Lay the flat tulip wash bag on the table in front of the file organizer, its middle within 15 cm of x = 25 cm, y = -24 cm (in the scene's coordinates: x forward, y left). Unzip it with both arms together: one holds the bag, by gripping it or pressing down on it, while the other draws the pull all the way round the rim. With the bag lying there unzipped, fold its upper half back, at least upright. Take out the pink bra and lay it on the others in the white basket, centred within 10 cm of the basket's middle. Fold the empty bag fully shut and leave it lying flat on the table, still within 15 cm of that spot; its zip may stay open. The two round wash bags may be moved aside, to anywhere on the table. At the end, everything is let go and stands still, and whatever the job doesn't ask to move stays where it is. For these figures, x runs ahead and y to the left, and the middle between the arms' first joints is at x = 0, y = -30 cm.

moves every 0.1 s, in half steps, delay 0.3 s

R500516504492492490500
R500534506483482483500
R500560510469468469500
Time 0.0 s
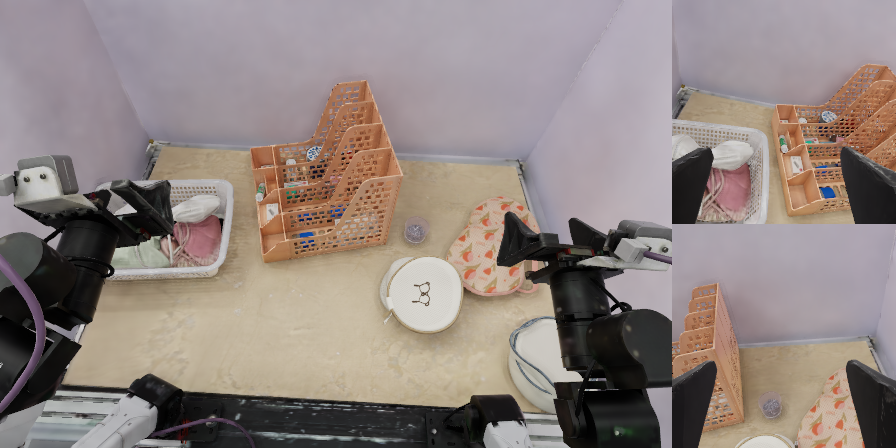C556 R572609329505480598600509497091 L427608339499496600597478500091

R483578515458448460500
R457590516450428454500
R445586513448418452500
R440578503452416450500
R452574496455422448500
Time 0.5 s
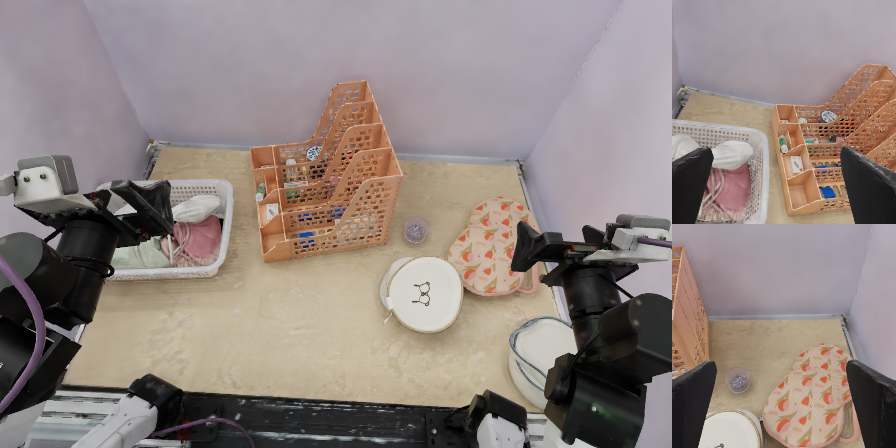C556 R581619332504496600600496496091 L427608339499496600597478500091

R466580494457428446500
R476586491455432446500
R477588489455432446500
R481586487455436446500
R491584484455440444500
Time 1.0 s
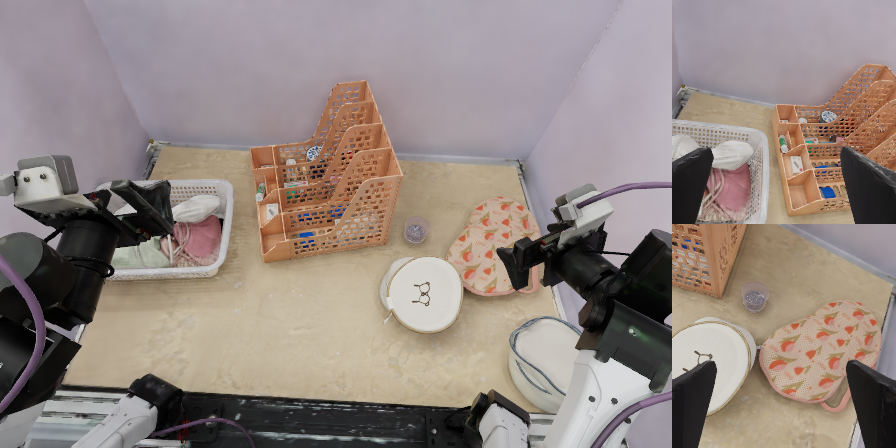C556 R577634336471531590591479536091 L427608339499496600597478500091

R497582484455442444500
R505576484457444444500
R509578488455444444500
R515578487455446444500
R518574491455446444500
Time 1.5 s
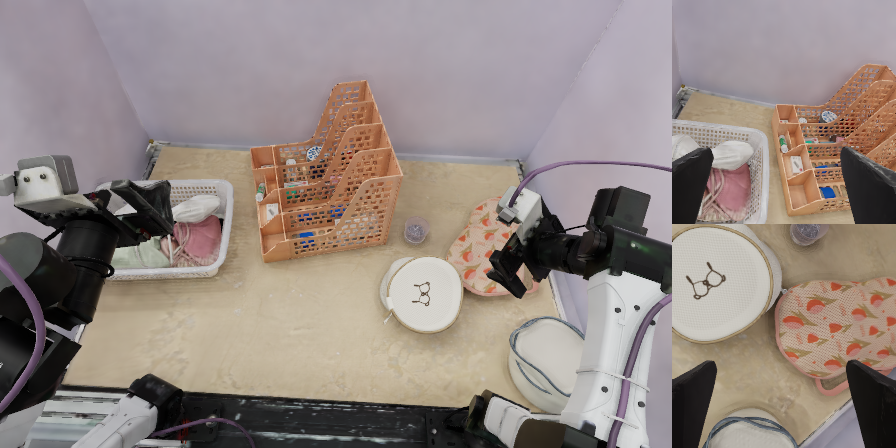C556 R575655339455571555558476578091 L427608339499496600597478500091

R520564491459450448500
R520554491462454452500
R520538491470464461500
R518524491476470467500
R516506489485480479500
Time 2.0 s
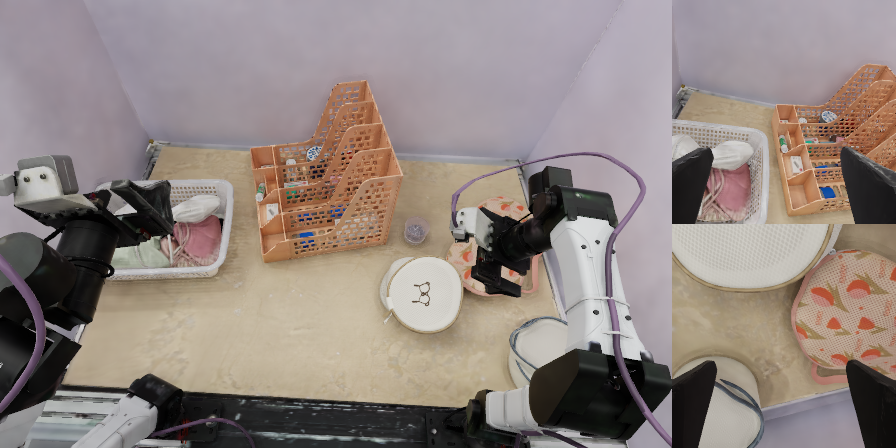C556 R576672340469594516522491597091 L427608339499496600597478500091

R510492492493488488500
R506484490496494494500
R502482490
R499484488
R497486488
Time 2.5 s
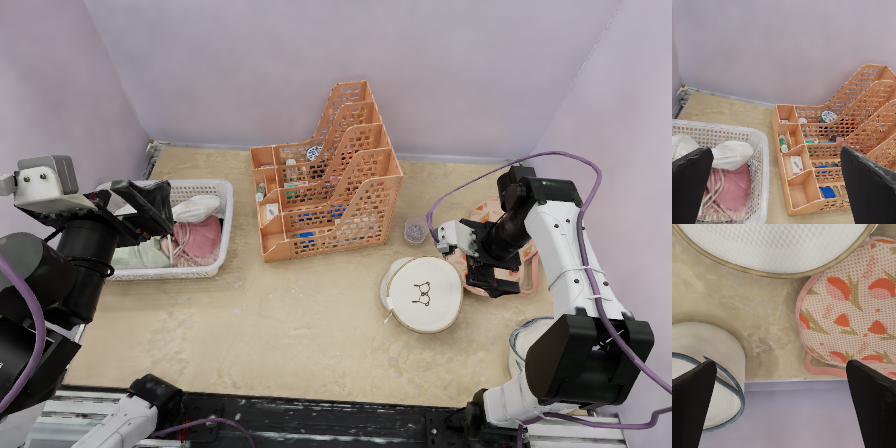C556 R578679341483598502507500600091 L427608339499496600597478500091

R496488490
R496492492
R498496494
hold
hold
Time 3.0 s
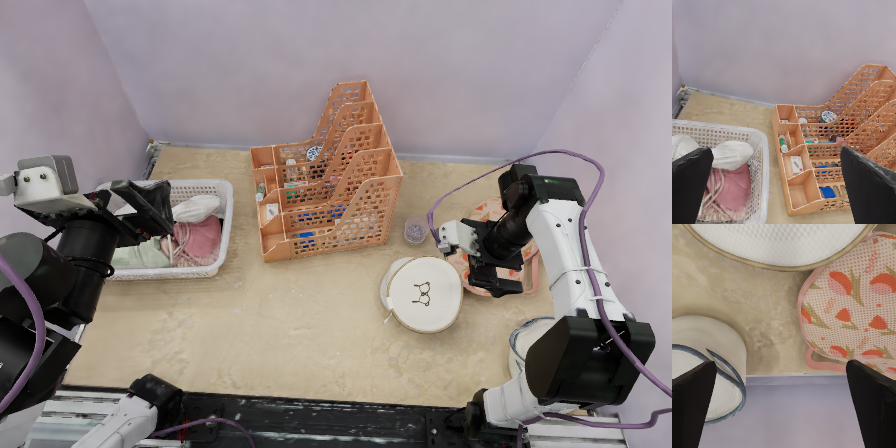C556 R579677340484599501506500600091 L427608339499496600597478500091

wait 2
R500520502
R500542502502500502500
R502578500
R502606502502500506500
R502614508508500506500
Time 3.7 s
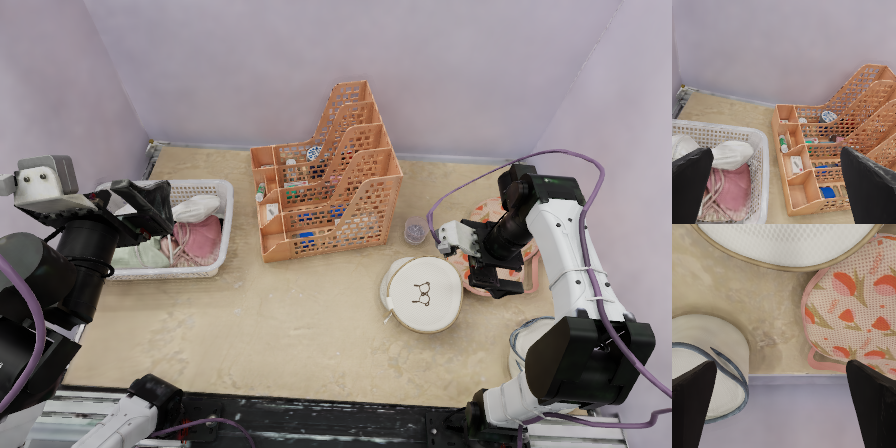C556 R578678339484599499506502600091 L427608339499496600597478500091

R501614518512500507500
R479590521514498509500
R457566520515494511500
R433542515513490513500
R418530506509488516500
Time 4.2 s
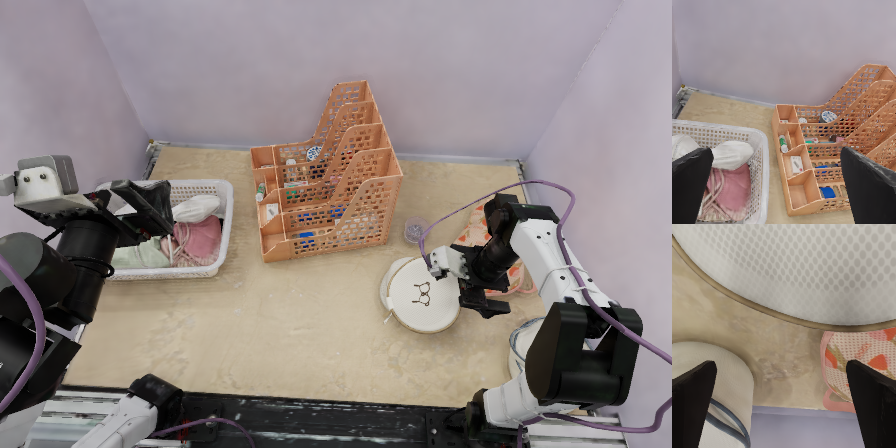C556 R578695336483598493504507600091 L427608339499496600597478500091

R412522498505490516500
R411520490503492516500
R407516486501494516500
R405516482501494518500
R403514479499498518500
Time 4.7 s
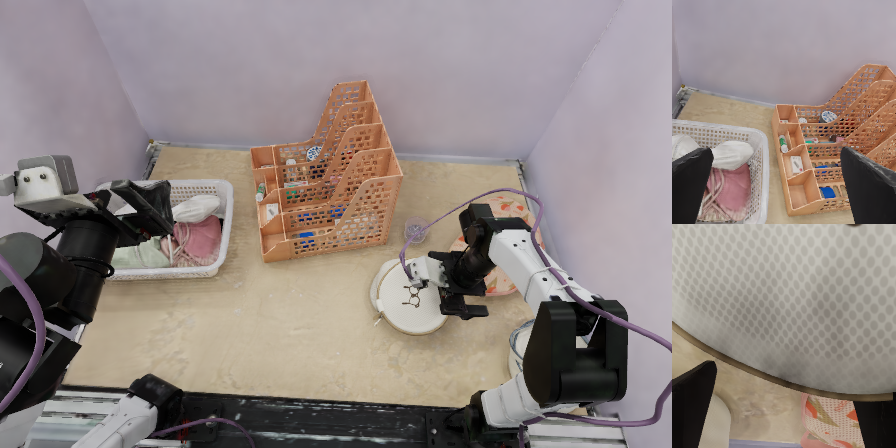C556 R569703338480598497494502600091 L427608340499496600597478500091

R401514477499500518500
R395512473499502518500
R389512473499502518500
R384510469497506518500
R380510470495508520500
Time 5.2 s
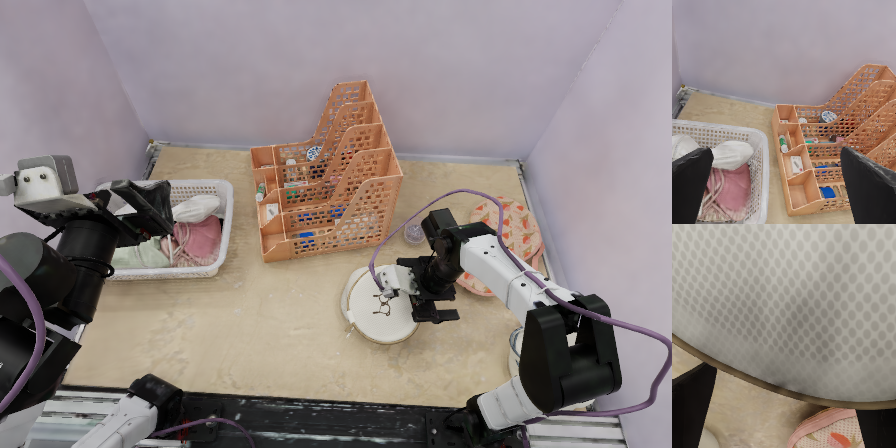C556 R551705336475597495483501598091 L427608340499496600597478500091

R376510468495510520500
R370512468493512520500
R364512470493514518500
R361508473493514520500
R357500481495516522500
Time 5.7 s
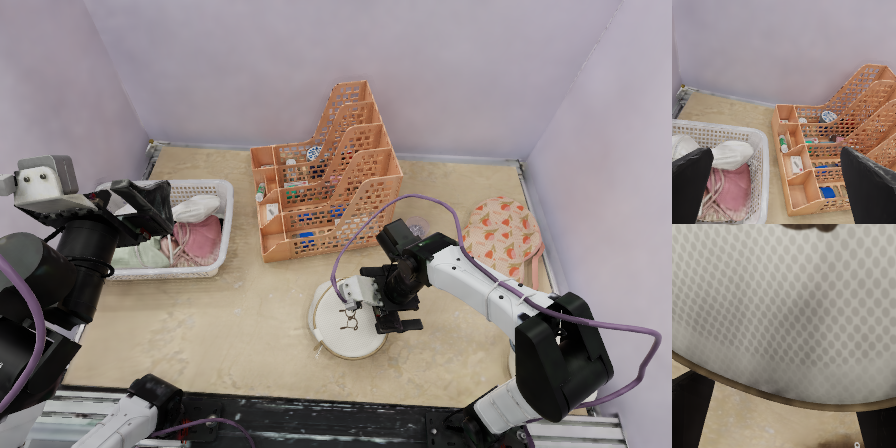C556 R532706331470595494478499598091 L427608340499496600597478500091

R355496485497516524500
R355496487497516524500
R353496489497518524500
R355494491497520526500
R355494493497520526500
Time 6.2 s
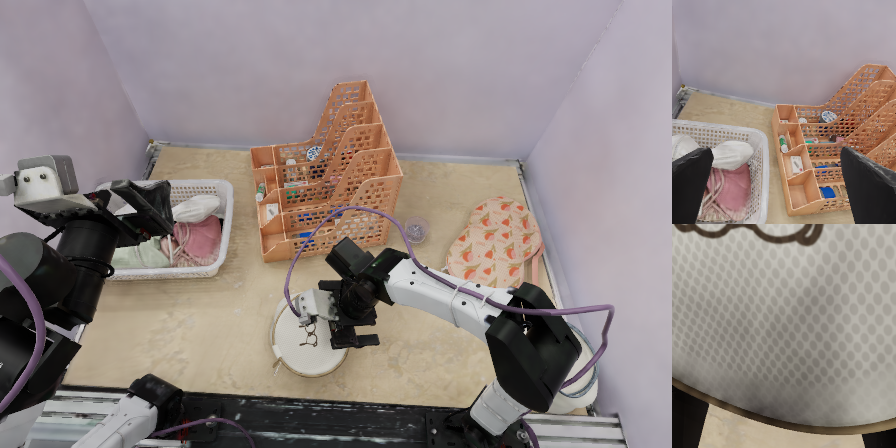C556 R507708323465593492478501598091 L427608340499496600597478500091

R356492497497522528500
R356492501497524528500
R356490503499528530500
R356490507499530530500
R366488508501530528500
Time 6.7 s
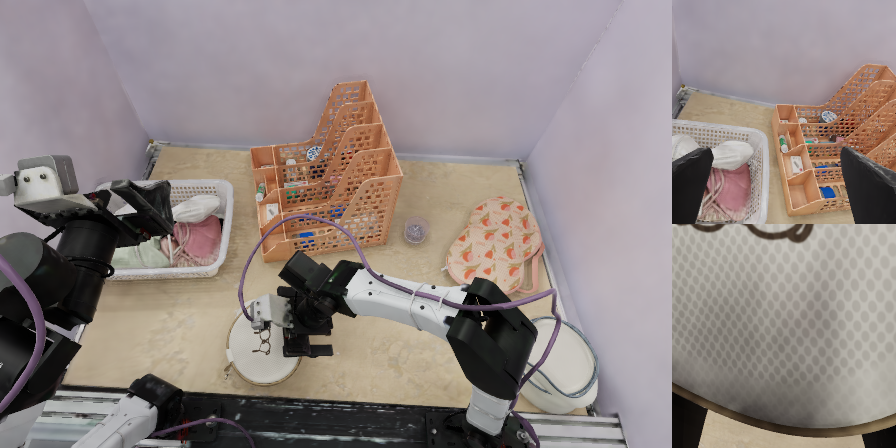C556 R483709318457590492483501599091 L427608340499496600597478500091

R374488512501528528500
R399486515501524524500
R415486516501522522500
R439486517501516520500
R455486516503514516500
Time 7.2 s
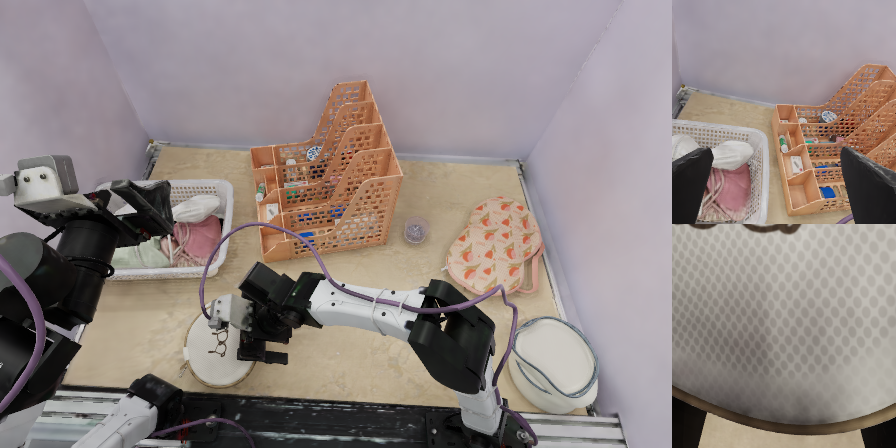C556 R463710316448585496494501600091 L427608340499496600597478500091

R467488516503510514500
R469488515503508514500
R469488515503506514500
R469488515503506514500
R471488513503506512500
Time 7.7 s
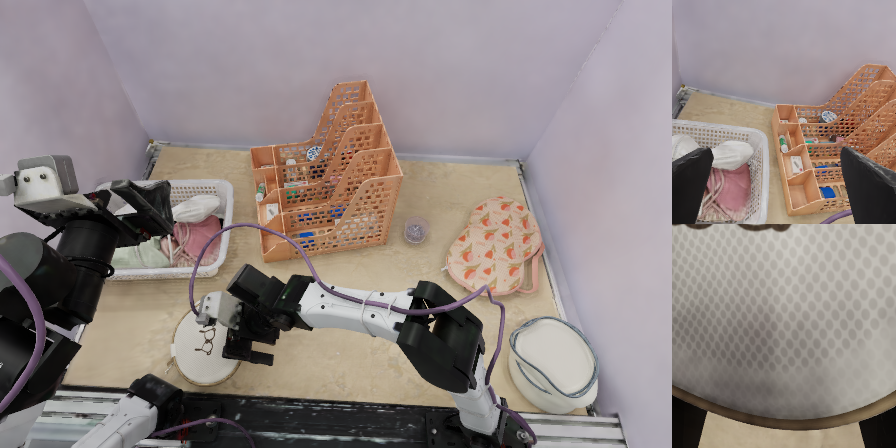C556 R457709317445584499499501600091 L427608340499496600597478500091

R478490511502504510500
R486492509502502508500
R494496504
hold
R504502500
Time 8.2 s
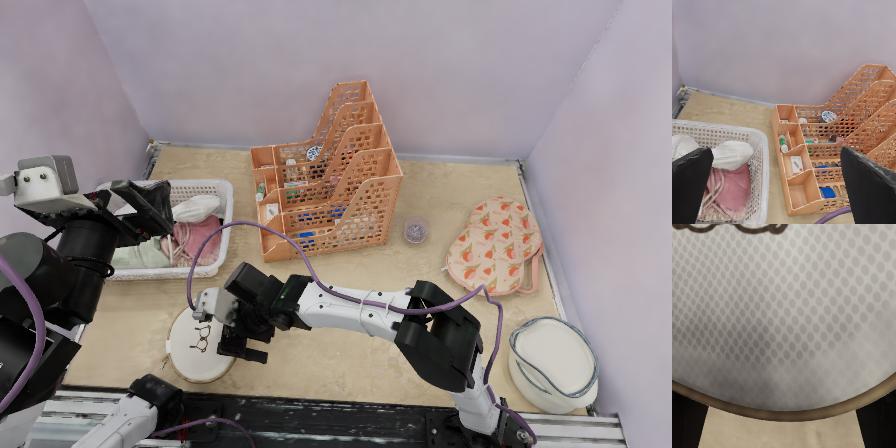C556 R454708318441581501502500600091 L427608340499496600597478500091

R506504498
R508504498
R508504498
R506504498
R506504498
R506504498
R506504498
R528482501500510494500
R548458502500520492500
R587432512498542490500
R613402519496562490500
R628400532496580492492
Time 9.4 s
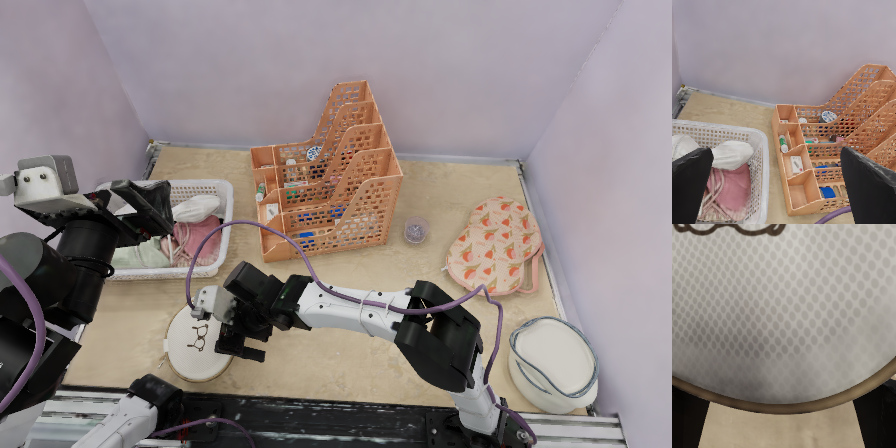C556 R453708319440580502503500600091 L427608340499496600597478500091

R636418546494592490492
R640452547489598488489
R644476545487600485494
R644484543485600485490
R640480541487600487494
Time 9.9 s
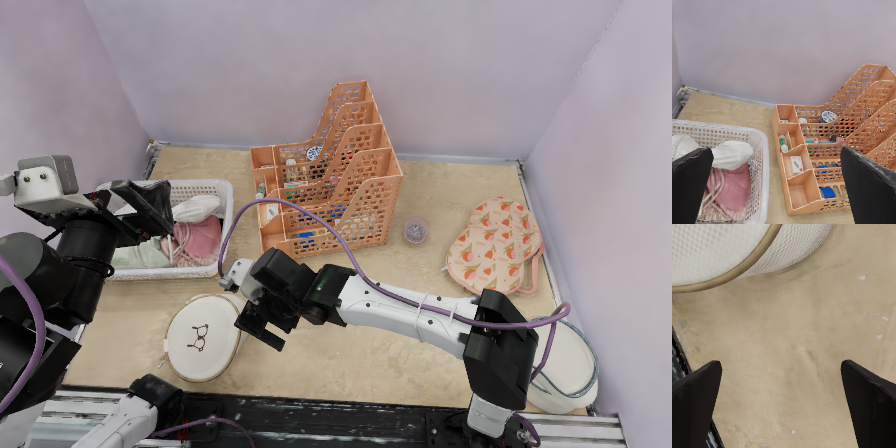C556 R471691323446581522538501592083 L427608340499496600597478500091

R642478543489600488490
R644480541492600490494
R648488541494600490490
R652492539493600488494
R654496539493600488491
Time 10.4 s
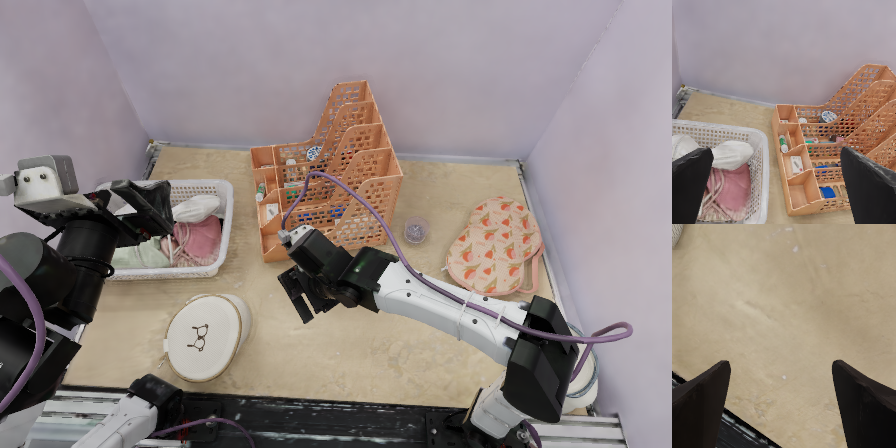C556 R491687331466585540579503561072 L427608340499496600597478500091

R654498541495600488494
R656500541498600490490
R656500539500600490494
R658502539500598490491
R658506539502598490494
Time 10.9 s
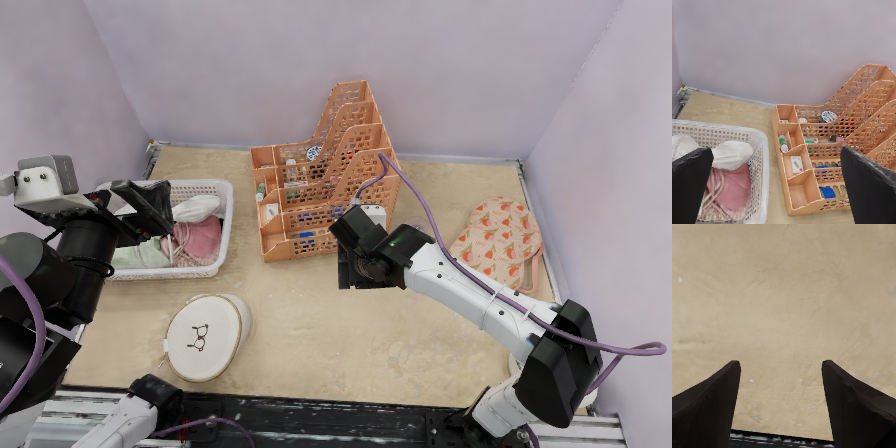C556 R517686342498588547600502501056 L427608340499496600597478500091

R658510539502596490491
R656514541501596488494
R654518543499594488491
R650518545499594488494
R636508546502586490492
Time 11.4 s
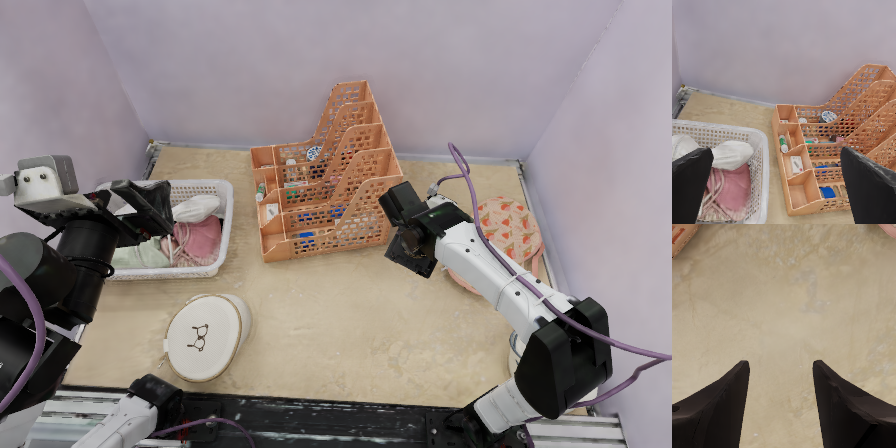C556 R542686351523588542586502449045 L427608340499496600597478500091

R626504540502580490495
R603500527499564488495
R585500516497554488500
R556496501495534488500
R536492492496520490500
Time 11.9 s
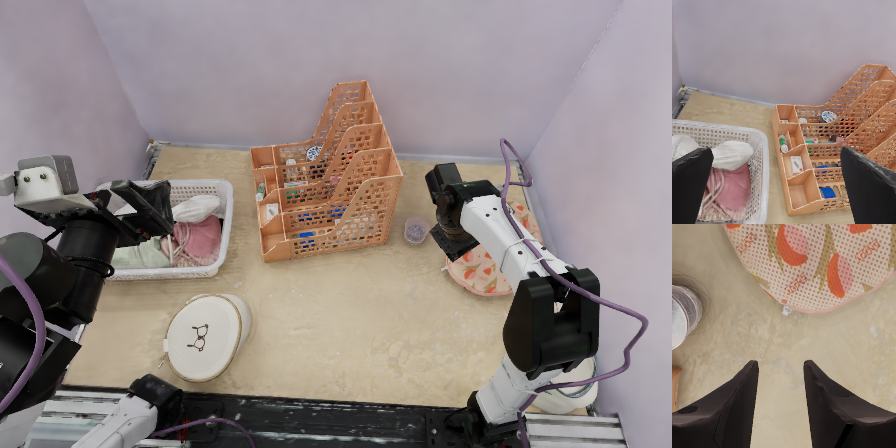C556 R568692361543587523546501411032 L427608340499496600597478500091

R523490487496510490500
R519488487494508490500
R519488487494506490500
R519488487494506490500
R518492489496504492500
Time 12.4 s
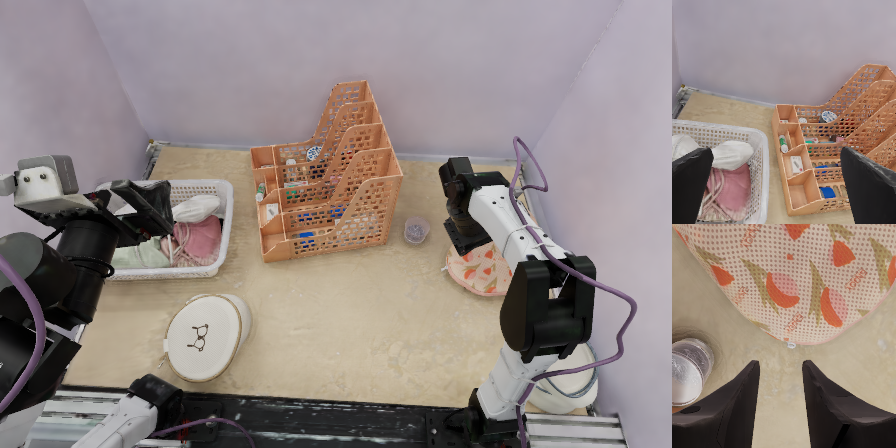C556 R576693365547587515527502404031 L427608340499496600597478500091

R514498489496502494500
R510500494
R504502498
hold
hold
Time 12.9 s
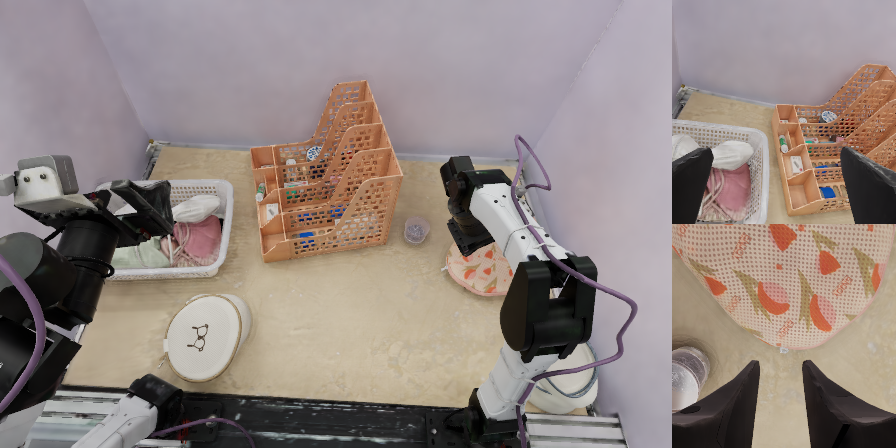C556 R578691364551585512524500403031 L427608340499496600597478500091

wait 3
R480518499498500508500
R462536496497500516500
R438562491493502528500
R417582486492502538500
R411596482490502541500
R411598484492500538500
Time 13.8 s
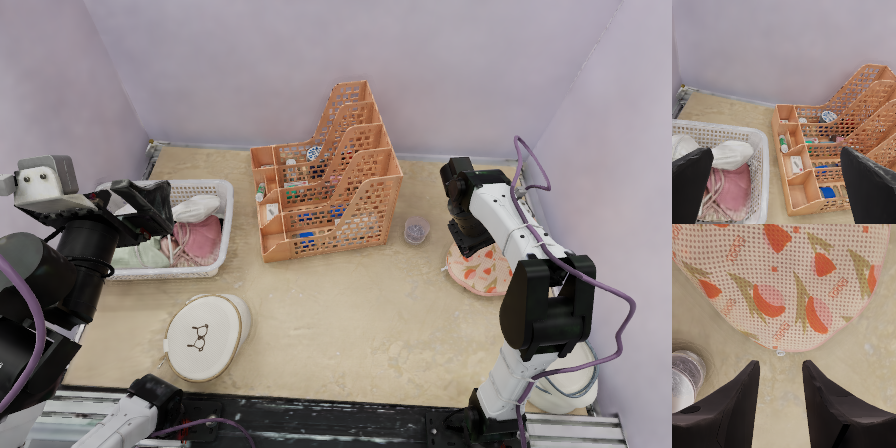C556 R578693363550586511523499403031 L427608340499496600597478500091

R434590493495502530500
R454582498499502524500
R474568501501502516500
R486560503503500514500
R494542504502500510500
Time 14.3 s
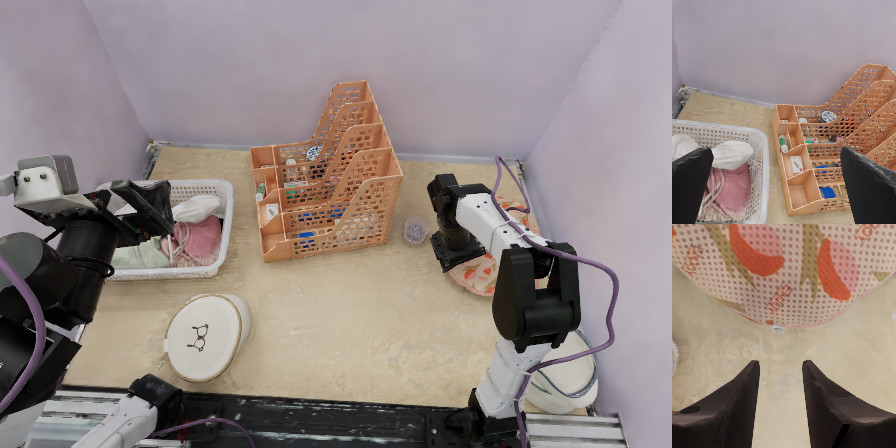C556 R568708361536593505522496403031 L427608340499496600597478500091

R500528502502498510500
R504518502500498508500
R506516496498498508500
R500514492496496508500
R494514490496494508500
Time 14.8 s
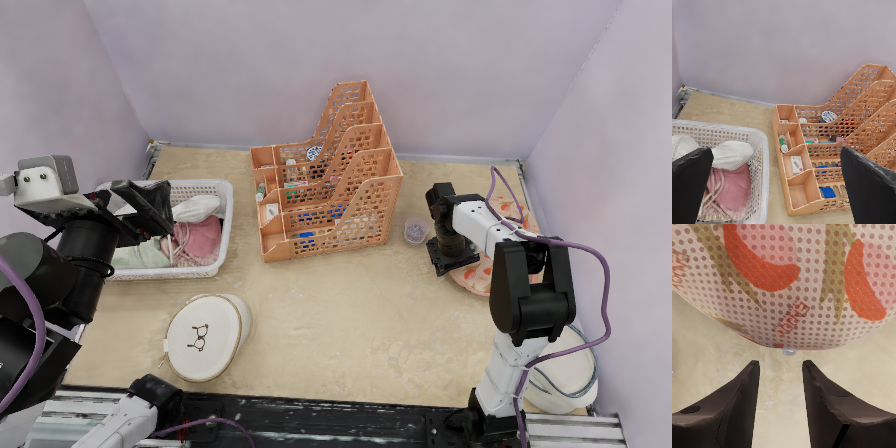C556 R568715363533594506521499402031 L427608340499496600597478500091

R489516488496494508469
R487514489496494508469
R487516487494496508481
R487514487496496508490
R487514489496496508490
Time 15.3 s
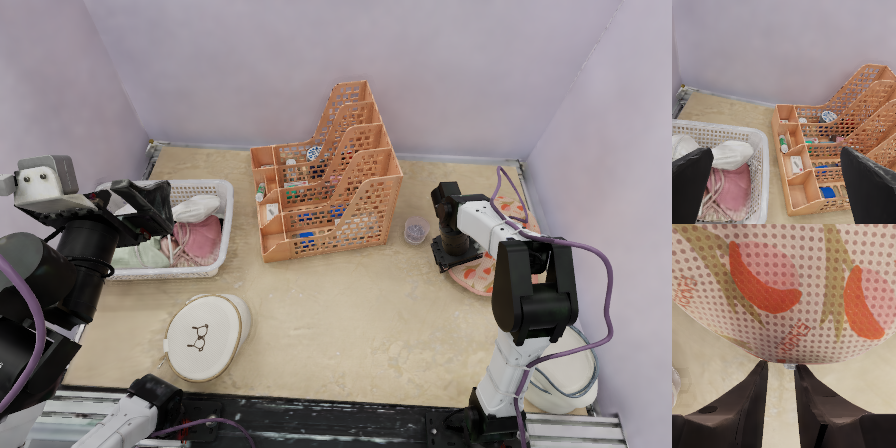C556 R570715363533594507520500402019 L427608340499496600597478500091

R489514488496496506490
R489512488496498506490
R490512490496498506490
R490512490496498506490
R490512490496498506490
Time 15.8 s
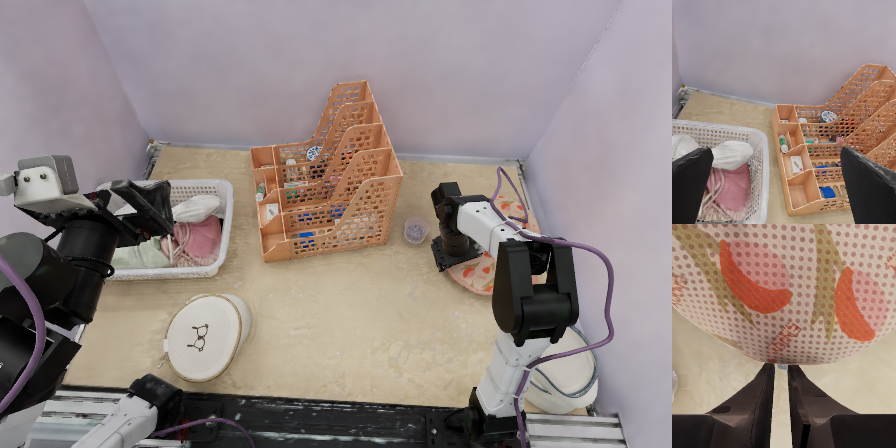C556 R570715363533594507522500402010 L427608340499496600597478500091

R490512490496498506490
R490512490496498506490
R490512490496498506490
R490512490496500506490
R490512490496500506490
R490512490496500506490
R490512490496500506490
R490512490496500506490
R490512490496500506490
R494490496500500500490
R498468502502500494490
R500450502504500490490
R498434502503500486490
R498436496505500486490
R493440488507500488490
R486448459509498488490
R477452431512496489490
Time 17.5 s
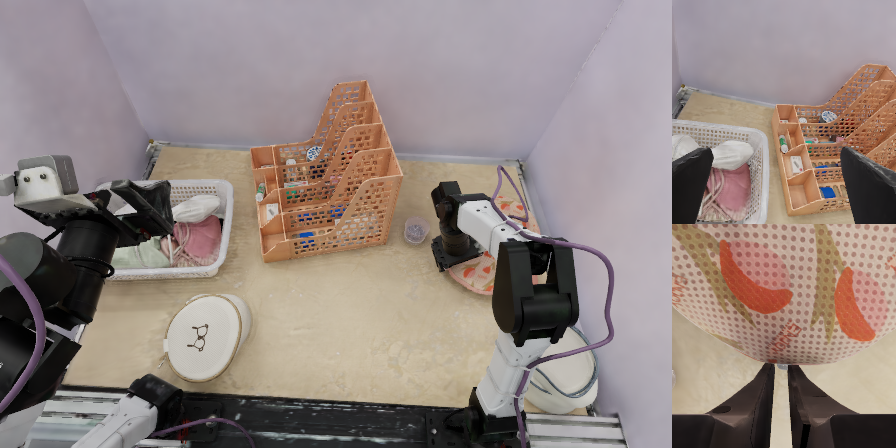C556 R569714362533594505523498403010 L427608340499496600597478500091

R470458407512492489490 L518516503490498500500
R464462408514490489490 L536532506478496501500
R464466412514490489490 L563558511460494502500
R464470414514490489490 L567576517446484503500
R466474414514488491490 L563588517440476505500
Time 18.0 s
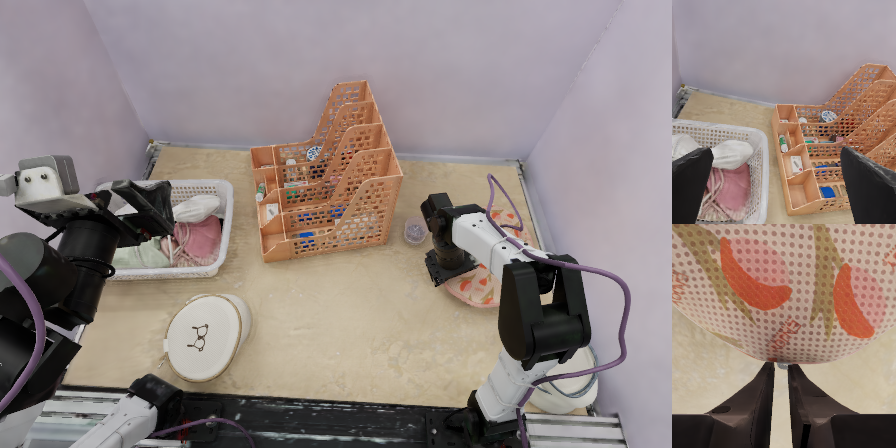C556 R564711351533594505528496404010 L427608339499496600597478500091

R466476412514488491490 L559596511438472505500
R466476414512486491490 L556598505438472505500
R464478412512486491490 L554594499438474503500
R462480412510484492490 L556594495438476503500
R460482410510482492490 L558592489438478501500
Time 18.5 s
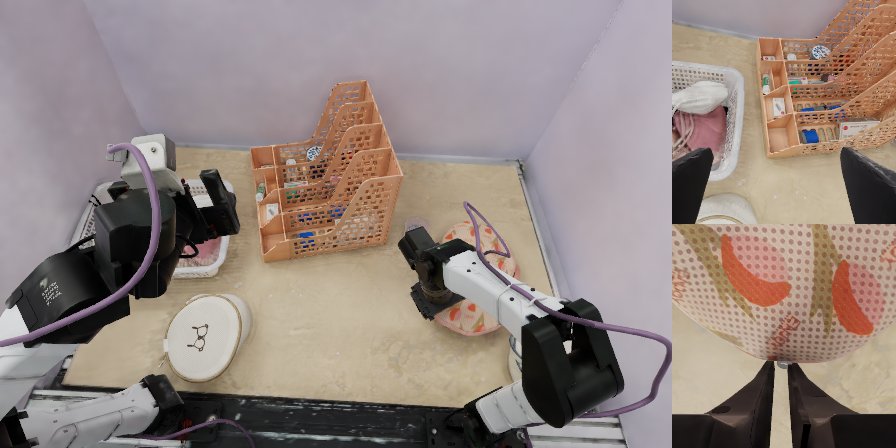C556 R552709330531594513542499409010 L449623344500530595598482505091

R456482412510480492490 L565594485436480499500
R454484414510480492490 L571598481434482497500
R448486422510480492490 L573604475434482495494
R444486427510480494490 L575606468432482493494
R433486441510480494490 L572606463433480489491
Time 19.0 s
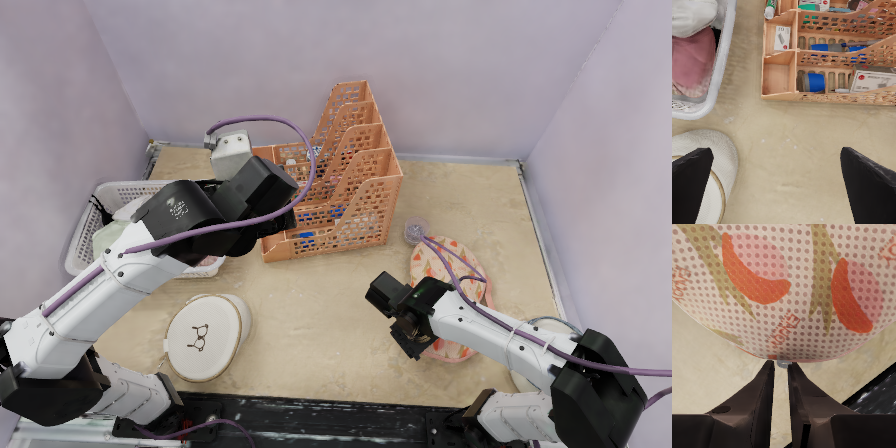C556 R540708311528594521560500420010 L466640349488563577597490523091

R420486452508480496490 L574604462435478487495
R401480473510482500490 L572608457439476485489
R389478483510484502490 L572606455441472481492
R386476495508488504490 L572606453445470479486
R384478503508490502490 L574604454447468476491
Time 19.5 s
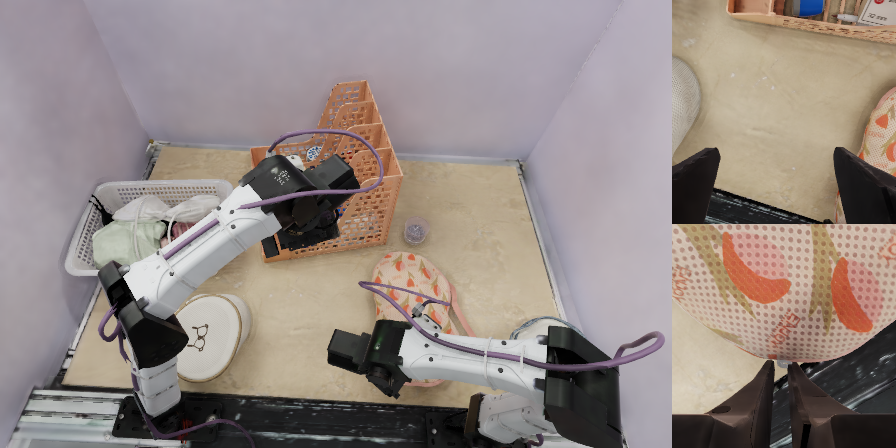C556 R528709297527593526574498433010 L482660348486586550594497533082

R396478511508494502490 L570600461451468478488
R406478512508496500490 L564596465455470480493
R432478511508498500490 L553578471461474482492
R450476510508498498490 L541560476467476486500
R474486507506500500490 L523548483477482489500
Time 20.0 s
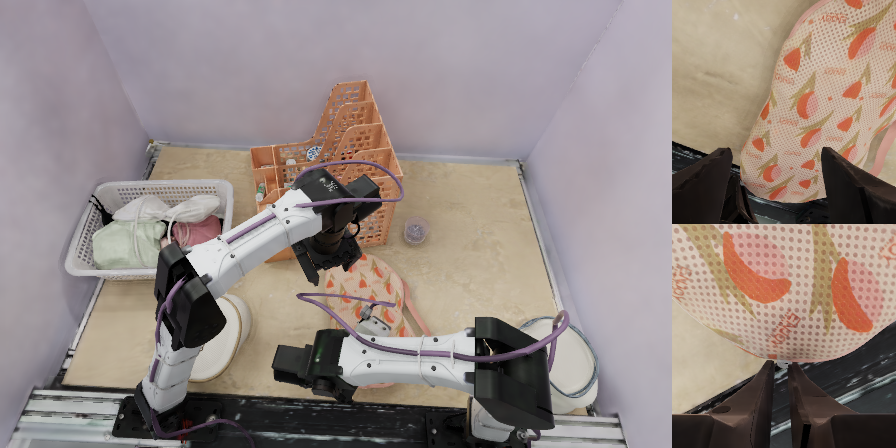C556 R504709295522593530581499442010 L499683341492598516588499548062

R488496505504500500490 L509546488486488495500
R496510504500500502490 L497550488490492500500
R496522502498500504490 L494546494494494500500
R498532500496500504490 L494542496496496500500
R496536500494498504490 L492542496496496500500
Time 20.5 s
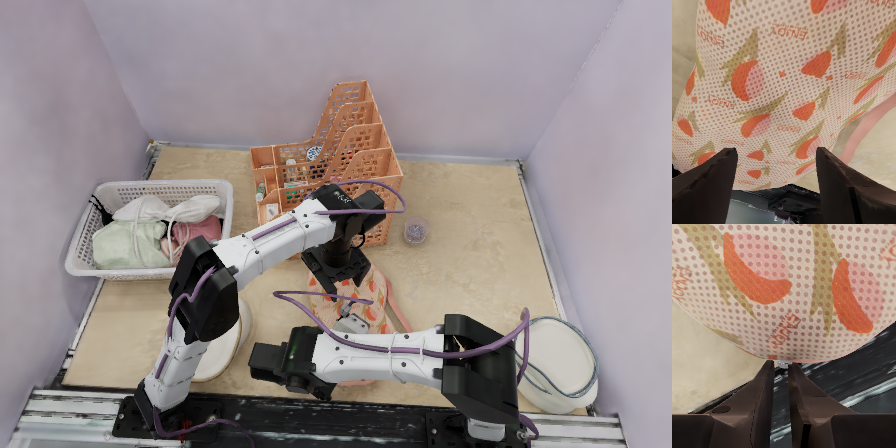C556 R496710296521593530582500442010 L506695338499600502583500556057

R494524500494500504490 L494534498
R494512502 L492530498
R494504500 L492524498496496502500
L490524496494496502500
L488516495494496504500
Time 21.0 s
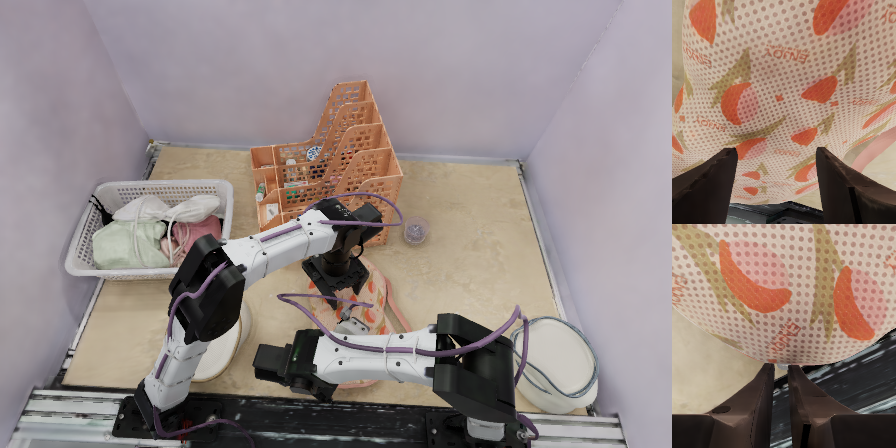C556 R496715296520594528582500443010 L506704338499600501583500556057

L486514493492496504500
L484512491492496506500
L484512491492496506500
L484512493494496506500
L484512493494496506500
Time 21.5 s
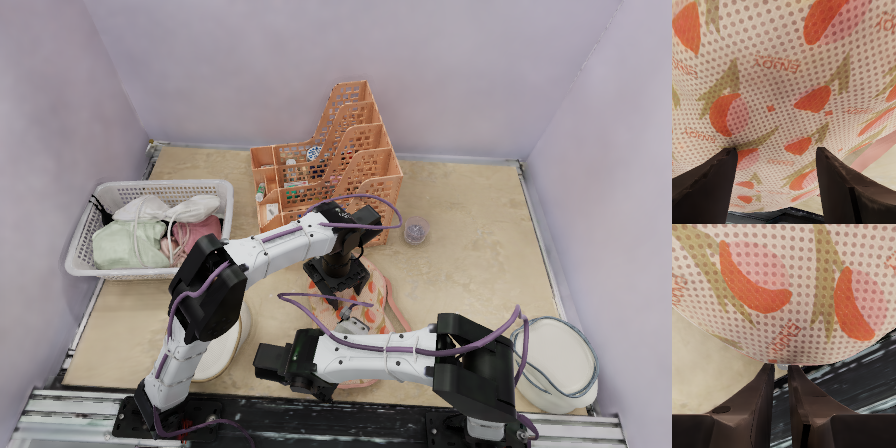C556 R496715296520594528582500443010 L507706339501600502582498557057

L484512491494496506500
L486510491494498506500
L486510491494500506500
L488510491496500506500
L488510491496502506500
L490508492498502506500
L490508492498502506500
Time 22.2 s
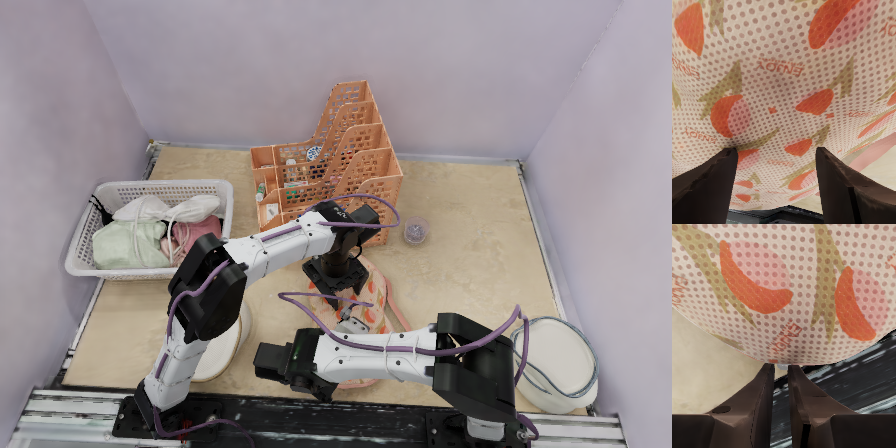C556 R496715296519594527582500443010 L507706339502600500581498558056

L490508492498502506500
L490508492498502506500
L490508492498502506500
L490508492498502506500
L490508492498502506500
L490508492498502506500
L490508492498502506500
L490508492498502506500
R500502500500500500508 L492530494498502506500
L494552496498502506500
R506502496502494500500 L494550496498502506500
R514502489504490498500 L492548494496502508500
R525504483508476496500 L492548496498502510500
R537504478510464494500 L490548496498502510500
R545504476511450487500 L490548496498502510500
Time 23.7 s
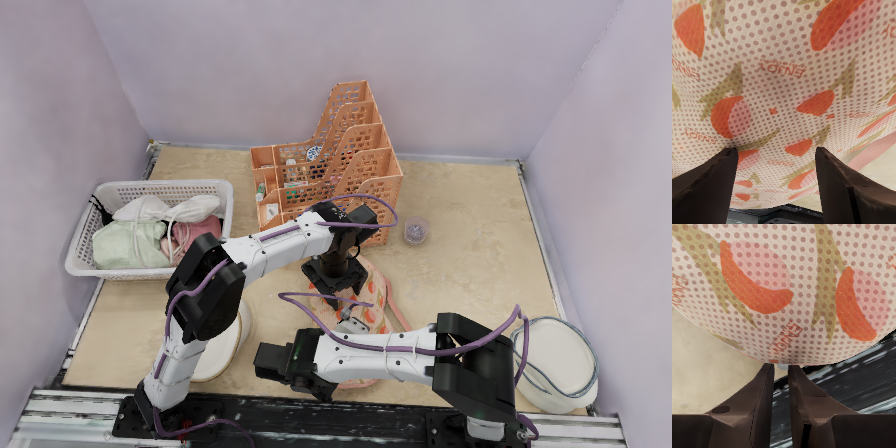C556 R496715296519594527582500443011 L506706339503600500581497559056

R549504476511442485500 L490548498498502510500
R549504482511440483500 L490548498499502512500
R549504484511438483500 L490548498499502512500
R554502489509438482500 L490548498501502512500
R556502493509436482500 L490548498501502512500
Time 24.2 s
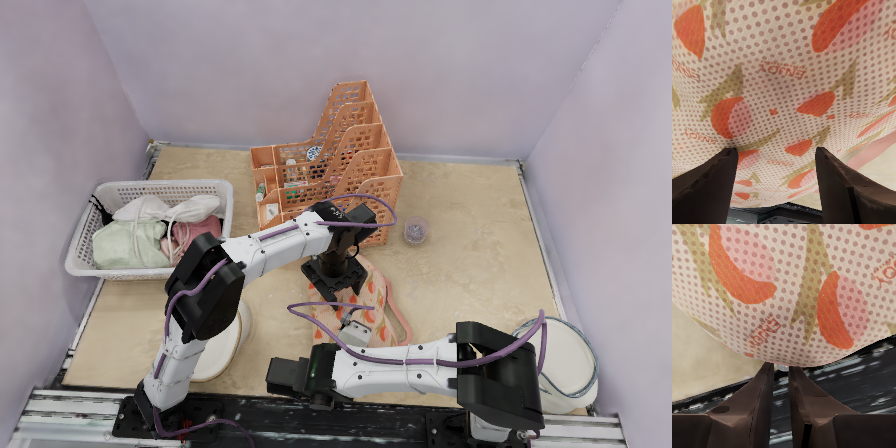C556 R499716293512593535590505457011 L506706339504600499580497559056

R562500495509436482500 L490548498501502512500
R568500499509436484500 L490548498499502512500
R572500505511442483500 L490548498501502512500
R574498508511446483500 L490548498501502512500
R573498511511446483500 L490548498501502512500
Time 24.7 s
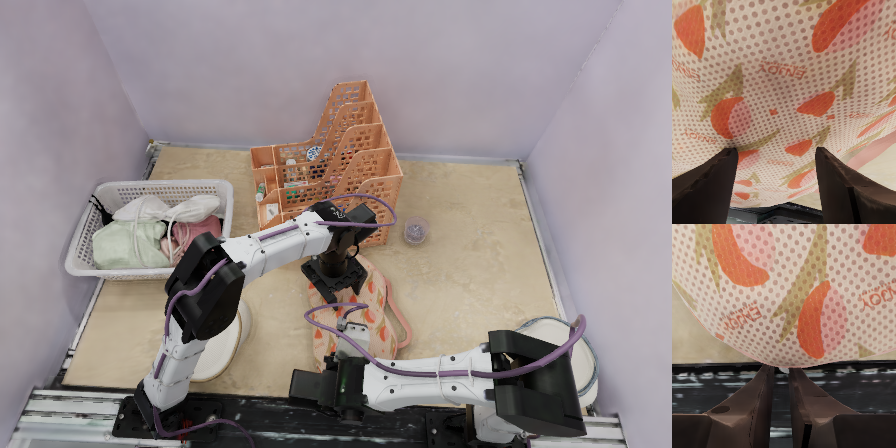C556 R504716291497591542599507492011 L506706339504600499580497559056

R573498511509446484500 L490548498501502512500
R571498513509444486500 L490548498501502512500
R565498515509442486500 L490548498501502512500
R559498519511438487500 L490548498499502512500
R553498522511438487500 L490548498501502512500
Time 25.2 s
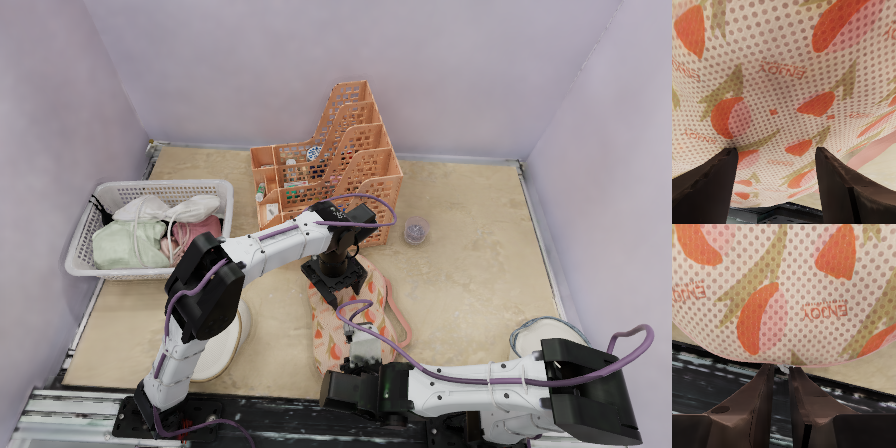C556 R513716292486589544598506519011 L506706339504600499580497559056

R547498526514436491500 L490548498501502512500
R543496528516436493500 L490548498501502512500
R540496532518436495500 L490548498501502512500
R538496534518436497500 L490548498501502512500
R534496536516442499500 L490548498501502512500
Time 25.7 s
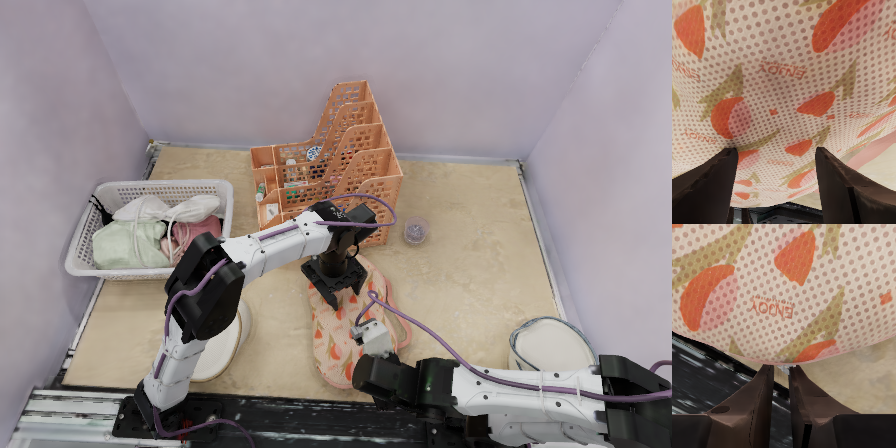C556 R522716294473588540587505549011 L506706339504600499580497559056

R532496537516444501500 L490548498501502512500
R528496535514448503500 L490548498499502512500
R526496535514448505500 L490548498501502512500
R522496535514446505500 L490548498501502512500
R520494535514442507500 L490548498501502512500
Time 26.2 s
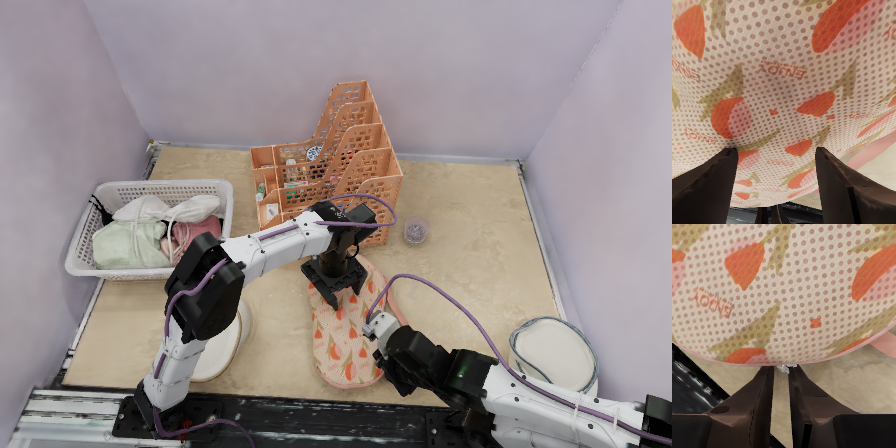C556 R529716302460584536570503571011 L506706339504600499580497559056

R512490537514436509500 L490548498501502512500
R508490538514432509500 L490548498501502512500
R506490536510428506500 L490548498499502512500
R504490534510426502500 L490548496499502512500
R501490518508442500500 L490548496501502512500
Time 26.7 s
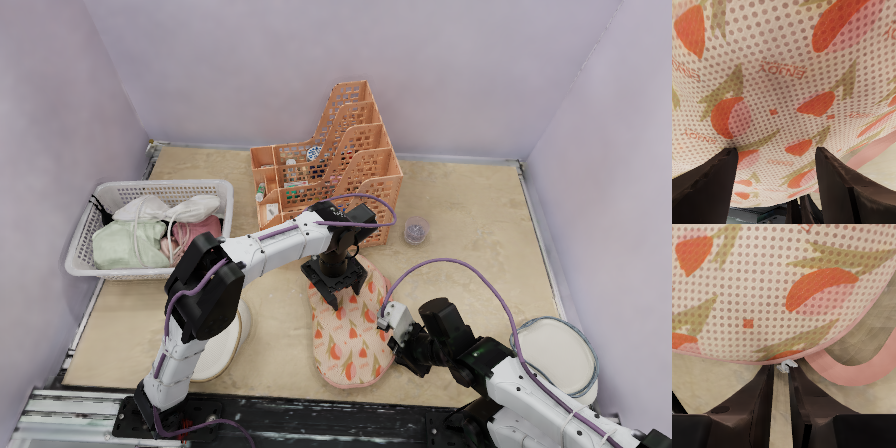C556 R535716311445579528549503587011 L506706339504600499580497559056

R498490510506446500500 L490548496501502512500
R500494500502454498500 L490548494499502512500
R500494502498456498500 L490550492499502512500
R500490502498466500500 L490550492499502512500
R502492492498476500500 L490544494499502512500
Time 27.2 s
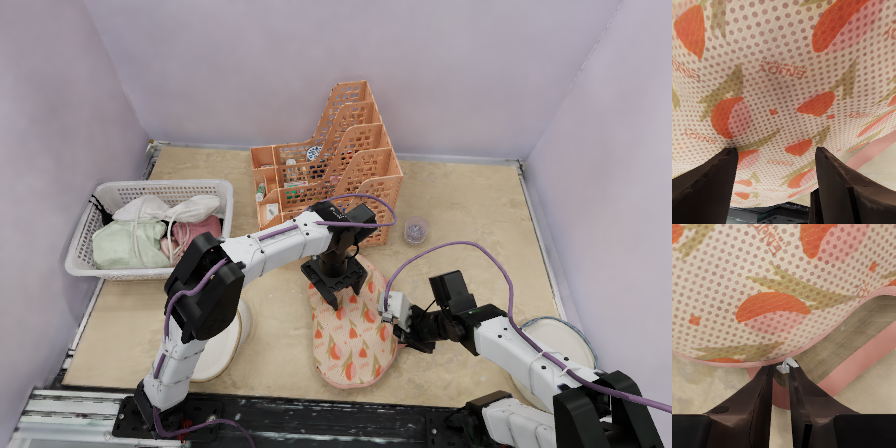C556 R536716319437577513520499598011 L506706339504600499580497559056

R501492486498486498500 L492536496501502512500
R501492486498490498500 L490532496499502512500
R501492486496494498500 L490526496499502512500
R501492486496494498500 L490522498499502512500
R501492486494496498500 L490524498499502512500
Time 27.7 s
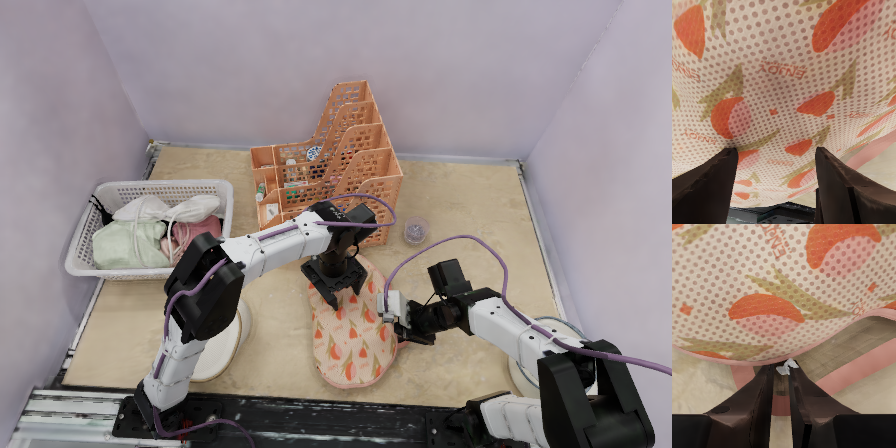C556 R536717321436577505506498600011 L506706339504600499580497560056

R501492488494498498500 L490524498499502512500
R502494490 L490526498501504512500
R500494494 L492526498501504512500
R500494500 L492526500501504512500
R500494504 L490526500501504512500
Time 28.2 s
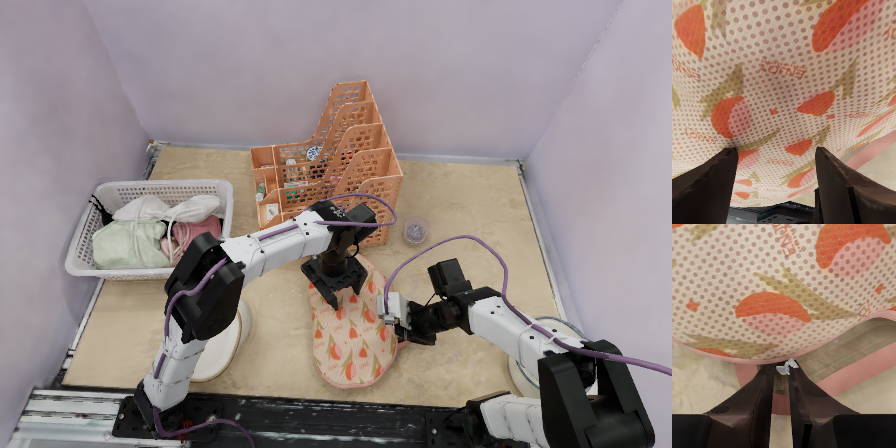C556 R536716320436577503503499600011 L506706339504600499580497560056

R500494506 L490526500501504512500
R498494508 L490526498501504512500
R498494508 L490526498501504512500
R498494510 L490526498501504512500
R498496510 L490526500501504512500
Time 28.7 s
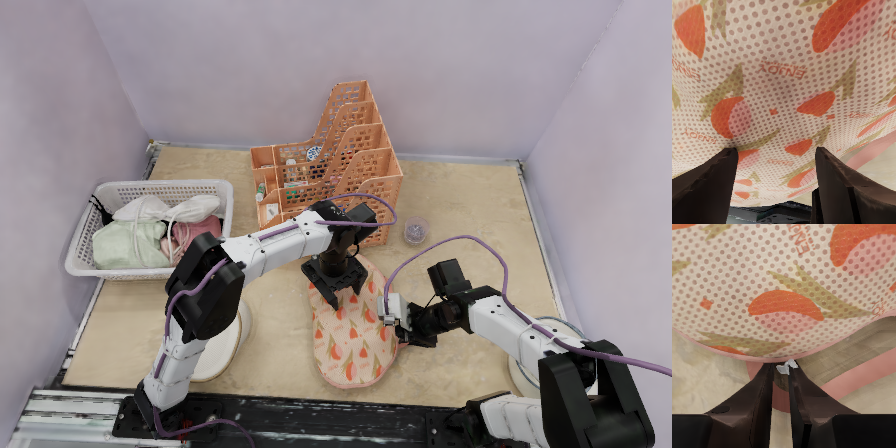C556 R536716319437577500503502600011 L507706339504600499580497560056

R498496508 L490526500501504512500
R498496506 L490526500501504512500
R498496506 L490526500501504512500
R498498506 L490526500501504512500
R498498506 L490526500501504512500
R498500506 L490526500501504512500
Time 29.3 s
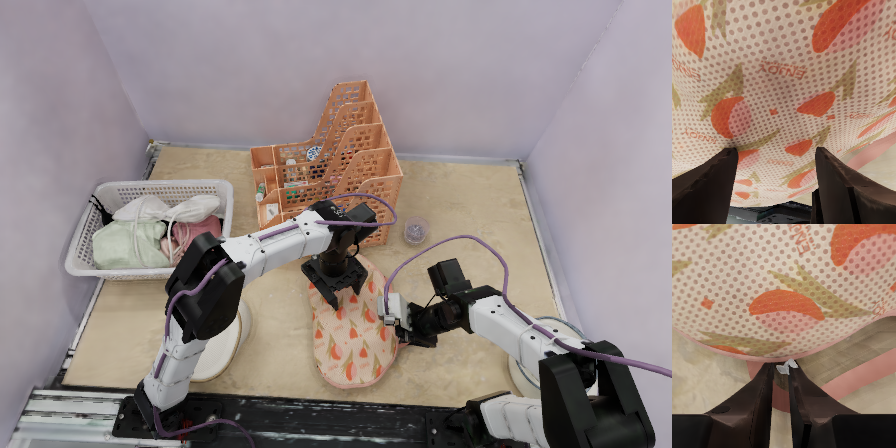C556 R536716319437577500503502600011 L507706339504600499580497560056

R498498506502500500490 L490500500503504512500
R498500506 L492474500503504512500
R498498506 L492446500502504510500
R498500506 L492418500502504510500
R498486500500500504490 L496404500504504504500
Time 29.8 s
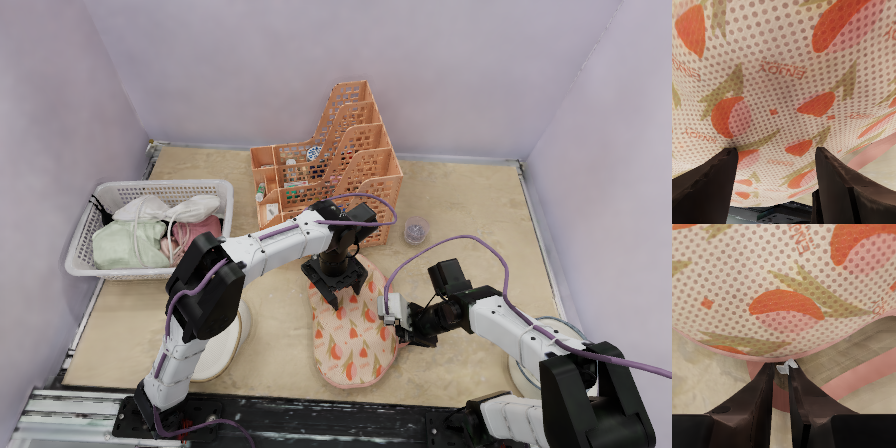C556 R537716319437577501503502600010 L506706339504600498580498560056

R498470496498498508490 L498406498
R498452496499498512490 L492436492502506504500
R496440494499496516490 L488458491500508506500
R491454484497502516490 L490474494502510504500
R485472471497504516490 L492478498504512502500
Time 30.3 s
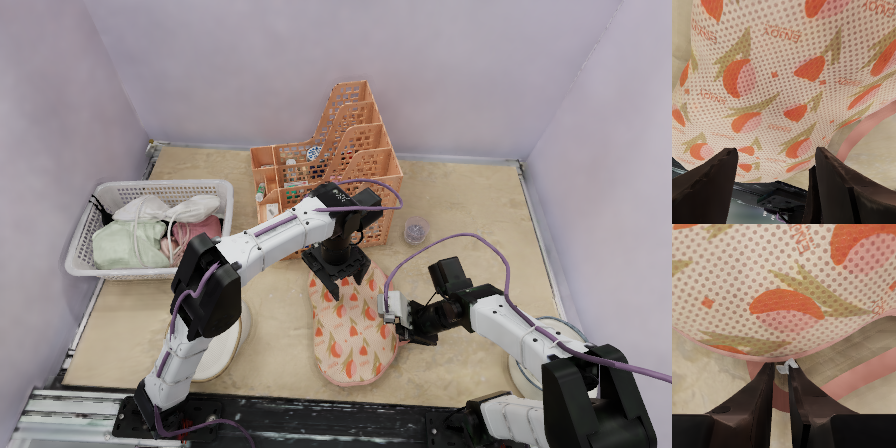C556 R537715319437578501504501600010 L507696340501600499580500560056

R471488447495518516490 L496478502504514500507
R465498430493532514490 L496476502506516500507
R458510418491544512490 L496476502506518498507
R461510432490554508490 L496476504506518498500
R462512454492564506490 L496474506506518498500
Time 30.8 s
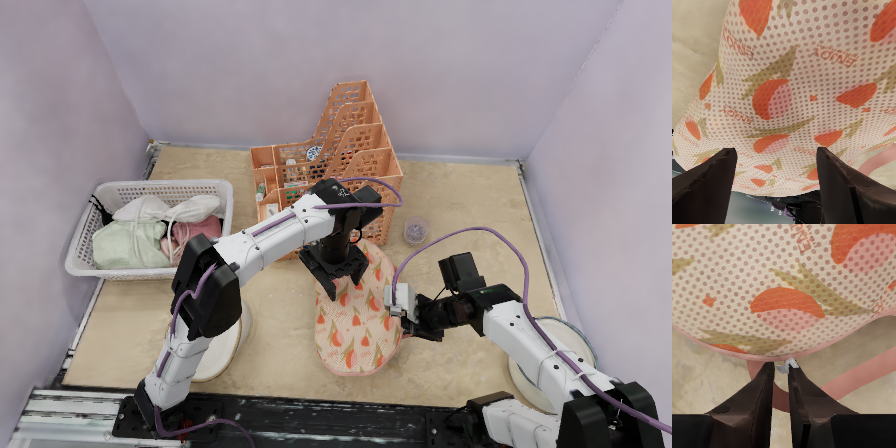C556 R537706319435575510511497599010 L505693338498600497581503558060

R460514468492570504490 L496474506506518498500
R459516480494576504490 L496474506506518498505
R458514492496580504490 L496474508506516496505
R454508506502584506490 L496474508506516496506
R455508512504588506490 L496474508508516496500
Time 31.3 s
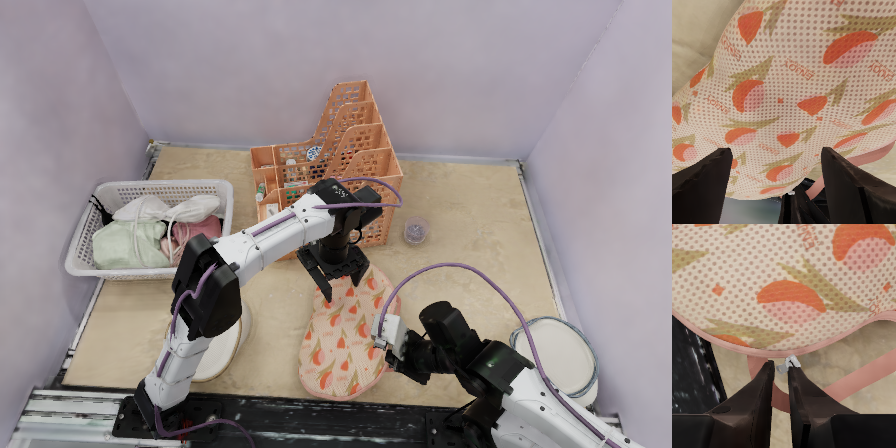C556 R528705302437574522533500595010 L504693338498600496585504553065

R455508518504590504490 L494474508508516496500
R451500524506590506490 L494474506508516496500
R445490529508588510490 L492476506508516496505
R445490529511586512490 L492476504508516496505
R447492529512582509490 L490476504508516496505
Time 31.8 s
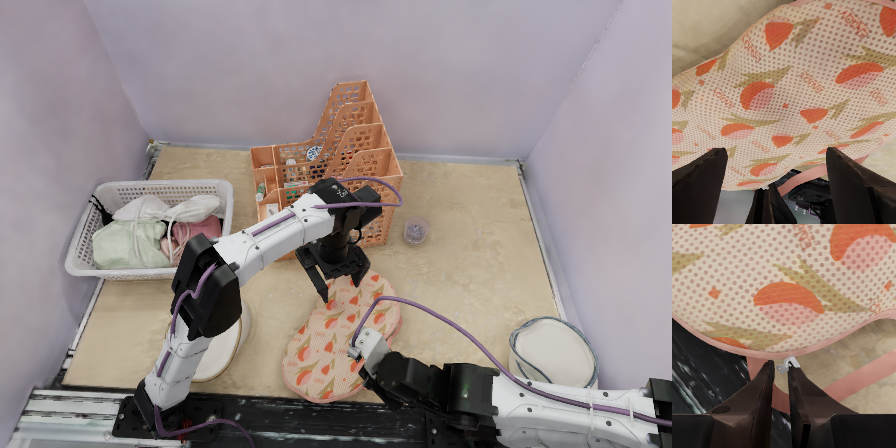C556 R518708295449576540562500579010 L503693338498600496588504548071

R449492528512578507490 L492472504508516496500
R453494532514576503490 L492470504508516494500
R462498534514574501490 L492468504510514494500
R468500536514572497490 L492470502510514494505
R476502535514568493490 L494466502510514492505
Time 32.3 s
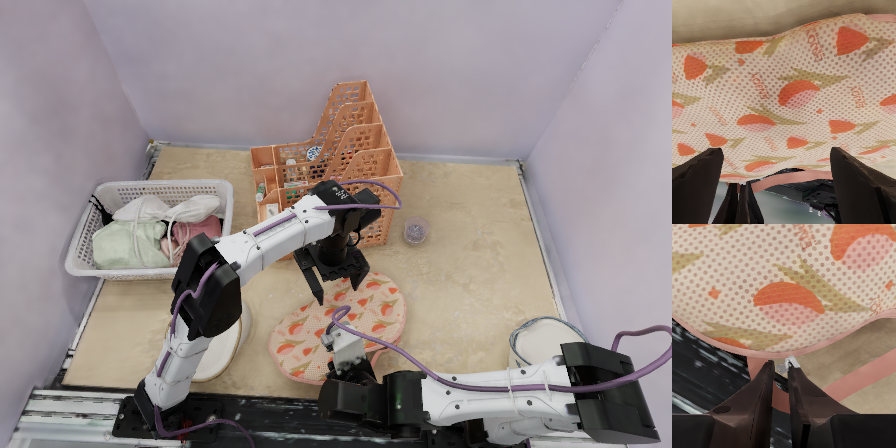C556 R504707295469577557589502545010 L502694337496600495590506543077

R482504537514568491490 L496462502512516489506
R488506537514566489490 L496458502514516489500
R494506540513566487490 L498458502514516489500
R500506540511564483490 L498458502513516487500
R510506544511560483490 L500460500514516489505
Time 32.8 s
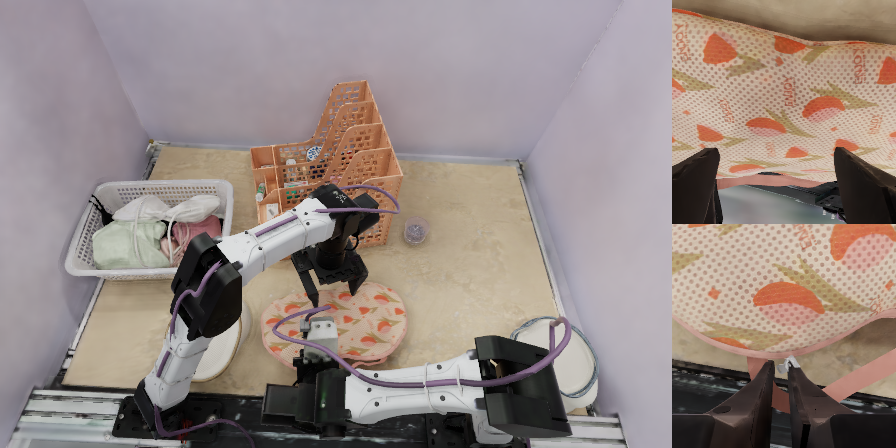C556 R490707298491576564600505508010 L500697335494600493592509538083

R518506543511556481490 L500462498514516489505
R530506535509544480490 L502460498514518489506
R535506526507536480490 L500462500513518487500
R543518520505522480490 L502474502514516489500
R547528514501512480490 L506488504514512489500
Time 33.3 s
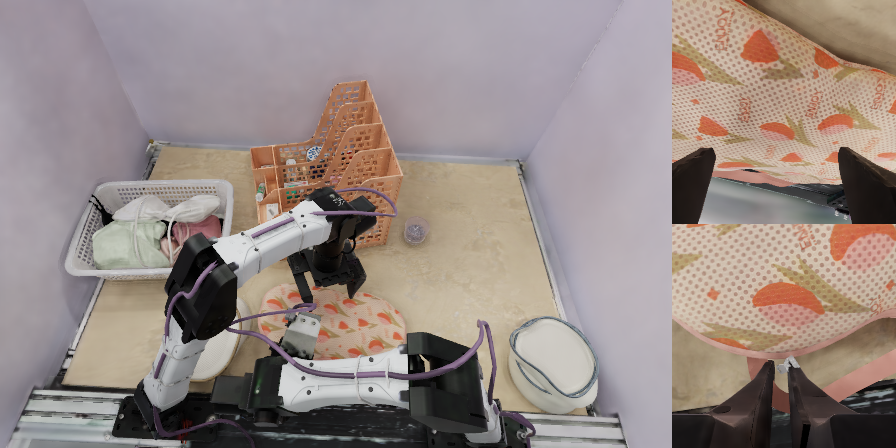C556 R480707302512576564596508473010 L498697334494600493594508534088

R547542512497506480490 L508500508514510489500
R543554510495504482490 L512506509513510487500
R542566508493502482490 L515504511513510487500
R540570508493502482490 L515506513513508487500
R538558508495502482490 L515508511512508489500
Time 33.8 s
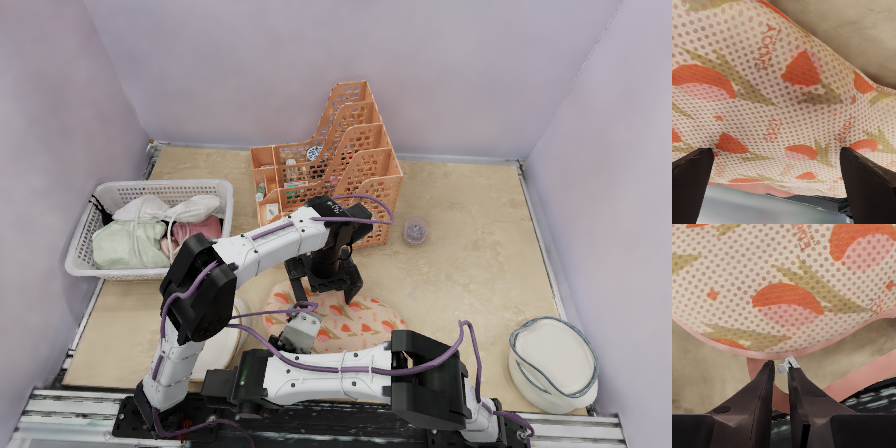C556 R479707304518576562592508463010 L496702332493600493595509531090

R537544510497502484490 L513510511512508491500
R536534508497500482490 L515512511510508492500
R538532508499500482490 L515518513510506494500
R538528508499500482490 L515516513508506496500
R540528508499500482490 L515516513508506496500
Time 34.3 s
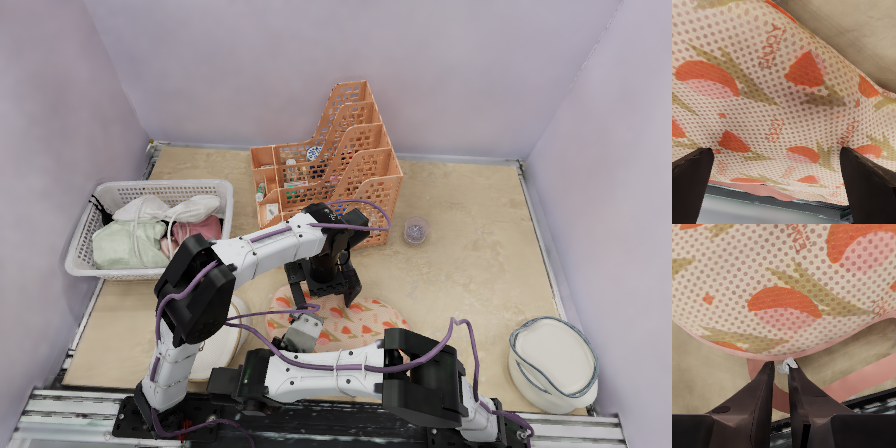C556 R480713304519578560592508461010 L496705332496600495595506530090

R538524508499498482490 L513514513508506496500
R534518506499498482490 L511514514508506498500
R528510503499498484490 L505510512508506500500
R522504501499498488490 L502508510506506502500
R520502501501498488490 L500508508506506504500
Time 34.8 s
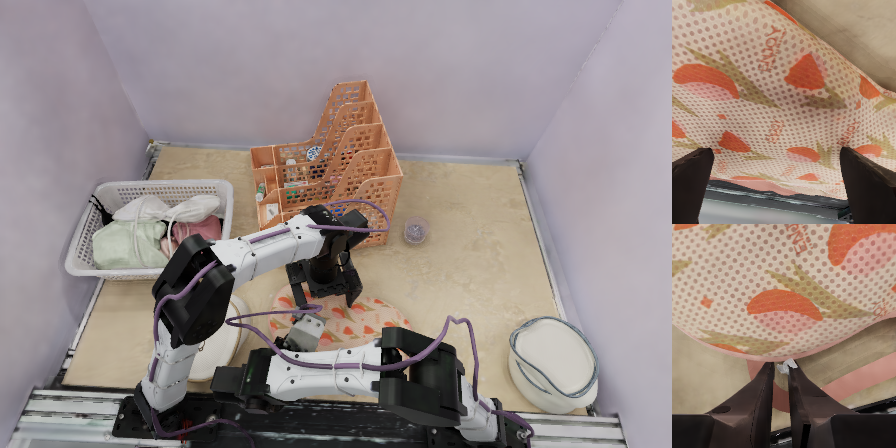C556 R481716305520578559592506460010 L497706333499600496595502530090

R520502501501498488490 L500508508506504504500
R520502501502498490490 L500506508506502504500
R516502501500500492490 L498506506
R512502499500500494490 L496506506
R510502500 L496506504
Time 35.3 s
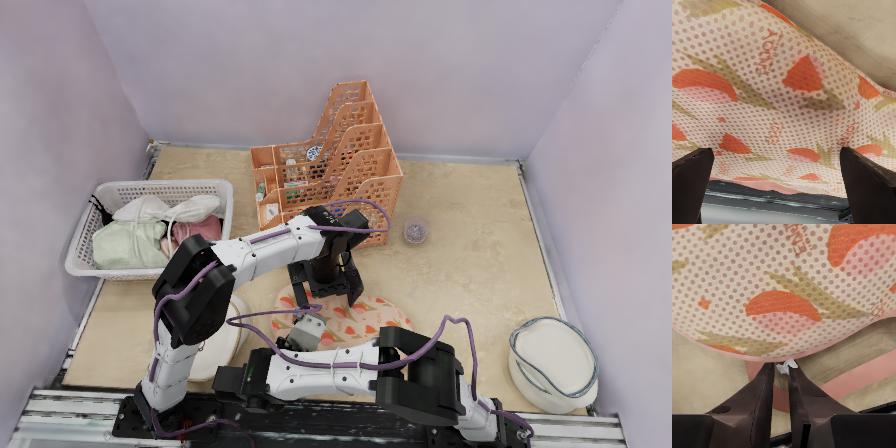C556 R482716305522578559592504461010 L498706333500600497596501529090

R506502500 L494506504
L494506502
L492506502
L492506502
L492506502
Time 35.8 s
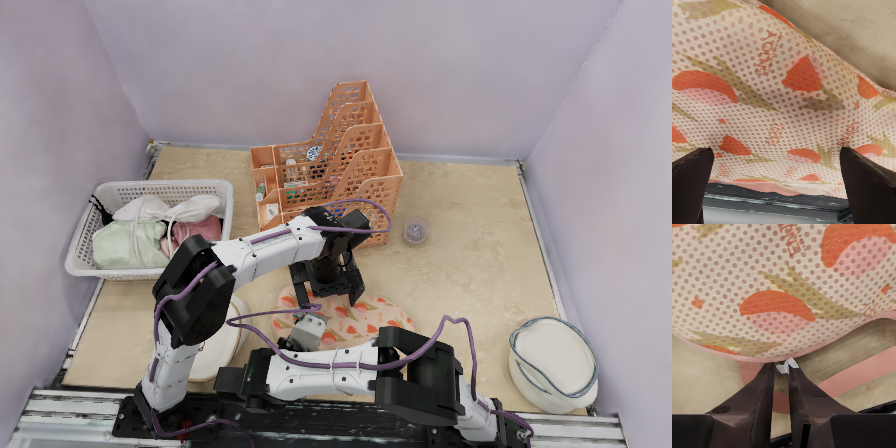C556 R484716305524577559592501462010 L499706333501600498596499528090

R500502500500500500508 L490530500
L490552498
R508500496 L488552499
R514498493500498502500 L486550501500500506500
R525498489500500502500 L484548501498500508500
R533496486500504504500 L482548499496500510500
R531496485500502506500 L482546499496498510500
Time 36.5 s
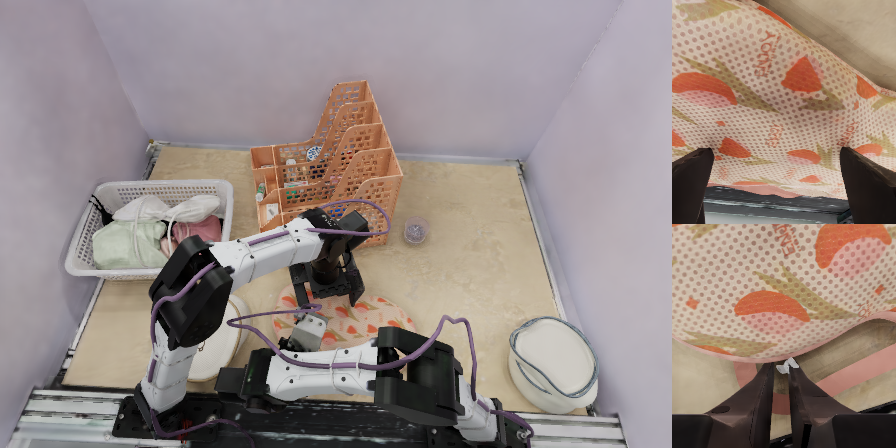C556 R485717305525577559592499462011 L499707334503600500596497528090

R527494485500502508500 L482546497496498510500
R523494485500492510500 L482546497497498512500
R519494485501482512500 L482544497497498512500
R517492483499472512500 L482544495495498512500
R515492483498466510500 L478546495495498514500
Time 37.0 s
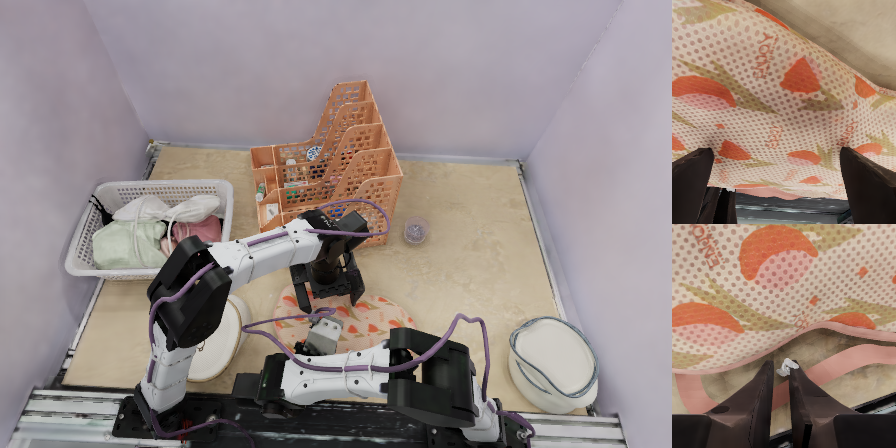C556 R495717303529575559592494462011 L500707334505600501596495527090

R513490483498462510500 L474546493493498516500
R511490481498460508500 L474546491493498516500
R511490481498460508500 L472546491493498516500
R513490479496458506500 L471546489493498516500
R515488479498460506500 L473546489493498516500
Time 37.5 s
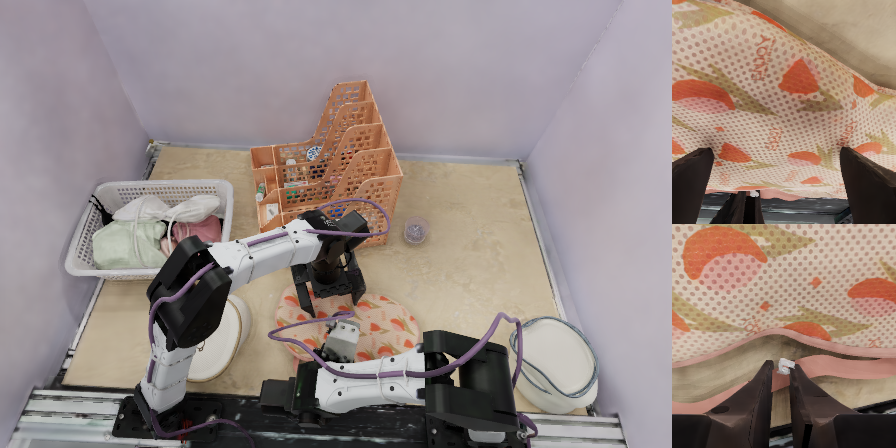C556 R502717302521576562596496472011 L500707334506600502596493527090

R515488479498460506500 L473546489493498516500
R517488479498474506500 L471546489493498516500
R517488479498486506500 L472546491493498516500
R521486479496490508500 L473546489493498516500
R527486477494490508500 L475546489493498516500
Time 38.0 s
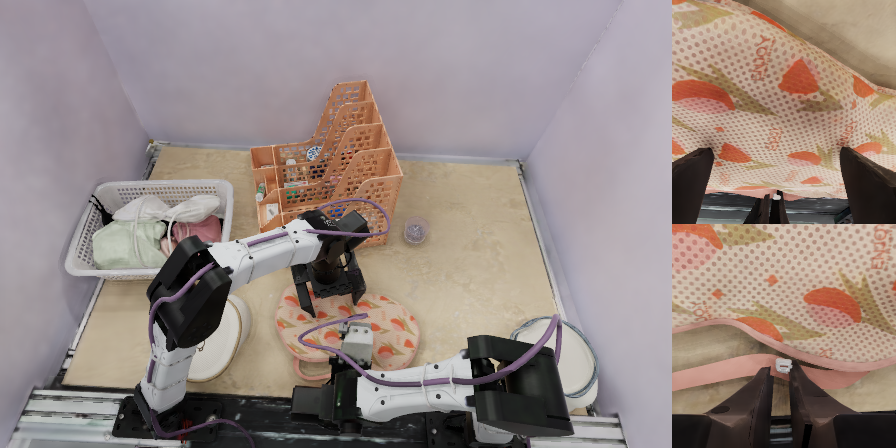C556 R511717300507576564600497493011 L501707334507600502596493527090

R535486478492480508500 L477546489493498516500
R535486480490468508500 L477546489493498516500
R531486486490454508500 L479546489493498518500
R526486495490446508500 L480546491493498518500
R518486497488440509500 L480546491493498518500
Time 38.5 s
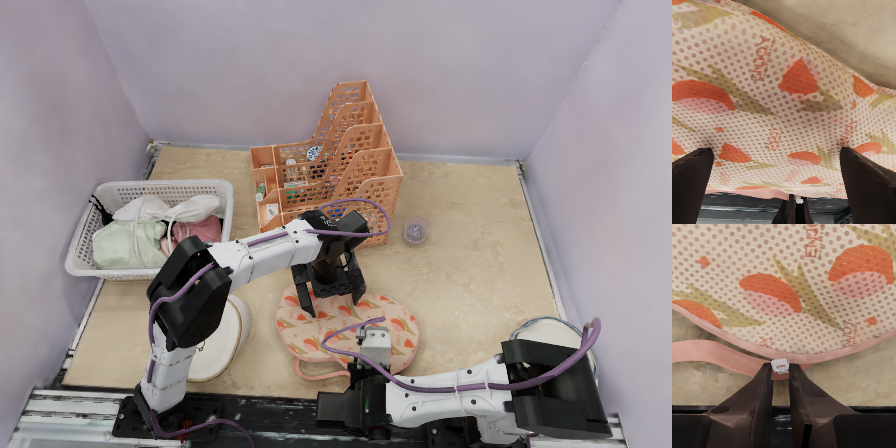C556 R520717297504577563600495499011 L501707334507600502596493527090

R510486498488434511500 L478546491493498518500
R504486500488430511500 L476546491493496518500
R500486502488426511500 L475546489493496518500
R500484506488422509500 L474546491495496518500
R500484508490418506500 L474546491495496518500
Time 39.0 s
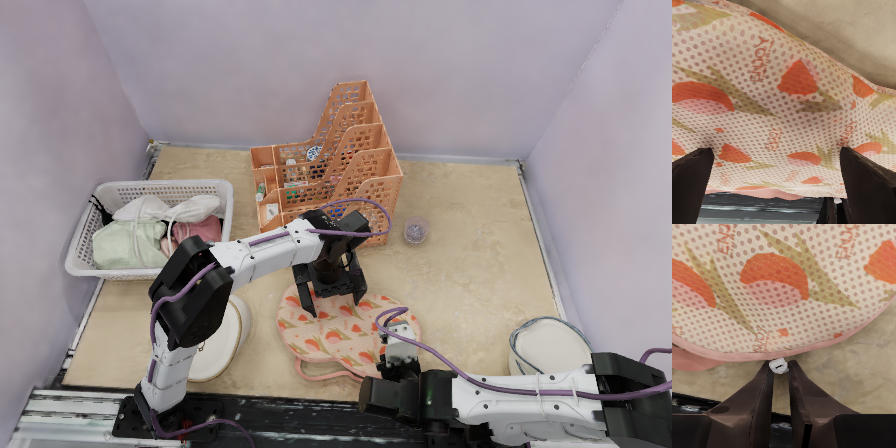C556 R534717299491580559597494523011 L501707334507600502596493526090

R499484512492414506500 L474546491495496518500
R497484514496410506500 L472546491493496518500
R493482522498408508500 L472546491493496518500
R491482526502406510500 L472546491493496518500
R492480534506408510500 L472546491495496518500
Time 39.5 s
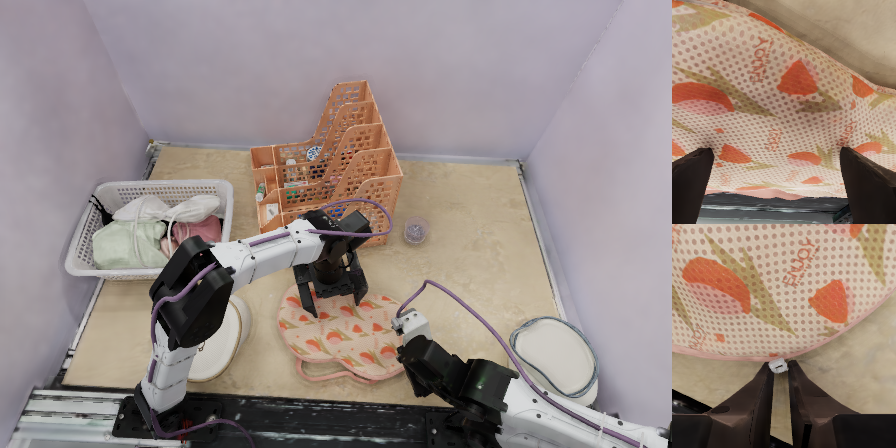C556 R542717303476583550588497547011 L502707334507600502596493526090

R490480541508410510500 L472546491495496518500
R488480545508412510500 L472546491495496518500
R491478555512416509500 L472546491495498518500
R489478559516418509500 L470546491495496518500
R487478563521420511500 L470546491495496518500
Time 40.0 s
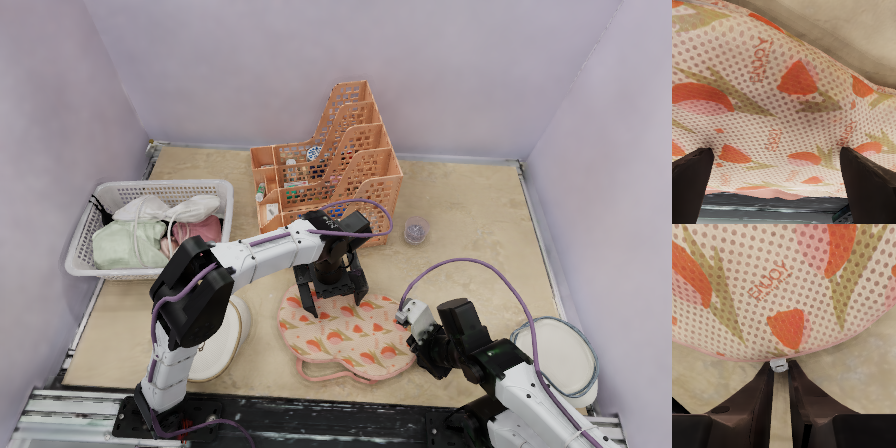C556 R548718309460586533566502575011 L502707334507600501596493526090

R483476565523422511500 L470546491493496518500
R483478569525424511500 L470546491493496518500
R479478569525424511500 L472544491495498518500
R475480573527426515500 L472544491495498518500
R470478580529426517500 L470546491493496518500
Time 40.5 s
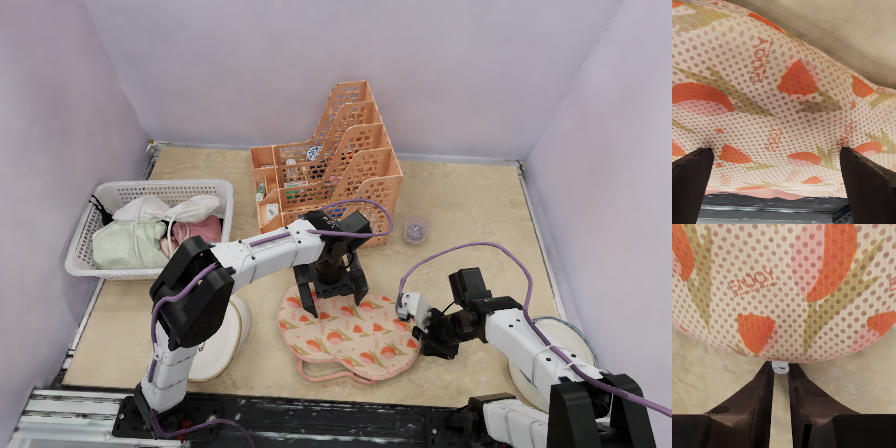C556 R550718314450586508533510594011 L502707334507600502596493526090

R464478588531428521500 L470546491493496518500
R455478596533428522500 L472546491495496518500
R447478609535430524500 L472546491493496518500
R438478621539430528500 L472546491493496518500
R428480634545430530500 L470546491493498518500
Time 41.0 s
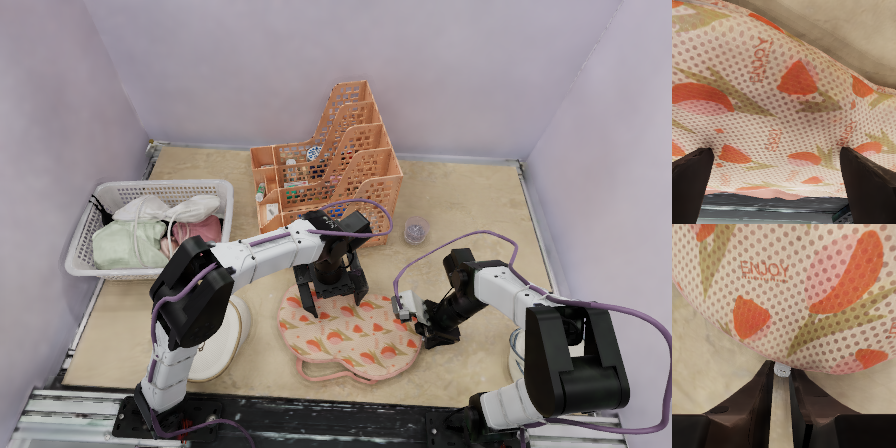C556 R551718317451585479493519598012 L502707334507600502596493526090

R428480626548446532500 L472546491495498518500
R414480624548450536500 L472546491495496518500
R402480623546452540500 L472546491495496518500
R403482611544462538500 L472546491493496518500
R410482588536474536500 L472546491495496518500
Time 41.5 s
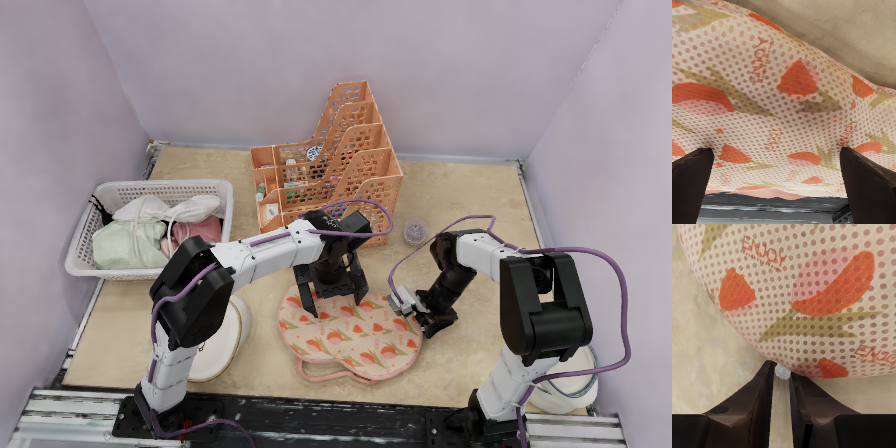C556 R552718323460581458461526588012 L502707334507600501596493526090

R409482570532482535500 L472546491495496518500
R405482571526484533500 L472546491495496518500
R401482571524486533500 L472546491495496518500
R403482565521488531500 L472546491495496518500
R412482552521492531500 L472540491495496518500
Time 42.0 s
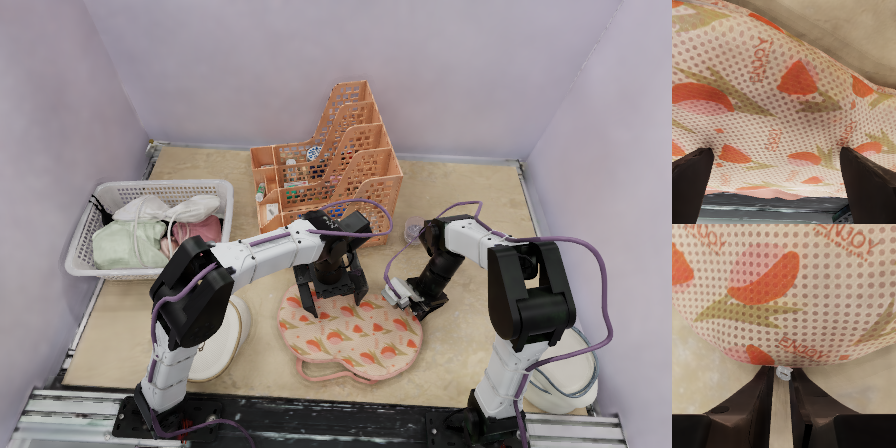C556 R548718332463583459446517583011 L502707334507600501596493526090

R420482544519494531500 L472534491493496518500
R424482540519496531500 L472528491495496518500
R424482540519496531500 L472522491495496518500
R424482540519496531500 L472516491495496518500
R424482540519496531500 L472516493495496518500
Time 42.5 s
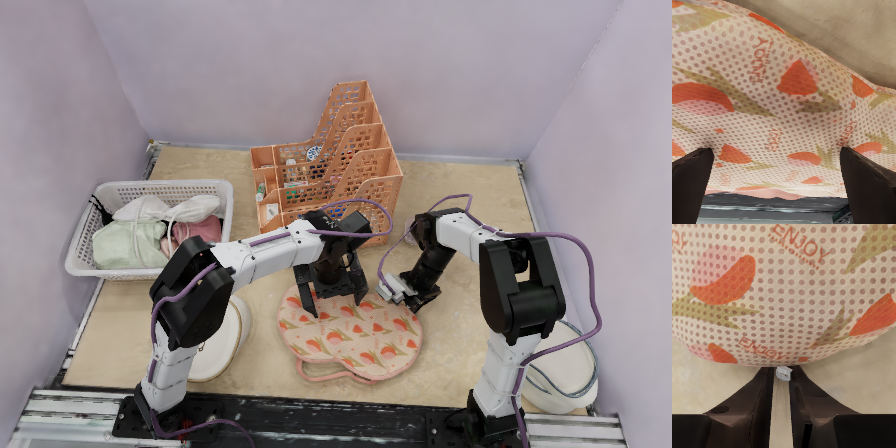C556 R545718336465584458442515580011 L502707334507600501596493526090

R424482540519496531500 L474518495495496516500
R424482540519496531500 L474518495495496516500
R424482540519496531500 L474518493495496516500
R424482540519496531500 L474518493495496516500
R424482540519496531500 L474518493497496516500
R424482540519496531500 L474518495497496516500
R424482540519496531500 L474518493497496516500
R428482535517498531500 L474518493497496516500
R433482529513498529500 L474518495497496516500
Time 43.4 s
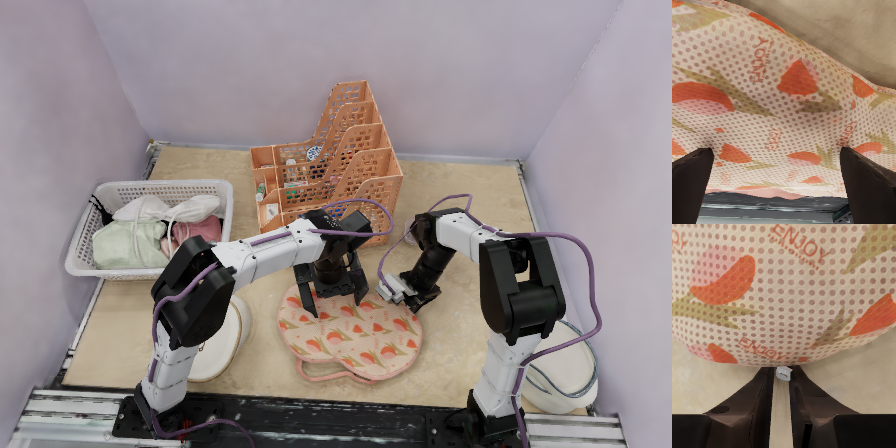C556 R545718336465584458442515580011 L502707334506600501596494526090

R441482523509502528500 L474518495497496516500
R455482514503504524500 L474518495497496516500
R468482506499506520500 L474518495497496516500
R476482501497506516500 L474518495497496516500
R476482501497506514500 L474518495497496516500
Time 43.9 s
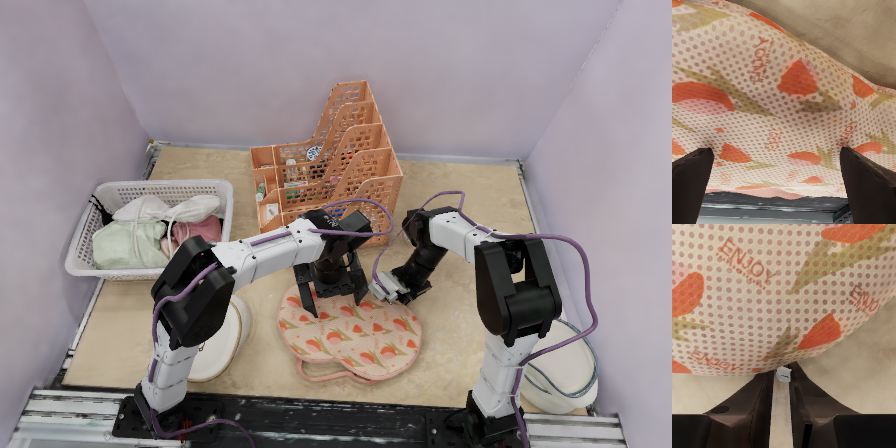C556 R539719341462585464437504578011 L502707334506600501596494526090

R478484501497504514500 L476520495497496514500
R482484501499504512500 L476520493495496514500
R484484501498504510500 L478520495497496514500
R486484503498504510500 L480520495497496512500
R488486503500502508500 L482522495497496512500
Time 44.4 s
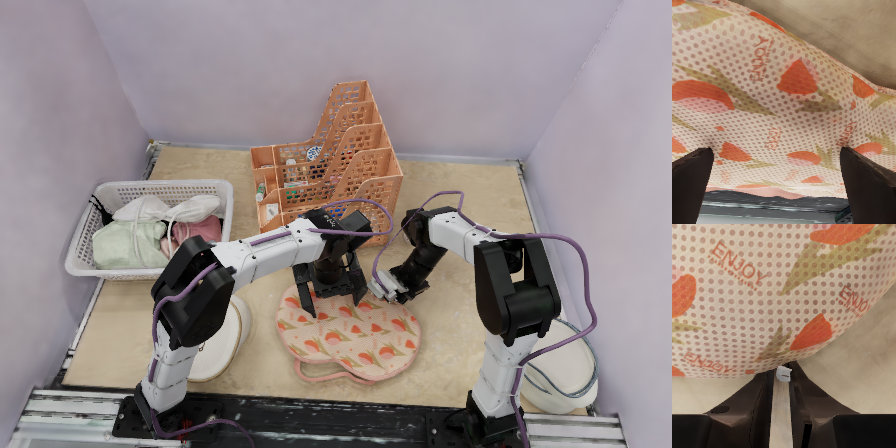C556 R537718341459584464438503578011 L501706334505600501596495526090

R490486502500502506500 L484522495496496510500
R492488502 L484522495496498510500
R492488502 L484522497496498510500
R492490502 L484522495496498510500
R494490500 L486522495496496510500
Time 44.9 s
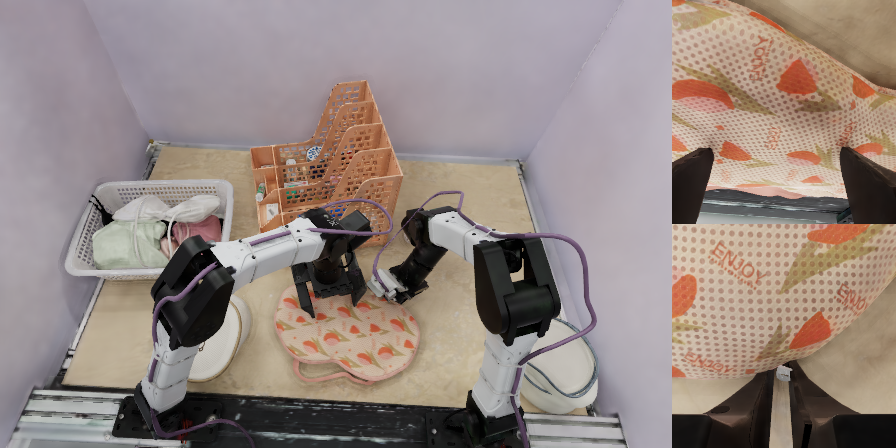C556 R537718341457583464438502579011 L500706334504600500596496527090

R494492500 L486522495496498510500
R494492500 L486524495496498510500
R494492500 L486524495496498510500
R494492500 L486524495496498510500
R494494500 L486524495496498510500
R494494500 L486524495496498510500
R494494500 L486524495496498510500
R494494500 L486524495496498510500
R494494500 L486524495496498510500
R494494500 L486524495496498510500
R496494500 L486524495496498510500
R494494500 L486524495496498510500
R496494500500500502514 L492512498496498510500
R500494500500500500513 L498500500496498510500
R506502502502498496510 L500498500496498510500
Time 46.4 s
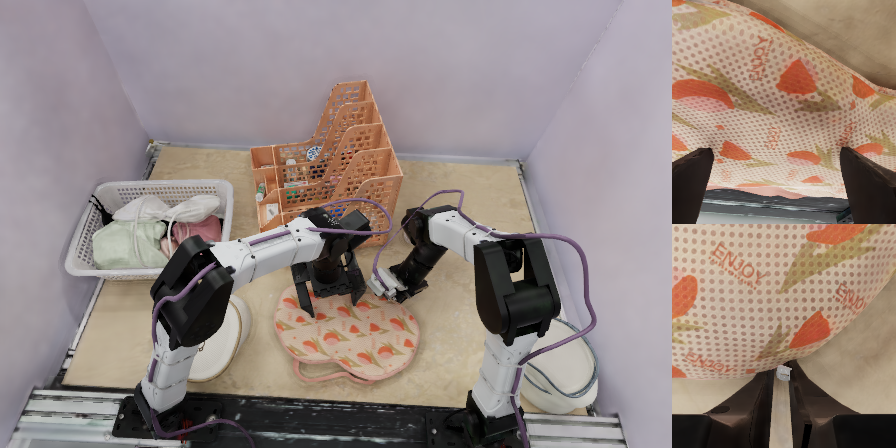C556 R536717341456582464439502579011 L500706334504600500596496527090

R518526493498498490500 L500502498496496508500
R538532492497496480500 L492484492496498506500
R556526491497494472500 L484468491496496506500
R568500491500494468508 L478444493496498506500
R574476491502496466508 L470420493496498504500
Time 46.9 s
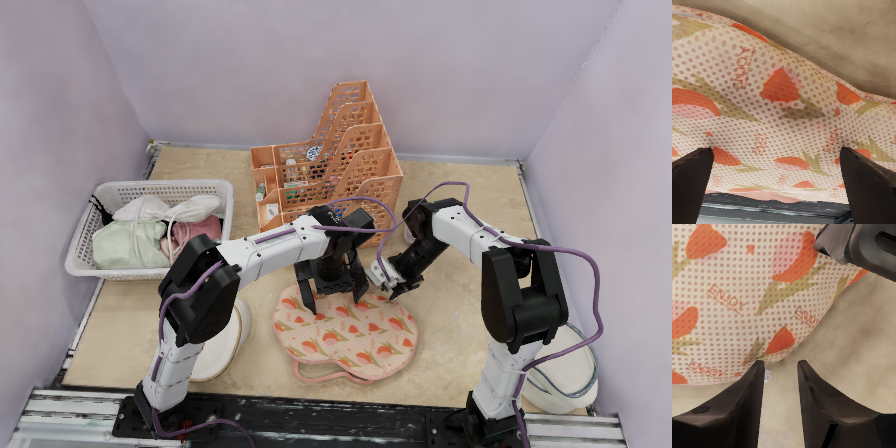C556 R530708342444576466441493581024 L501707336502600501596498526090

R566470465512508461513 L458392494500514502500
R561474441518522455508 L452372496506530496500
R552494415526538449511 L438356499512548493494
R542518412529550445507 L428342499518560489494
R537538428535560440510 L422342500519570485492
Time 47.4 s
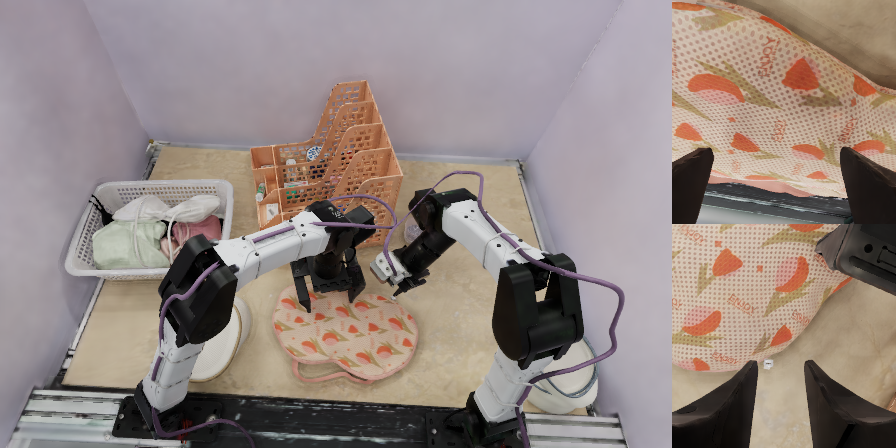C556 R529697340443576469442489580033 L498703335496600501597504525090

R534546454539572438507 L418354498521574487500
R529552481545584440510 L412374496521576487492
R522550499551594442506 L408394492520578489495
R511556522557602445508 L401412489520578491491
R500554536566608449505 L401422491520578489495
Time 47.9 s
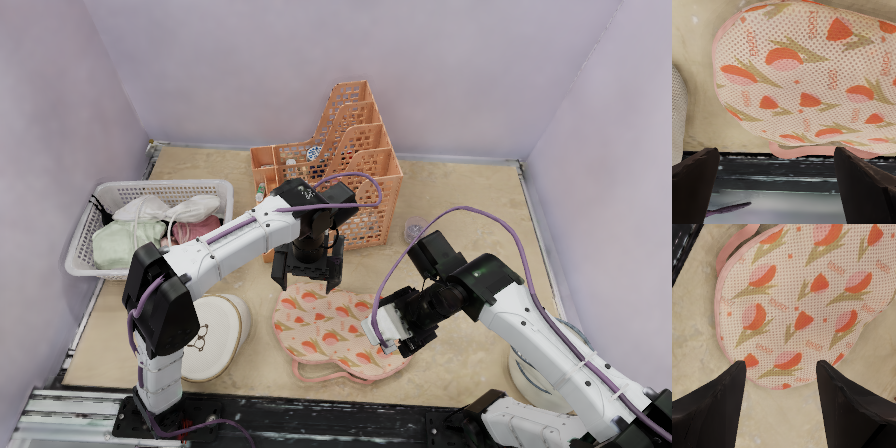C556 R526682310446584492453478585051 L485684337498599511599504489081

R480560549576612454507 L404430493521580487491
R462562550586610458500 L408434494523582483494
R441566557596610463506 L414440494525584481491
R417562562607606471500 L420444494525584479494
R405552569611596481505 L424448494525586479491
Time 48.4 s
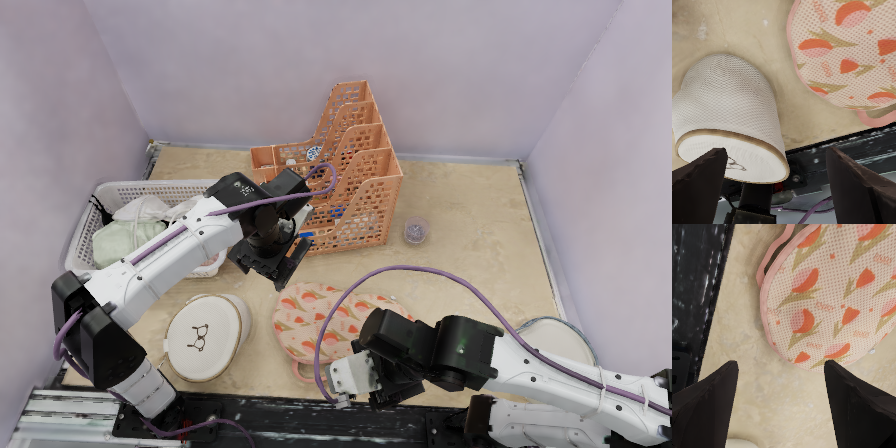C556 R523687296469594514471477593062 L464674336503598519586507449069

R411548568609584487500 L426452494525588479494
R437538573602566493500 L436456493523586479492
R459520574592548496500 L447458490523582479495
R482504577578528498500 L469460487519574479494
R492500574568514497500 L483466481515564479500
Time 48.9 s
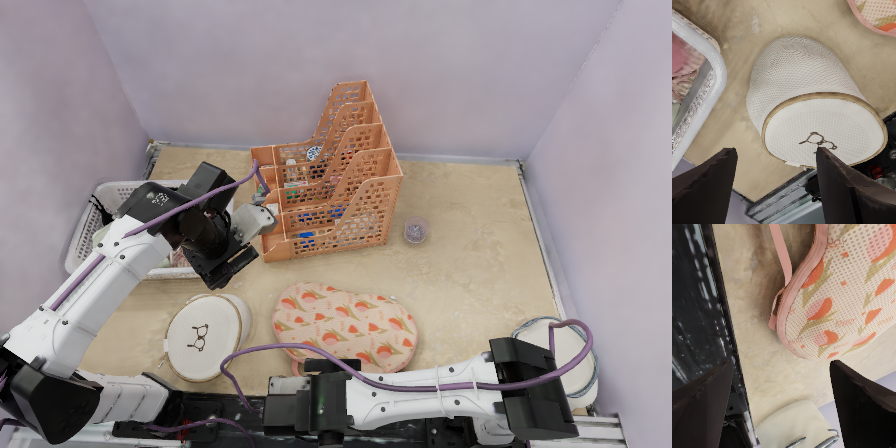C556 R508700291506589545502455589068 L443669337514596525559512420056

R500500574560504495500 L505470480511548479500
R497500572558498493500 L519472479509534480500
R493502572556496495500 L527472479509524480500
R491504572554494495500 L529472479507516480500
R491504568552494494500 L527472479507510480500
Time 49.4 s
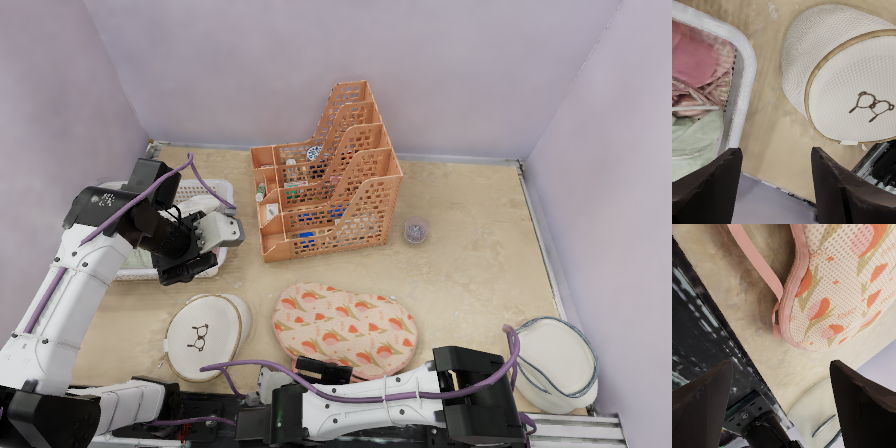C556 R505701292517582554518443581068 L431667338524594524532516407050

R491498564548492494500 L523474483505506482500
R495490560544492496500 L520482489503504484500
R495478554540490498500 L516490497499502488500
R492468548536490500500 L512494501500500492500
R492468542532492500500 L508494504
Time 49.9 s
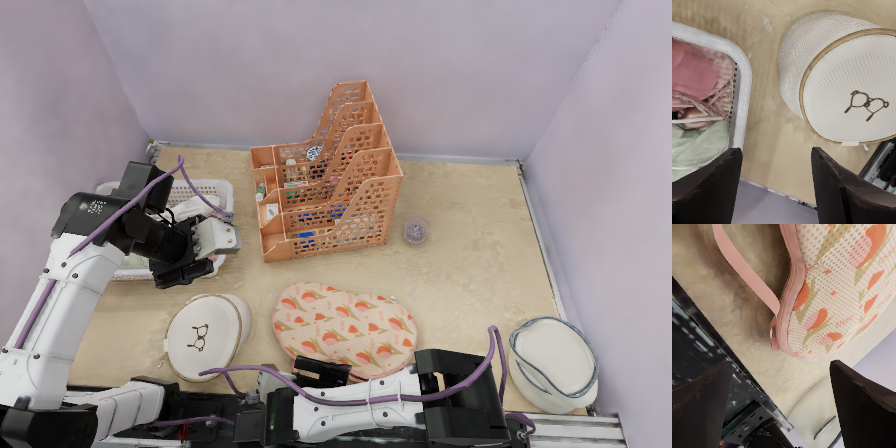C556 R505704294520578559518438576068 L433664336530592525526517405050

R494470536528492501500 L504496506
R495474530522494501500 L502496506
R497478524518494499500 L500500504
R497482518514496499500
R499486512510498500500
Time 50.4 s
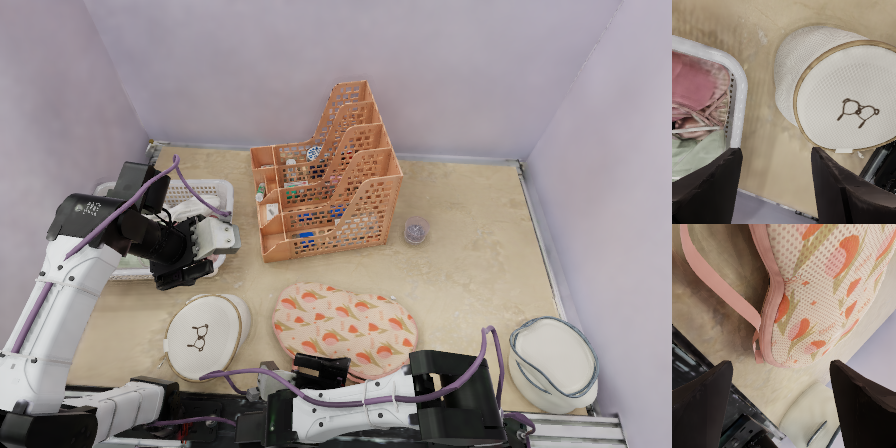C556 R505704298518572567515430570068 L435663335535590524525516405050

R498490508
R500494504
hold
hold
hold
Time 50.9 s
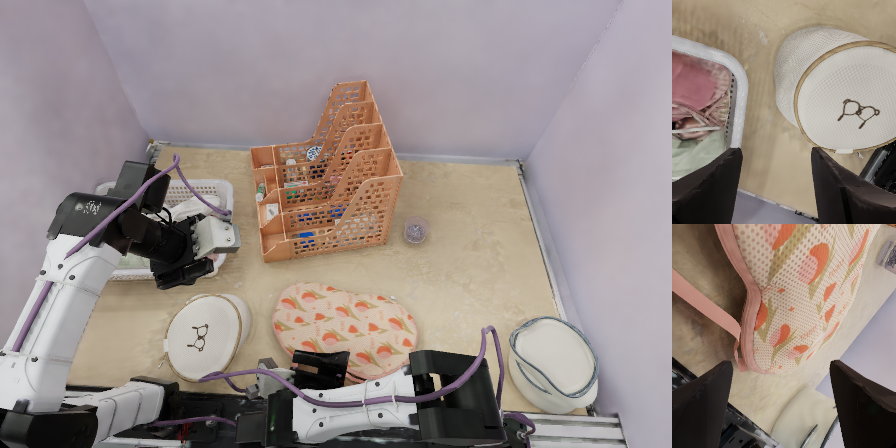C556 R504702300517567573514426565068 L435663335535590524525516405050

hold
hold
hold
hold
hold
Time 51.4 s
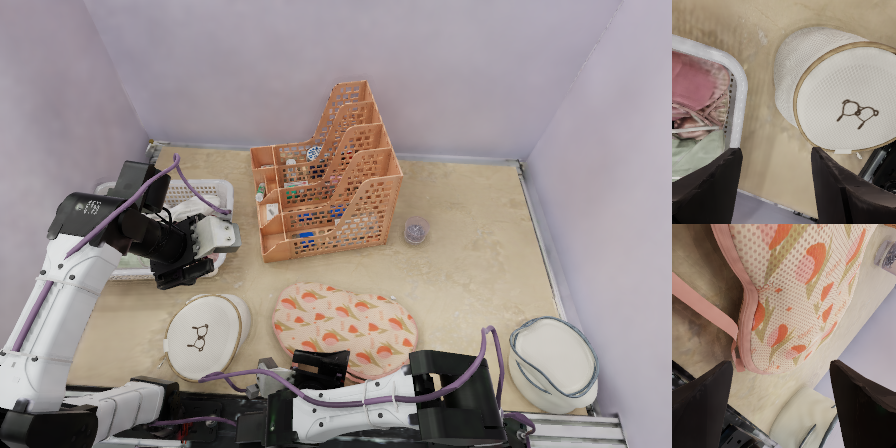C556 R504702301517566573514425565068 L435663335535590524526515405050

hold
hold
R496512504506498500500
R495524512516498499500
R493536524524498497500
R494546532532496494500
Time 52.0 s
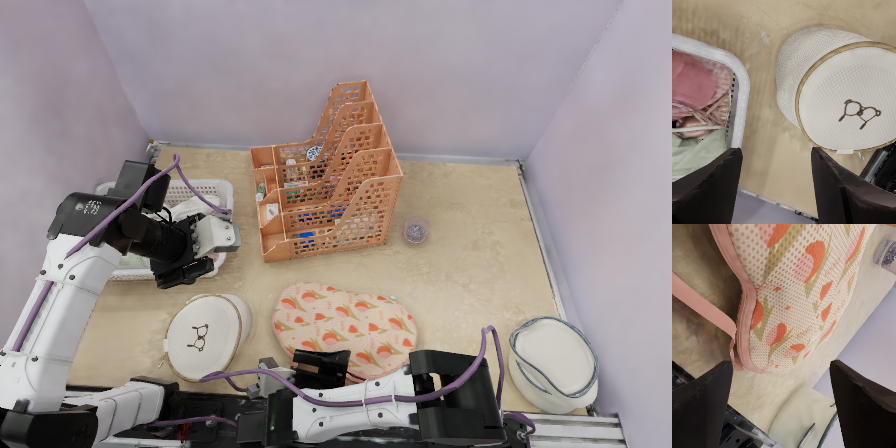C556 R505701301518566573513425565068 L435663335535590525526516405050

R498542536528496495500
R502530540522496497500
R504516540514498501500
R504510538510498502500
R504506532508496498500
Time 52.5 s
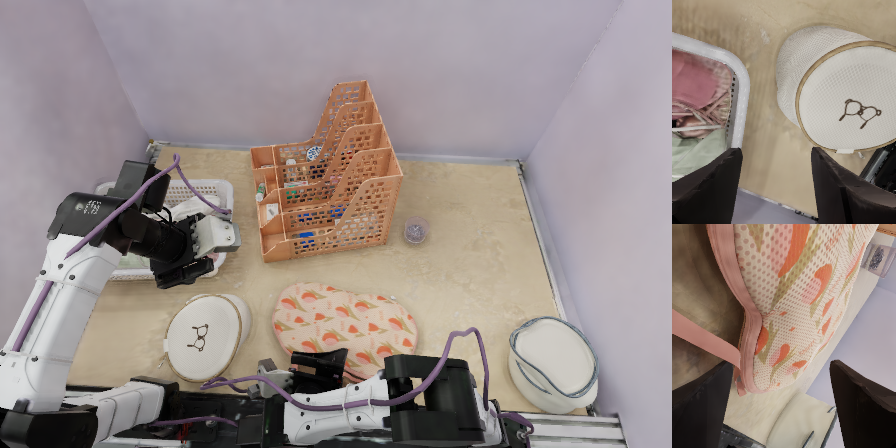C556 R504706304519558580510418557068 L435663335535590525526516405050

R503504528506494498500
R501500520506492498500
R503500512504494498500
R500486510504494500500
R501476512504494500500
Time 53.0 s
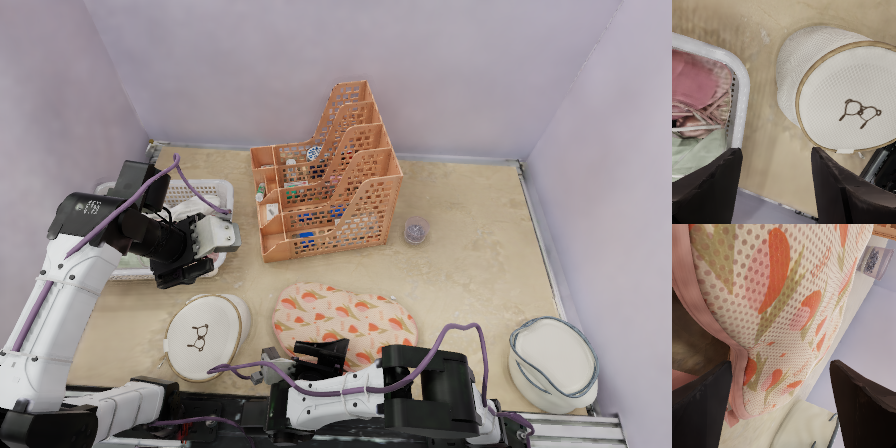C556 R505708310520555581512416554068 L435663335535590525526516405050

R501462516506494500500
R501450518506496502500
R503434522506496500500
R505422528508496498500
R508408540504494498493
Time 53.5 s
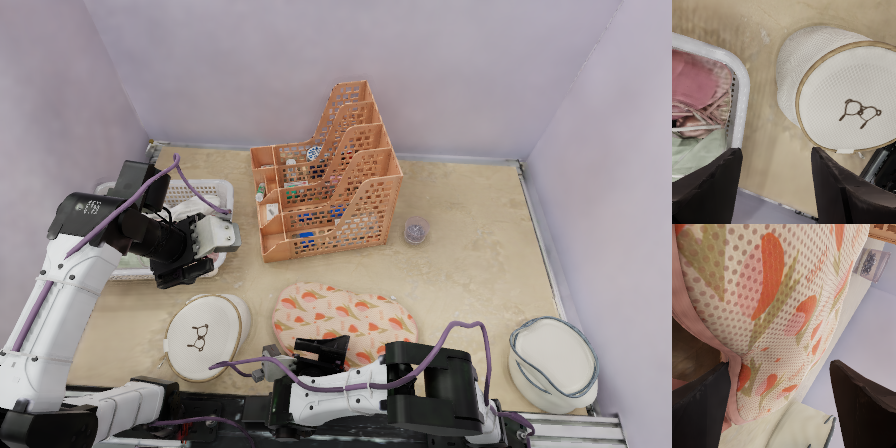C556 R505707311520555581511417554068 L435663335535590525526516405050

R508400550500494500493
R519402565490494500488
R524410575480494503492
R534428580466492504489
R536448578454488506493
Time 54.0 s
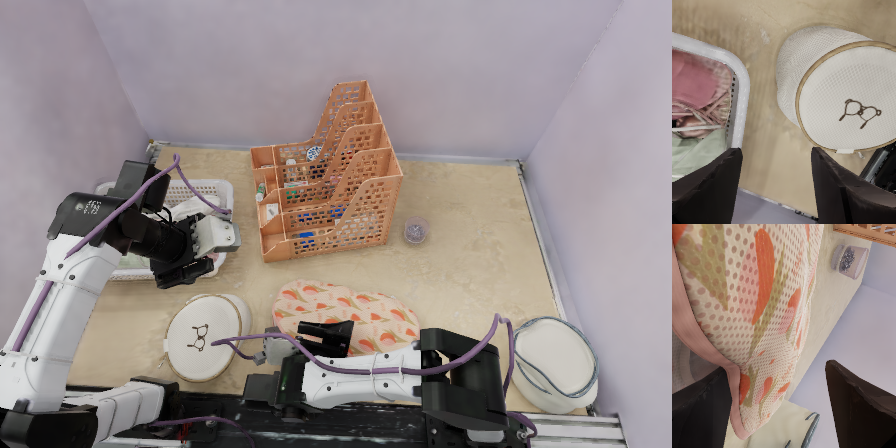C556 R506697316520556581513417554062 L435663335535590525526516405050

R536466574446486511491
R529478573445482515495
R525488569443480517495 L525508489500508502500
R523496567443480519500 L551514480502514506500
R521500563445478519500 L588526464504522508500
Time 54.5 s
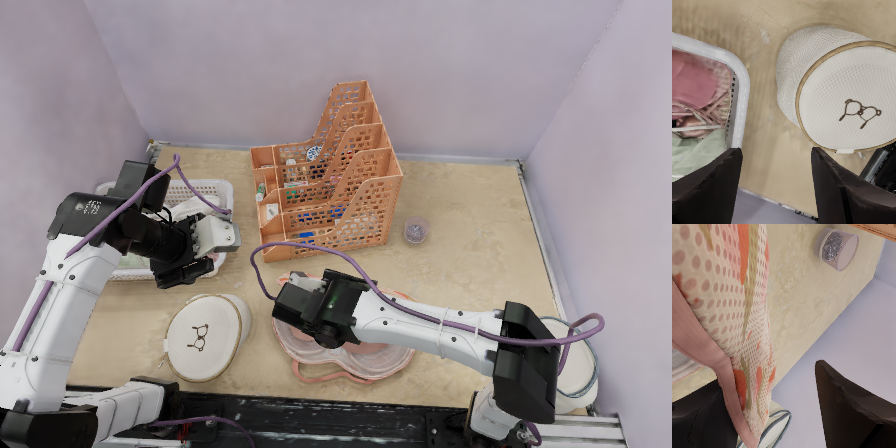C556 R519682334522571566519430569047 L435663335535590525526516405050

R519508561447478517500 L610528457508522510500
R511524554453478512500 L618528456512520509500
R502534546454478510500 L620528462512516509500
R496532534462478510500 L619532470514512509500
R491524530471480511500 L619536476512510509500
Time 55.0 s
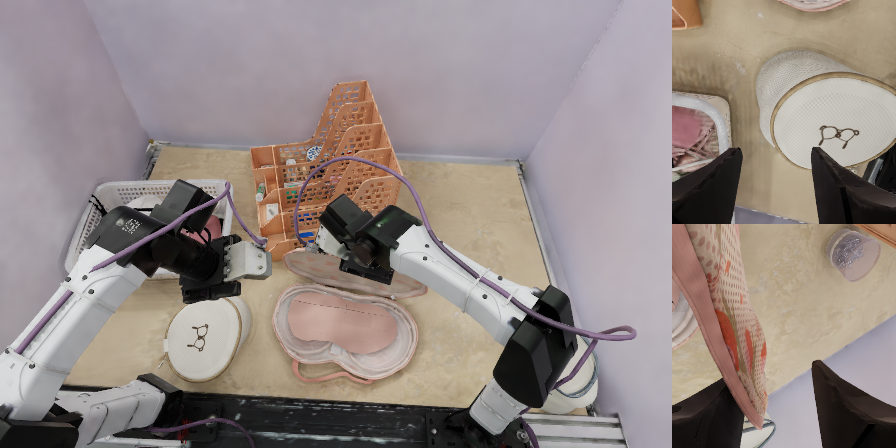C556 R530678350514589543526455585044 L450668328534592518507516402050

R487516519480484511500 L619544478512508509500
R482510507488486509500 L619546480512506507500
R478510501492488508500 L617548484512506503500
R478510501494488506500 L617550486510504500500
R478508503494490506500 L618550494510502498500
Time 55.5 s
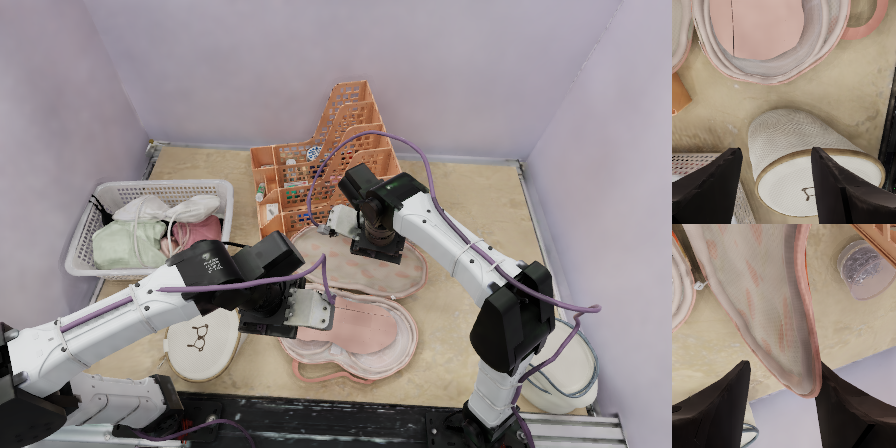C556 R533682357511596527524471593044 L471675318530594515487520403050

R478508503496490506500 L620550496510500494500
R480508503496492506500 L620552502510498490500
R486508501498494504500 L616556504509494488500
R490504502 L608550507509494488500
R492502504 L602546507507492488500
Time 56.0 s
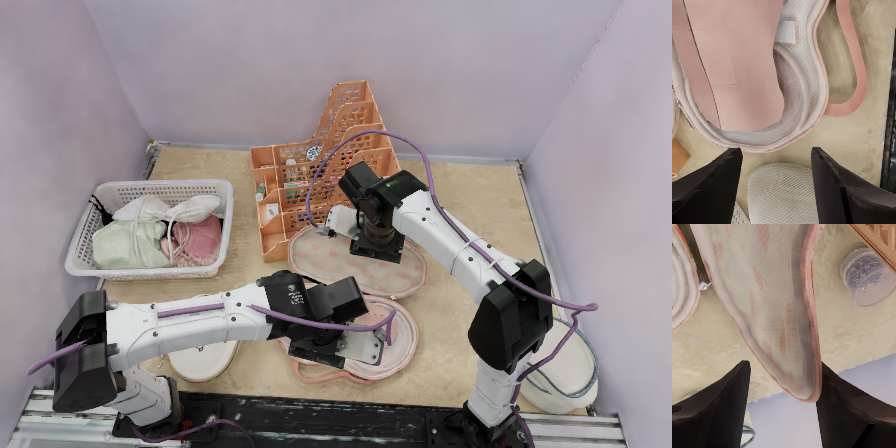C556 R533682357509596525521474594044 L491689312524596514476520405050

R496502506 L588530508507494486500
R496502506 L574520508507494486500
R498500504 L553504510507494488500
L538492508506494490500
L528486509506496492500
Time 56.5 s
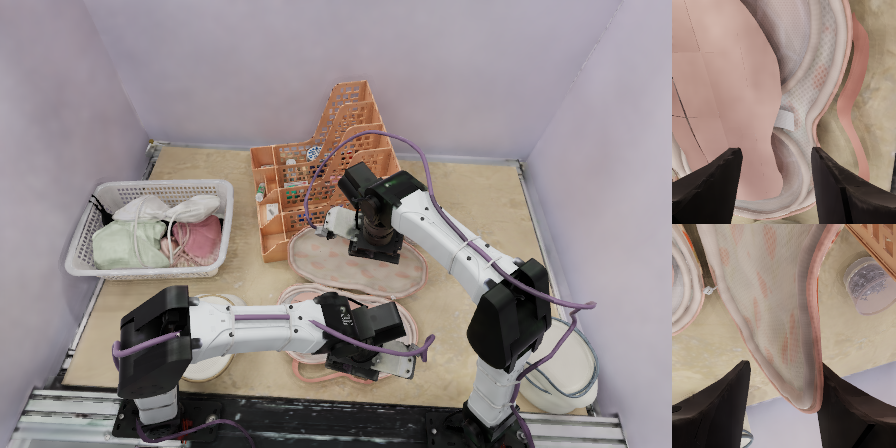C556 R532683357507597523520476595044 L508704311524596516476521405050

L522484509506496492500
L518486507506496494500
L518488507504496494500
L516488505504498496500
L510494506
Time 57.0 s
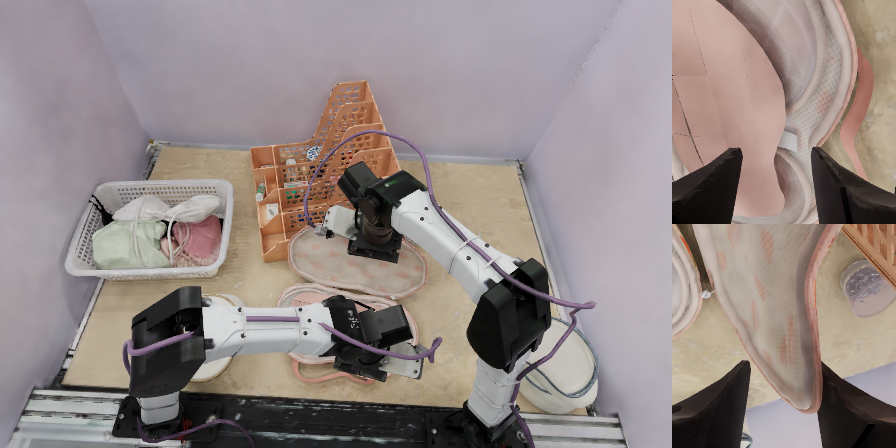C556 R531683357507597524520475595044 L512705311526595517478523405050

L502498502
L498502500
hold
hold
L500518508
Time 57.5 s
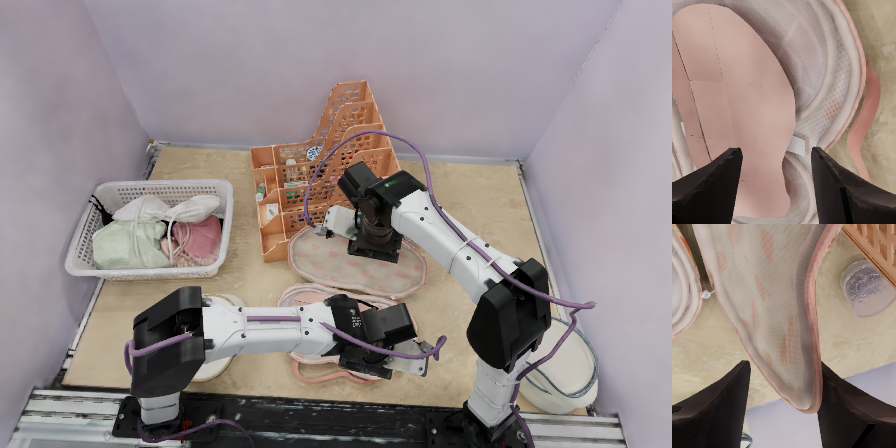C556 R531683357507597524520475595044 L514704312528594519480525405050

L503534516
L503548520
L499552516
L493544516
L493538512
L494532510
L490532506
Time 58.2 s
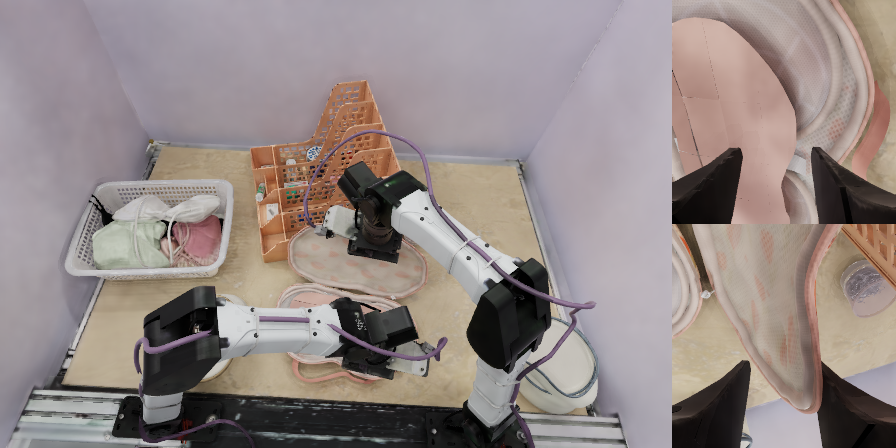C556 R531683357507597524520475595044 L516709313528594519480525405050

L488530505
L486528505
L488528505
L486532505
L486530505
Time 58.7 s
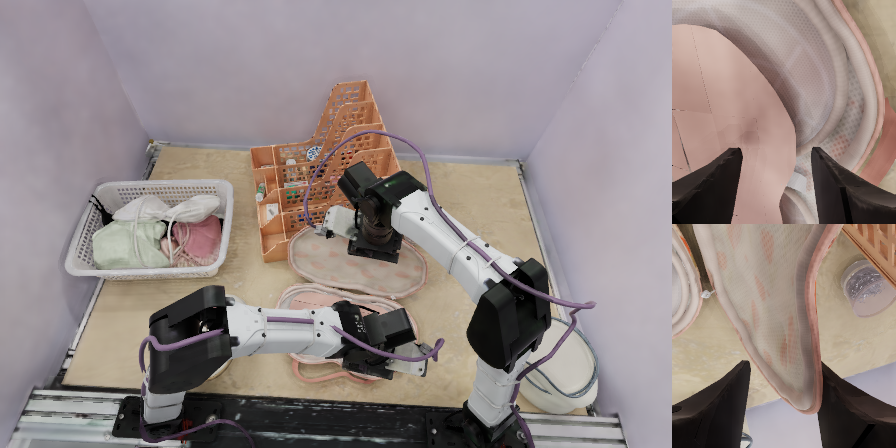C556 R531683357507597524520475595044 L516713314529594520481526405050

L486524505
L486516507
L486514507498504502460
L486514505498504504460
L482516503498504504461
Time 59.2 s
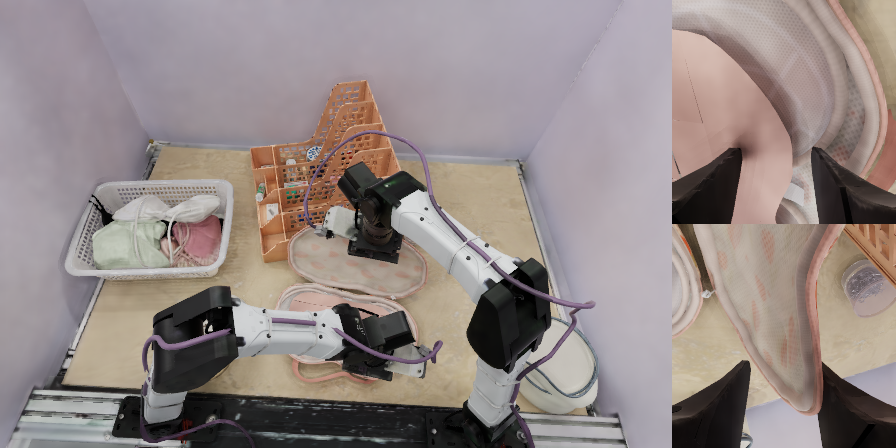C556 R531683357507597524520475595044 L517716314529594520481526405050

L478524501496502508483
L478524501496502508488
L478522501496502508491
L478520501496502508491
L478520499496500508491
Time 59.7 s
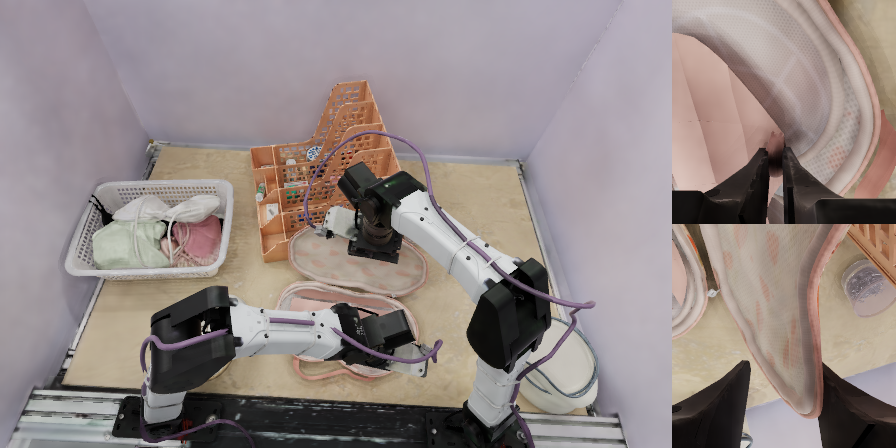C556 R531683357507597524520475595044 L518715314532592521481528406010

L480518499494500508491
L480516497494500508491
L480516497494500508492
L480516497496498508492
L480516497496498508492
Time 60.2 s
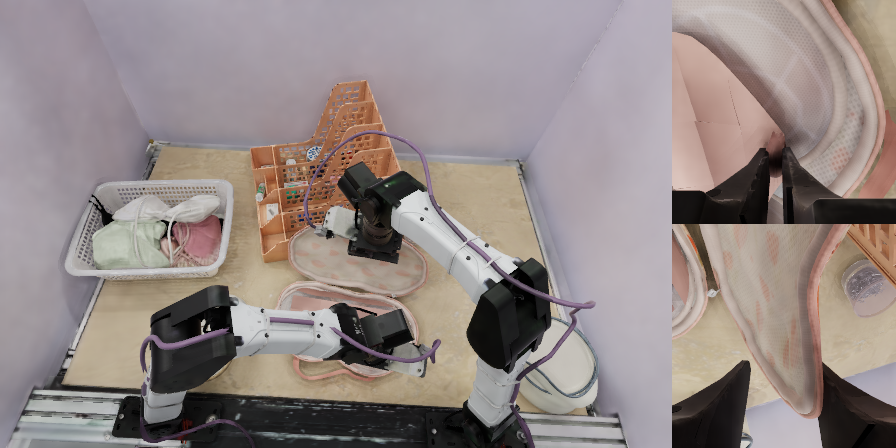C556 R531683357507597524520475595044 L518715315532592521480528406009

L480516495496498508492
L480516497496498508492
L480516497496498508492
L480516497496498508492
L480516495496498508492
L480516497496498508492
L480516495496498508492
L480516497496498508492
L480498495496498508492
L480478495496498508492
L480446495496498508492
L478416495496498508492
L476382493
L484352493502498496492
L480322491506498490492
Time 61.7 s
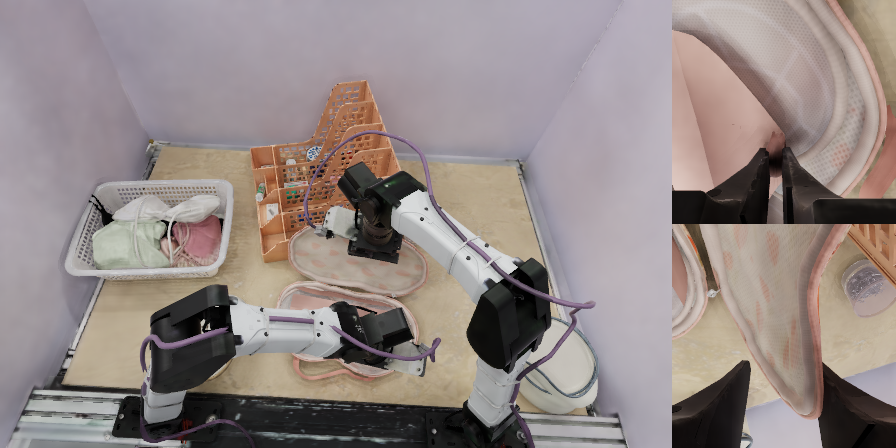C556 R531683357507597524520475595044 L516715315529594520479527406009

L471310489507496486492
L459306488509496486492
L449310484509494488492
L447322484512494489492
L445330487512492491492
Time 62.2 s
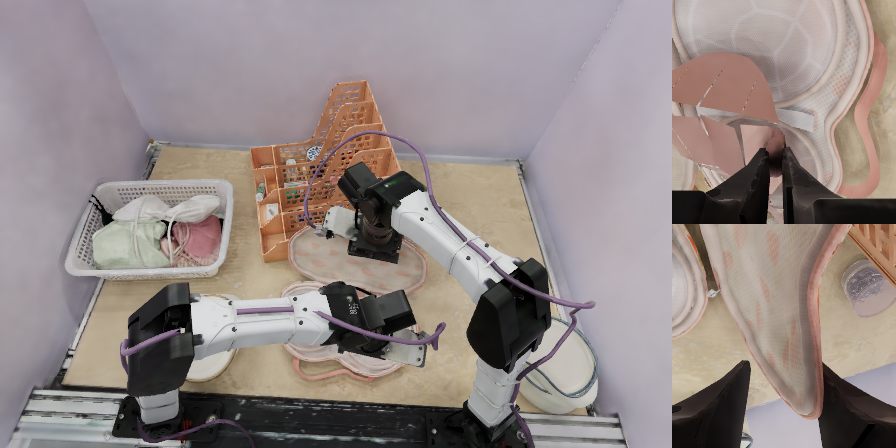C556 R531683357507597524520475595044 L512695315527594520479526406009

L449354486512492491492
L451370486512492493492
L459406486510494494492
L469428489508494494492
L480446491508496492492
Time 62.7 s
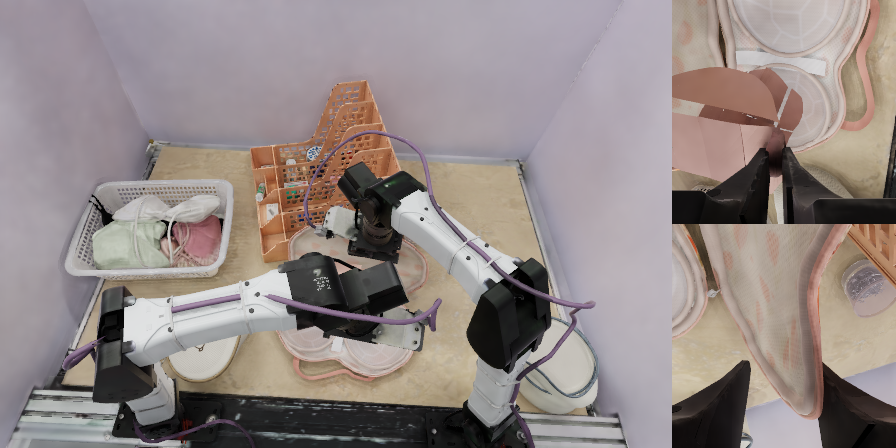C556 R531683357507597524520475595044 L505670314530593523482529406009

L488448493507496488492
L494446496507496486492
L496446496507496486492
L498450496507496486492
L498464498506498490492
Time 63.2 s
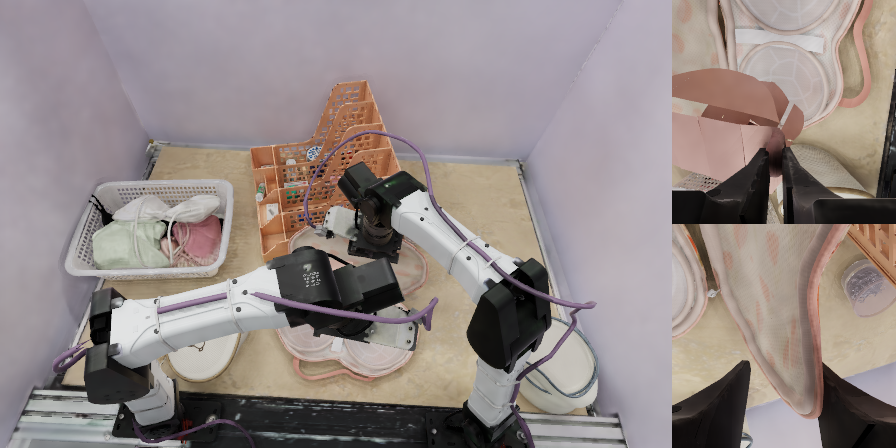C556 R531683357507597524520475595044 L501666313526594524481529406009

L498486500504498496492
hold
L504510502
L504510500
L504510500
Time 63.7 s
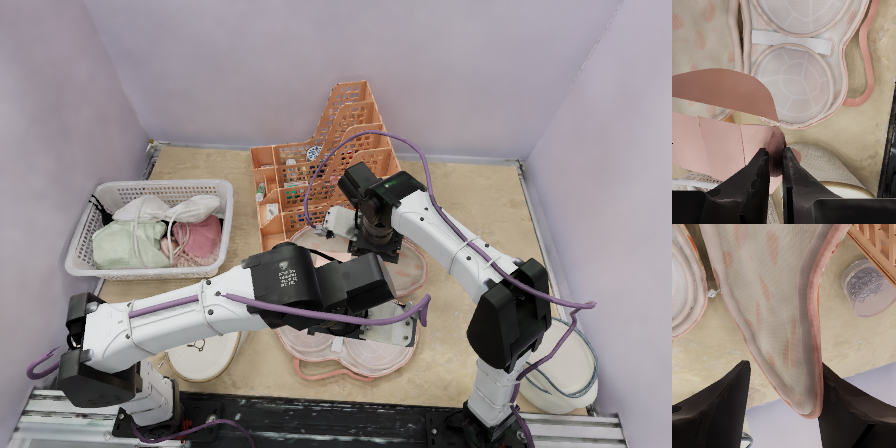C556 R531683357507597524520475595044 L500658312533590528485534407009

L504510500
L504510500
L504510500
L504510500
L504508500
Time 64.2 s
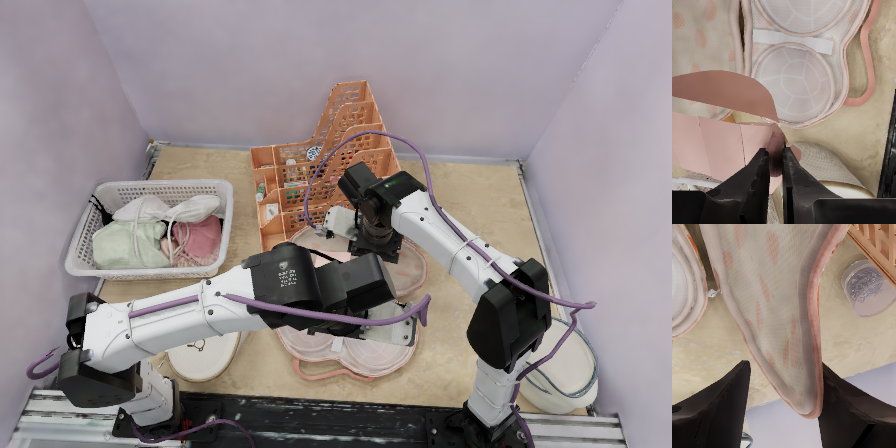C556 R531683357507597524520475595044 L500658312533590528485534407009

L502506500
hold
hold
hold
hold
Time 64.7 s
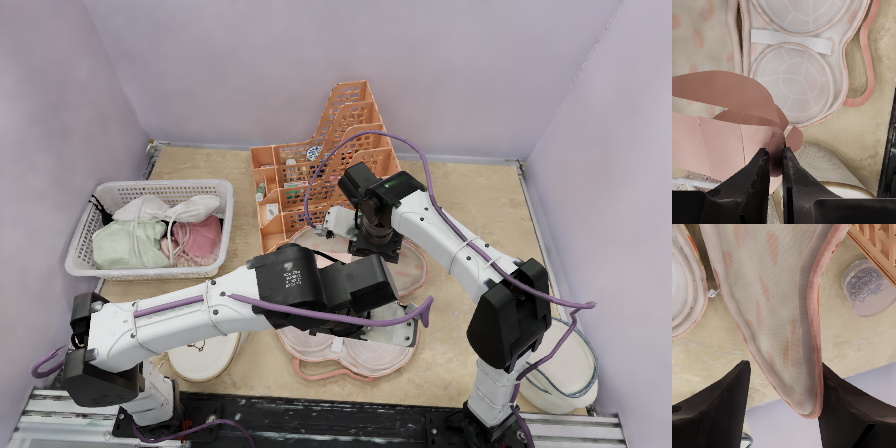C556 R531683357507597524520475595044 L501659312531591528485534407009

hold
hold
hold
hold
hold
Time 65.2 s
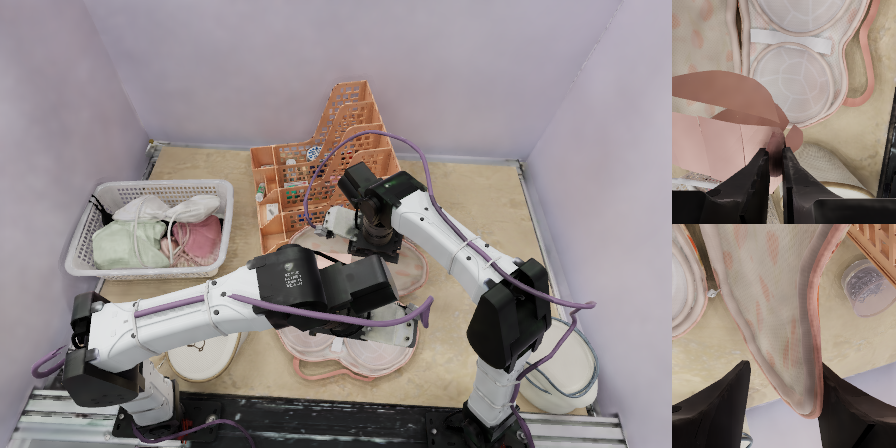C556 R531683357507597524520475595044 L501660312531591528485534407009

hold
L477496515500496500492
L453494530502492500491
L417488556504486498492
L389472575506482496492
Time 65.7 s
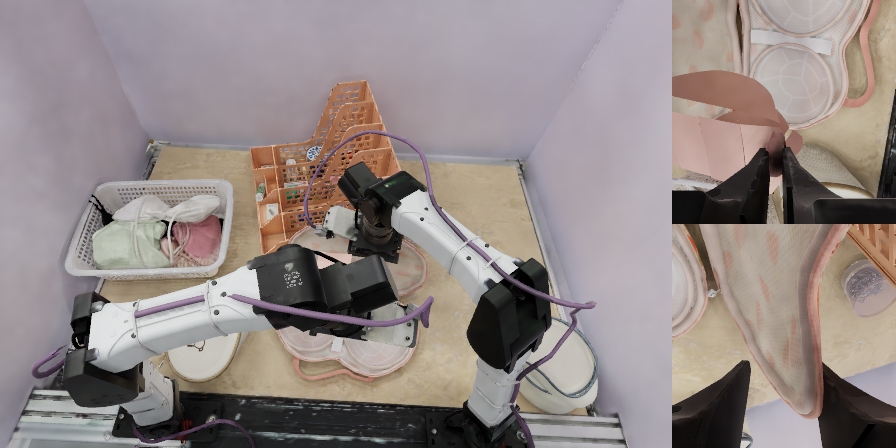C556 R531683357507597524520475595044 L501660312531591528485534407009

L376460584508482492492
L378460582508484492492
R491496484506500500500 L379472576508488496492
R485492471514500497500 L383480576506490498491
R471488447526500495500 L385484576506492500491
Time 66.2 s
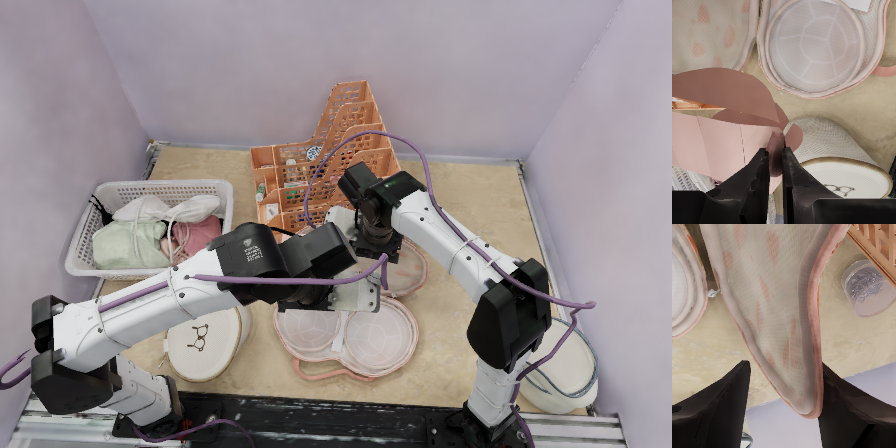C556 R531683357507597524520475595044 L484659324526590534497536407009

R461484440538502494500 L390482577506494498492
R451486440548504494500 L394484579506496498491
R447490446554508495500 L396486581506498498491
R446500455558512495500 L400490583504500498491
R448508456560514495500 L402492587504502498492
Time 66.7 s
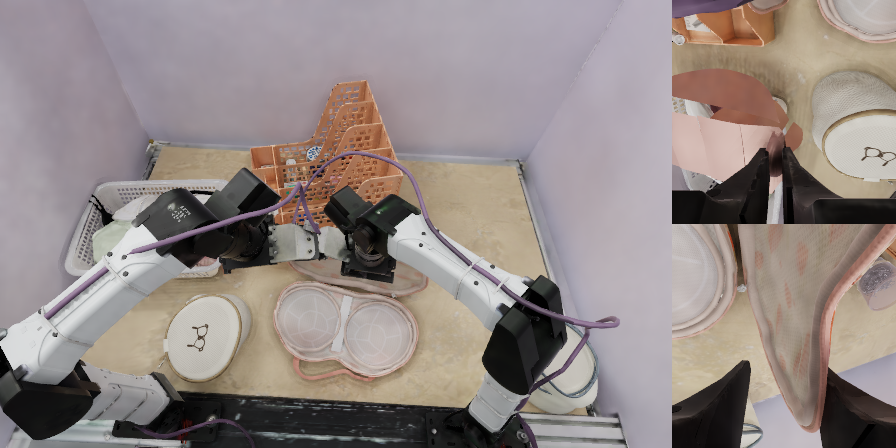C556 R528682347509595529515469594044 L461657339521589540511539408009

R450516458562514495506 L408494592504504498491
R452520458562514497506 L413494600506504496492
R454526462560514499511 L415492606508506496492
R456538464556516497507 L415490606510506496492
R464552468550516496511 L415490610510506496492
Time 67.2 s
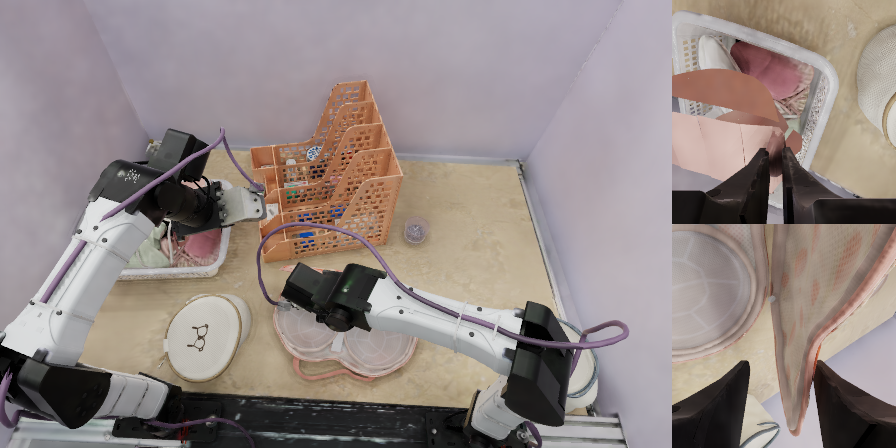C556 R517683331512583554509445583045 L437657355514590542521538410009

R470558467544514496507 L415494610510506496491
R483558473536512498510 L415498608508504496492
R487556477530510501506 L415502604508504498492
R493554482524508501506 L424522588508504498492
R493554484518506499500 L433540571506504498491
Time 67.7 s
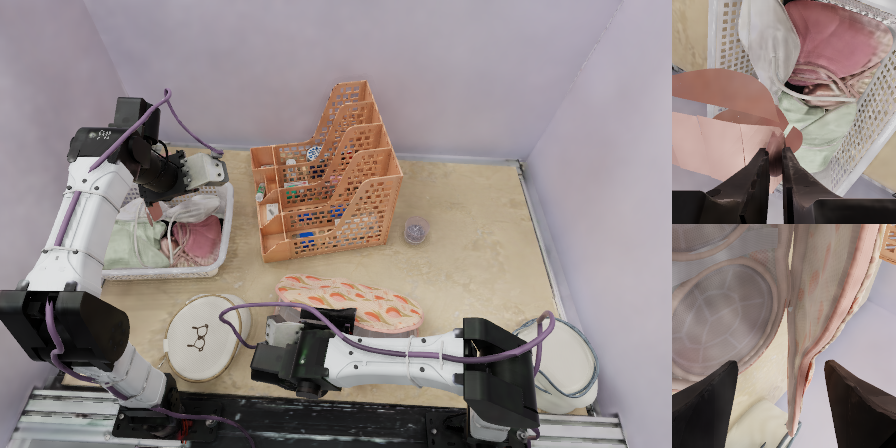C556 R507692318515565574508424565062 L415660376511590543527539412009

R495548484514504499500 L462560536506506496492
R493542484512504499500 L485576515506506494492
R493532478510504500500 L508586492504508494492
R493526472508502498500 L515564481510508496492
R490506462502502498500 L519528477520506497492
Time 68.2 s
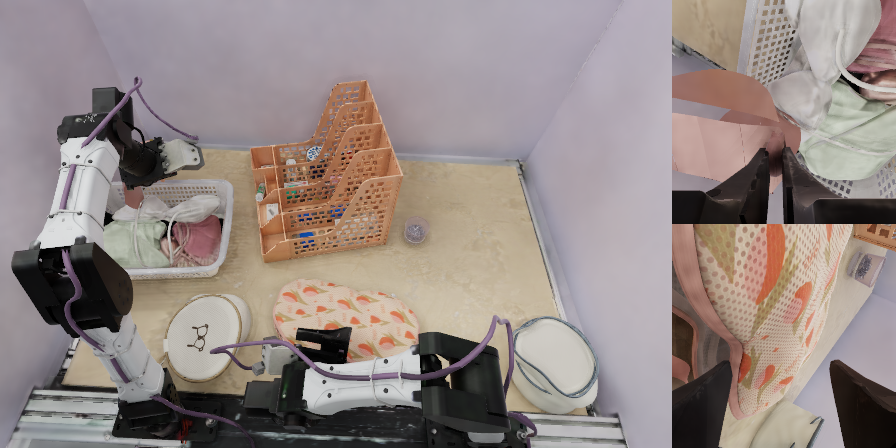C556 R505701312517561578510421560068 L400669389508590543530539413009

R490490454498502498500 L520540463514506495492
R498462450494502500500 L526552453504504494492
R508444448490504498500 L525566441496504492492
R522432455490504496500 L529574433488504493491
R528416463490504498500 L529578427484504491491
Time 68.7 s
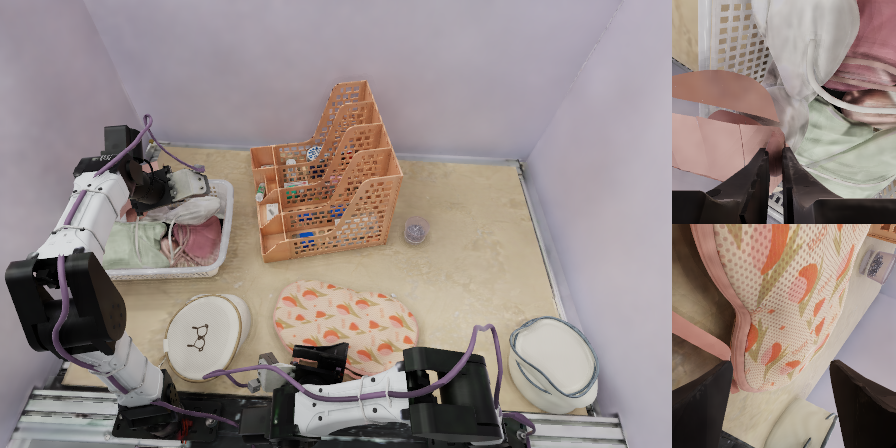C556 R504703306516561578512421559068 L401681385508588547528544415009

R527422473492504500500 L527570433480504491492
R527432479494504498500 L523560439482502491492
R517458487 L520540455486502493492
R512478493 L517518471492502492492
R506488500 L515508481494502494492
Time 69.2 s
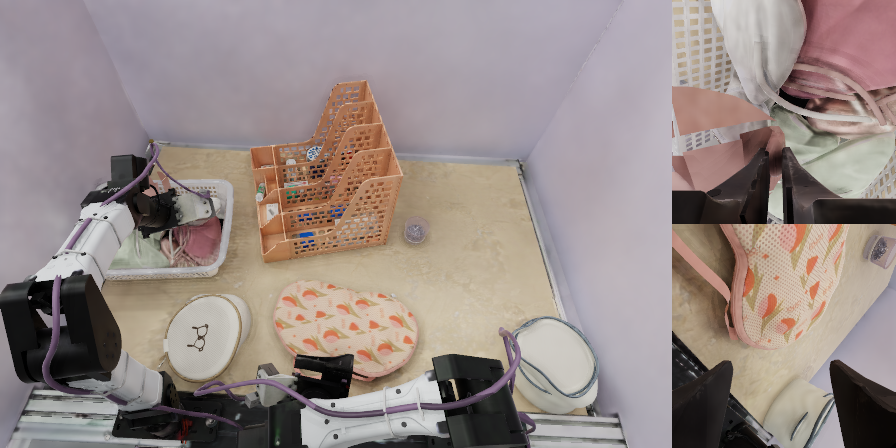C556 R505693297514566574514425565068 L403688378508585551527548416009

R502490502 L513506483494502494492
R498490502 L513506483494502494492
R498490502 L511506481494500494492
R496492502 L511506481494500494492
R496496502 L511506483494500494492
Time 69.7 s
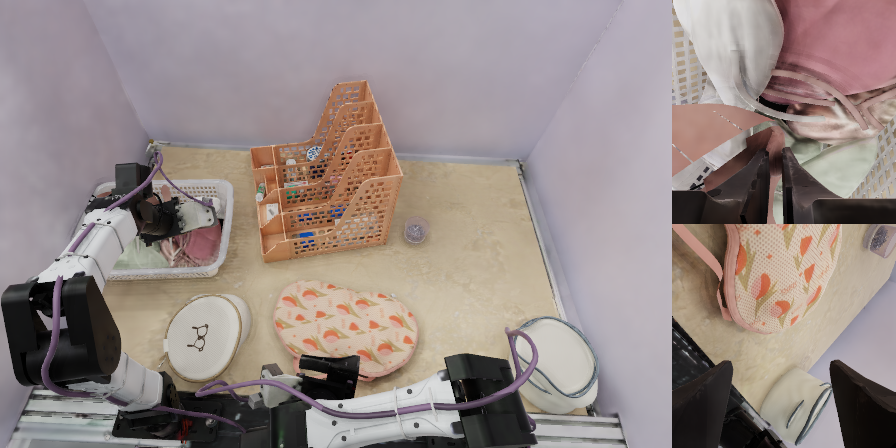C556 R508689295516568572513426566068 L404692375509587548527544415009

L509506486494500494492
L508506490496500494492
L506504494496500496492
L504502496
hold
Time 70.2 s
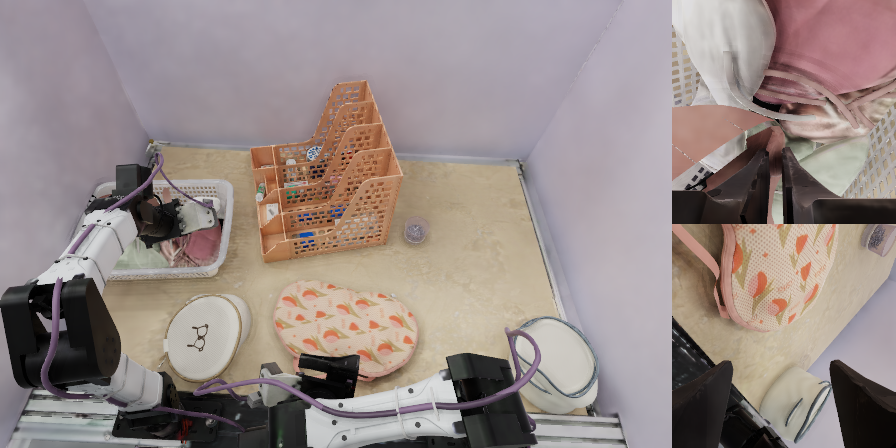C556 R508687295516568572514426566068 L405693373510588547527543414009

hold
hold
L498498504
L498498504
L498498506
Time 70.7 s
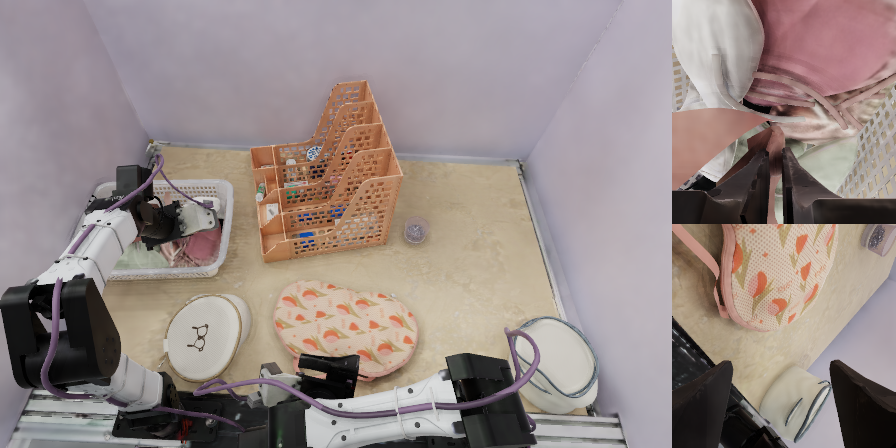C556 R508687295516568572514426566068 L406693372511589545528540413009

L498498504
L498498504
L498498504
L498498504502500500528
L498498504502500500528
L498498504502500500525
L498496508
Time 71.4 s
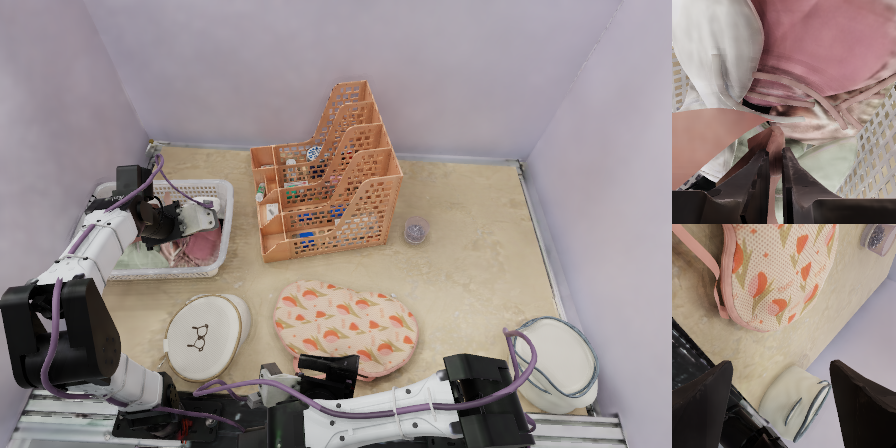C556 R507688295517567572513426566068 L406693372511589545528540413010

L496496508
L496496508
L496496508
L496496508
L498496508
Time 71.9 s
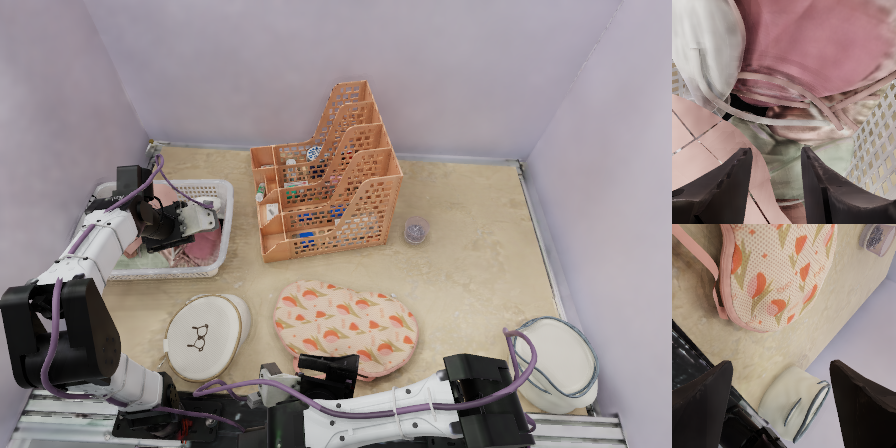C556 R507688295517567572513426566068 L406693371512589544528540413036

L498482506
L498468504
L498442502
L498422498
L501412476
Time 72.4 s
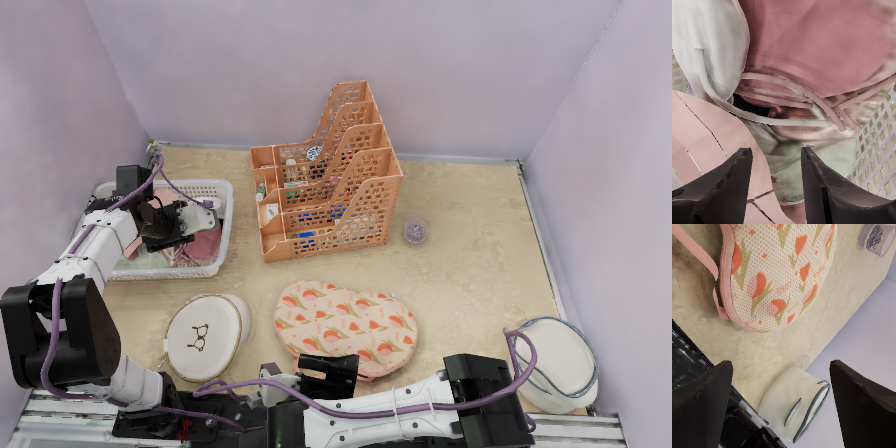C556 R507688295517567572513426566068 L406693372512589545528540413036

L504410454
L506410422494500500508
L509404403494500500508
L509412399496500500510
L509422401494502500505
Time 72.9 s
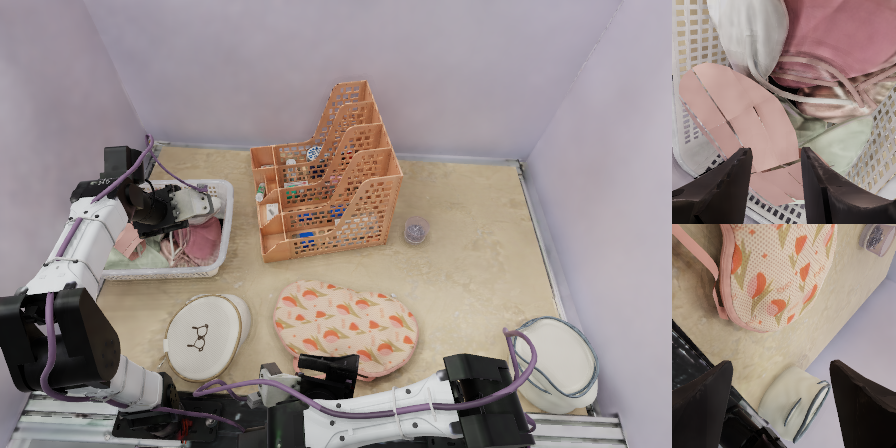C556 R507688295516567572513426566068 L406680372511587547528543414037

L508444418492502498505
L505458430490502498500
L502478450492500498500
L500488464494500500500
L499492476
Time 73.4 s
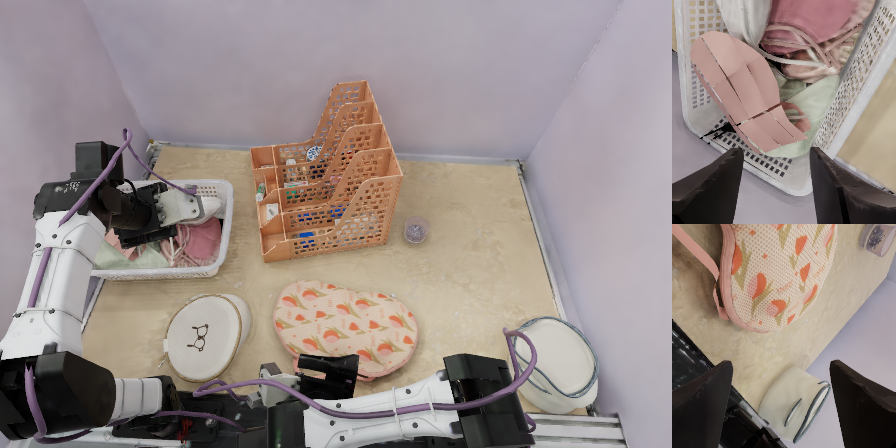C556 R507688295516567572513426566068 L408664359511587548528544415048

L499492482
L499492486
L497492486
L497492488
L498492492
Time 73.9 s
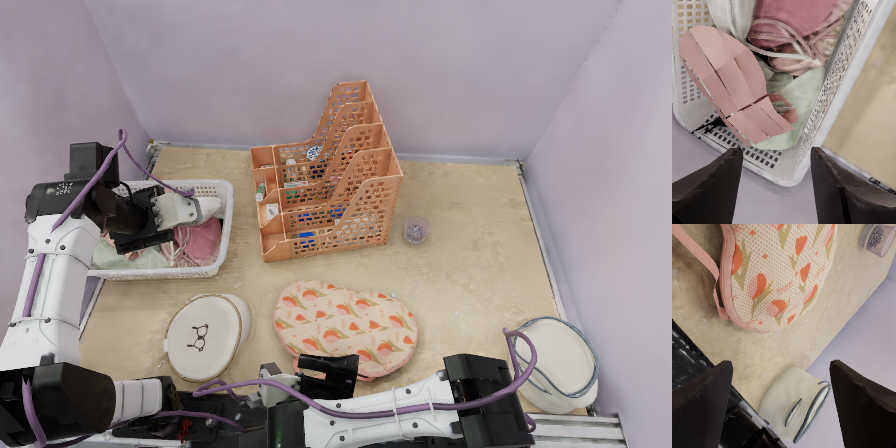C556 R507688295516567572513426566068 L408663355512588546528541413049

L498496498
hold
hold
hold
hold
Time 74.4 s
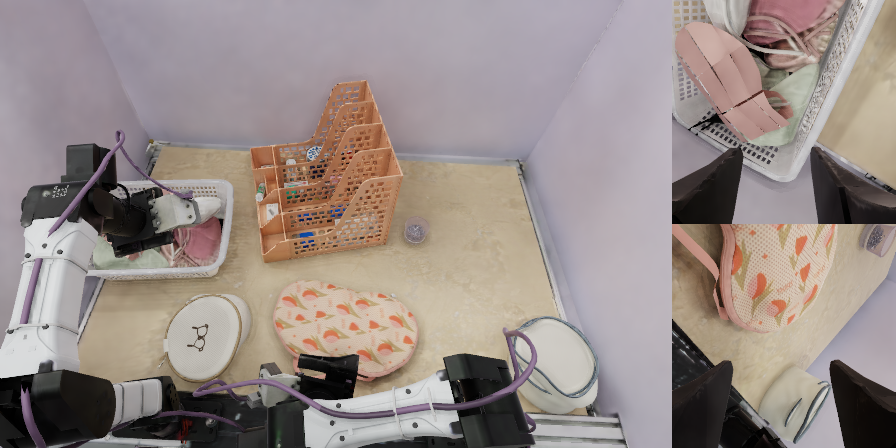C556 R507688295516567572513426566068 L408662353511588545529541413049

hold
hold
hold
hold
hold
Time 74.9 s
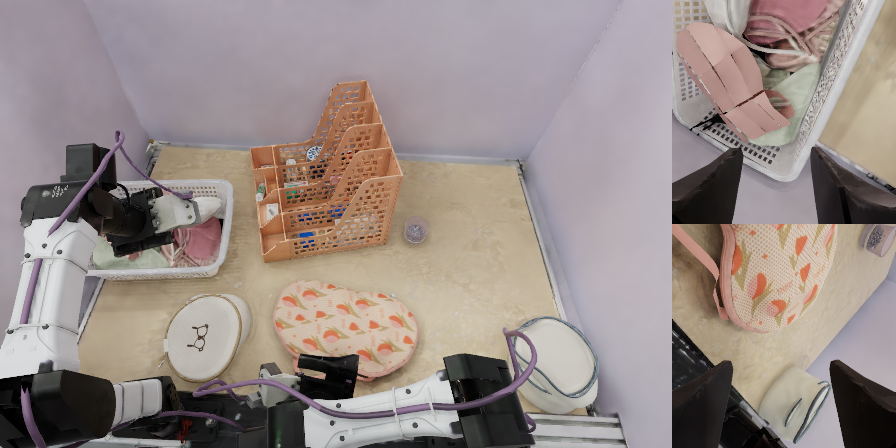C556 R507688295516567572513426566068 L408662353511588546528541413049

hold
hold
hold
hold
hold
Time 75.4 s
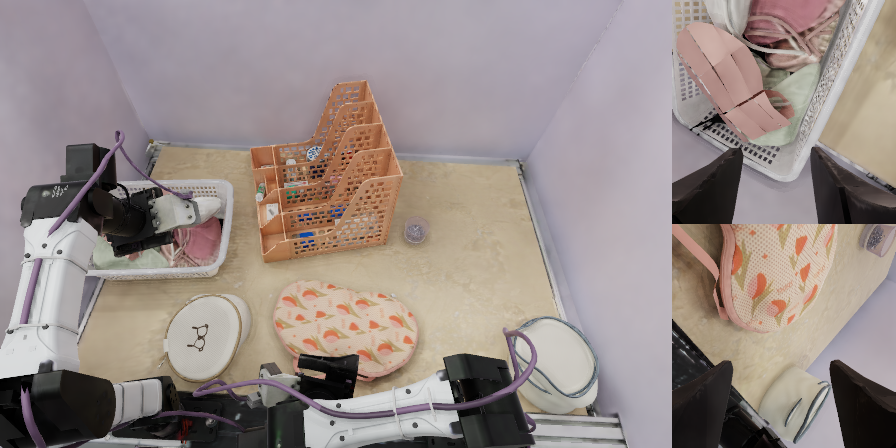C556 R507688295516567572513426566068 L408662353511588546528541413049

done
